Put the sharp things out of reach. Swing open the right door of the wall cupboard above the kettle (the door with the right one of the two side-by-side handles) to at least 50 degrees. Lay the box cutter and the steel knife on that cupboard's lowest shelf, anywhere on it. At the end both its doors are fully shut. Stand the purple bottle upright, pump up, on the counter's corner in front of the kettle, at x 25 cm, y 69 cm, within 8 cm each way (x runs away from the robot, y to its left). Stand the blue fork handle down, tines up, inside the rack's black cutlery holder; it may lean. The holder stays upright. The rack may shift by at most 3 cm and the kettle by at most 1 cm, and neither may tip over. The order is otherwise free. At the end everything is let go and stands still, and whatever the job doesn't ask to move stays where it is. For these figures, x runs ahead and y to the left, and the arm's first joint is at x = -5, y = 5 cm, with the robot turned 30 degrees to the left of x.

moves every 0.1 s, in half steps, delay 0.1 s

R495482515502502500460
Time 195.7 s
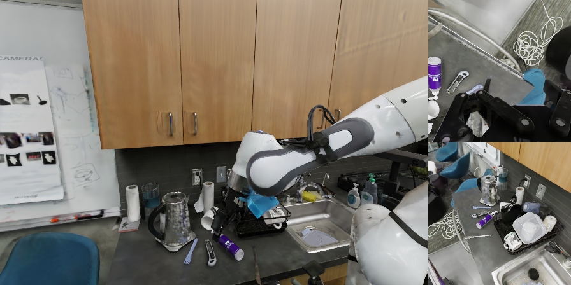C513 R507610386470595496441478423088e626511334

R490462529504502499460
R479426560508506500460
R474396586510508498460
R472376603512512497468
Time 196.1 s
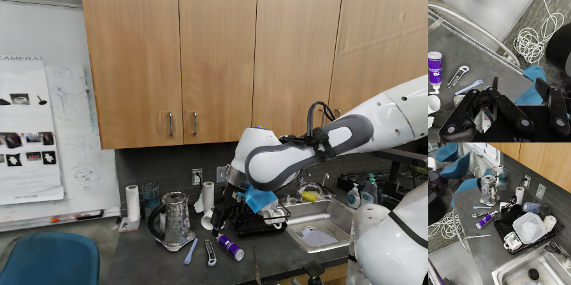C513 R505605389468595499440479422061e625511334

R469370609511512495478
R467370610511514495487
R467374610511514493500
R467374610513516495500
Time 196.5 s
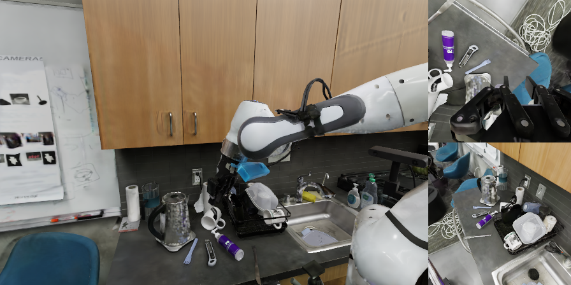C513 R499583405466594508436484425034e620510334

R469376611514516497500
R472374613516518498500
R474374612516520500500
R476372612519520502500
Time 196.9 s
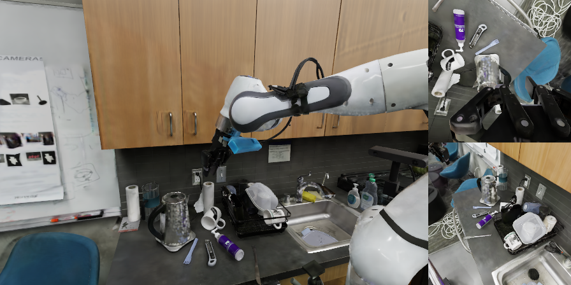C513 R495567419465592517432488428034e615508336

R478372612521522503500
R480372611526524505500
R480372611526526507500
R480372611528526508500
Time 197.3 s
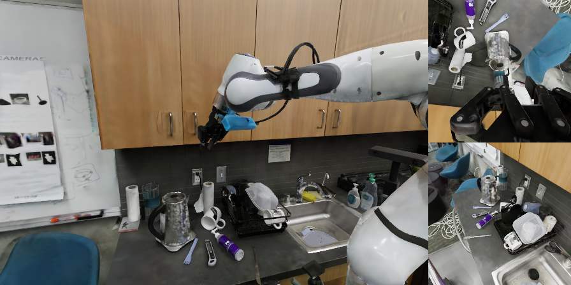C513 R492547434463587531426492433034e610507339

R476370612531526511500
R474372614533528511500
R474372614533528511500
R477396597527524510500
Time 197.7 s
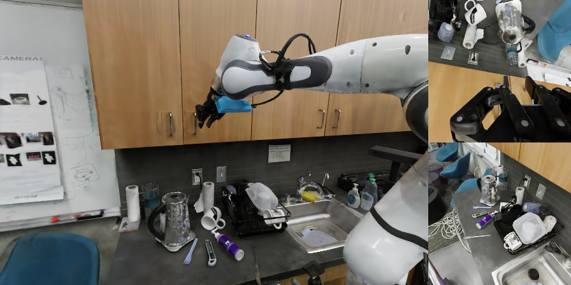C513 R490528448462579549419497442034e605506342

R479418580522518507500
R484452555513512505500
R489474535509508502500
R493488522504506501500
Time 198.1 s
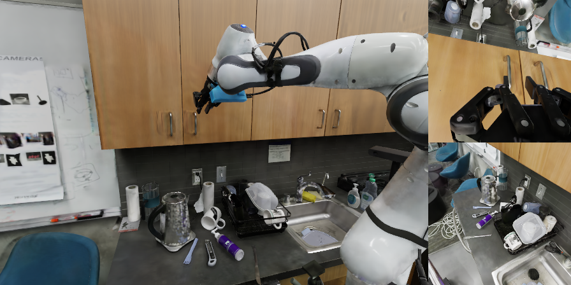C513 R488517458463572559415499448034e600506346

R496492517504506499500
R497494515
R499496515
R499498513
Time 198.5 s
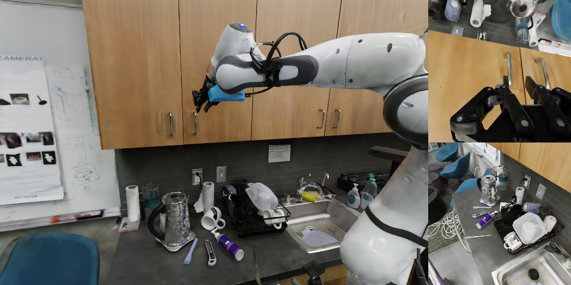C513 R487516459464571561414500449034e599506347

R500500508
R499500504
hold
hold
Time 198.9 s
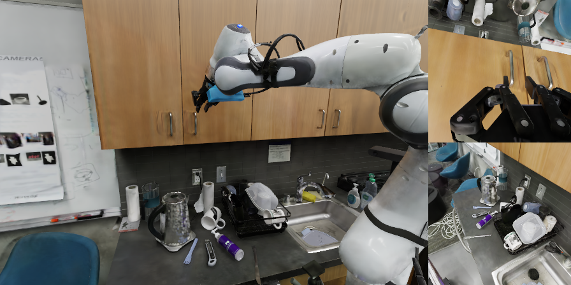C513 R487516460465571562413500450034e598505348

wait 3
R497512507
R493522516
R483544533
R474562547
R467574556
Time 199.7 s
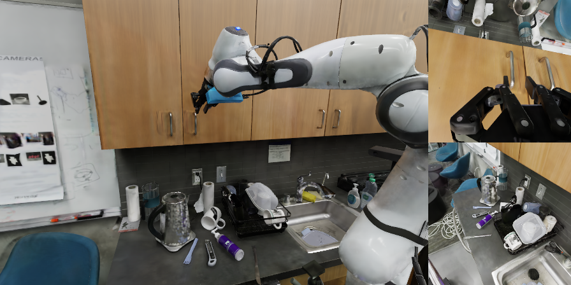C513 R486519463465571561413500451034e597505350

R464580559
R469572552
R473562543
R481542527
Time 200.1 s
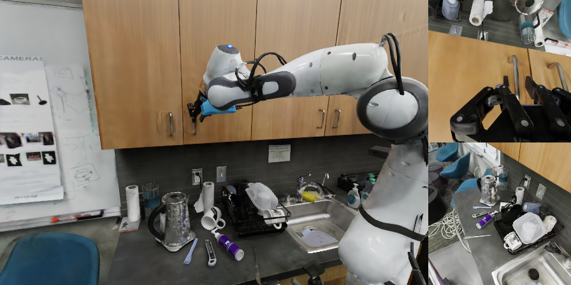C513 R481530472466571561413501451034e593506356

R487526515
R495512505
R498504500
R500502498500498502466
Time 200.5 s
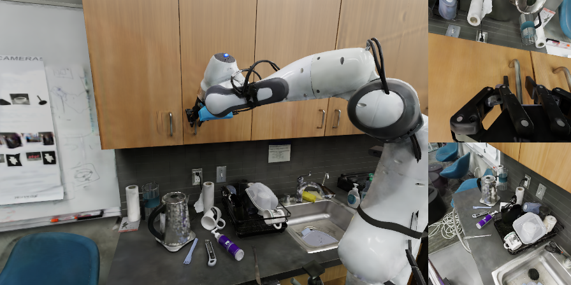C513 R479533475466571561413500450034e591506359

R500502498500498502466
R500502498500498502469
R500502498500498502478
R502502498500500500488
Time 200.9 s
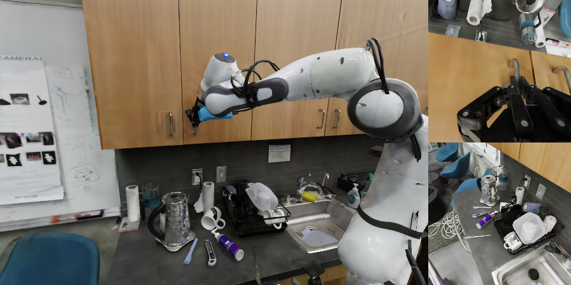C513 R479533474465571561413500450010e591506359

R504502499500500500490
R510502488500498500490
R513502477500496500490
R525500454500492500490
R536500433500488500490
R551500409500484500490
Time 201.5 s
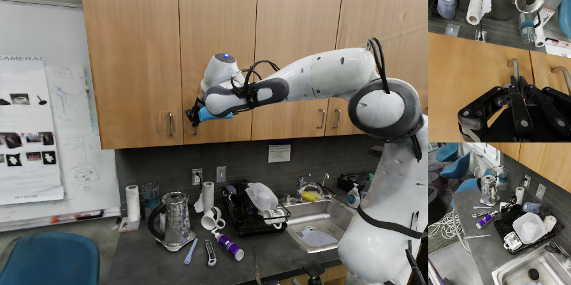C513 R479533474465571561414500450010e592506358

R564500390498482500490
R576500381498480500490
R584500379498480500490
R589500384498480502490
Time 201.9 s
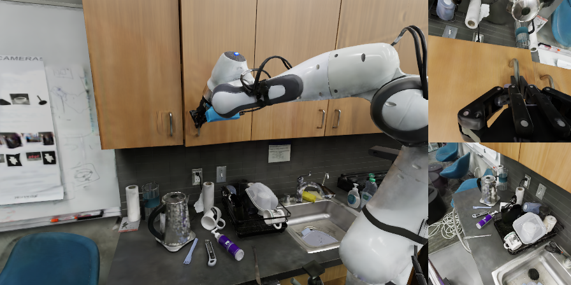C513 R484533464461571559418501443010e598506349

R593500391498480502490
R598500398498480502490
R600498404498480502490
R605498411498480502490
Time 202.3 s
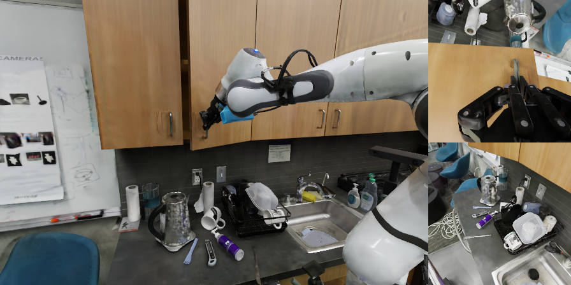C513 R494533450456571555423502436010e611508337

R610498414498480502490
R615498419498480502490
R618498424498480502490
R622498432497480503490
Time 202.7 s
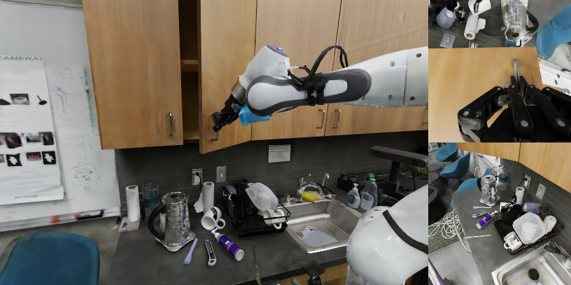C513 R506533440451571551429502430010e623513329

R624498440497480503490
R626498447497478505490
R625498454499478504490
R625498462499478504490
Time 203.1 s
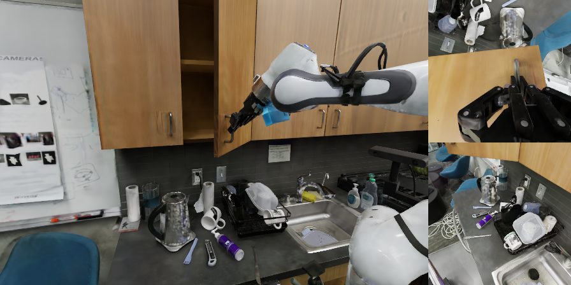C513 R520533432448572546435502424010e636520323

R626498470499480504490
R624498479499480504490
R622498485499480506490
R621498492501480506490
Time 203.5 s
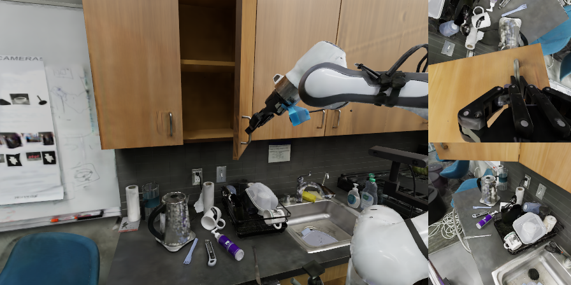C513 R533533428445572542441501420010e646528319

R618498498501478506490
R614496505501480506490
R605498510501480504490
R583498512503484503490
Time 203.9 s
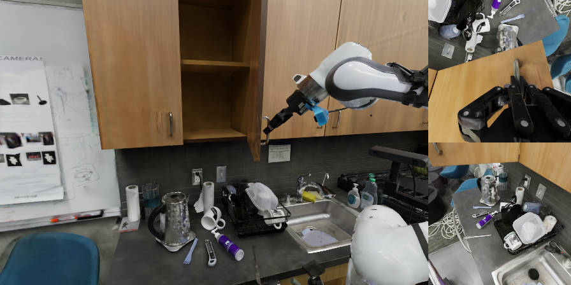C513 R549533427441572536448500415010e653536316

R571498513502486502490
R558498514502488502490
R552498515502490500490
R546498514502490500490
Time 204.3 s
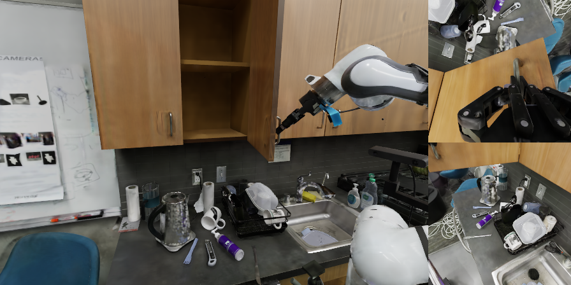C513 R559533428437571533453499412010e657541316

R542498513502490500490
R534498513502492500490
R531498511502492500490
R529498512500492500490
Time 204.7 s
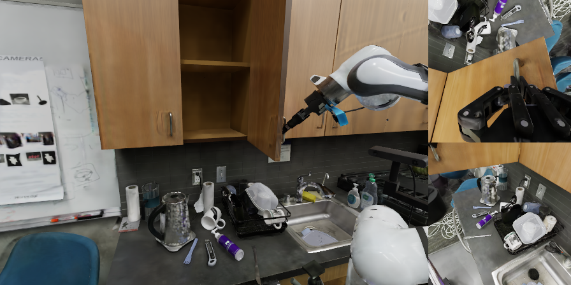C513 R562533429437571532454500411010e658542316

R531498511500492500490
R531498511500492500490
R525498511502492500490
R519498510502492500490
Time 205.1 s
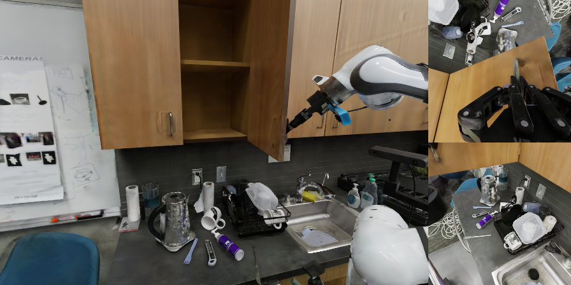C513 R565533429437571531455500411010e658543316

R514498509502494500490
R512498508502494500490
R510498508500494500490
R510498508500494500490
R510498506
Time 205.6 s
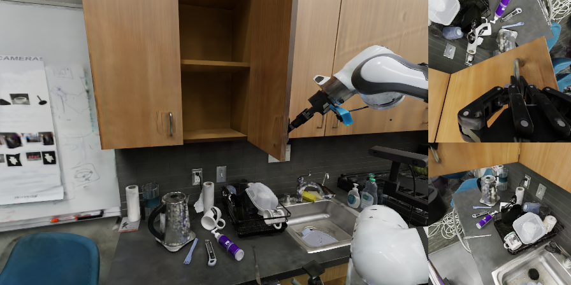C513 R566533430437571531456500410010e659543316

R505498505
R501498504
R499498504
R499498504
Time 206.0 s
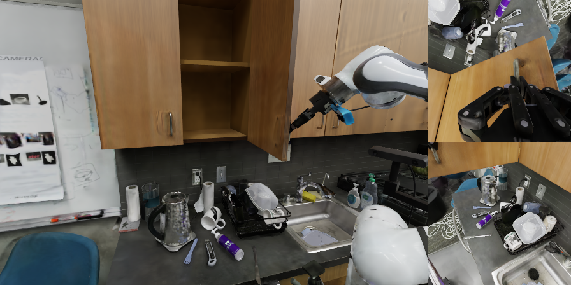C513 R567533430436571530457500410010e660543317

R499498504
R499498504
R499498504
R499498504502498502524
R497498505502498502524
R497498505502498502524
R494498499500498502515
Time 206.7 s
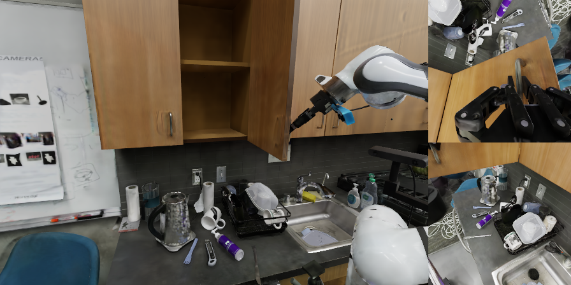C513 R568533431436571531457500410028e660543317

R502488491500498500506
R515476484
R529466465499504494500
R538464442495510489500
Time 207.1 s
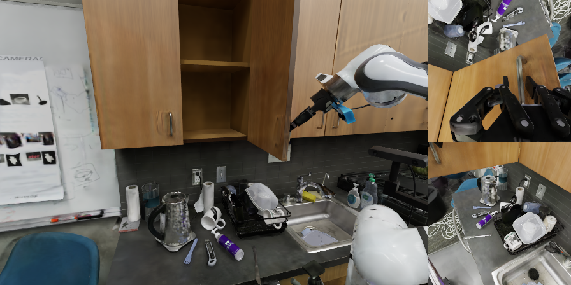C513 R569530431436570531457501410035e660543317

R523488421491522479500
R505516411490534474500
R489542406489542468500
R482560408486546464500
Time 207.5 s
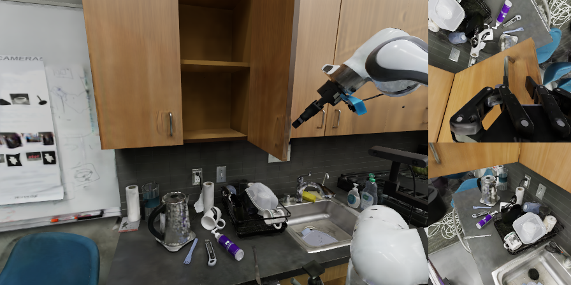C513 R571527422444575534451503413035e657544313

R478572411484548465500
R481574414484548467500
R480576418483548469500
R478578421483548471500
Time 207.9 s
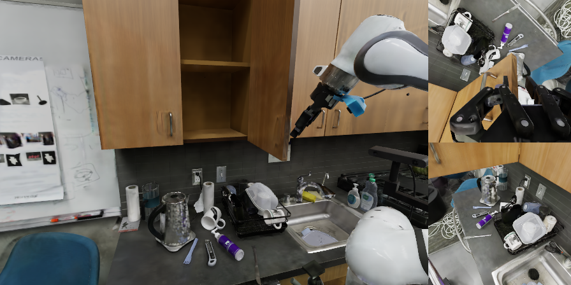C513 R566534408468587538434509425035e647543302

R474584428484548473500
R467590436483548477500
R461598453486548483500
R456604467487548487500
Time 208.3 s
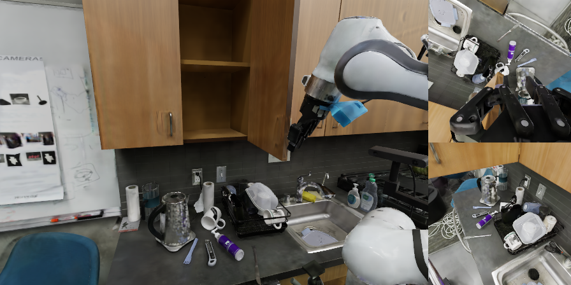C513 R562543400485591539424514437035e641543298

R454606479488546490500
R452606498492544493500
R452604515498540498500
R451604527500538502500
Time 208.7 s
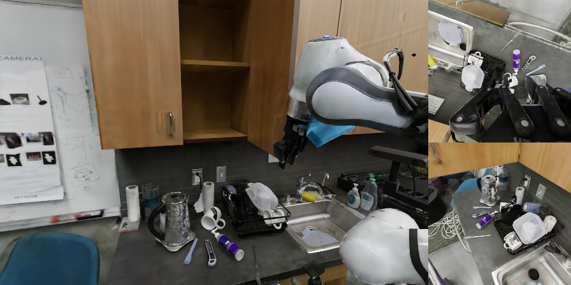C513 R555555397498592539414519452035e634542294

R452604535503536505500
R454602541506534507500
R457600544508532507500
R459600546508532507500
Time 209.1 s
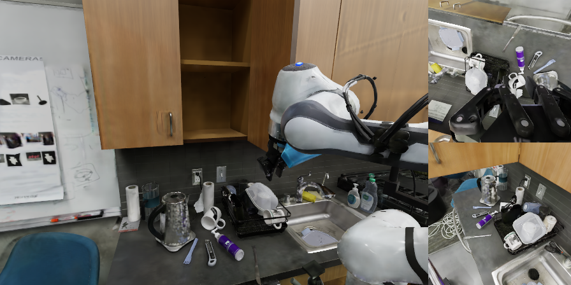C513 R547568403503590543408520466035e627540292

R461600548508534507500
R463600547508534507500
R466600549508534507500
R470602548508532507500
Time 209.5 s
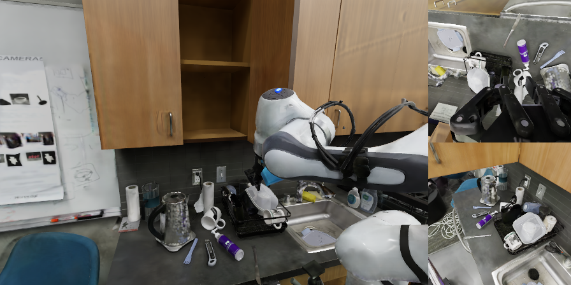C513 R541580409507587548405520478035e619537292

R474604547505532505500
R479608546505530505500
R484610547504530507500
R488612546504528507500
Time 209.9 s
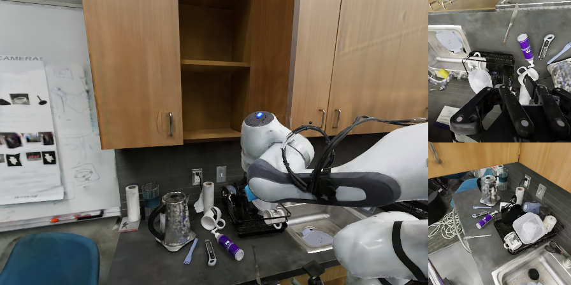C513 R536591415511585551403520487035e611533293

R493612544502528508500
R499612541502526508500
R505614540502526508500
R511614539500524510500
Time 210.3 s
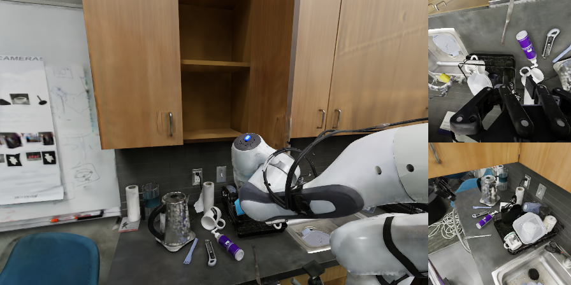C513 R533604421513584553402519495035e601528297

R516616535500524510500
R522616534498522511500
R528616533498520511500
R533616529498520511500
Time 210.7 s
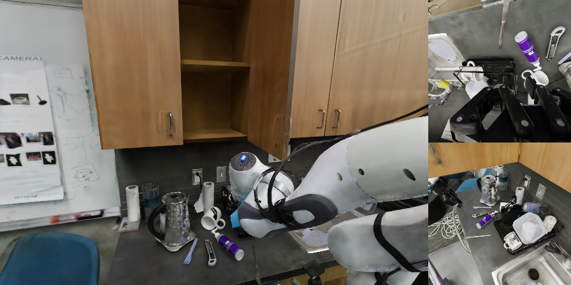C513 R532620426514583554401516501035e590524304

R537614529496518511500
R541614526497516513500
R544612525497516513500
R548612522497516513500
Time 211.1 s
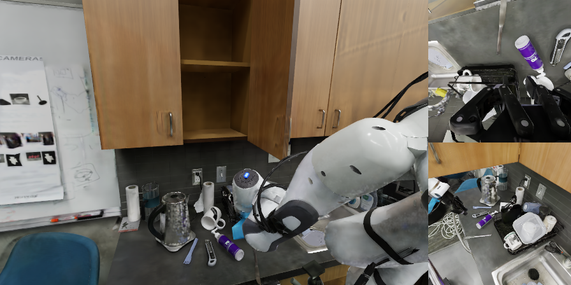C513 R535634430511584554401511503035e579520313

R550612522496516511500
R552610521496514511500
R552608521496514511500
R542578515496512509500
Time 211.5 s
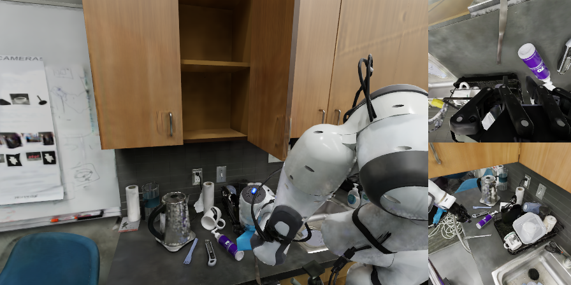C513 R539649433508584553400507504035e567519325

R540572514496512509500
R536564513498512509500
R537566510497512507500
R537550510499512504500
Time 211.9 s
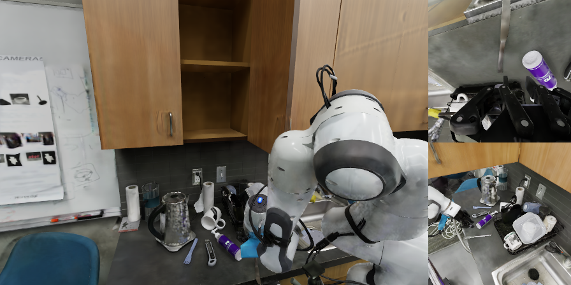C513 R541658435505585552400503505035e558520336

R533544511499512504500
R529538512501512504500
R527538512501512504500
R528534514502512502500
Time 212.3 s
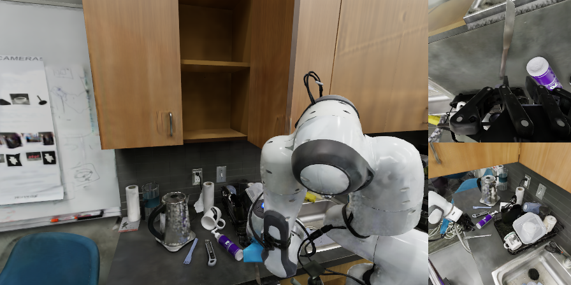C513 R543662435504586550400501505035e553522342

R528530516502510502500
R529530518504510499500
R531526518504510499500
R531526518504512499500
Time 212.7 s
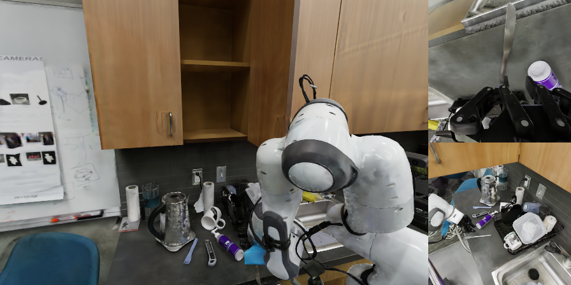C513 R544666435503587550400500506035e551523346

R529526518504510499500
R526522517504510499500
R526518517504510499500
R526514515504510499500
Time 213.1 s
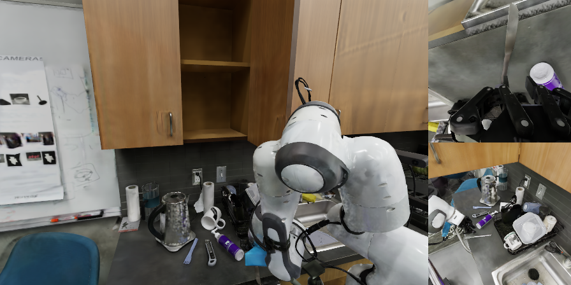C513 R544667435502587550400499506035e549525349

R524514515504510499500
R523512513503510497500
R523512513503510497500
R521510512503510497500
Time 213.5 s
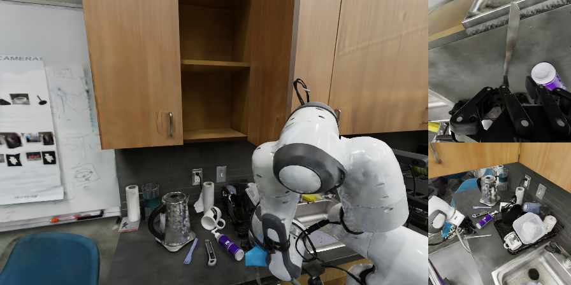C513 R545668436503587550400499507035e548525349

R514508509504506499500
R508504507
R503502503
hold
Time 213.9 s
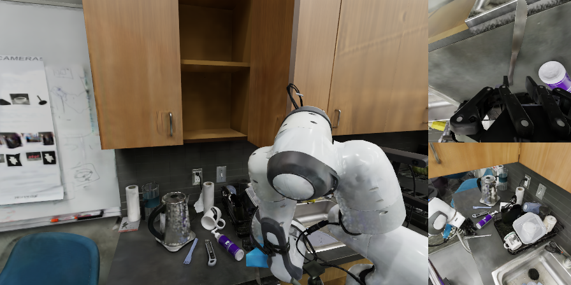C513 R548669437505586551401500510035e545528349

R496498499
R495498497
R497498497
R497498497
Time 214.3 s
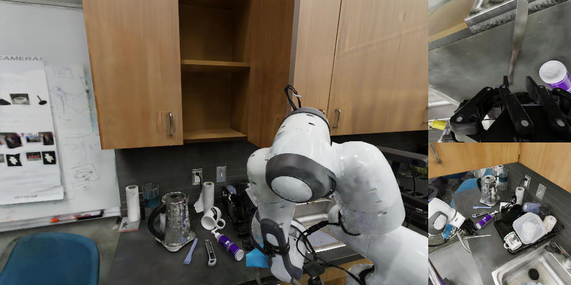C513 R548669438505585552401500510035e544529349

R499498496
R499498496
R499498496
R499498496
R499498496
R499498496
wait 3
R504500499
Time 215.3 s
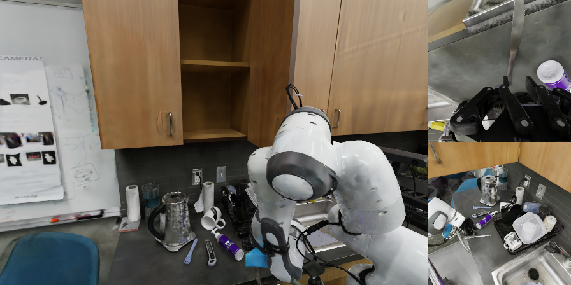C513 R547669437504586551401499510035e545528349

R506500499
R506500499
R504500499
hold
hold
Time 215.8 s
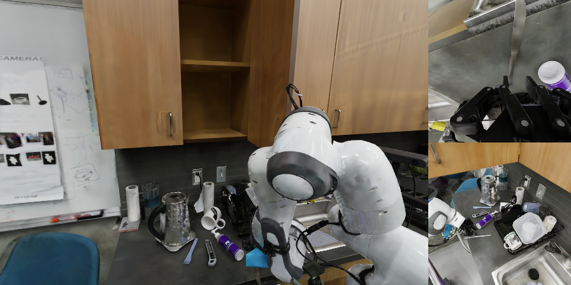C513 R547669437505586551401499510035e545528349

hold
R501504504
R501510506
R502516508
R503520512
R499522515
R498524517
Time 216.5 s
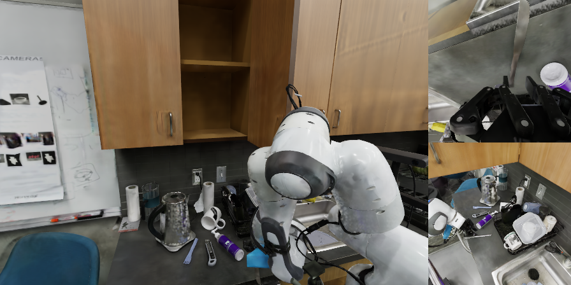C513 R549671437505586550401500510035e544528351

R494526520
R494528520
R495530522
R497532521
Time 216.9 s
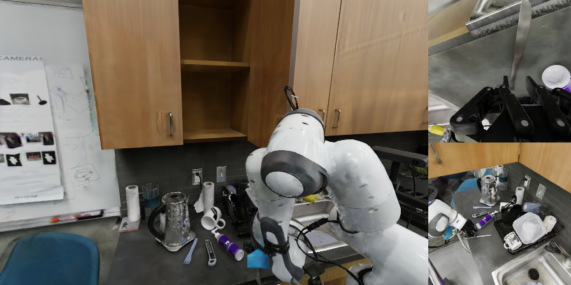C513 R549673438505587549400500510035e543530354

R496532519
R496534519
R496530517
R493530516
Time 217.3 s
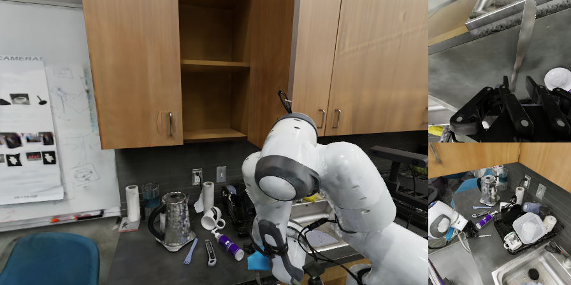C513 R549675438505587550400500509035e541532355

R493530516
R493532514
R494534511
R494534511
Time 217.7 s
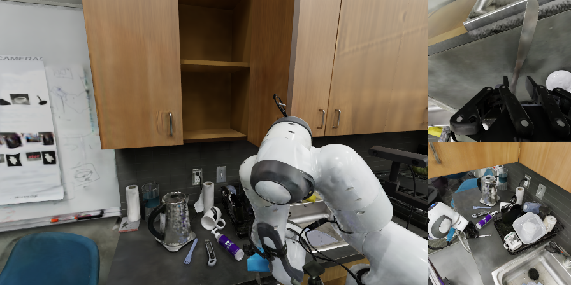C513 R549677439505587550400501509035e539534356

R494536511
R494536511
R494536511
R494536511
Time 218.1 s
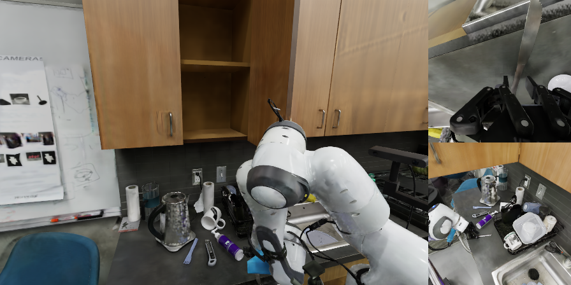C513 R549679439505586550400501509035e536538357

R494536510
R492536510
R492536510
R492536510
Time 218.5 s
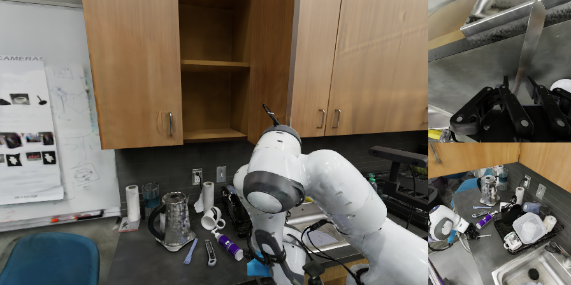C513 R549681439505586550400501509035e535540358

R500500500500500500500
hold
hold
hold
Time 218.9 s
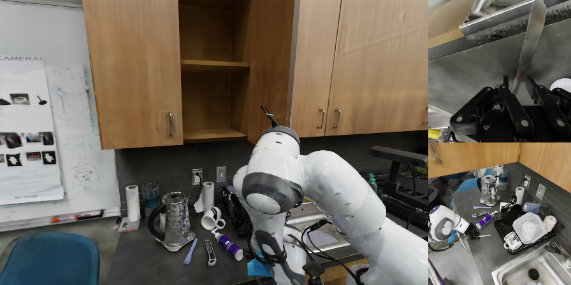C513 R549681440505586551400501508035e534540358

hold
R499502496
hold
hold
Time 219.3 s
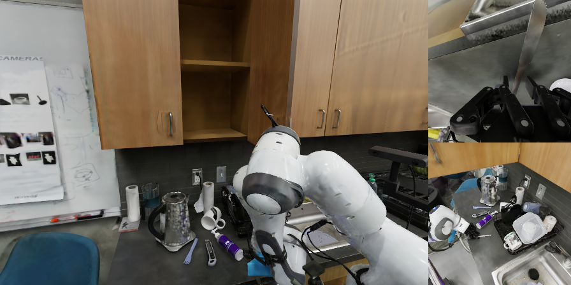C513 R549681439505586551400501508035e534540358

hold
hold
hold
hold
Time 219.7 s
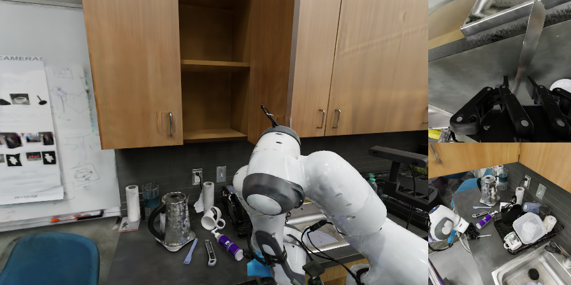C513 R549681439505586550400501509035e534540357

R497502507500502502500
R492502510503502503500
R492502510502502502465
R492502510502502502465
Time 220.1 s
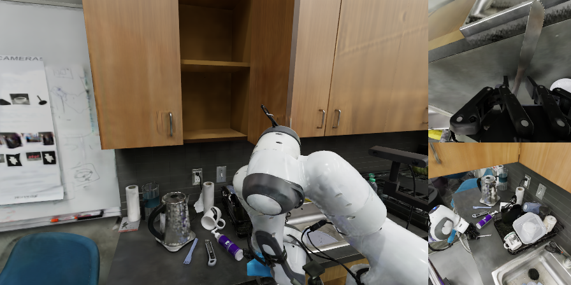C513 R549681439505586550400500510032e534540357

R494502510502500502468
R494502510502500500478
R496504509502500500487
R496504509502500500488
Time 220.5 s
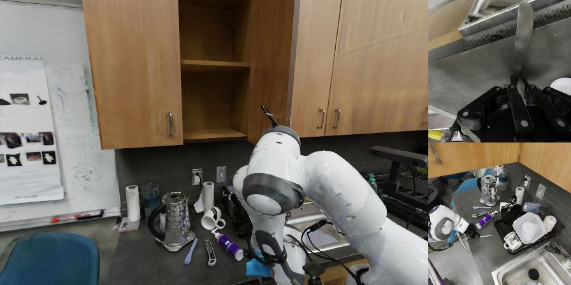C513 R549681439505586551401500510013e534540357

R496490509502500500488
R498478509
R485440507
R472404502
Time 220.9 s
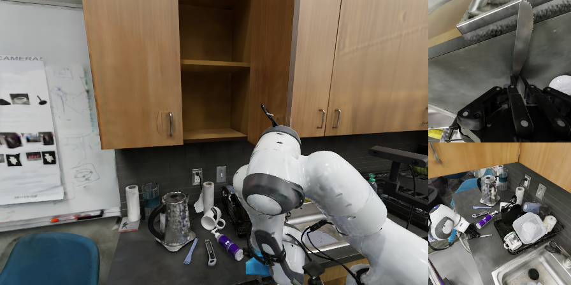C513 R548679441506585552401500511013e537537354

R443378490496498501490
R422366472488498503490
R406376455480500504490
R393392444472500504490
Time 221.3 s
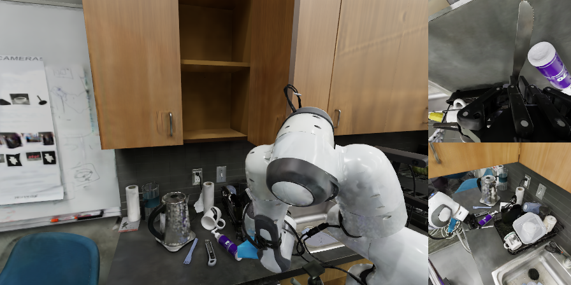C513 R540662445507584555401500512013e547527345

R388402447470500503490
R387402460471500500490
R396390476480500500490
R407380486485500499490
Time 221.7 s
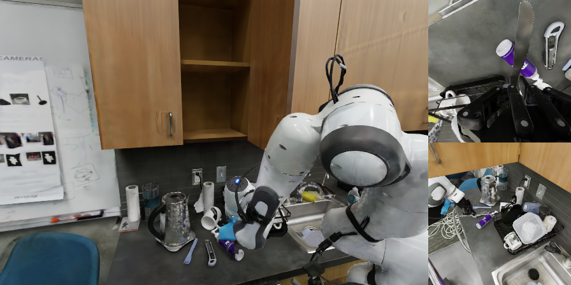C513 R522645439506589545401500514012e565516336

R430366499493500497490
R446358506499500494490
R469348517508500492490
R482344522514500491490
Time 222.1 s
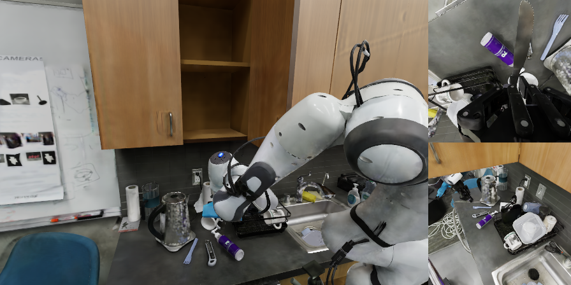C513 R510625440506590542401500516012e572514332

R493340524518500490490
R497340525520502489490
R500340527520502489490
R502340526520502489490
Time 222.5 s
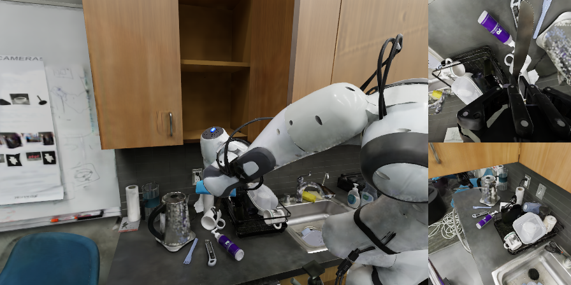C513 R506598445509585551402499518012e574516323

R503342532518500488490
R502344536518500488490
R500348547517498486490
R500350557515498486490
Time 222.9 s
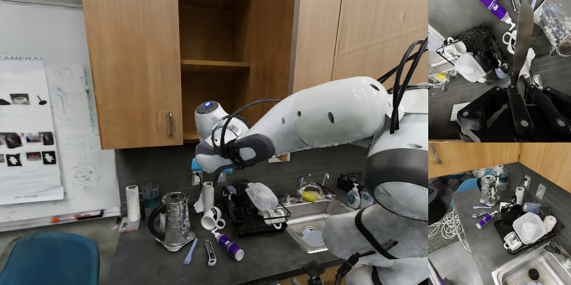C513 R504574450511579560402499520012e573519319

R500358572513498487490
R498362584511496487490
R493376598508494490490
R487392609504492491490
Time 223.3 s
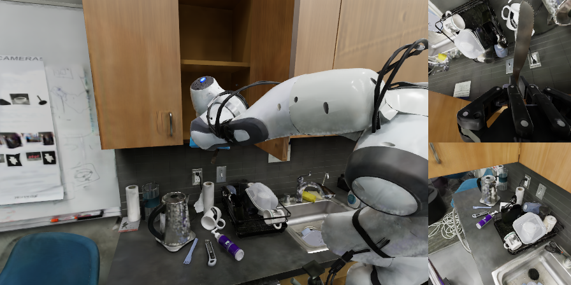C513 R504551460514572568402499520012e570518323

R484422612498490492490
R484444610495488495490
R485460606493486495490
R484474604491484498490
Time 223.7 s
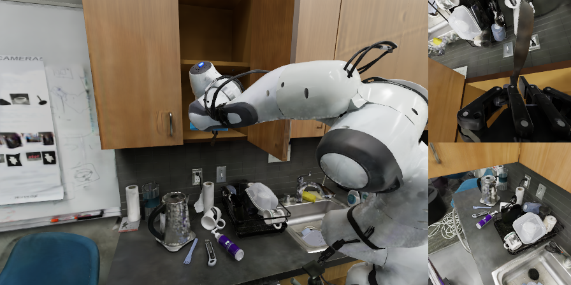C513 R502540473513570570402500519012e567516334

R484484604489482498490
R482490604489482498490
R483492606490480500490
R485492608490480500490
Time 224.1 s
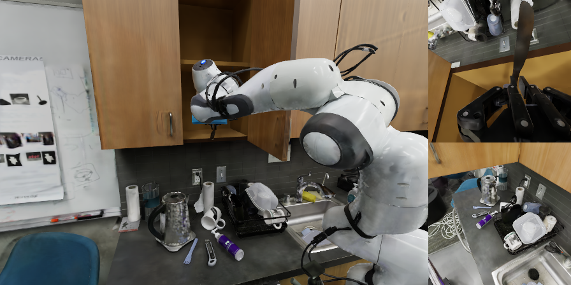C513 R501538487510571569401501514012e566514348

R487490605490480502490
R487490605492480502490
R482492602492480502490
R480492605492480502490
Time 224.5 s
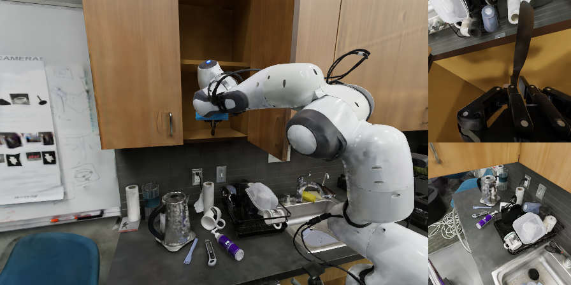C513 R500537504504575566400499506012e564515364

R479494609496482499490
R481510607497486497490
R480522597497488495490
R480524576499492494490
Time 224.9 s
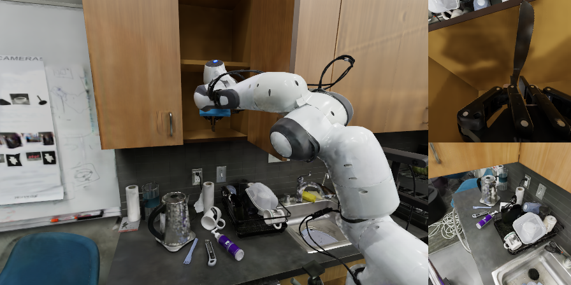C513 R499538517498577564400497500012e559520375

R480528558499492494490
R483528543501494496490
R485524532502492498490
R487516525500492500490
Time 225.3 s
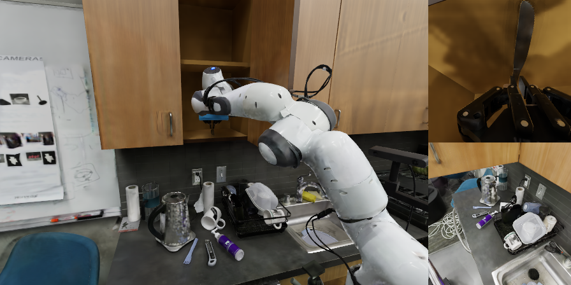C513 R498543523500578563400500500012e555525380

R491510523502492502490
R493508522502492502490
R492508520502492502490
R492512520502492502490
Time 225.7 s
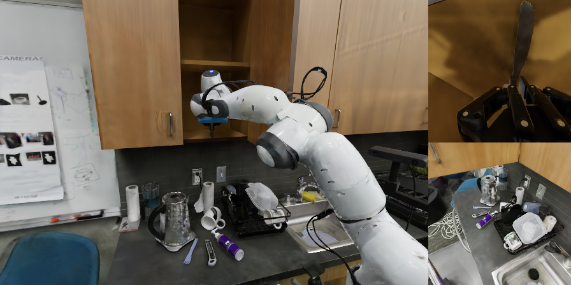C513 R498546523501578563400501500012e554526381

R492518520502492502490
R494522520503492503490
R494518518503492503490
R495512515503492503490
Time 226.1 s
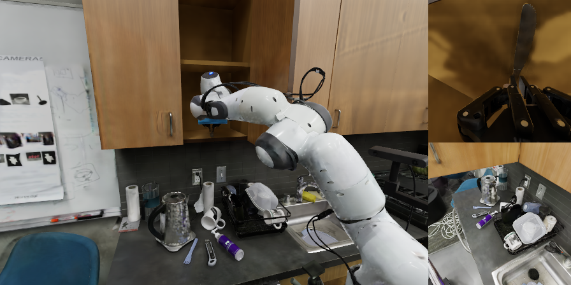C513 R498548524501578563400501500012e553527381

R494506511501492504490
R494504511501492504490
R494504511501492504490
R494504511500492502490
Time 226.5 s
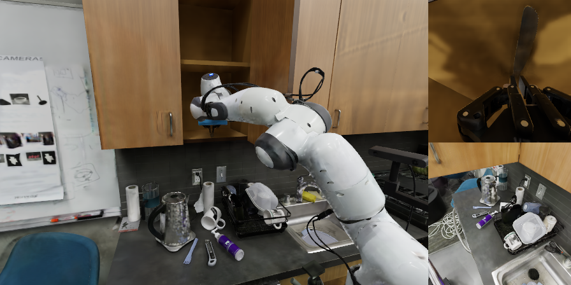C513 R497548525500578563400501500012e553527381

R498502511502494502490
R500500510
R502498508
R501498504
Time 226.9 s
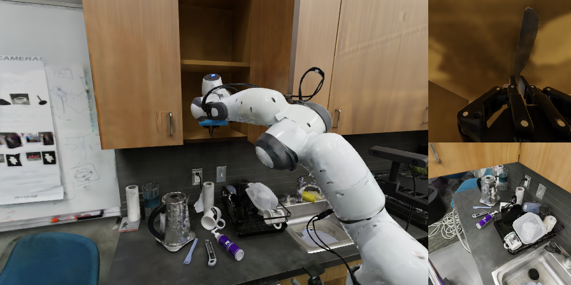C513 R497549525498577563400499497012e553527381

hold
hold
hold
hold
R500498500500500500526
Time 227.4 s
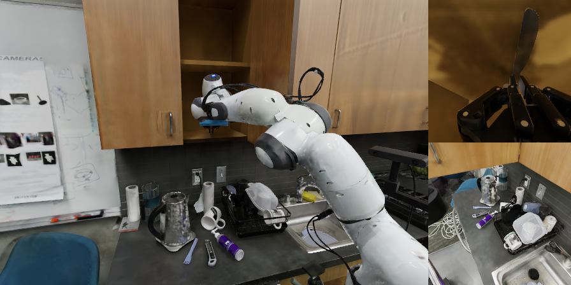C513 R497549526498577564400500497012e553527381

R500498500500500500526
R500498500500500500526
R498498498500500500516
R498484490500500500507
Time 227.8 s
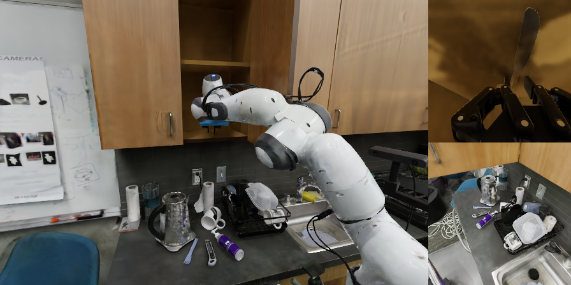C513 R497549526498577564400500497035e553527381

R498470482
R501452459
R506442435498502500500
R513460409498506498500
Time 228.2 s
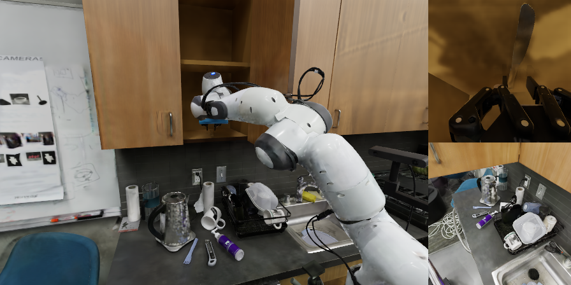C513 R496544525498575566400500496038e553526379

R523482392496508499500
R534510384494510499500
R537532381494512501500
R538544387494510501500
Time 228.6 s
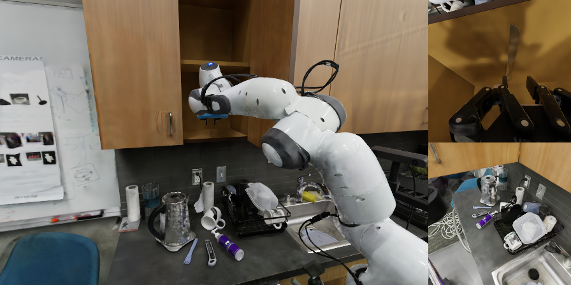C513 R497536512501573568400502499038e555521368

R537554389494510501500
R534564394494508501500
R533570398496508501500
R530580405496508499500
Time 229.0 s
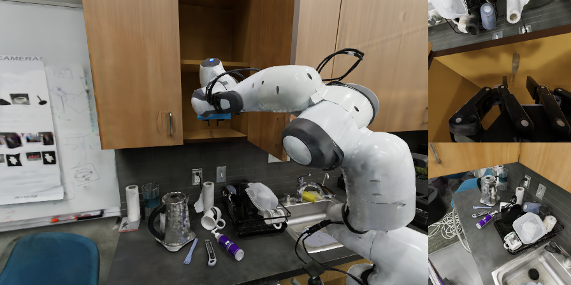C513 R500536496502573569400501502038e562516353

R531586409497508497500
R533596417499510494520
R535602418500510492520
R533614425500508492518
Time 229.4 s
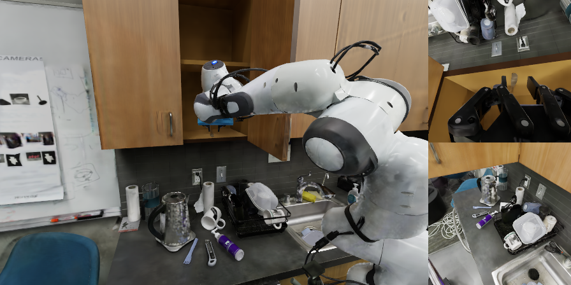C513 R501542481501573568400500502049e566515339

R531622429499506494508
R530632440499502494500
R529638448497502495500
R527644457495500495500
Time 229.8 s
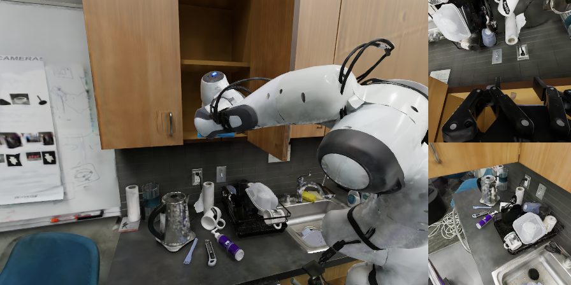C513 R501551473501573569400500501058e567516331

R524648462493498497500
R521650465493496497500
R519650465493496495500
R515652464491496496500
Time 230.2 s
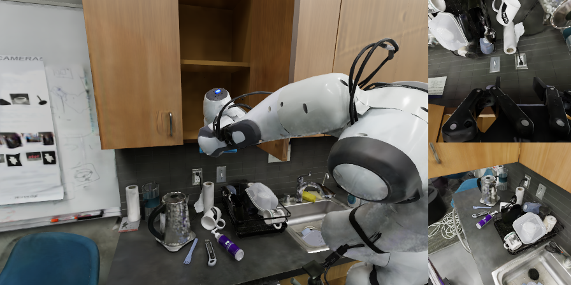C513 R501565469498573568400500497058e568517326

R510654463491496496500
R508654461491496496500
R507656459489496496500
R505656460489496496500
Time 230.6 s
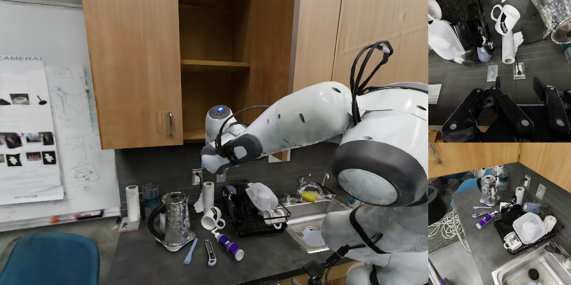C513 R501579467496573568400500494058e568518326

R505656460487496497500
R504656462487496497500
R504654464487496497500
R504654462487498497500
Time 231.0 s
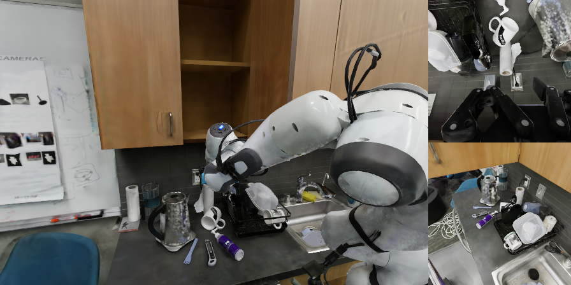C513 R500594463494574566400500491058e566518327

R504652462487498497500
R503650460487498497500
R503648458487498497500
R503646456487498497500
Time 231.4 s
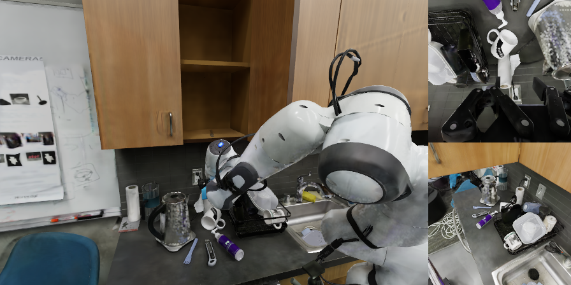C513 R499609461493576565401500489058e562519331

R500646455487498499500
R500644453487498499500
R500642453487498499500
R500638453487498499500
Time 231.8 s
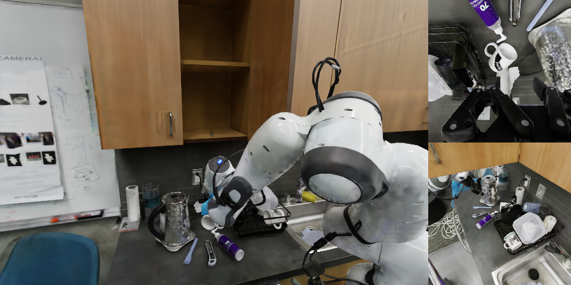C513 R498625459493578562401501488058e556522336

R500634453487498499500
R500632453490498500500
R500626455492498500500
R501600459494498499500
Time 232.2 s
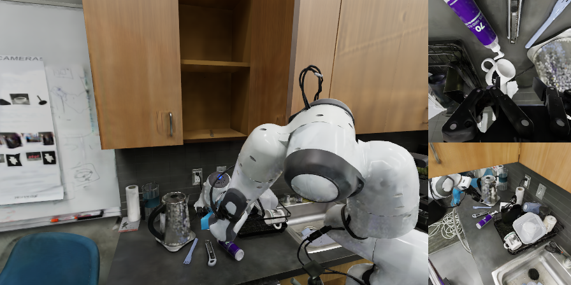C513 R497640456491580559401499486058e550525341

R502592461493500497500
R500582461493500497500
R495576460494498499500
R492570463
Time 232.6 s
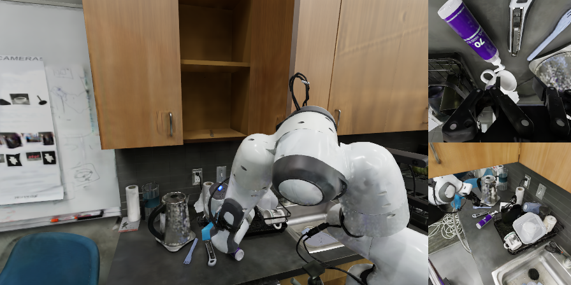C513 R498650454492581558401500486058e545528345

R491556467
R489552470
R487546470
R487546468
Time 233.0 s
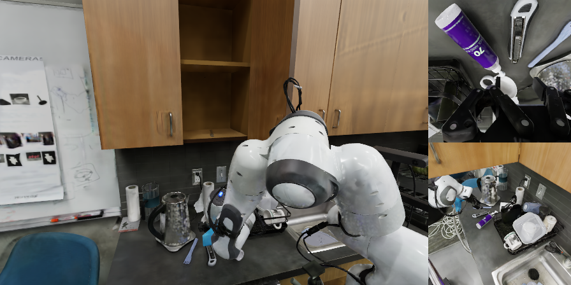C513 R498655453492582557401500485058e543530347

R487546468
R487546468
R487544468
R487538470
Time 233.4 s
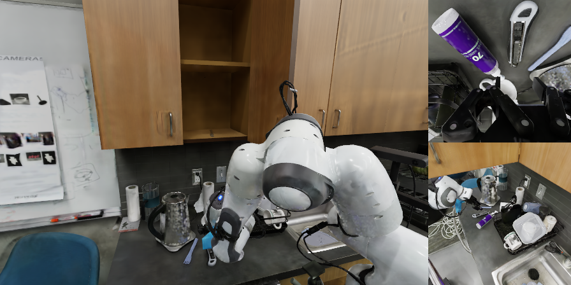C513 R498658453492582557401500485058e541532347

R487534470494498501500
R487528470
R489526470
R487524470
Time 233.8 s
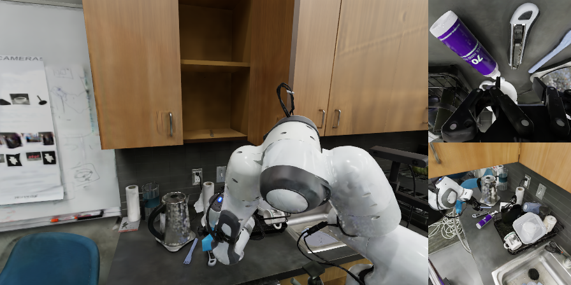C513 R498660453492582557401500485058e540533348

R487524468
R490520472
R494512481
R498504490
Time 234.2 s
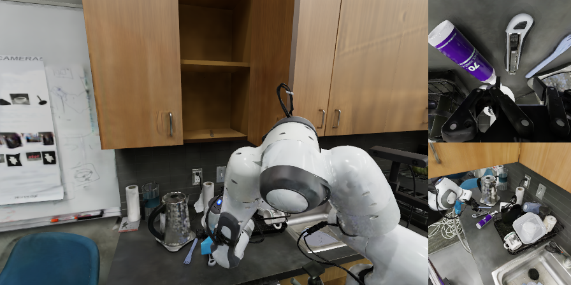C513 R496662450491583555401500484058e540533348

hold
hold
hold
hold
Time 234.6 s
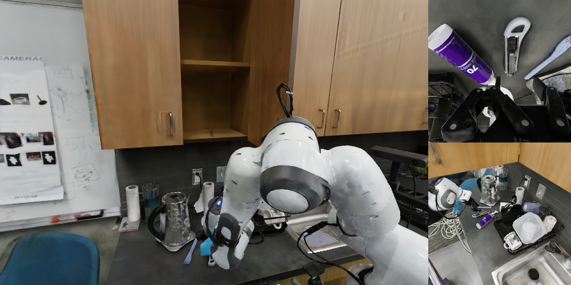C513 R496663449491583555401499485058e540534348

hold
hold
hold
hold
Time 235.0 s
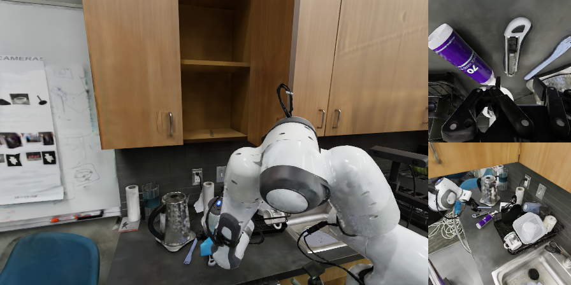C513 R496663449491583555401499484058e540533348

hold
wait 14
R501516506
R500530510
R500550518
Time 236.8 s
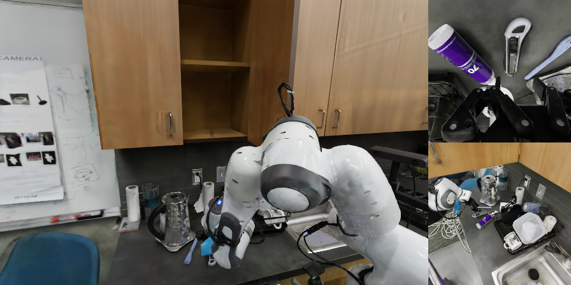C513 R497663449491583555401499484058e540533348

R497564525
R495570532
R490558531
R486554528
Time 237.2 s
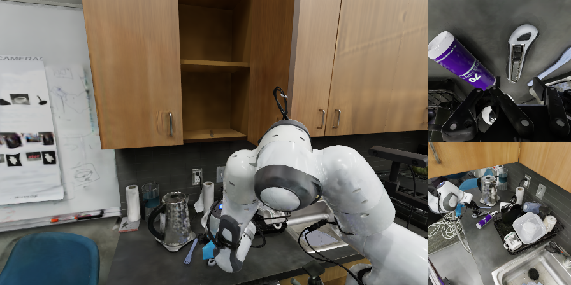C513 R498669450491584554401499484058e538536352

R484550522
R484548518
R484544518
R486540520
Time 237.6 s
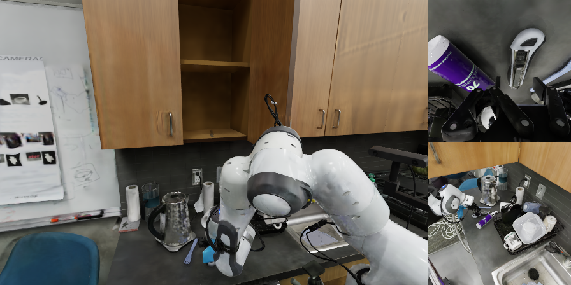C513 R498674451491584554401500484058e535540354

R486538520502502502500
R485532518
R485532518
R485532516
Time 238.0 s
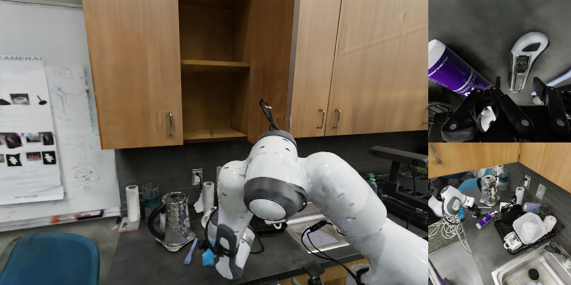C513 R498676451491584554401500485058e533542355

R487530515
R487526515
R487522515
R487518515
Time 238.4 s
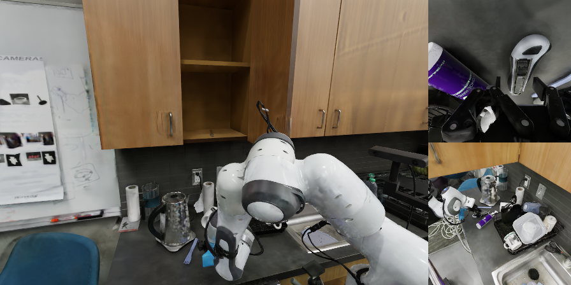C513 R498678452491583554401500485058e532544355

R487518513
R489518513
R490516512
R494512510
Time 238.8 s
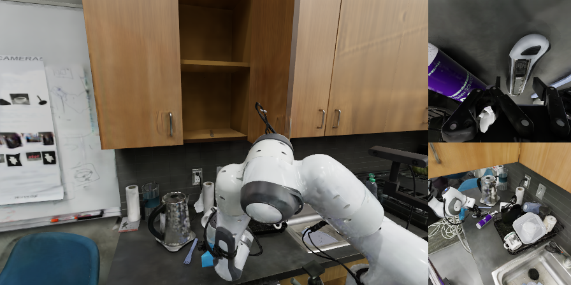C513 R497679452491583554401499485058e531545356

R495506507
hold
hold
R499496496
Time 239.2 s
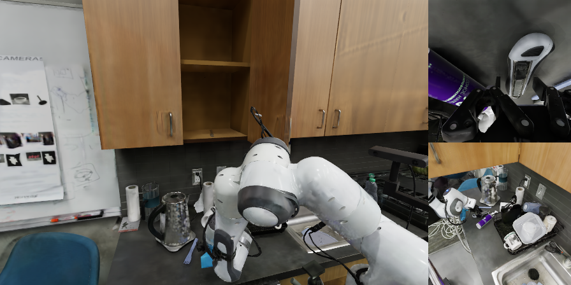C513 R496681454491583555401499485058e530547357

R501496496
R503496495
R503496495
R503496495
R503496495
R503496495
R503496495
R503496495
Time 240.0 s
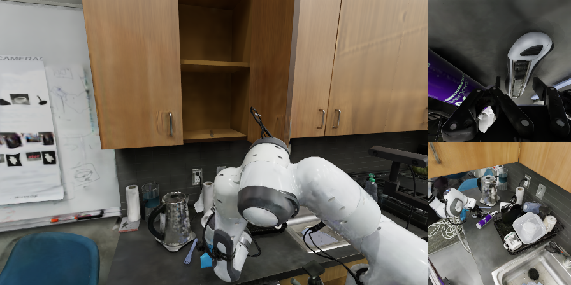C513 R496681454491583555401499485058e530547357

R503496495
R503498495
R503498497
R503498497
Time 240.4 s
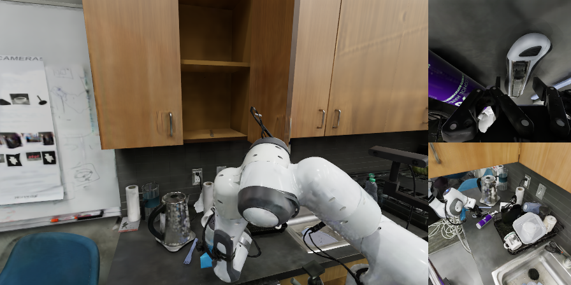C513 R496681454491583555401499485058e530547357

R502498500
hold
hold
hold
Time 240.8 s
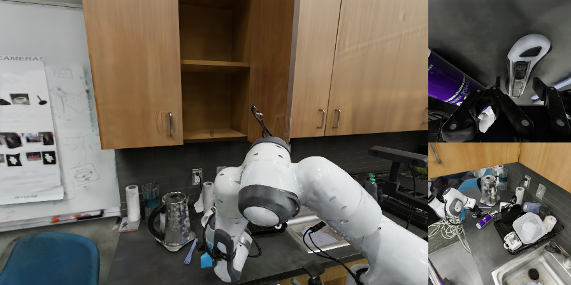C513 R496680453491583555401499485058e530546357

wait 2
R500500502502500498460
R500500502502500498460
R500500502502500498460
R503500503502500498460
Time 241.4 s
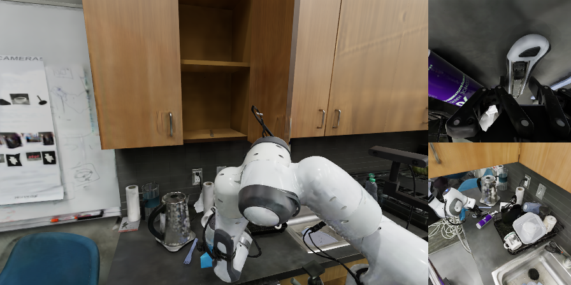C513 R496680453491583555401499485041e530546356

R503500503502500498464
R503500505502500498464
R501488504500500498464
R501476504
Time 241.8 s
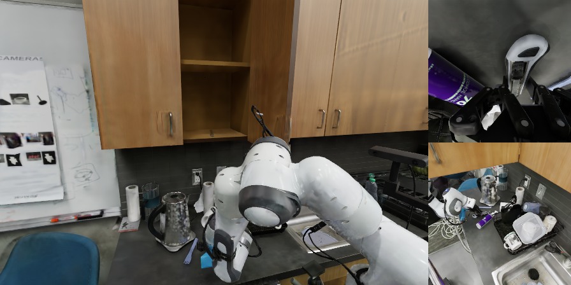C513 R496680453491583555401500485036e531546356

R500436502
R502398498
R500360492498502500490
R502338483
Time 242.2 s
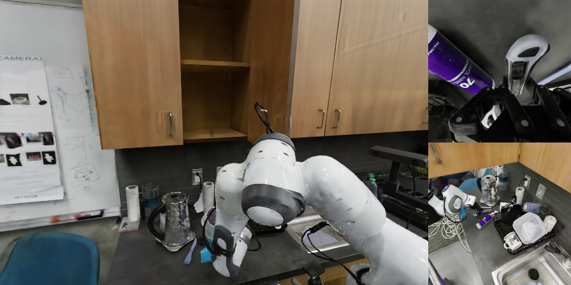C513 R496672456492581558401501485036e533542353

R503332475494504501490
R504336470492506502490
R504342470494506501490
R502348473496506501490
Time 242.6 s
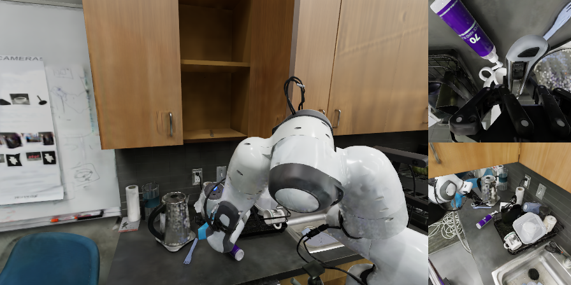C513 R495646456494581559401502487036e545529342

R503350479498506500490
R503350485498506498490
R505348495499506496490
R500344502501508496490
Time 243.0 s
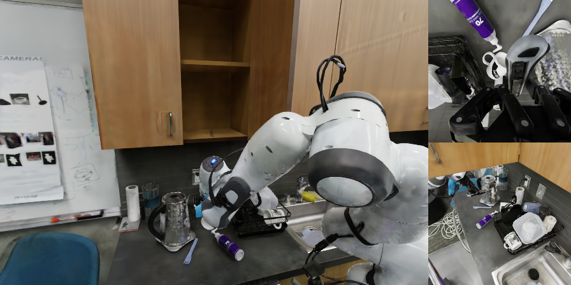C513 R495622453495581558400500491036e559521332

R500338510505510495490
R502334516507510494490
R507328523508512492490
R510326526510514490490
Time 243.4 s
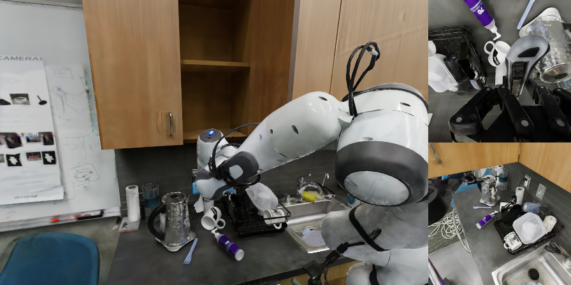C513 R494597453496582557400499494036e567518326

R513324532512516489490
R516324535511516487490
R519324541511516487490
R523326548511518487490
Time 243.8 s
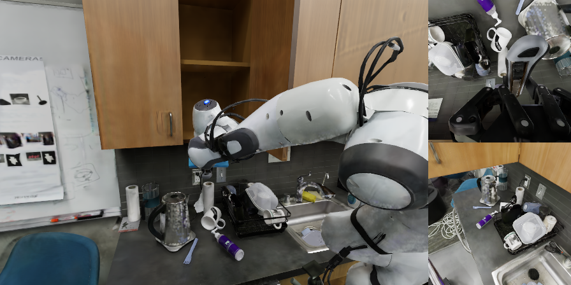C513 R493575455499581558400500499036e568518324

R523330567511516487490
R523334583510514488490
R516360599506508490490
R508382611503504493490
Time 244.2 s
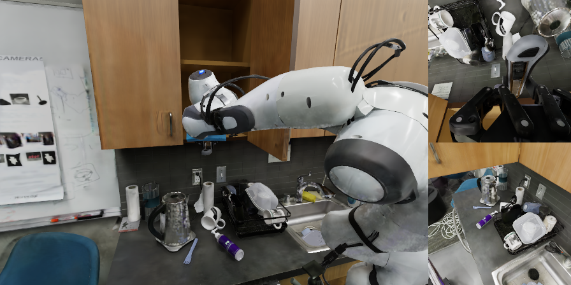C513 R494552461504579561400502504036e566518329

R502418620499498496490
R499442623497494497490
R496462622496490499490
R495474618496488501490
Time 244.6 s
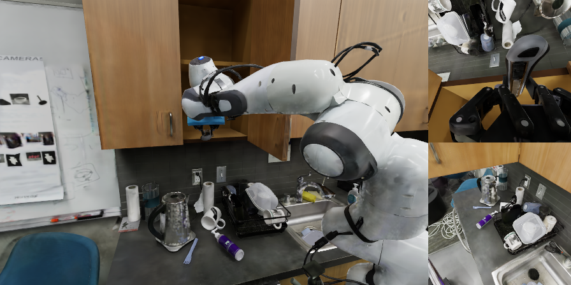C513 R493542475503580561400503502036e564515343

R497478615498486500490
R495478616500486500490
R493478616500486502490
R487480618500486502490
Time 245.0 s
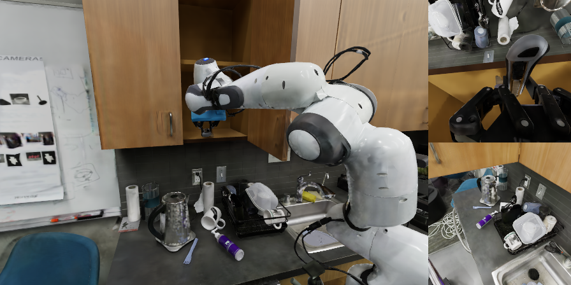C513 R491542489498582557400502493036e563515358

R488482620500486502490
R491486617502488500490
R495492595503494495490
R496504583505498493490
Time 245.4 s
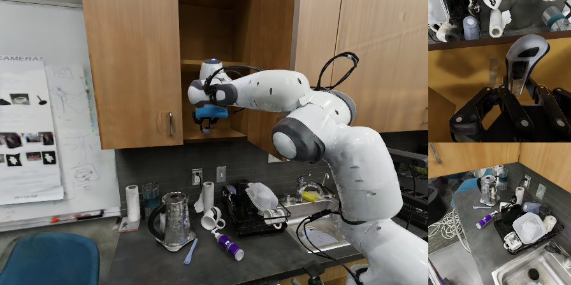C513 R489542503488584553401497483036e559519369

R495508571507502492490
R495510562507502494490
R501508559505504495490
R505500552505504497490
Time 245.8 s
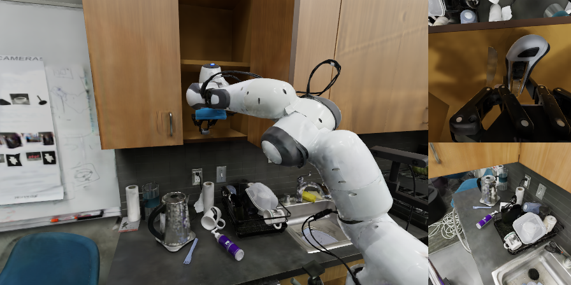C513 R487545509488584553402498481036e555523375

R508498547505504497490
R511496541505504497490
R510498537505504497490
R510494535505504497490
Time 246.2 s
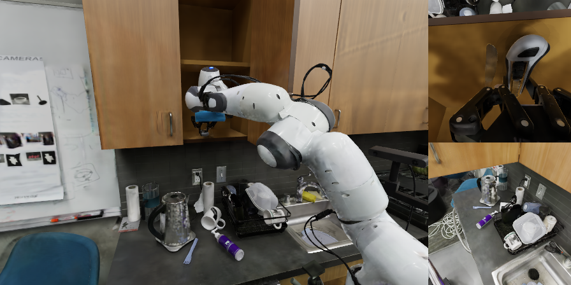C513 R486548512488584553402499480036e553525378

R509496533506504499490
R511498532506506499490
R511498532506506499490
R511498532506506499490
R511498532506506499490
R511498532506506499490
R511498532506506499490
R511498530506504499490
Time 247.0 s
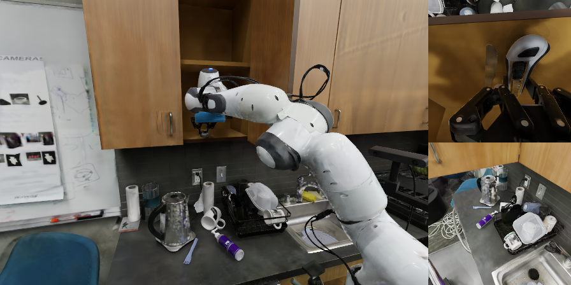C513 R486549513489584553402499481036e553526379

R510498526504504499490
R510498525
R507498521
R503498514
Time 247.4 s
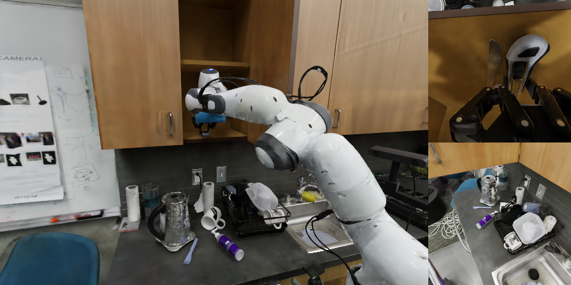C513 R487549515490583554402500481036e552527379

R499498506
hold
hold
R499498496
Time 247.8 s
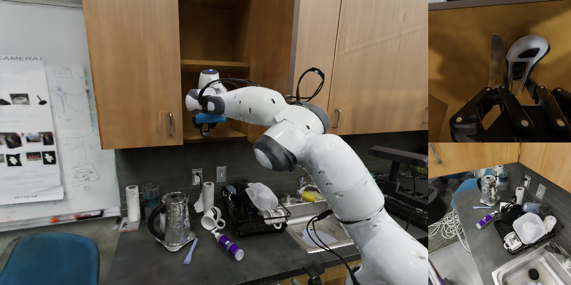C513 R488549517490583555402500482036e552528381

R499498496
R499498496
R499498496500502502522
R499498496500502502522
R499498496500502502522
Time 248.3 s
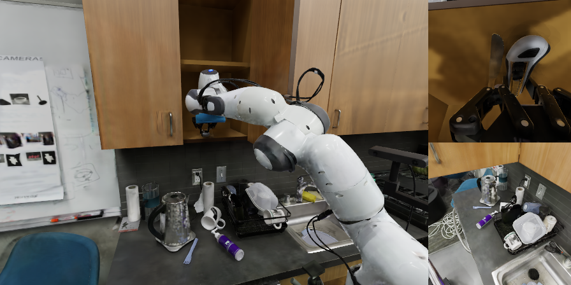C513 R487549517490583555402500482039e552528381

R499498496500500502515
R503482485500500500506
R506466472
R516448445502506500500
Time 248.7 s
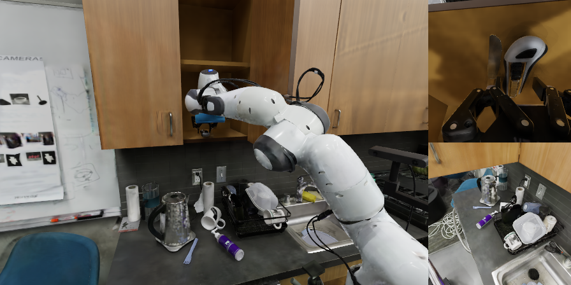C513 R487548516490583555402500482058e552527380

R528436422502512498500
R540446403501522494500
R550464393501530494500
R557482395500534492500
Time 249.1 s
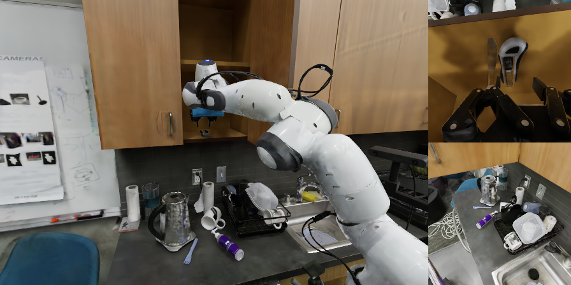C513 R487538507494581559401501489058e553524373

R561496398502536489500
R563502404502538489500
R566502408502538489500
R568502411501536487500
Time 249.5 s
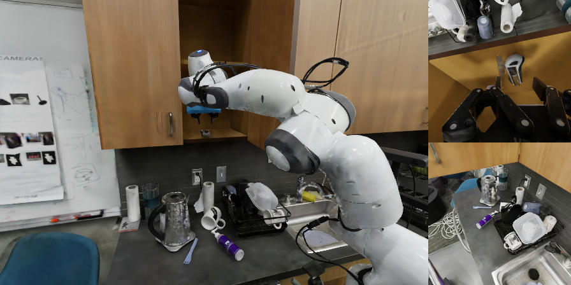C513 R492532490507579561400503508058e554520358

R572500416501536487500
R574500418503532485500
R576500420503530485500
R579500421503524485460
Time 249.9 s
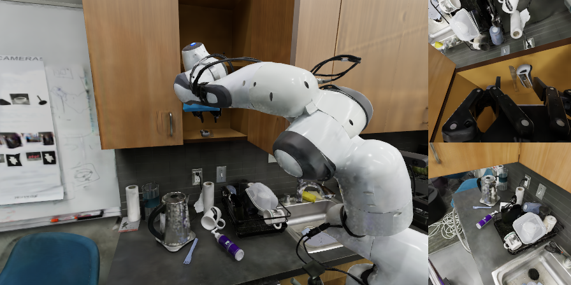C513 R496529478516578560402504520058e556519349

R581502421501520485460
R585504422499514488460
R589506421499510488460
R591508422497506488464
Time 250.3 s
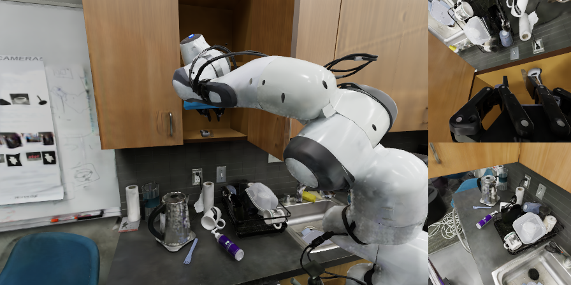C513 R503525464521577560404506527026e559520337

R593512422495502489474
R596516423495496489483
R598518425493490489493
R598522425493486489500
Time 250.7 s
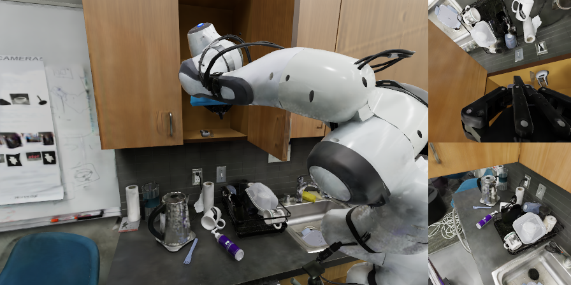C513 R510522453521577561404505526000e564520326

R596524425492482490500
R594528424492480492500
R590530425490480492500
R590532425490480492500
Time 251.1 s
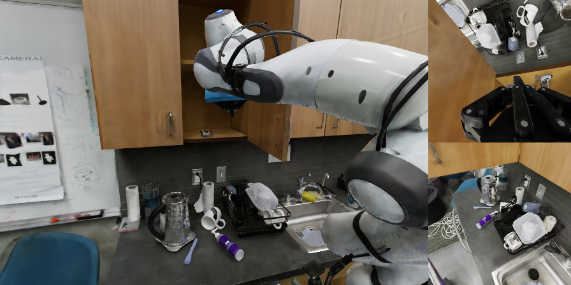C513 R521518440516577562402506518000e574522313

R588534425490480492500
R588536425488480492500
R585538424488480492500
R585538424486478493500
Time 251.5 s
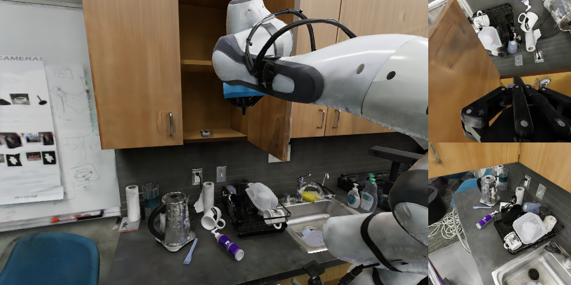C513 R529516430511577563401506510000e582526304

R584540424486478493500
R582540426487478495500
R580540427487478495500
R581540431486476493500
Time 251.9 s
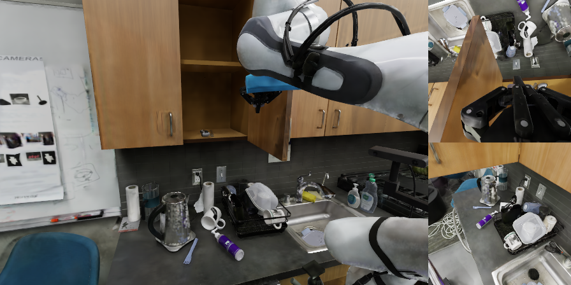C513 R538513417505578562400506501000e591531296

R582540435486472493500
R589538449487466495500
R596536462487460497500
R602534488487452497500
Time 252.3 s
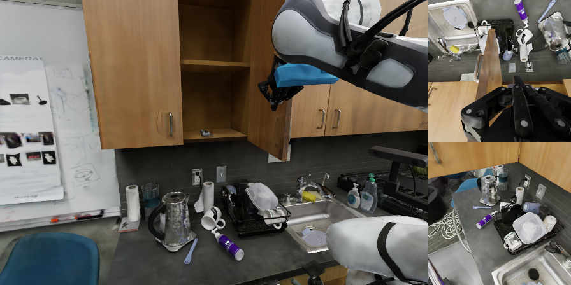C513 R548511406497579562401505489000e601536290

R602536506487446499500
R598538527487442499500
R591538541487440499500
R572540558491438498500
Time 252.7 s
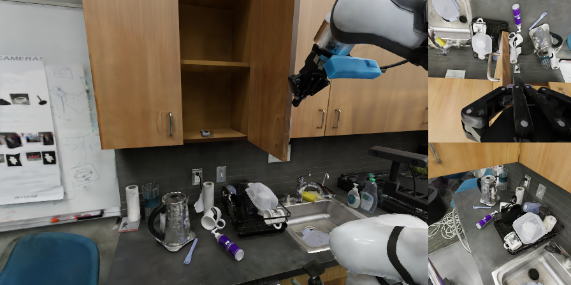C513 R564507404479579558406500466000e615539289

R554540568494438499500
R522542581498442502500
R495544587500448502500
R475546583500454502500
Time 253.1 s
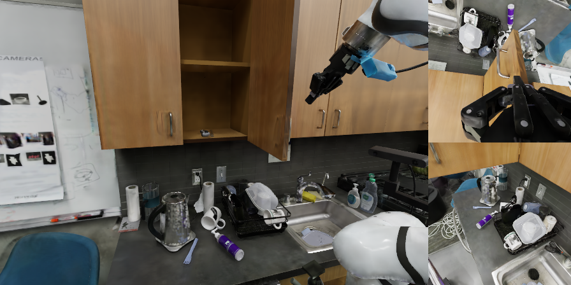C513 R575506412459576550420496440000e629537295

R469548564500466498500
R467548554500472498500
R468546548500476498500
R469548544500478498500
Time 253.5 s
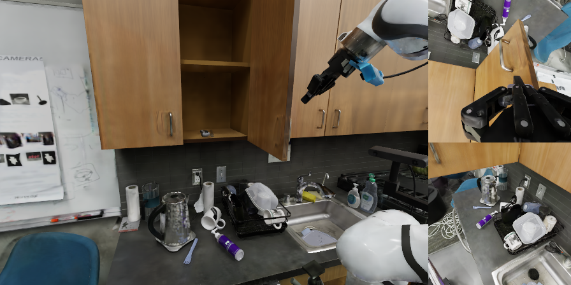C513 R574506417451573547427495432000e635535300

R469550544498478498500
R468550542497478497500
R468550542497480497500
R467550538497482497500
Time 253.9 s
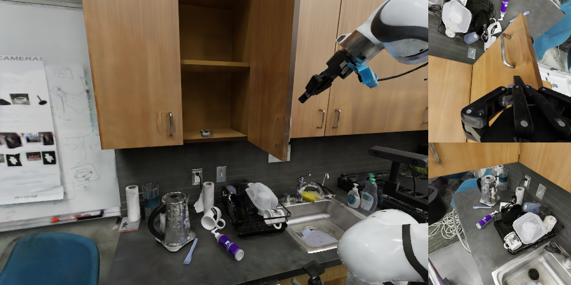C513 R573505421446571545432494427000e636534302

R469550536497482497500
R470552531497484495500
R471552527497486495500
R471552525494488493500
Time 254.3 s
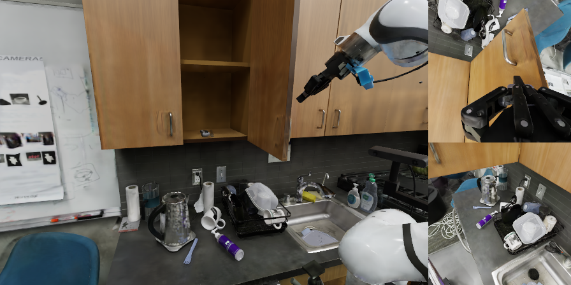C513 R572505423443570544434494425000e638534304

R472552523494488493500
R472552521494488493500
R474552520496488493500
R474550520496490493500
R478544519496492493500
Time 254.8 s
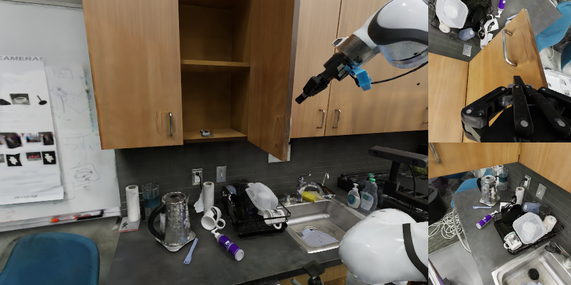C513 R571508424443571542436494423000e638533305

R485530514497494495500
R493516508
hold
R503496497
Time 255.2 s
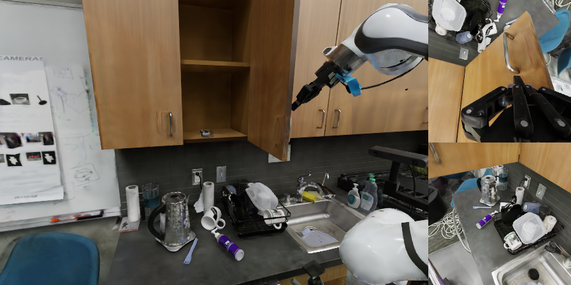C513 R568512426443573539439494421000e638532307

R505494495
R505494495
R505494495
R503496495
R503498497
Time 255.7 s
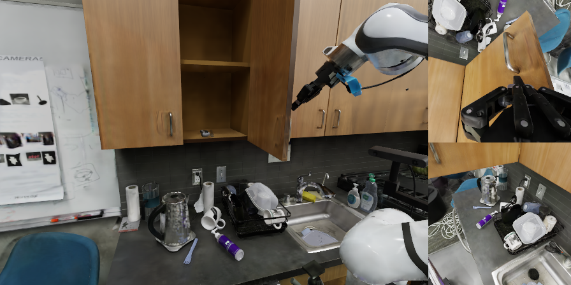C513 R569512426443572539439494421000e639532306

hold
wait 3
R489502496
R476502495498504498500
R455502490500506498500
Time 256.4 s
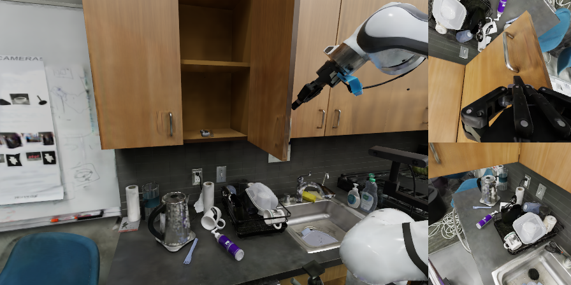C513 R569511426443572539439495421000e639532306

R433502486498510498500
R413502489498512500500
R405504495498514500500
R393506499498514500500
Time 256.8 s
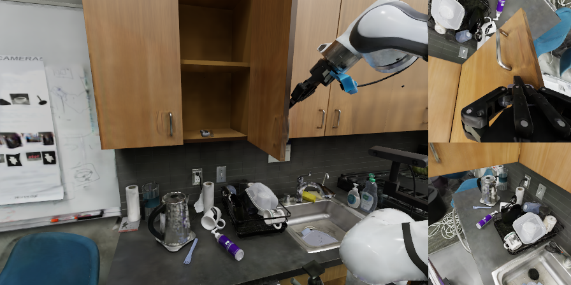C513 R561511423445573541437496423000e637531306

R390506502498514500500
R389506508498514500500
R390504512498514500500
R393504518496514501500
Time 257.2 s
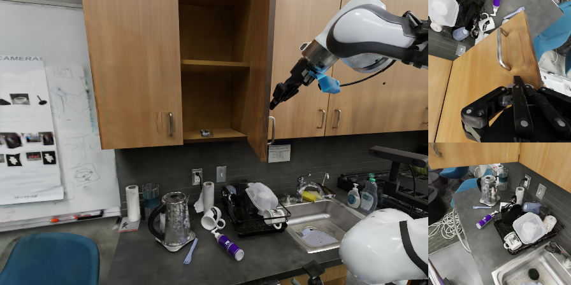C513 R546511422448573544433497426000e633528306

R394502521496514501500
R393498528496514501500
R395494534498514500500
R394492540498514500500
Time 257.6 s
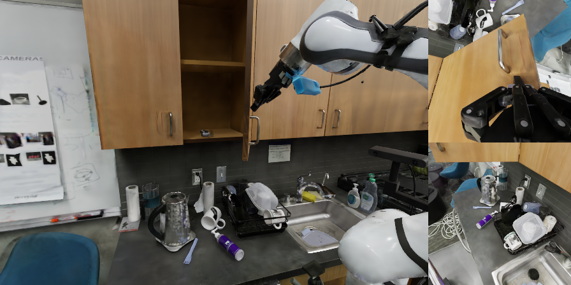C513 R532512424451574547429498430000e626524309

R395492544498514500500
R396492550496514501500
R397490554496516501500
R400490559498516500500
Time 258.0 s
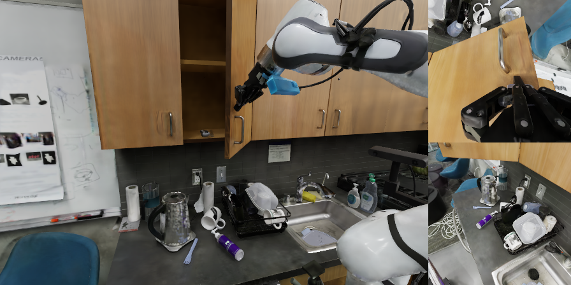C513 R516513429454574549425497434000e617517315

R401490563500516498500
R407490570500516498500
R410490573499516496500
R413488579500514498500
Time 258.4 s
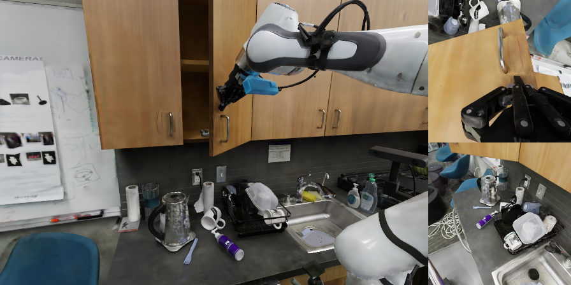C513 R505513435457575550422497438000e609512322

R416488582502514498500
R419488588502514498500
R420488590502516498500
R422488593500514498500
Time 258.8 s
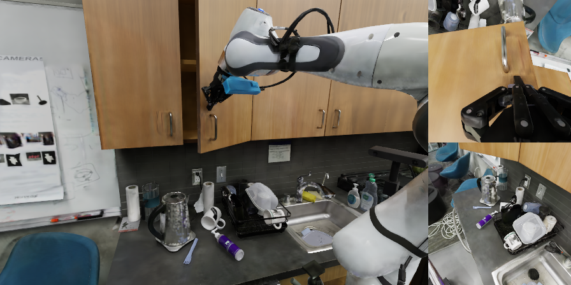C513 R493513446461576553418499442000e599508334

R425488595500514500500
R430488598500514500500
R434488601498514500500
R451488574498510500500
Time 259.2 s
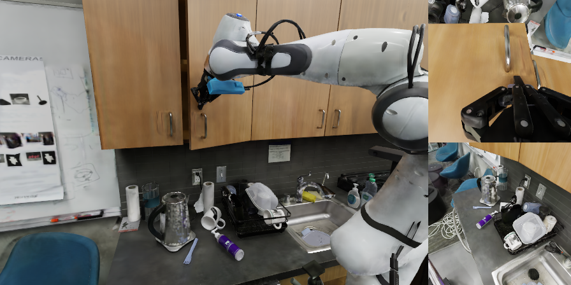C513 R485513456465575555416500446000e593506346

R460490568496510501500
R469490562498510498500
R472490557498510498500
R477492542498508498500
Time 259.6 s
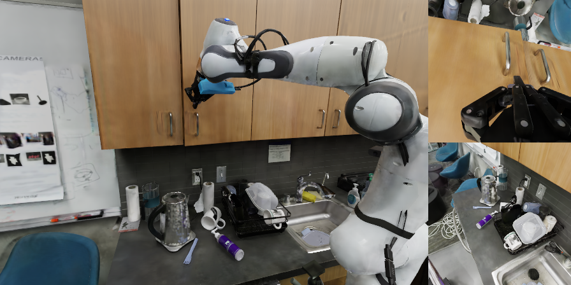C513 R479512467467575557414500449000e588507359

R480494539496508501500
R483494534498508500500
R487494532498508498500
R486496528498506498500
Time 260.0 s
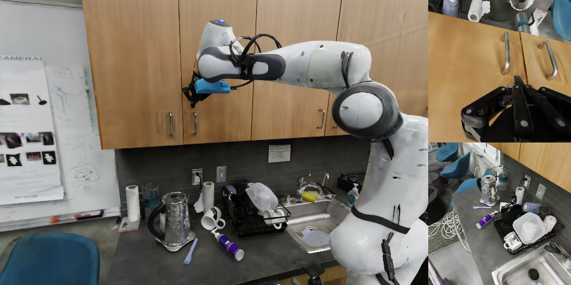C513 R477512472468576557413500451000e585508365

R488498519
R487498517
R489500517
R490500510
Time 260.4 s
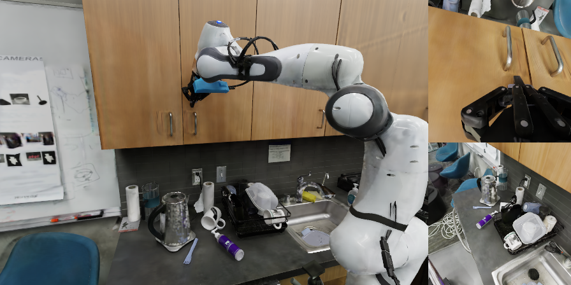C513 R476511475468576557413500451000e584509369

R490500512498506498500
R489500515498506498500
R490500512498506498500
R492502508
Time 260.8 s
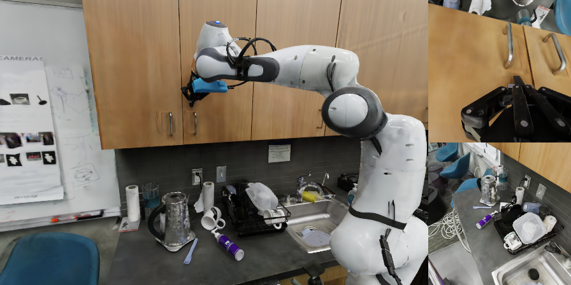C513 R475511477469576557412500452000e583509371

R492502508
R493502508
R493502508
R493502508
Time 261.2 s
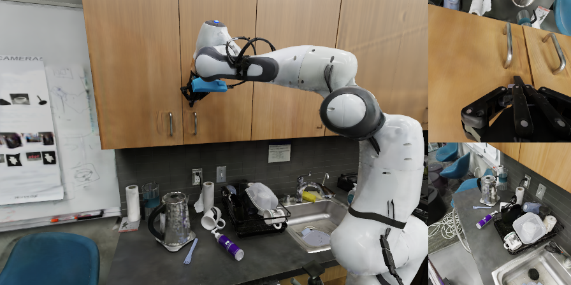C513 R475511477469577557412500453000e582510372

R493502508
R493502508
R494502510
R496502509
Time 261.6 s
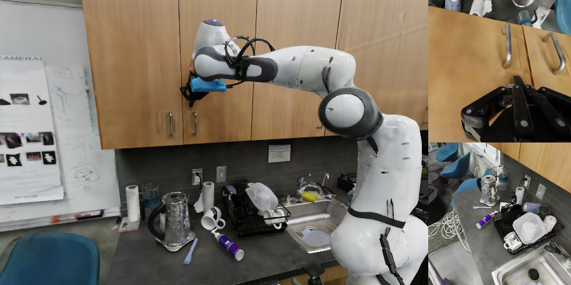C513 R474511476471577557411500454000e582510373

R496502509
R496502509
R496502509
R501506496
R506512482
R520524459500500498500
R530536434497500497500
R541558425494502493540
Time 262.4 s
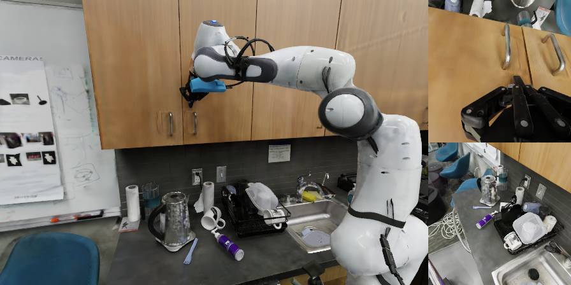C513 R474512475471577556411500454000e582510372

R554572429492504492540
R560588446492504490540
R562600464490504490540
R558606475490504490540
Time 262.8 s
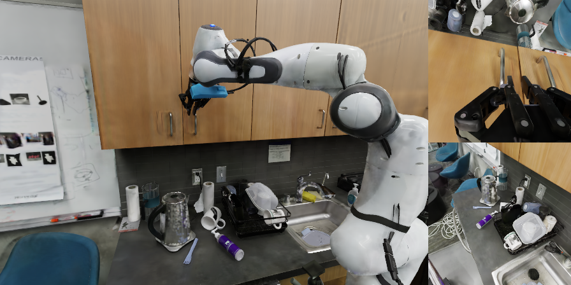C513 R476521467475581552411502454025e584508365

R555608480490504490534
R552606478490502490525
R552602476490502492516
R552600476490502492507
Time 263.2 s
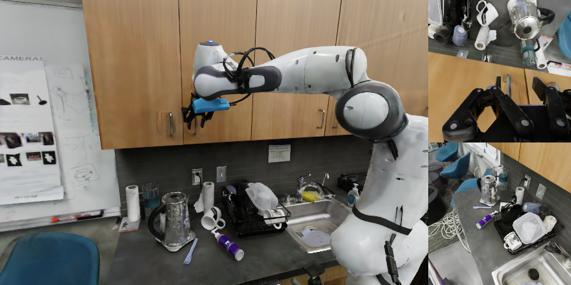C513 R481537466481586548411505455061e586507362

R552598474490502492500
R552598474488502492500
R550598475488502492500
R550598477488500492500
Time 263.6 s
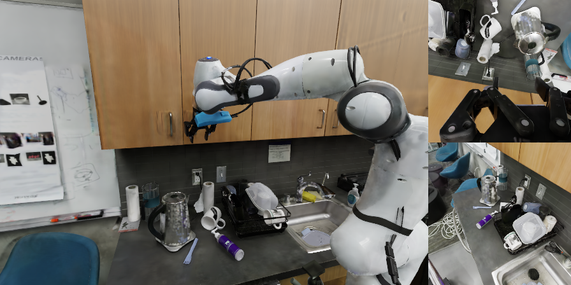C513 R484551464487590543411508456064e586507361

R548598477488500492500
R548598477488500492500
R544598478486500493500
R543598480486500493500
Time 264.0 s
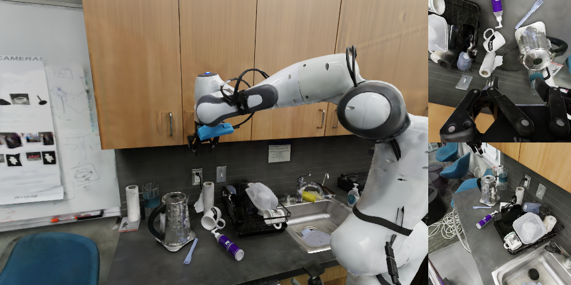C513 R489566462493593537411511456064e586507362

R539600481487498495500
R537600484485498495500
R538602485484498493500
R536600486484498493500
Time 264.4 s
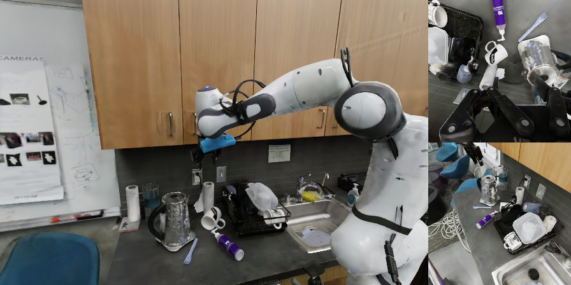C513 R494582460500595530411514455064e586507364

R534600488484496493500
R535600490484496493500
R537600492484496491500
R538600494486496491500
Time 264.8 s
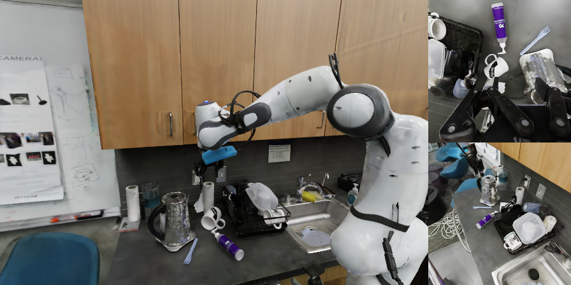C513 R496595459504597522412514454064e584508369

R536598494486494491500
R536598496486494491500
R536598498485494489500
R536598498485494489500
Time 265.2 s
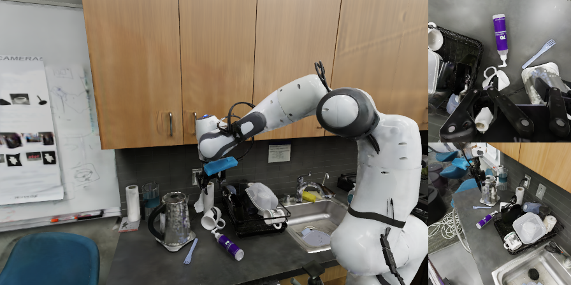C513 R500609459509599514413515452064e582511376

R536598498485494489500
R536598498483494489500
R534596498483494489500
R533594501483494489500
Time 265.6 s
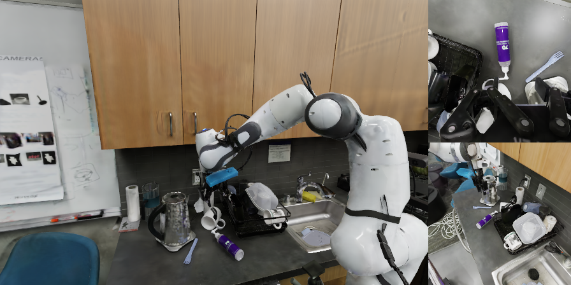C513 R504626458516599504415516450064e579515385

R531592503483494489500
R530590504483492489500
R530590506483492487500
R530586504483494487500
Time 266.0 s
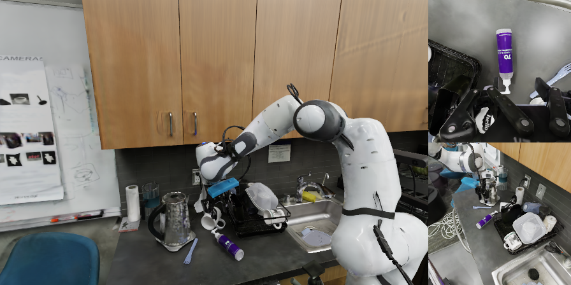C513 R507639458520598498417516447064e577519392

R528578504483494487500
R523560503485496489500
R521546503488496490500
R519534504490496492500
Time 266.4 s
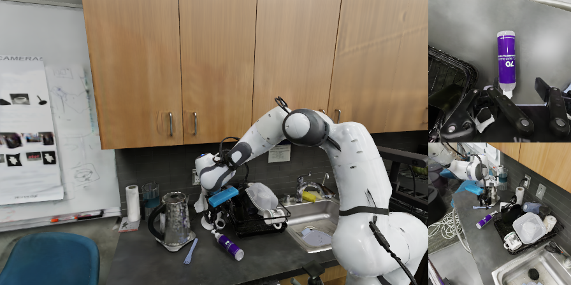C513 R510652458526596491418516445064e574526400

R521526503492496493500
R521520503492496493500
R521514502493496495500
R519510502495496495500
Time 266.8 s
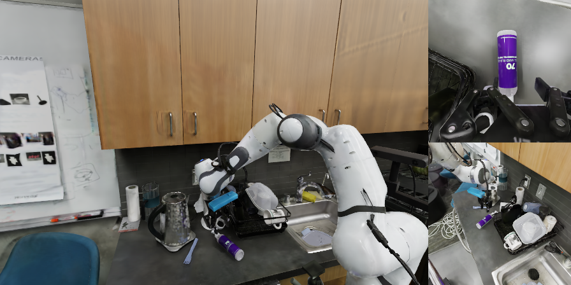C513 R511658458528595487419516444064e572530404

R517504502495496495500
R518502500495496495500
R518504500495496495500
R518506500495496495500
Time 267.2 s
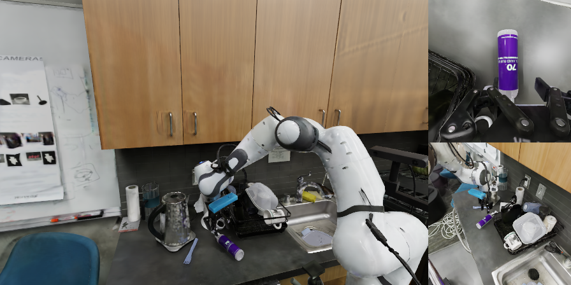C513 R511661458529595486419516443064e571532406

R519502502497496497500
R516498500
R516492500
R515490501
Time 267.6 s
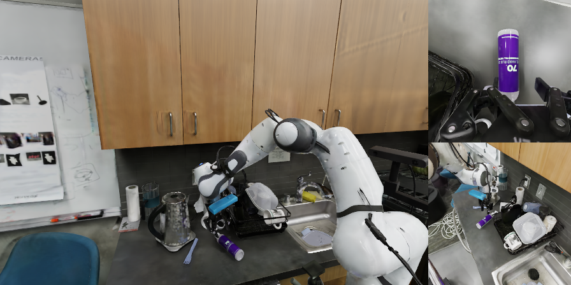C513 R512662458530594485420516443064e570533407

R515488501
R516488500
R515488501
R512488497
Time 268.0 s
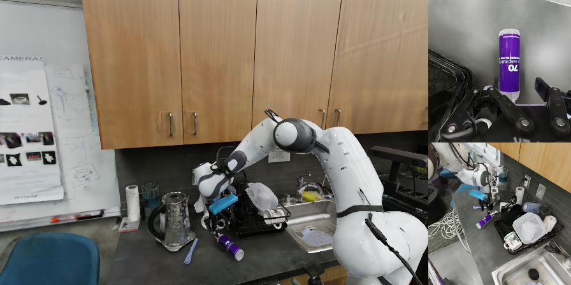C513 R512663459530594485420516442064e570533407

R509488496
R505488495
R503492493
R502496491
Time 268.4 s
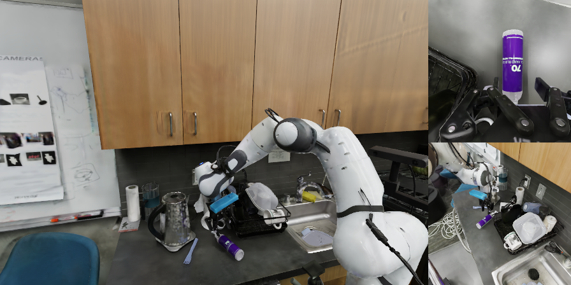C513 R513661459531594485421517441064e570532406

R502500491
R502504491
R503504493
R501502496
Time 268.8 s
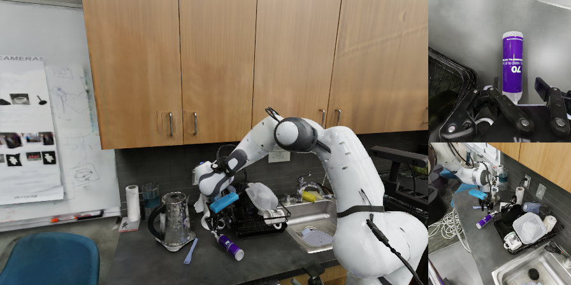C513 R514661458532594485421517441064e570532405

hold
hold
R496500501
R497502503
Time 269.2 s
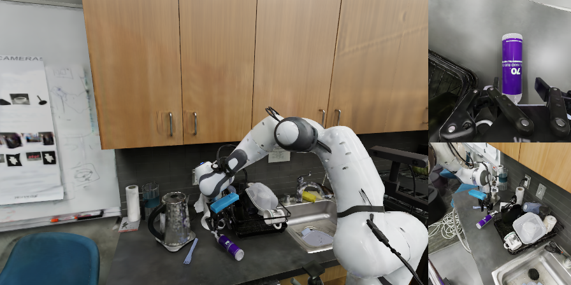C513 R514661458532594485421517441064e570532405

R497502503
R497504503
R496504501
R498504500
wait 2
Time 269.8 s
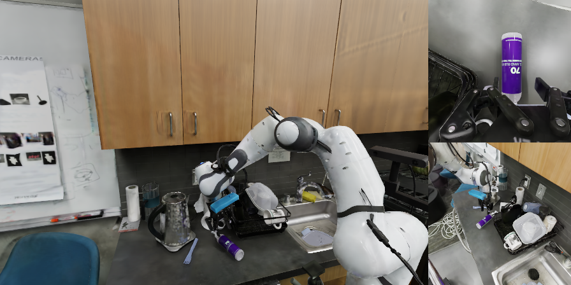C513 R514661458531594485421517441064e570531405

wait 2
R502514502
R506530501
R510554500
R512568499500498500500
R510572500
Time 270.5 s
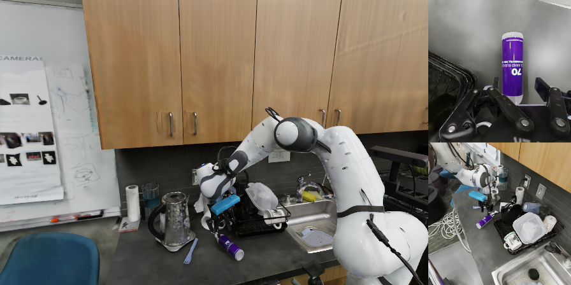C513 R515664458530594485420516442064e570532406

R507568503
R506558507
R504548509501494496500
R503540512503494495500
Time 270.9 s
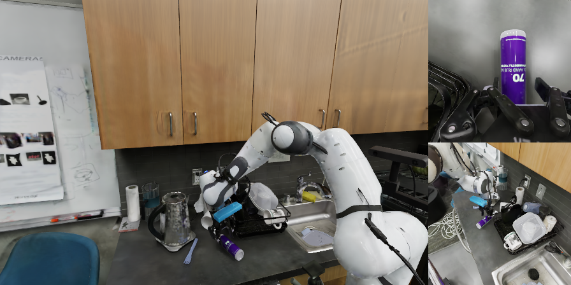C513 R516673457529594483420514442064e570535408

R501532512503494495500
R499530515503494497500
R499528515503496497500
R500526516503496497500
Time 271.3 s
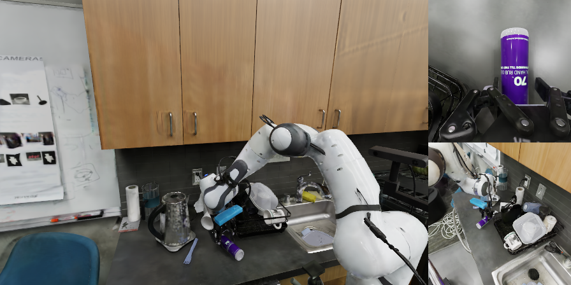C513 R517676456529594483420514442064e569537410

R500526516503496497500
R499526515503494495500
R497522515503494495500
R495518513505494495500
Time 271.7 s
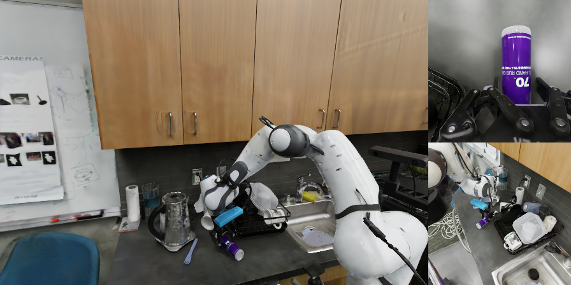C513 R518678457529594483420514442064e569538410

R493516516505496497500
R493514516505496497500
R495512515503496497500
R497512515503496497500
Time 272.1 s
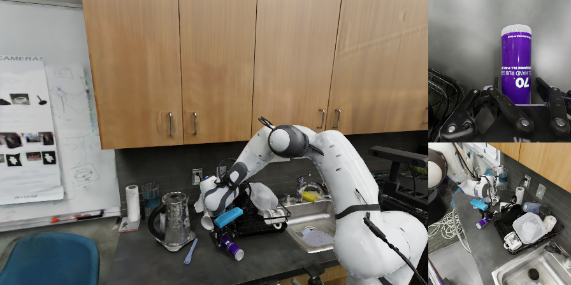C513 R518679457530594483421515441064e568538410

R495512513
R494510510
R495506505
R497502503
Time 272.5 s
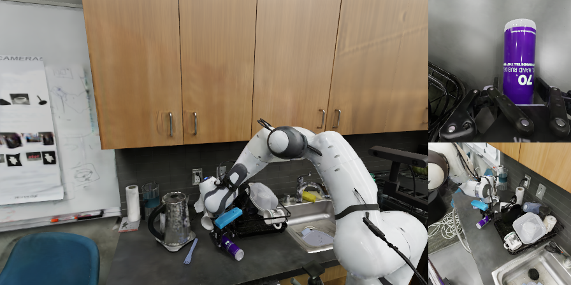C513 R517680458531594485422516439064e568540411

hold
R502496500
R502496498
R503496497
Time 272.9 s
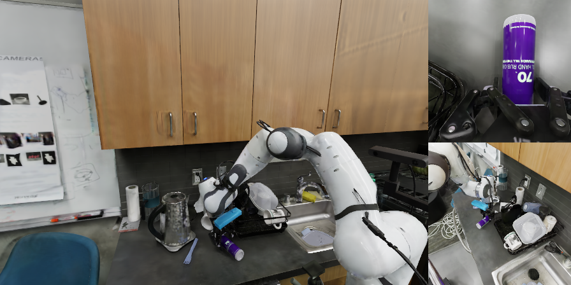C513 R517681459530594485422516440064e567540412

R503496497
R503496497
R503496497
R503496497
R503496497
R503496497
R502496498
R502496498
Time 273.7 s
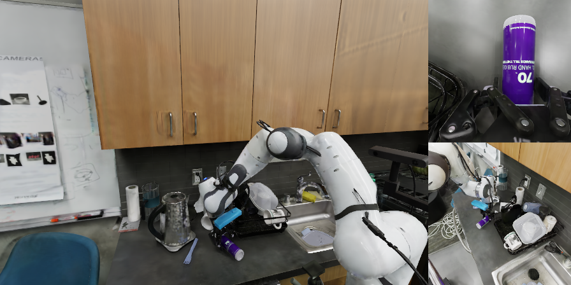C513 R517680459531594485422516440064e567540412

R502496498
R502496498
R500496498
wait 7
R502502498500500500460
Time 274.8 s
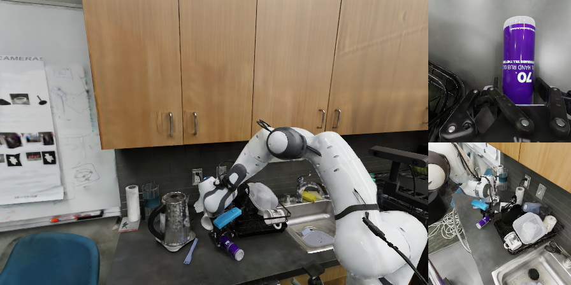C513 R517680459531594485422516440064e567540411

R502502498500500500460
R502502498500500500460
R502500500500500500460
R502500500500500500460
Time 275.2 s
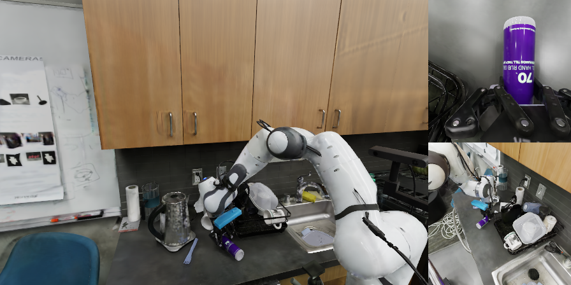C513 R517680458531594485422516440048e567540411

R502500500500500500460
R502488500500500500460
R502474500
R495434495
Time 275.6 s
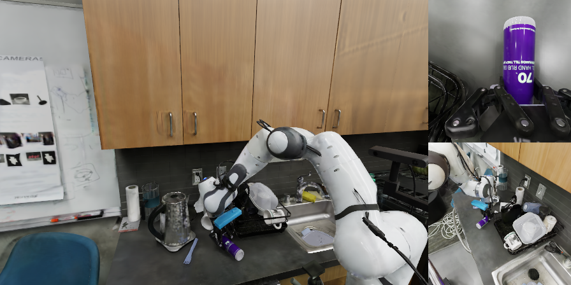C513 R517680458531594485422517440048e568539411

R487394495
R463376482508508507490
R442374470516516515490
R427402459525522521490
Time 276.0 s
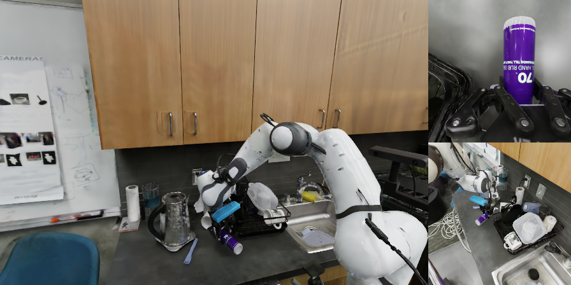C513 R514669458531594487421518441048e569534407

R420434452534526525490
R415458449539528528490
R415472449541530528490
R419472459543530525490
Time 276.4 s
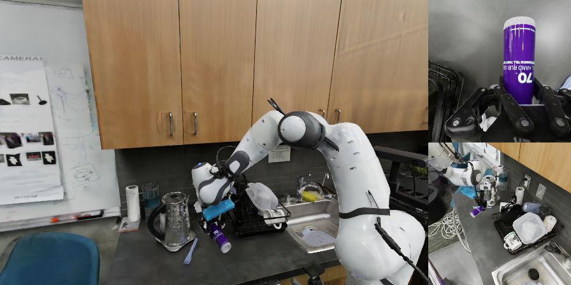C513 R500659450518598502411517457048e569525396

R419470467546528523490
R416466474548528522490
R414464474550526522490
R410466473550524522490
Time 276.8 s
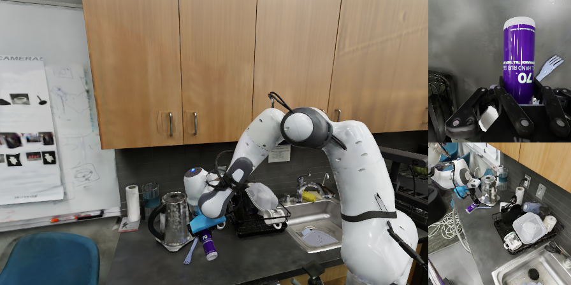C513 R490657444511597520406517472048e566522389

R408468471550524522490
R406470472550522522490
R404472474550520522490
R401474477551518517490
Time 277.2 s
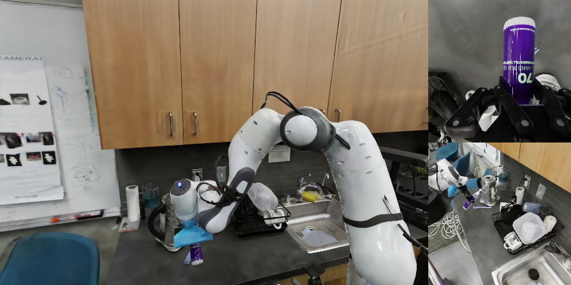C513 R478654437506590542402513487048e560522381

R398476482552516515490
R389484482552514513490
R385492482554512513490
R381500481554510511490
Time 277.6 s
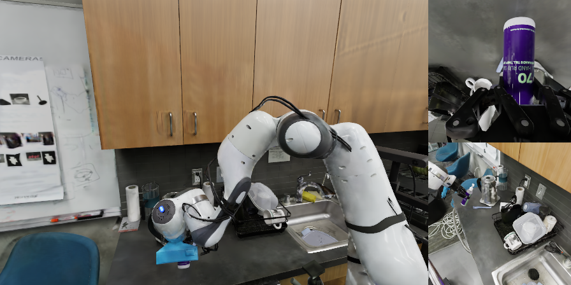C513 R467650431505577563400508498048e553524373

R381504481555508508490
R379506480555508506490
R378508478555506506490
R378512476554506504490
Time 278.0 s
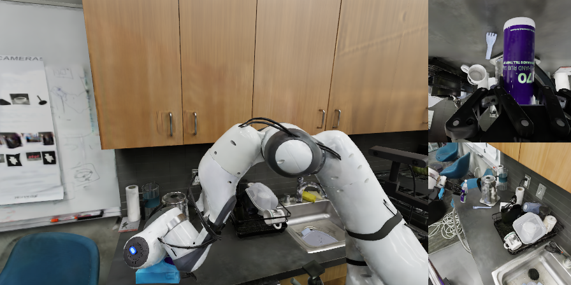C513 R455649425505558581400503504048e542533366

R384516477552506503490
R405518486541504501490
R425534496529502500490
R446544506520502500490
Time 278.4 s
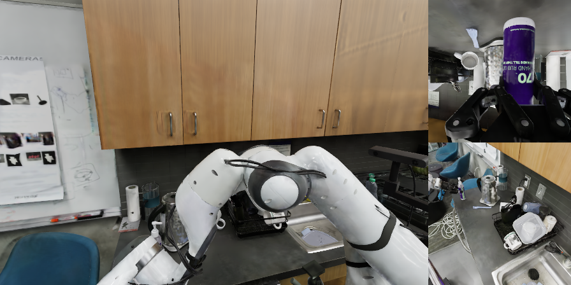C513 R443649419506539592400500507047e531546358

R457546512514502499490
R466540512512502497490
R469536509510500498490
R474530504508498498490
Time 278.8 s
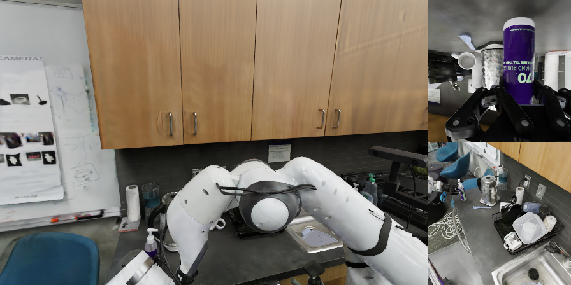C513 R439655419507534594400499508047e526555356

R476528503506498499490
R480524502505498497490
R480524502
R482524504
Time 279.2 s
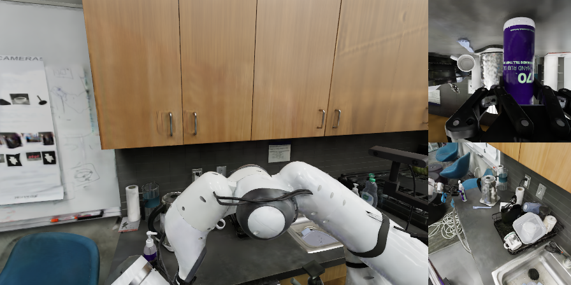C513 R438658420507533594400499508047e525558356

R482520504
R484516503
R484512503
R484510502
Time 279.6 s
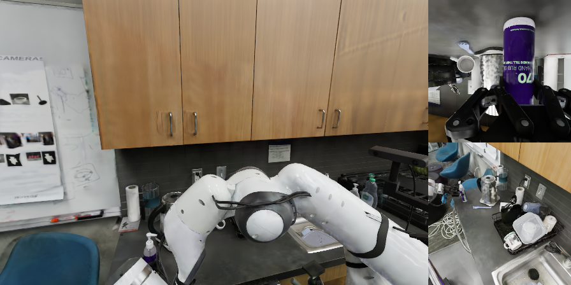C513 R438660420507533594400499508047e524560356

R484510502
R484510502
R486510501
R490510502
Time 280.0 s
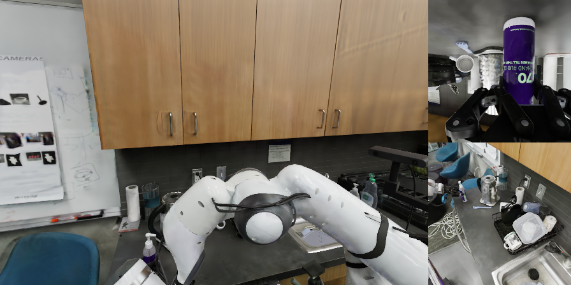C513 R437660420507531595400499508047e524561355

R494510501
R496510501
R500510500
R502510500
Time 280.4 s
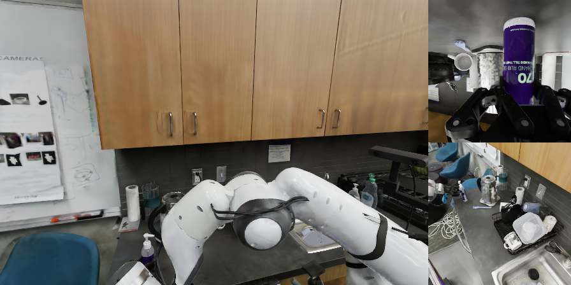C513 R436660420507529595400500507047e523563355

R504510499
R504510499
R504510499
R504510499496500501531
R504510501496500501531
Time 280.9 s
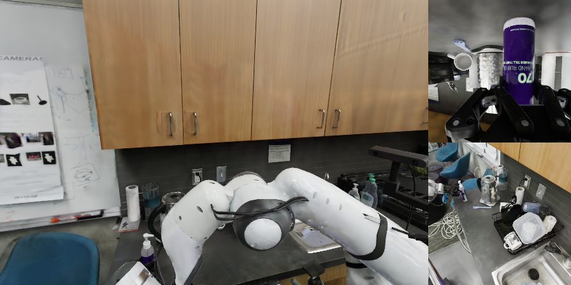C513 R436660420507529595400500507047e523563355

R504510499496500501531
R504502501498502500523
R502492500500502502514
R500486498500502502505
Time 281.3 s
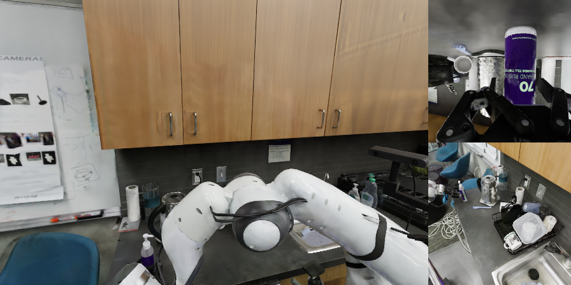C513 R436663420507531595400501507075e523564355

R500480484
R499476469498502502500
R503468442496500501500
R507460421
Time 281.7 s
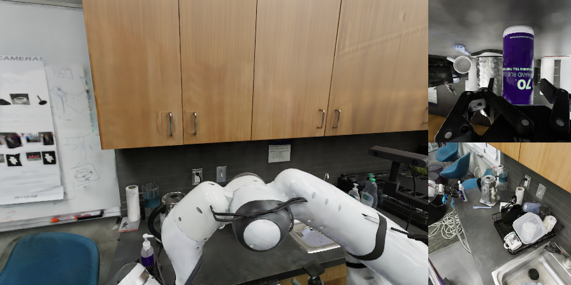C513 R435662419506532595400500506078e523563355

R536458420488492501464
R564458428481482498464
R596466460472474496467
R618468488467468497477
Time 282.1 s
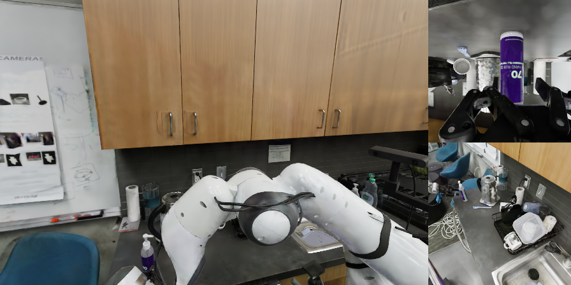C513 R435659408501538593400500501061e526556353

R631470508462464496486
R641472516462462496500
R644476521459464493500
R642478522459468493500
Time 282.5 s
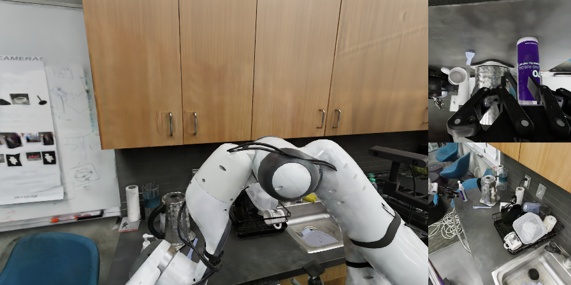C513 R447658408487554583401501484042e537537358

R630482533457478491500
R616486544456484487500
R594490561458496487500
R576498573458506487500
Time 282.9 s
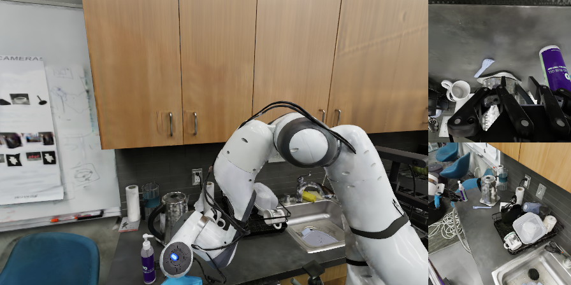C513 R463658414482572567404500474042e551524366

R555506580459520489500
R535512582461528490500
R519516584464534494500
R503520587464536496500
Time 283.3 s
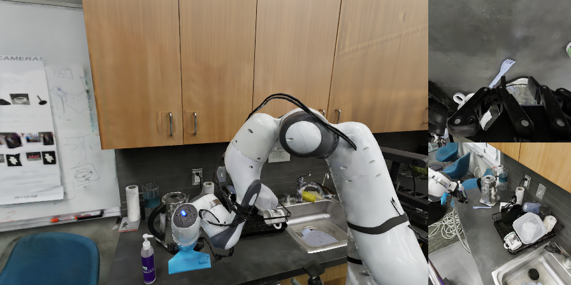C513 R472659426492586551401500484042e556522374

R494528583465536498500
R493534577469534499500
R494534567475528497500
R495532552479524497500
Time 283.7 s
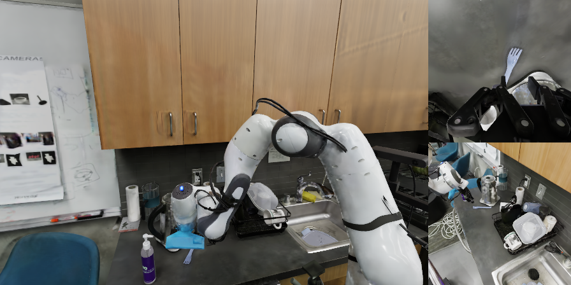C513 R473660439499593536400498503042e556525382

R497528540481520496500
R497522531485518495500
R497518525487514495500
R500516520489512494500
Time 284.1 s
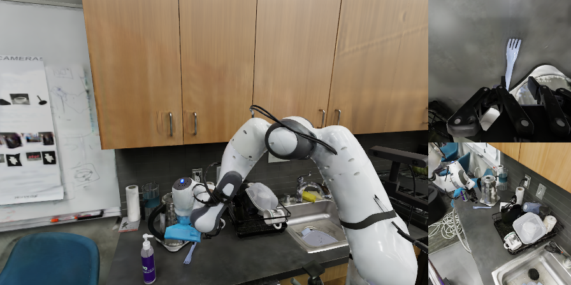C513 R472663446501596528401497513042e555529387

R502516518489510494500
R503514514490508494500
R503514514490508494500
R503514514490508494500
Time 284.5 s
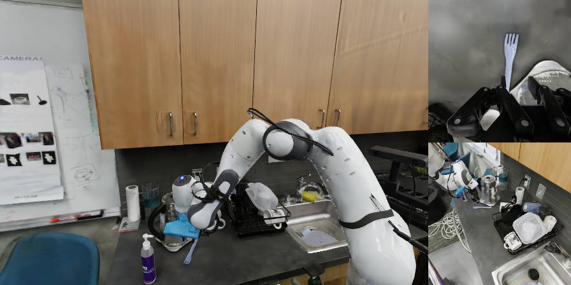C513 R472663449501597525402497518042e554531390

R504514509490506494500
R503512505493504495500
R504512501495502495500
R505510497494502493500
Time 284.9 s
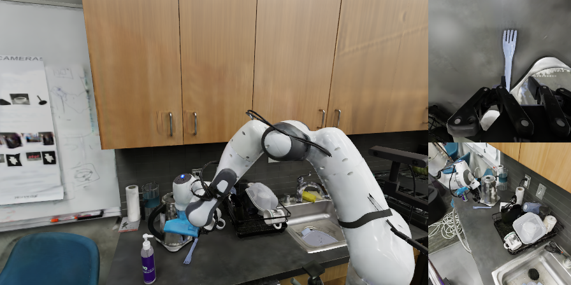C513 R472664451501597523402497521042e554532391

R505510495494502493500
R505510495494502493500
R503508497
R502506500
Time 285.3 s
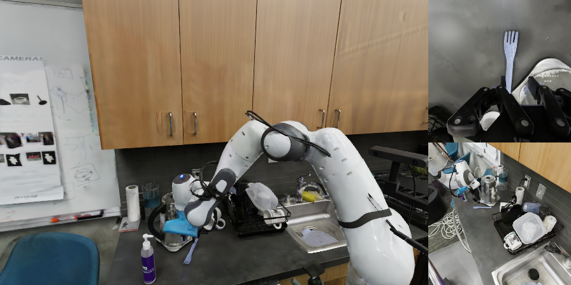C513 R472665450503598521402499522042e554532392

R502504502
hold
hold
hold
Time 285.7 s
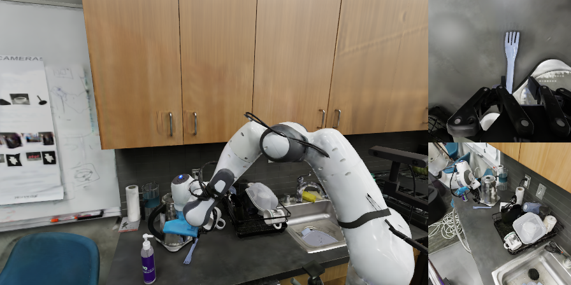C513 R472666450505598520402500522042e553533392

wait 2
R502512500502498502500
R502528500
R504546501502496502500
R503558503
R501560506502494502500
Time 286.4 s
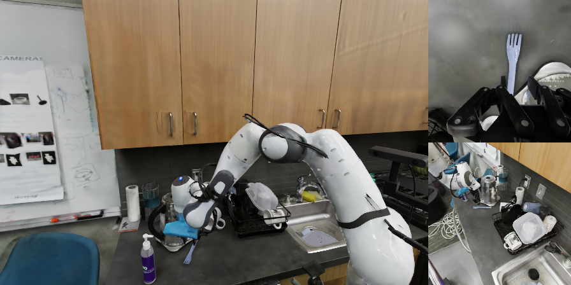C513 R473669450505598519402501522042e553534393

R498548511505494503500
R495538513507494503500
R493530514507494503500
R493524514509494502500
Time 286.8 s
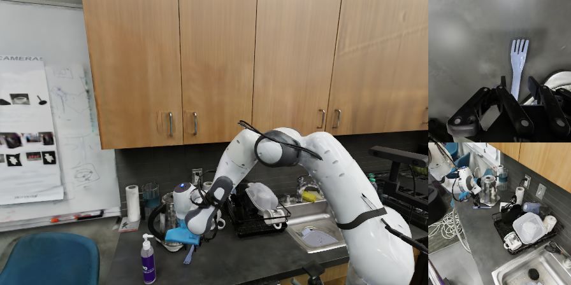C513 R474676449505598517402501521042e551538395

R493522514509494502500
R492522512509496502500
R492518512509496502500
R492518512509496502500
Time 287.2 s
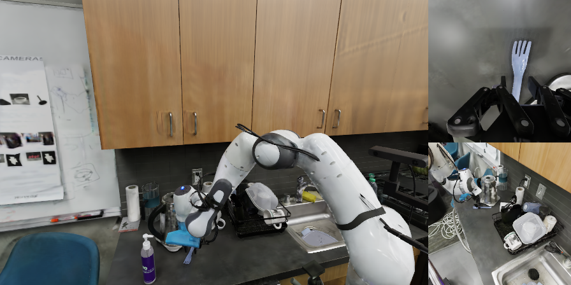C513 R474679449505598517402502520042e550540396

R492516512509496502500
R492512512509496502500
R492508512509496502500
R492506512509496504500
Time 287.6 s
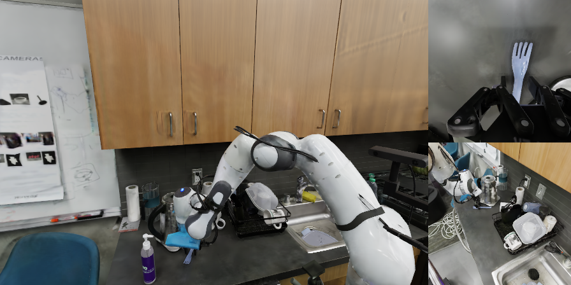C513 R474681449505598517402502520042e549541396

R495504513509498504500
R496504509507500503500
R498504502
R500502500
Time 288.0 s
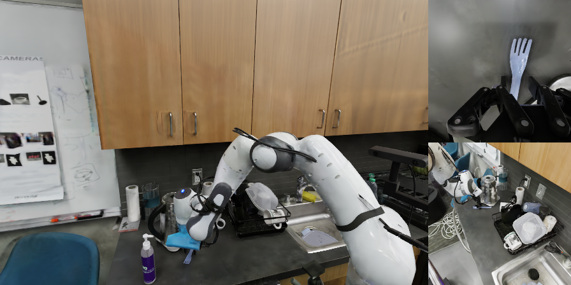C513 R473681451504598520402500518042e548541396

hold
hold
hold
hold
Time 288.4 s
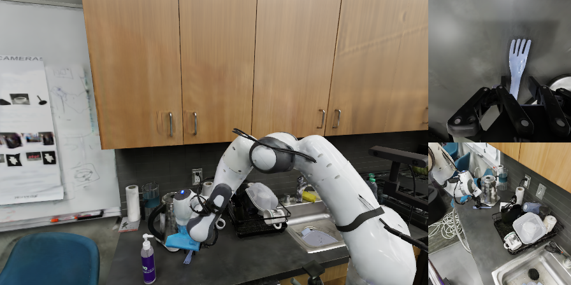C513 R473682451504598521402500519042e548542396

hold
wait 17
R500498498500498500460
R500498498500498500460
R500498498500498500460
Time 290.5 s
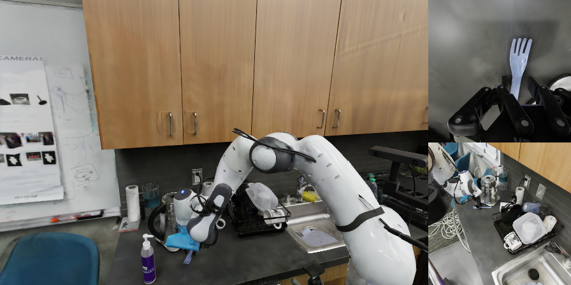C513 R473682451504598521402500519035e548542396

R500498498500498500471
R502498500500500500480
R502498500500500500485
R502484500500500500485
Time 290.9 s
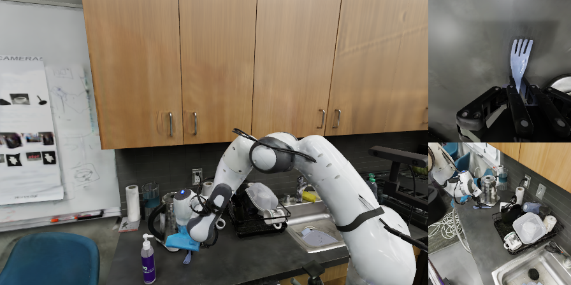C513 R473682451504598521402499519015e548541395

R502472500500500500486
R509432494
R516396488
R530380485494486499490
R543378480485476497490
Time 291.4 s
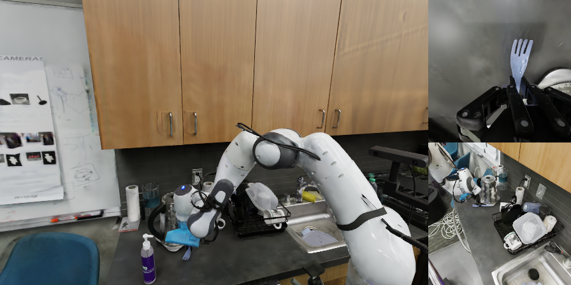C513 R472674451502598522402498518015e551537394

R551406480477464497490
R556436484473458498490
R552460486470454496490
R548474485470452496490
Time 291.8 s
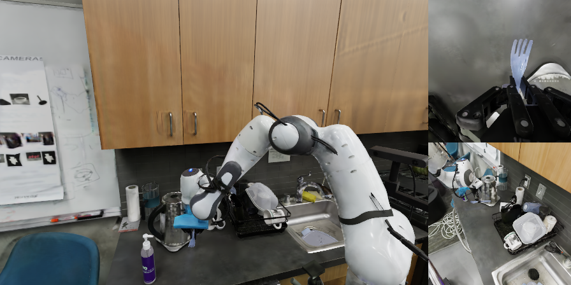C513 R478660450499599514400499501014e561528393

R542476485468450495490
R535472484468450495490
R534468486470450494490
R528466490470450492490
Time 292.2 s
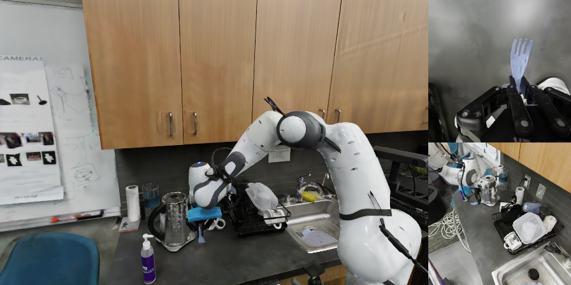C513 R486658449500600501403501476014e567526396

R525464492470450492490
R521464493469450490490
R518464496469450490490
R516466497471450490490
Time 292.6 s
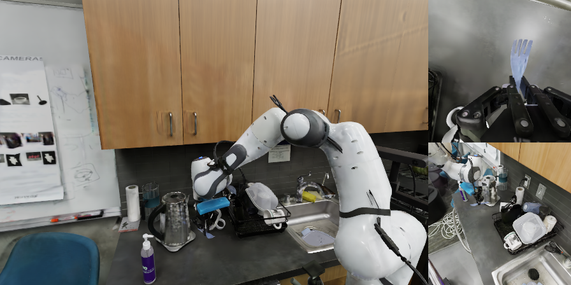C513 R493653448508599490413502451014e570525397

R514468497471452488490
R512472497470452486490
R510476500472452486490
R511478506474450483490
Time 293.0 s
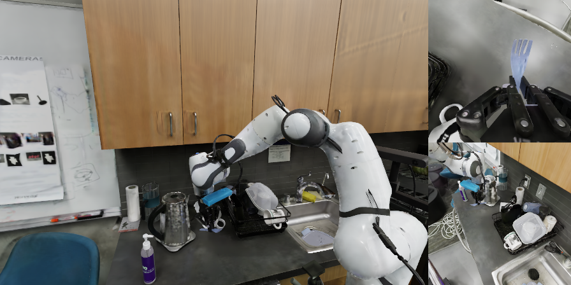C513 R499648446520596482428502431014e571525398

R515480511477450480490
R515480513479450480490
R514478515481450478490
R514476517483450477490
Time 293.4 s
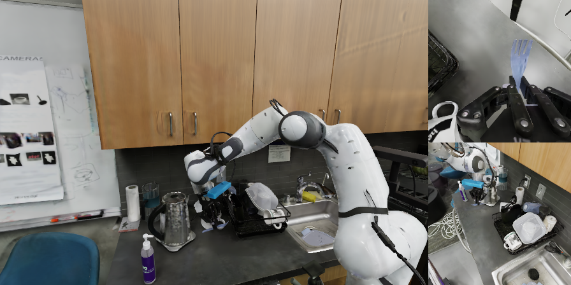C513 R505644447536591480450501413014e569528399

R513474522484450475490
R514472528486450474490
R514470534488450472490
R515468538488452472490
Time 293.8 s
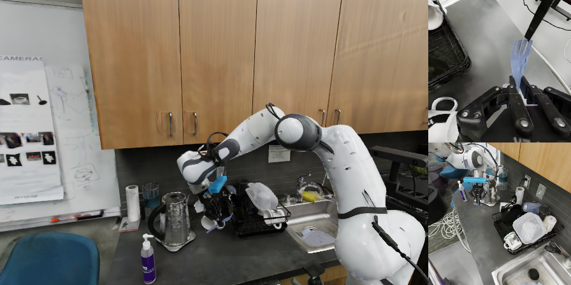C513 R510639449552584487474501403014e566530400

R516466544489452470490
R517464549491452469490
R518462555495454466490
R519460559497454466490
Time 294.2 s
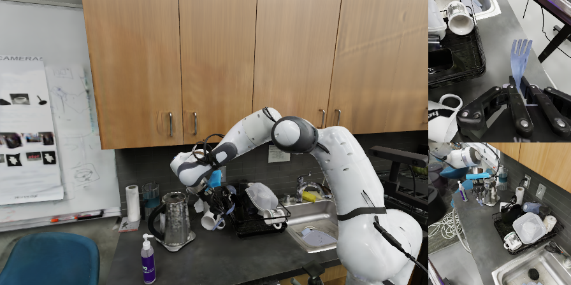C513 R515633454565576498496501400014e563531399

R518458564498456466490
R519456567498456466490
R520452573503456467490
R521450577505456466490
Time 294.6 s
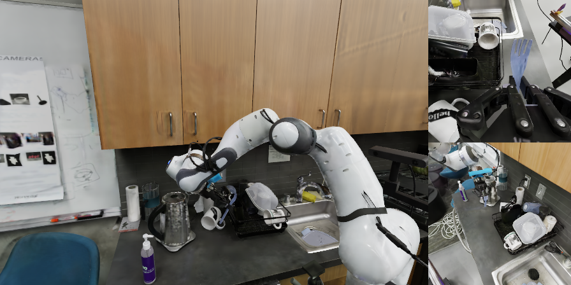C513 R520626463575564515519501402014e561531398

R525448576507456466490
R531444575509456465490
R535440572511456465490
R535436572513454466490
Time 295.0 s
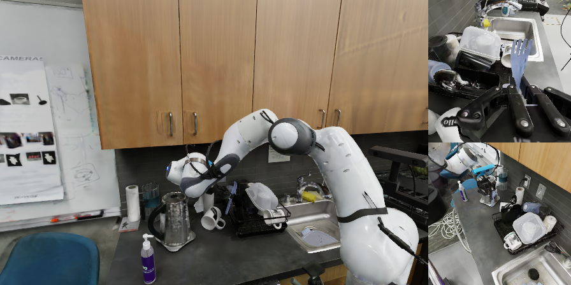C513 R524619475580549535540500409014e560531397

R533436573516454470490
R533438573516452472490
R526460552512462479490
R517482531507474486490
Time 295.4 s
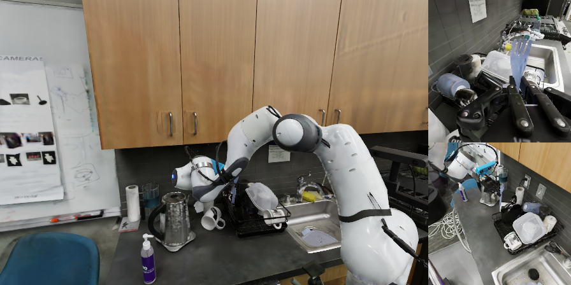C513 R529610487576532556559500419014e563527394

R510500516504482491490
R503508514503486493490
R499510513502488498490
R498510511502492500490
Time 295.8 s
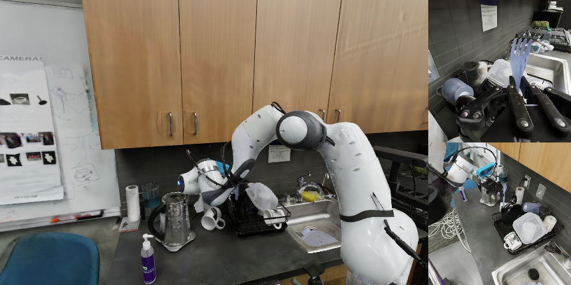C513 R532610490573526564566498425014e564525392

R495510507
R493506506
R493504504
R491504504
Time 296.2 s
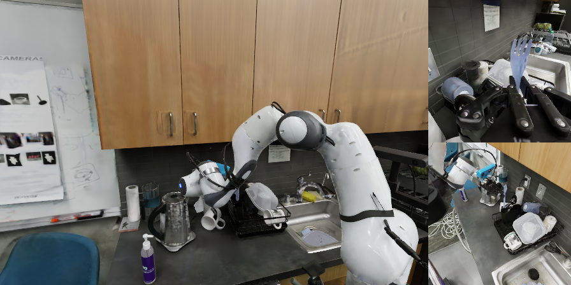C513 R532611491572525565568497426014e564525392

R491504504
R491504504
R491502504
R493502504
R495500503
hold
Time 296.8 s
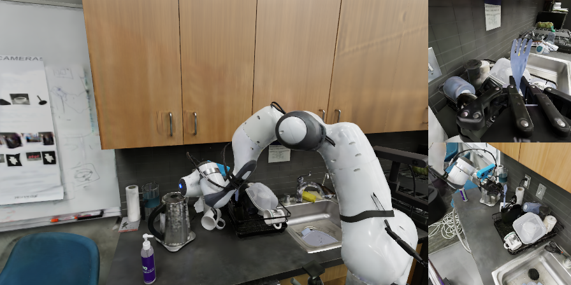C513 R531611491571525566568499427014e564525392

hold
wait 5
R500516500
R498530498
R497560497498500498490
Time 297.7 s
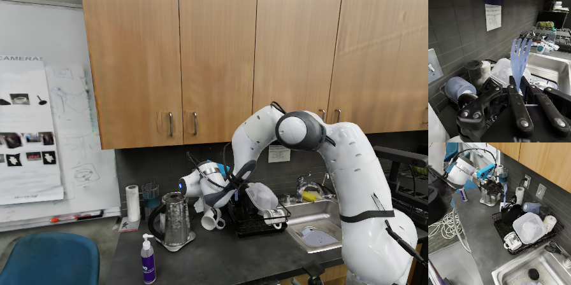C513 R531611492571525566569500427014e564525392

R497586497
R497608495495500497490
R495616497
R494612499
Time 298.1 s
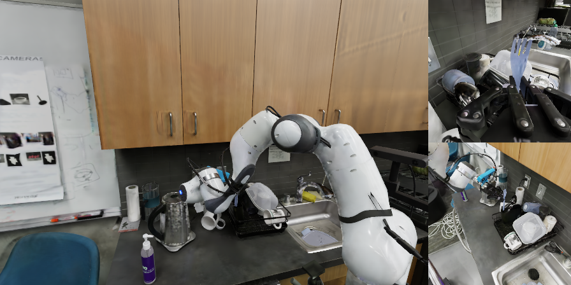C513 R531621490570527566569498427014e562528394

R492604502
R491586504
R489572507
R489550507
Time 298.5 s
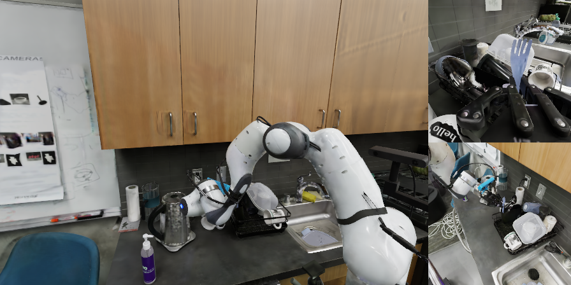C513 R531634489570527566569497428014e558534398

R489532507
R489520507
R491514506
R493512506500502498514
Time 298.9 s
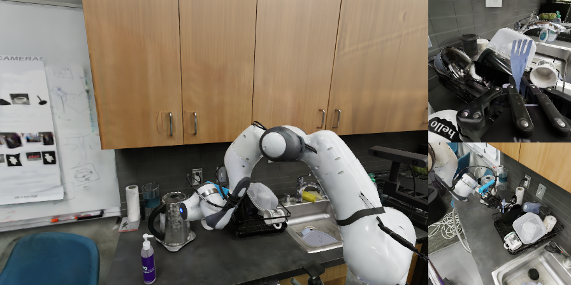C513 R531638490570527566569497428014e556537400

R497510503500502498514
R498506500500502498514
R500500498500502498506
R493488489
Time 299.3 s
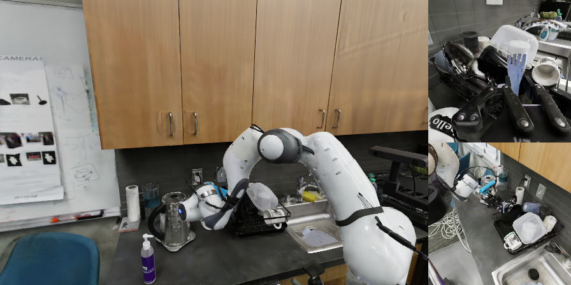C513 R529640491570527566569497427028e555539400

R487478480
R467448460500500498540
R450424441498502498540
R449414436496502499540
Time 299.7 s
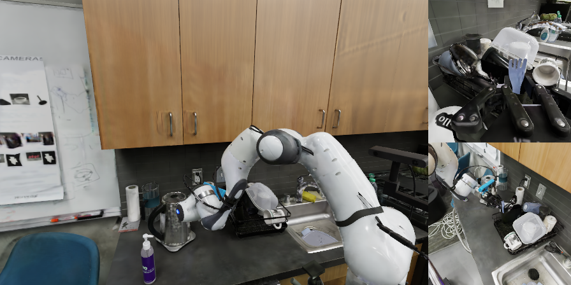C513 R526638489570525567569498428035e554539399

R457410436494504499540
R479434453494504499539
R501458469492504500530
R514480480491504498521
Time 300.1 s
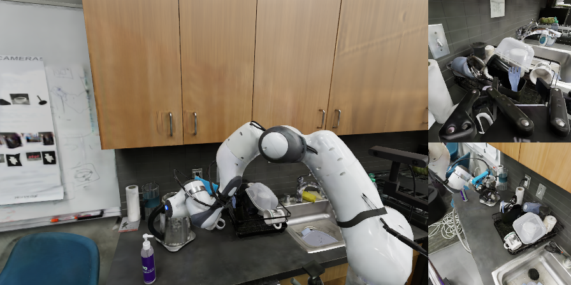C513 R517627483570524568570500428071e552536394

R521492485491504498512
R521494485491504498500
R521494485491504498500
R518492488492504500500
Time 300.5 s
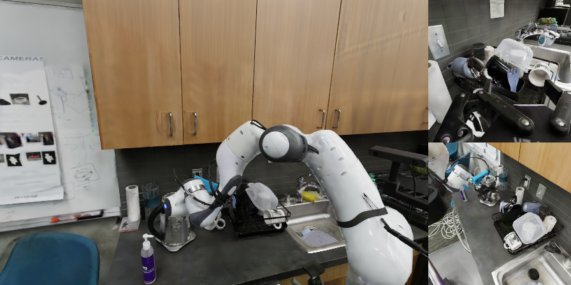C513 R517627482570525567569499428088e553535394

R514492489
R508492492
R505494493
hold
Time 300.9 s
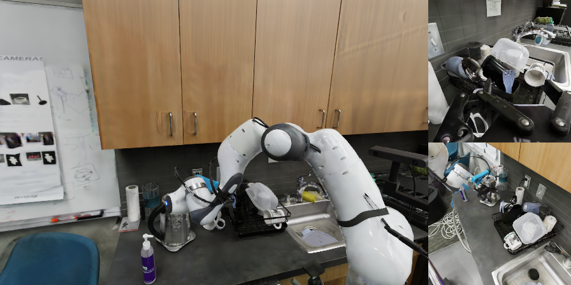C513 R520625481571526565568496427088e554533393

hold
R497506503
R497506505
R497506505
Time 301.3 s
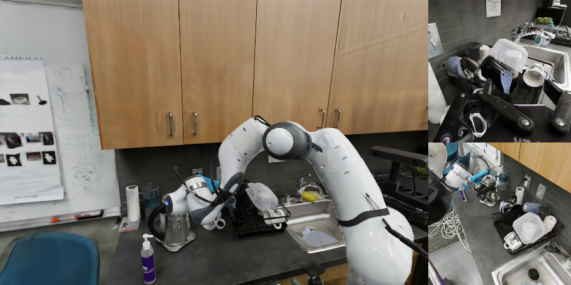C513 R520625480571526565568496427088e554533393

R495506505
R495506505
R495504503
R497504503
R497504503
R497502503
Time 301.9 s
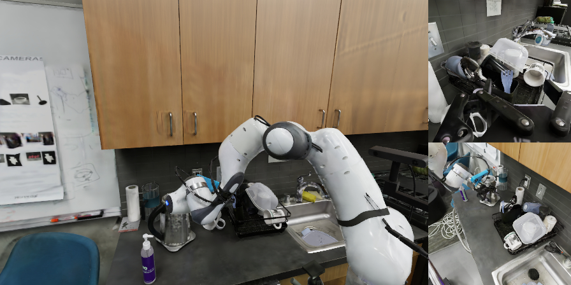C513 R520626480571527565568496427088e554533393

R498502502
R498502502
R498502502
hold
R498502502
R498502502
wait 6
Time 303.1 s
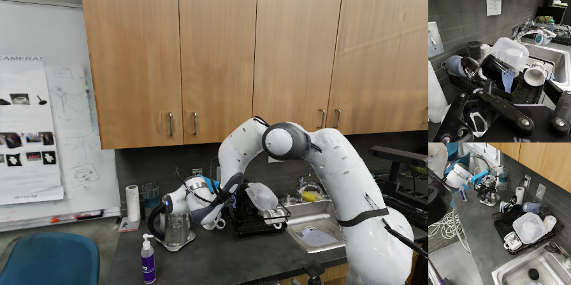C513 R520626480571527565568496427088e554533393

hold
hold
hold
hold
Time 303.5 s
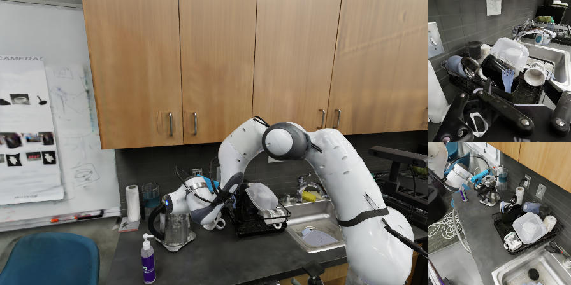C513 R519626481571527565568497427088e554533393

hold
hold
hold
hold
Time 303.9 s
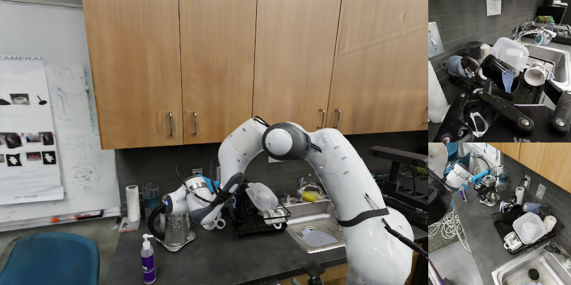C513 R519626480571527565568497427088e554533393

hold
hold
hold
hold
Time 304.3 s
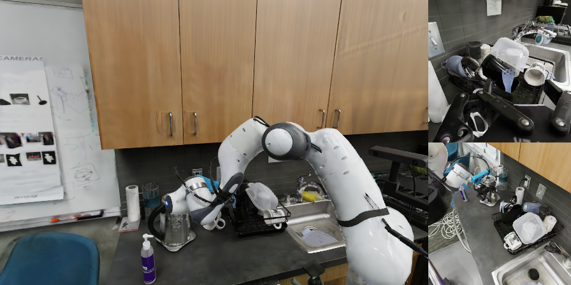C513 R519626480571527565568497427088e554533393

done
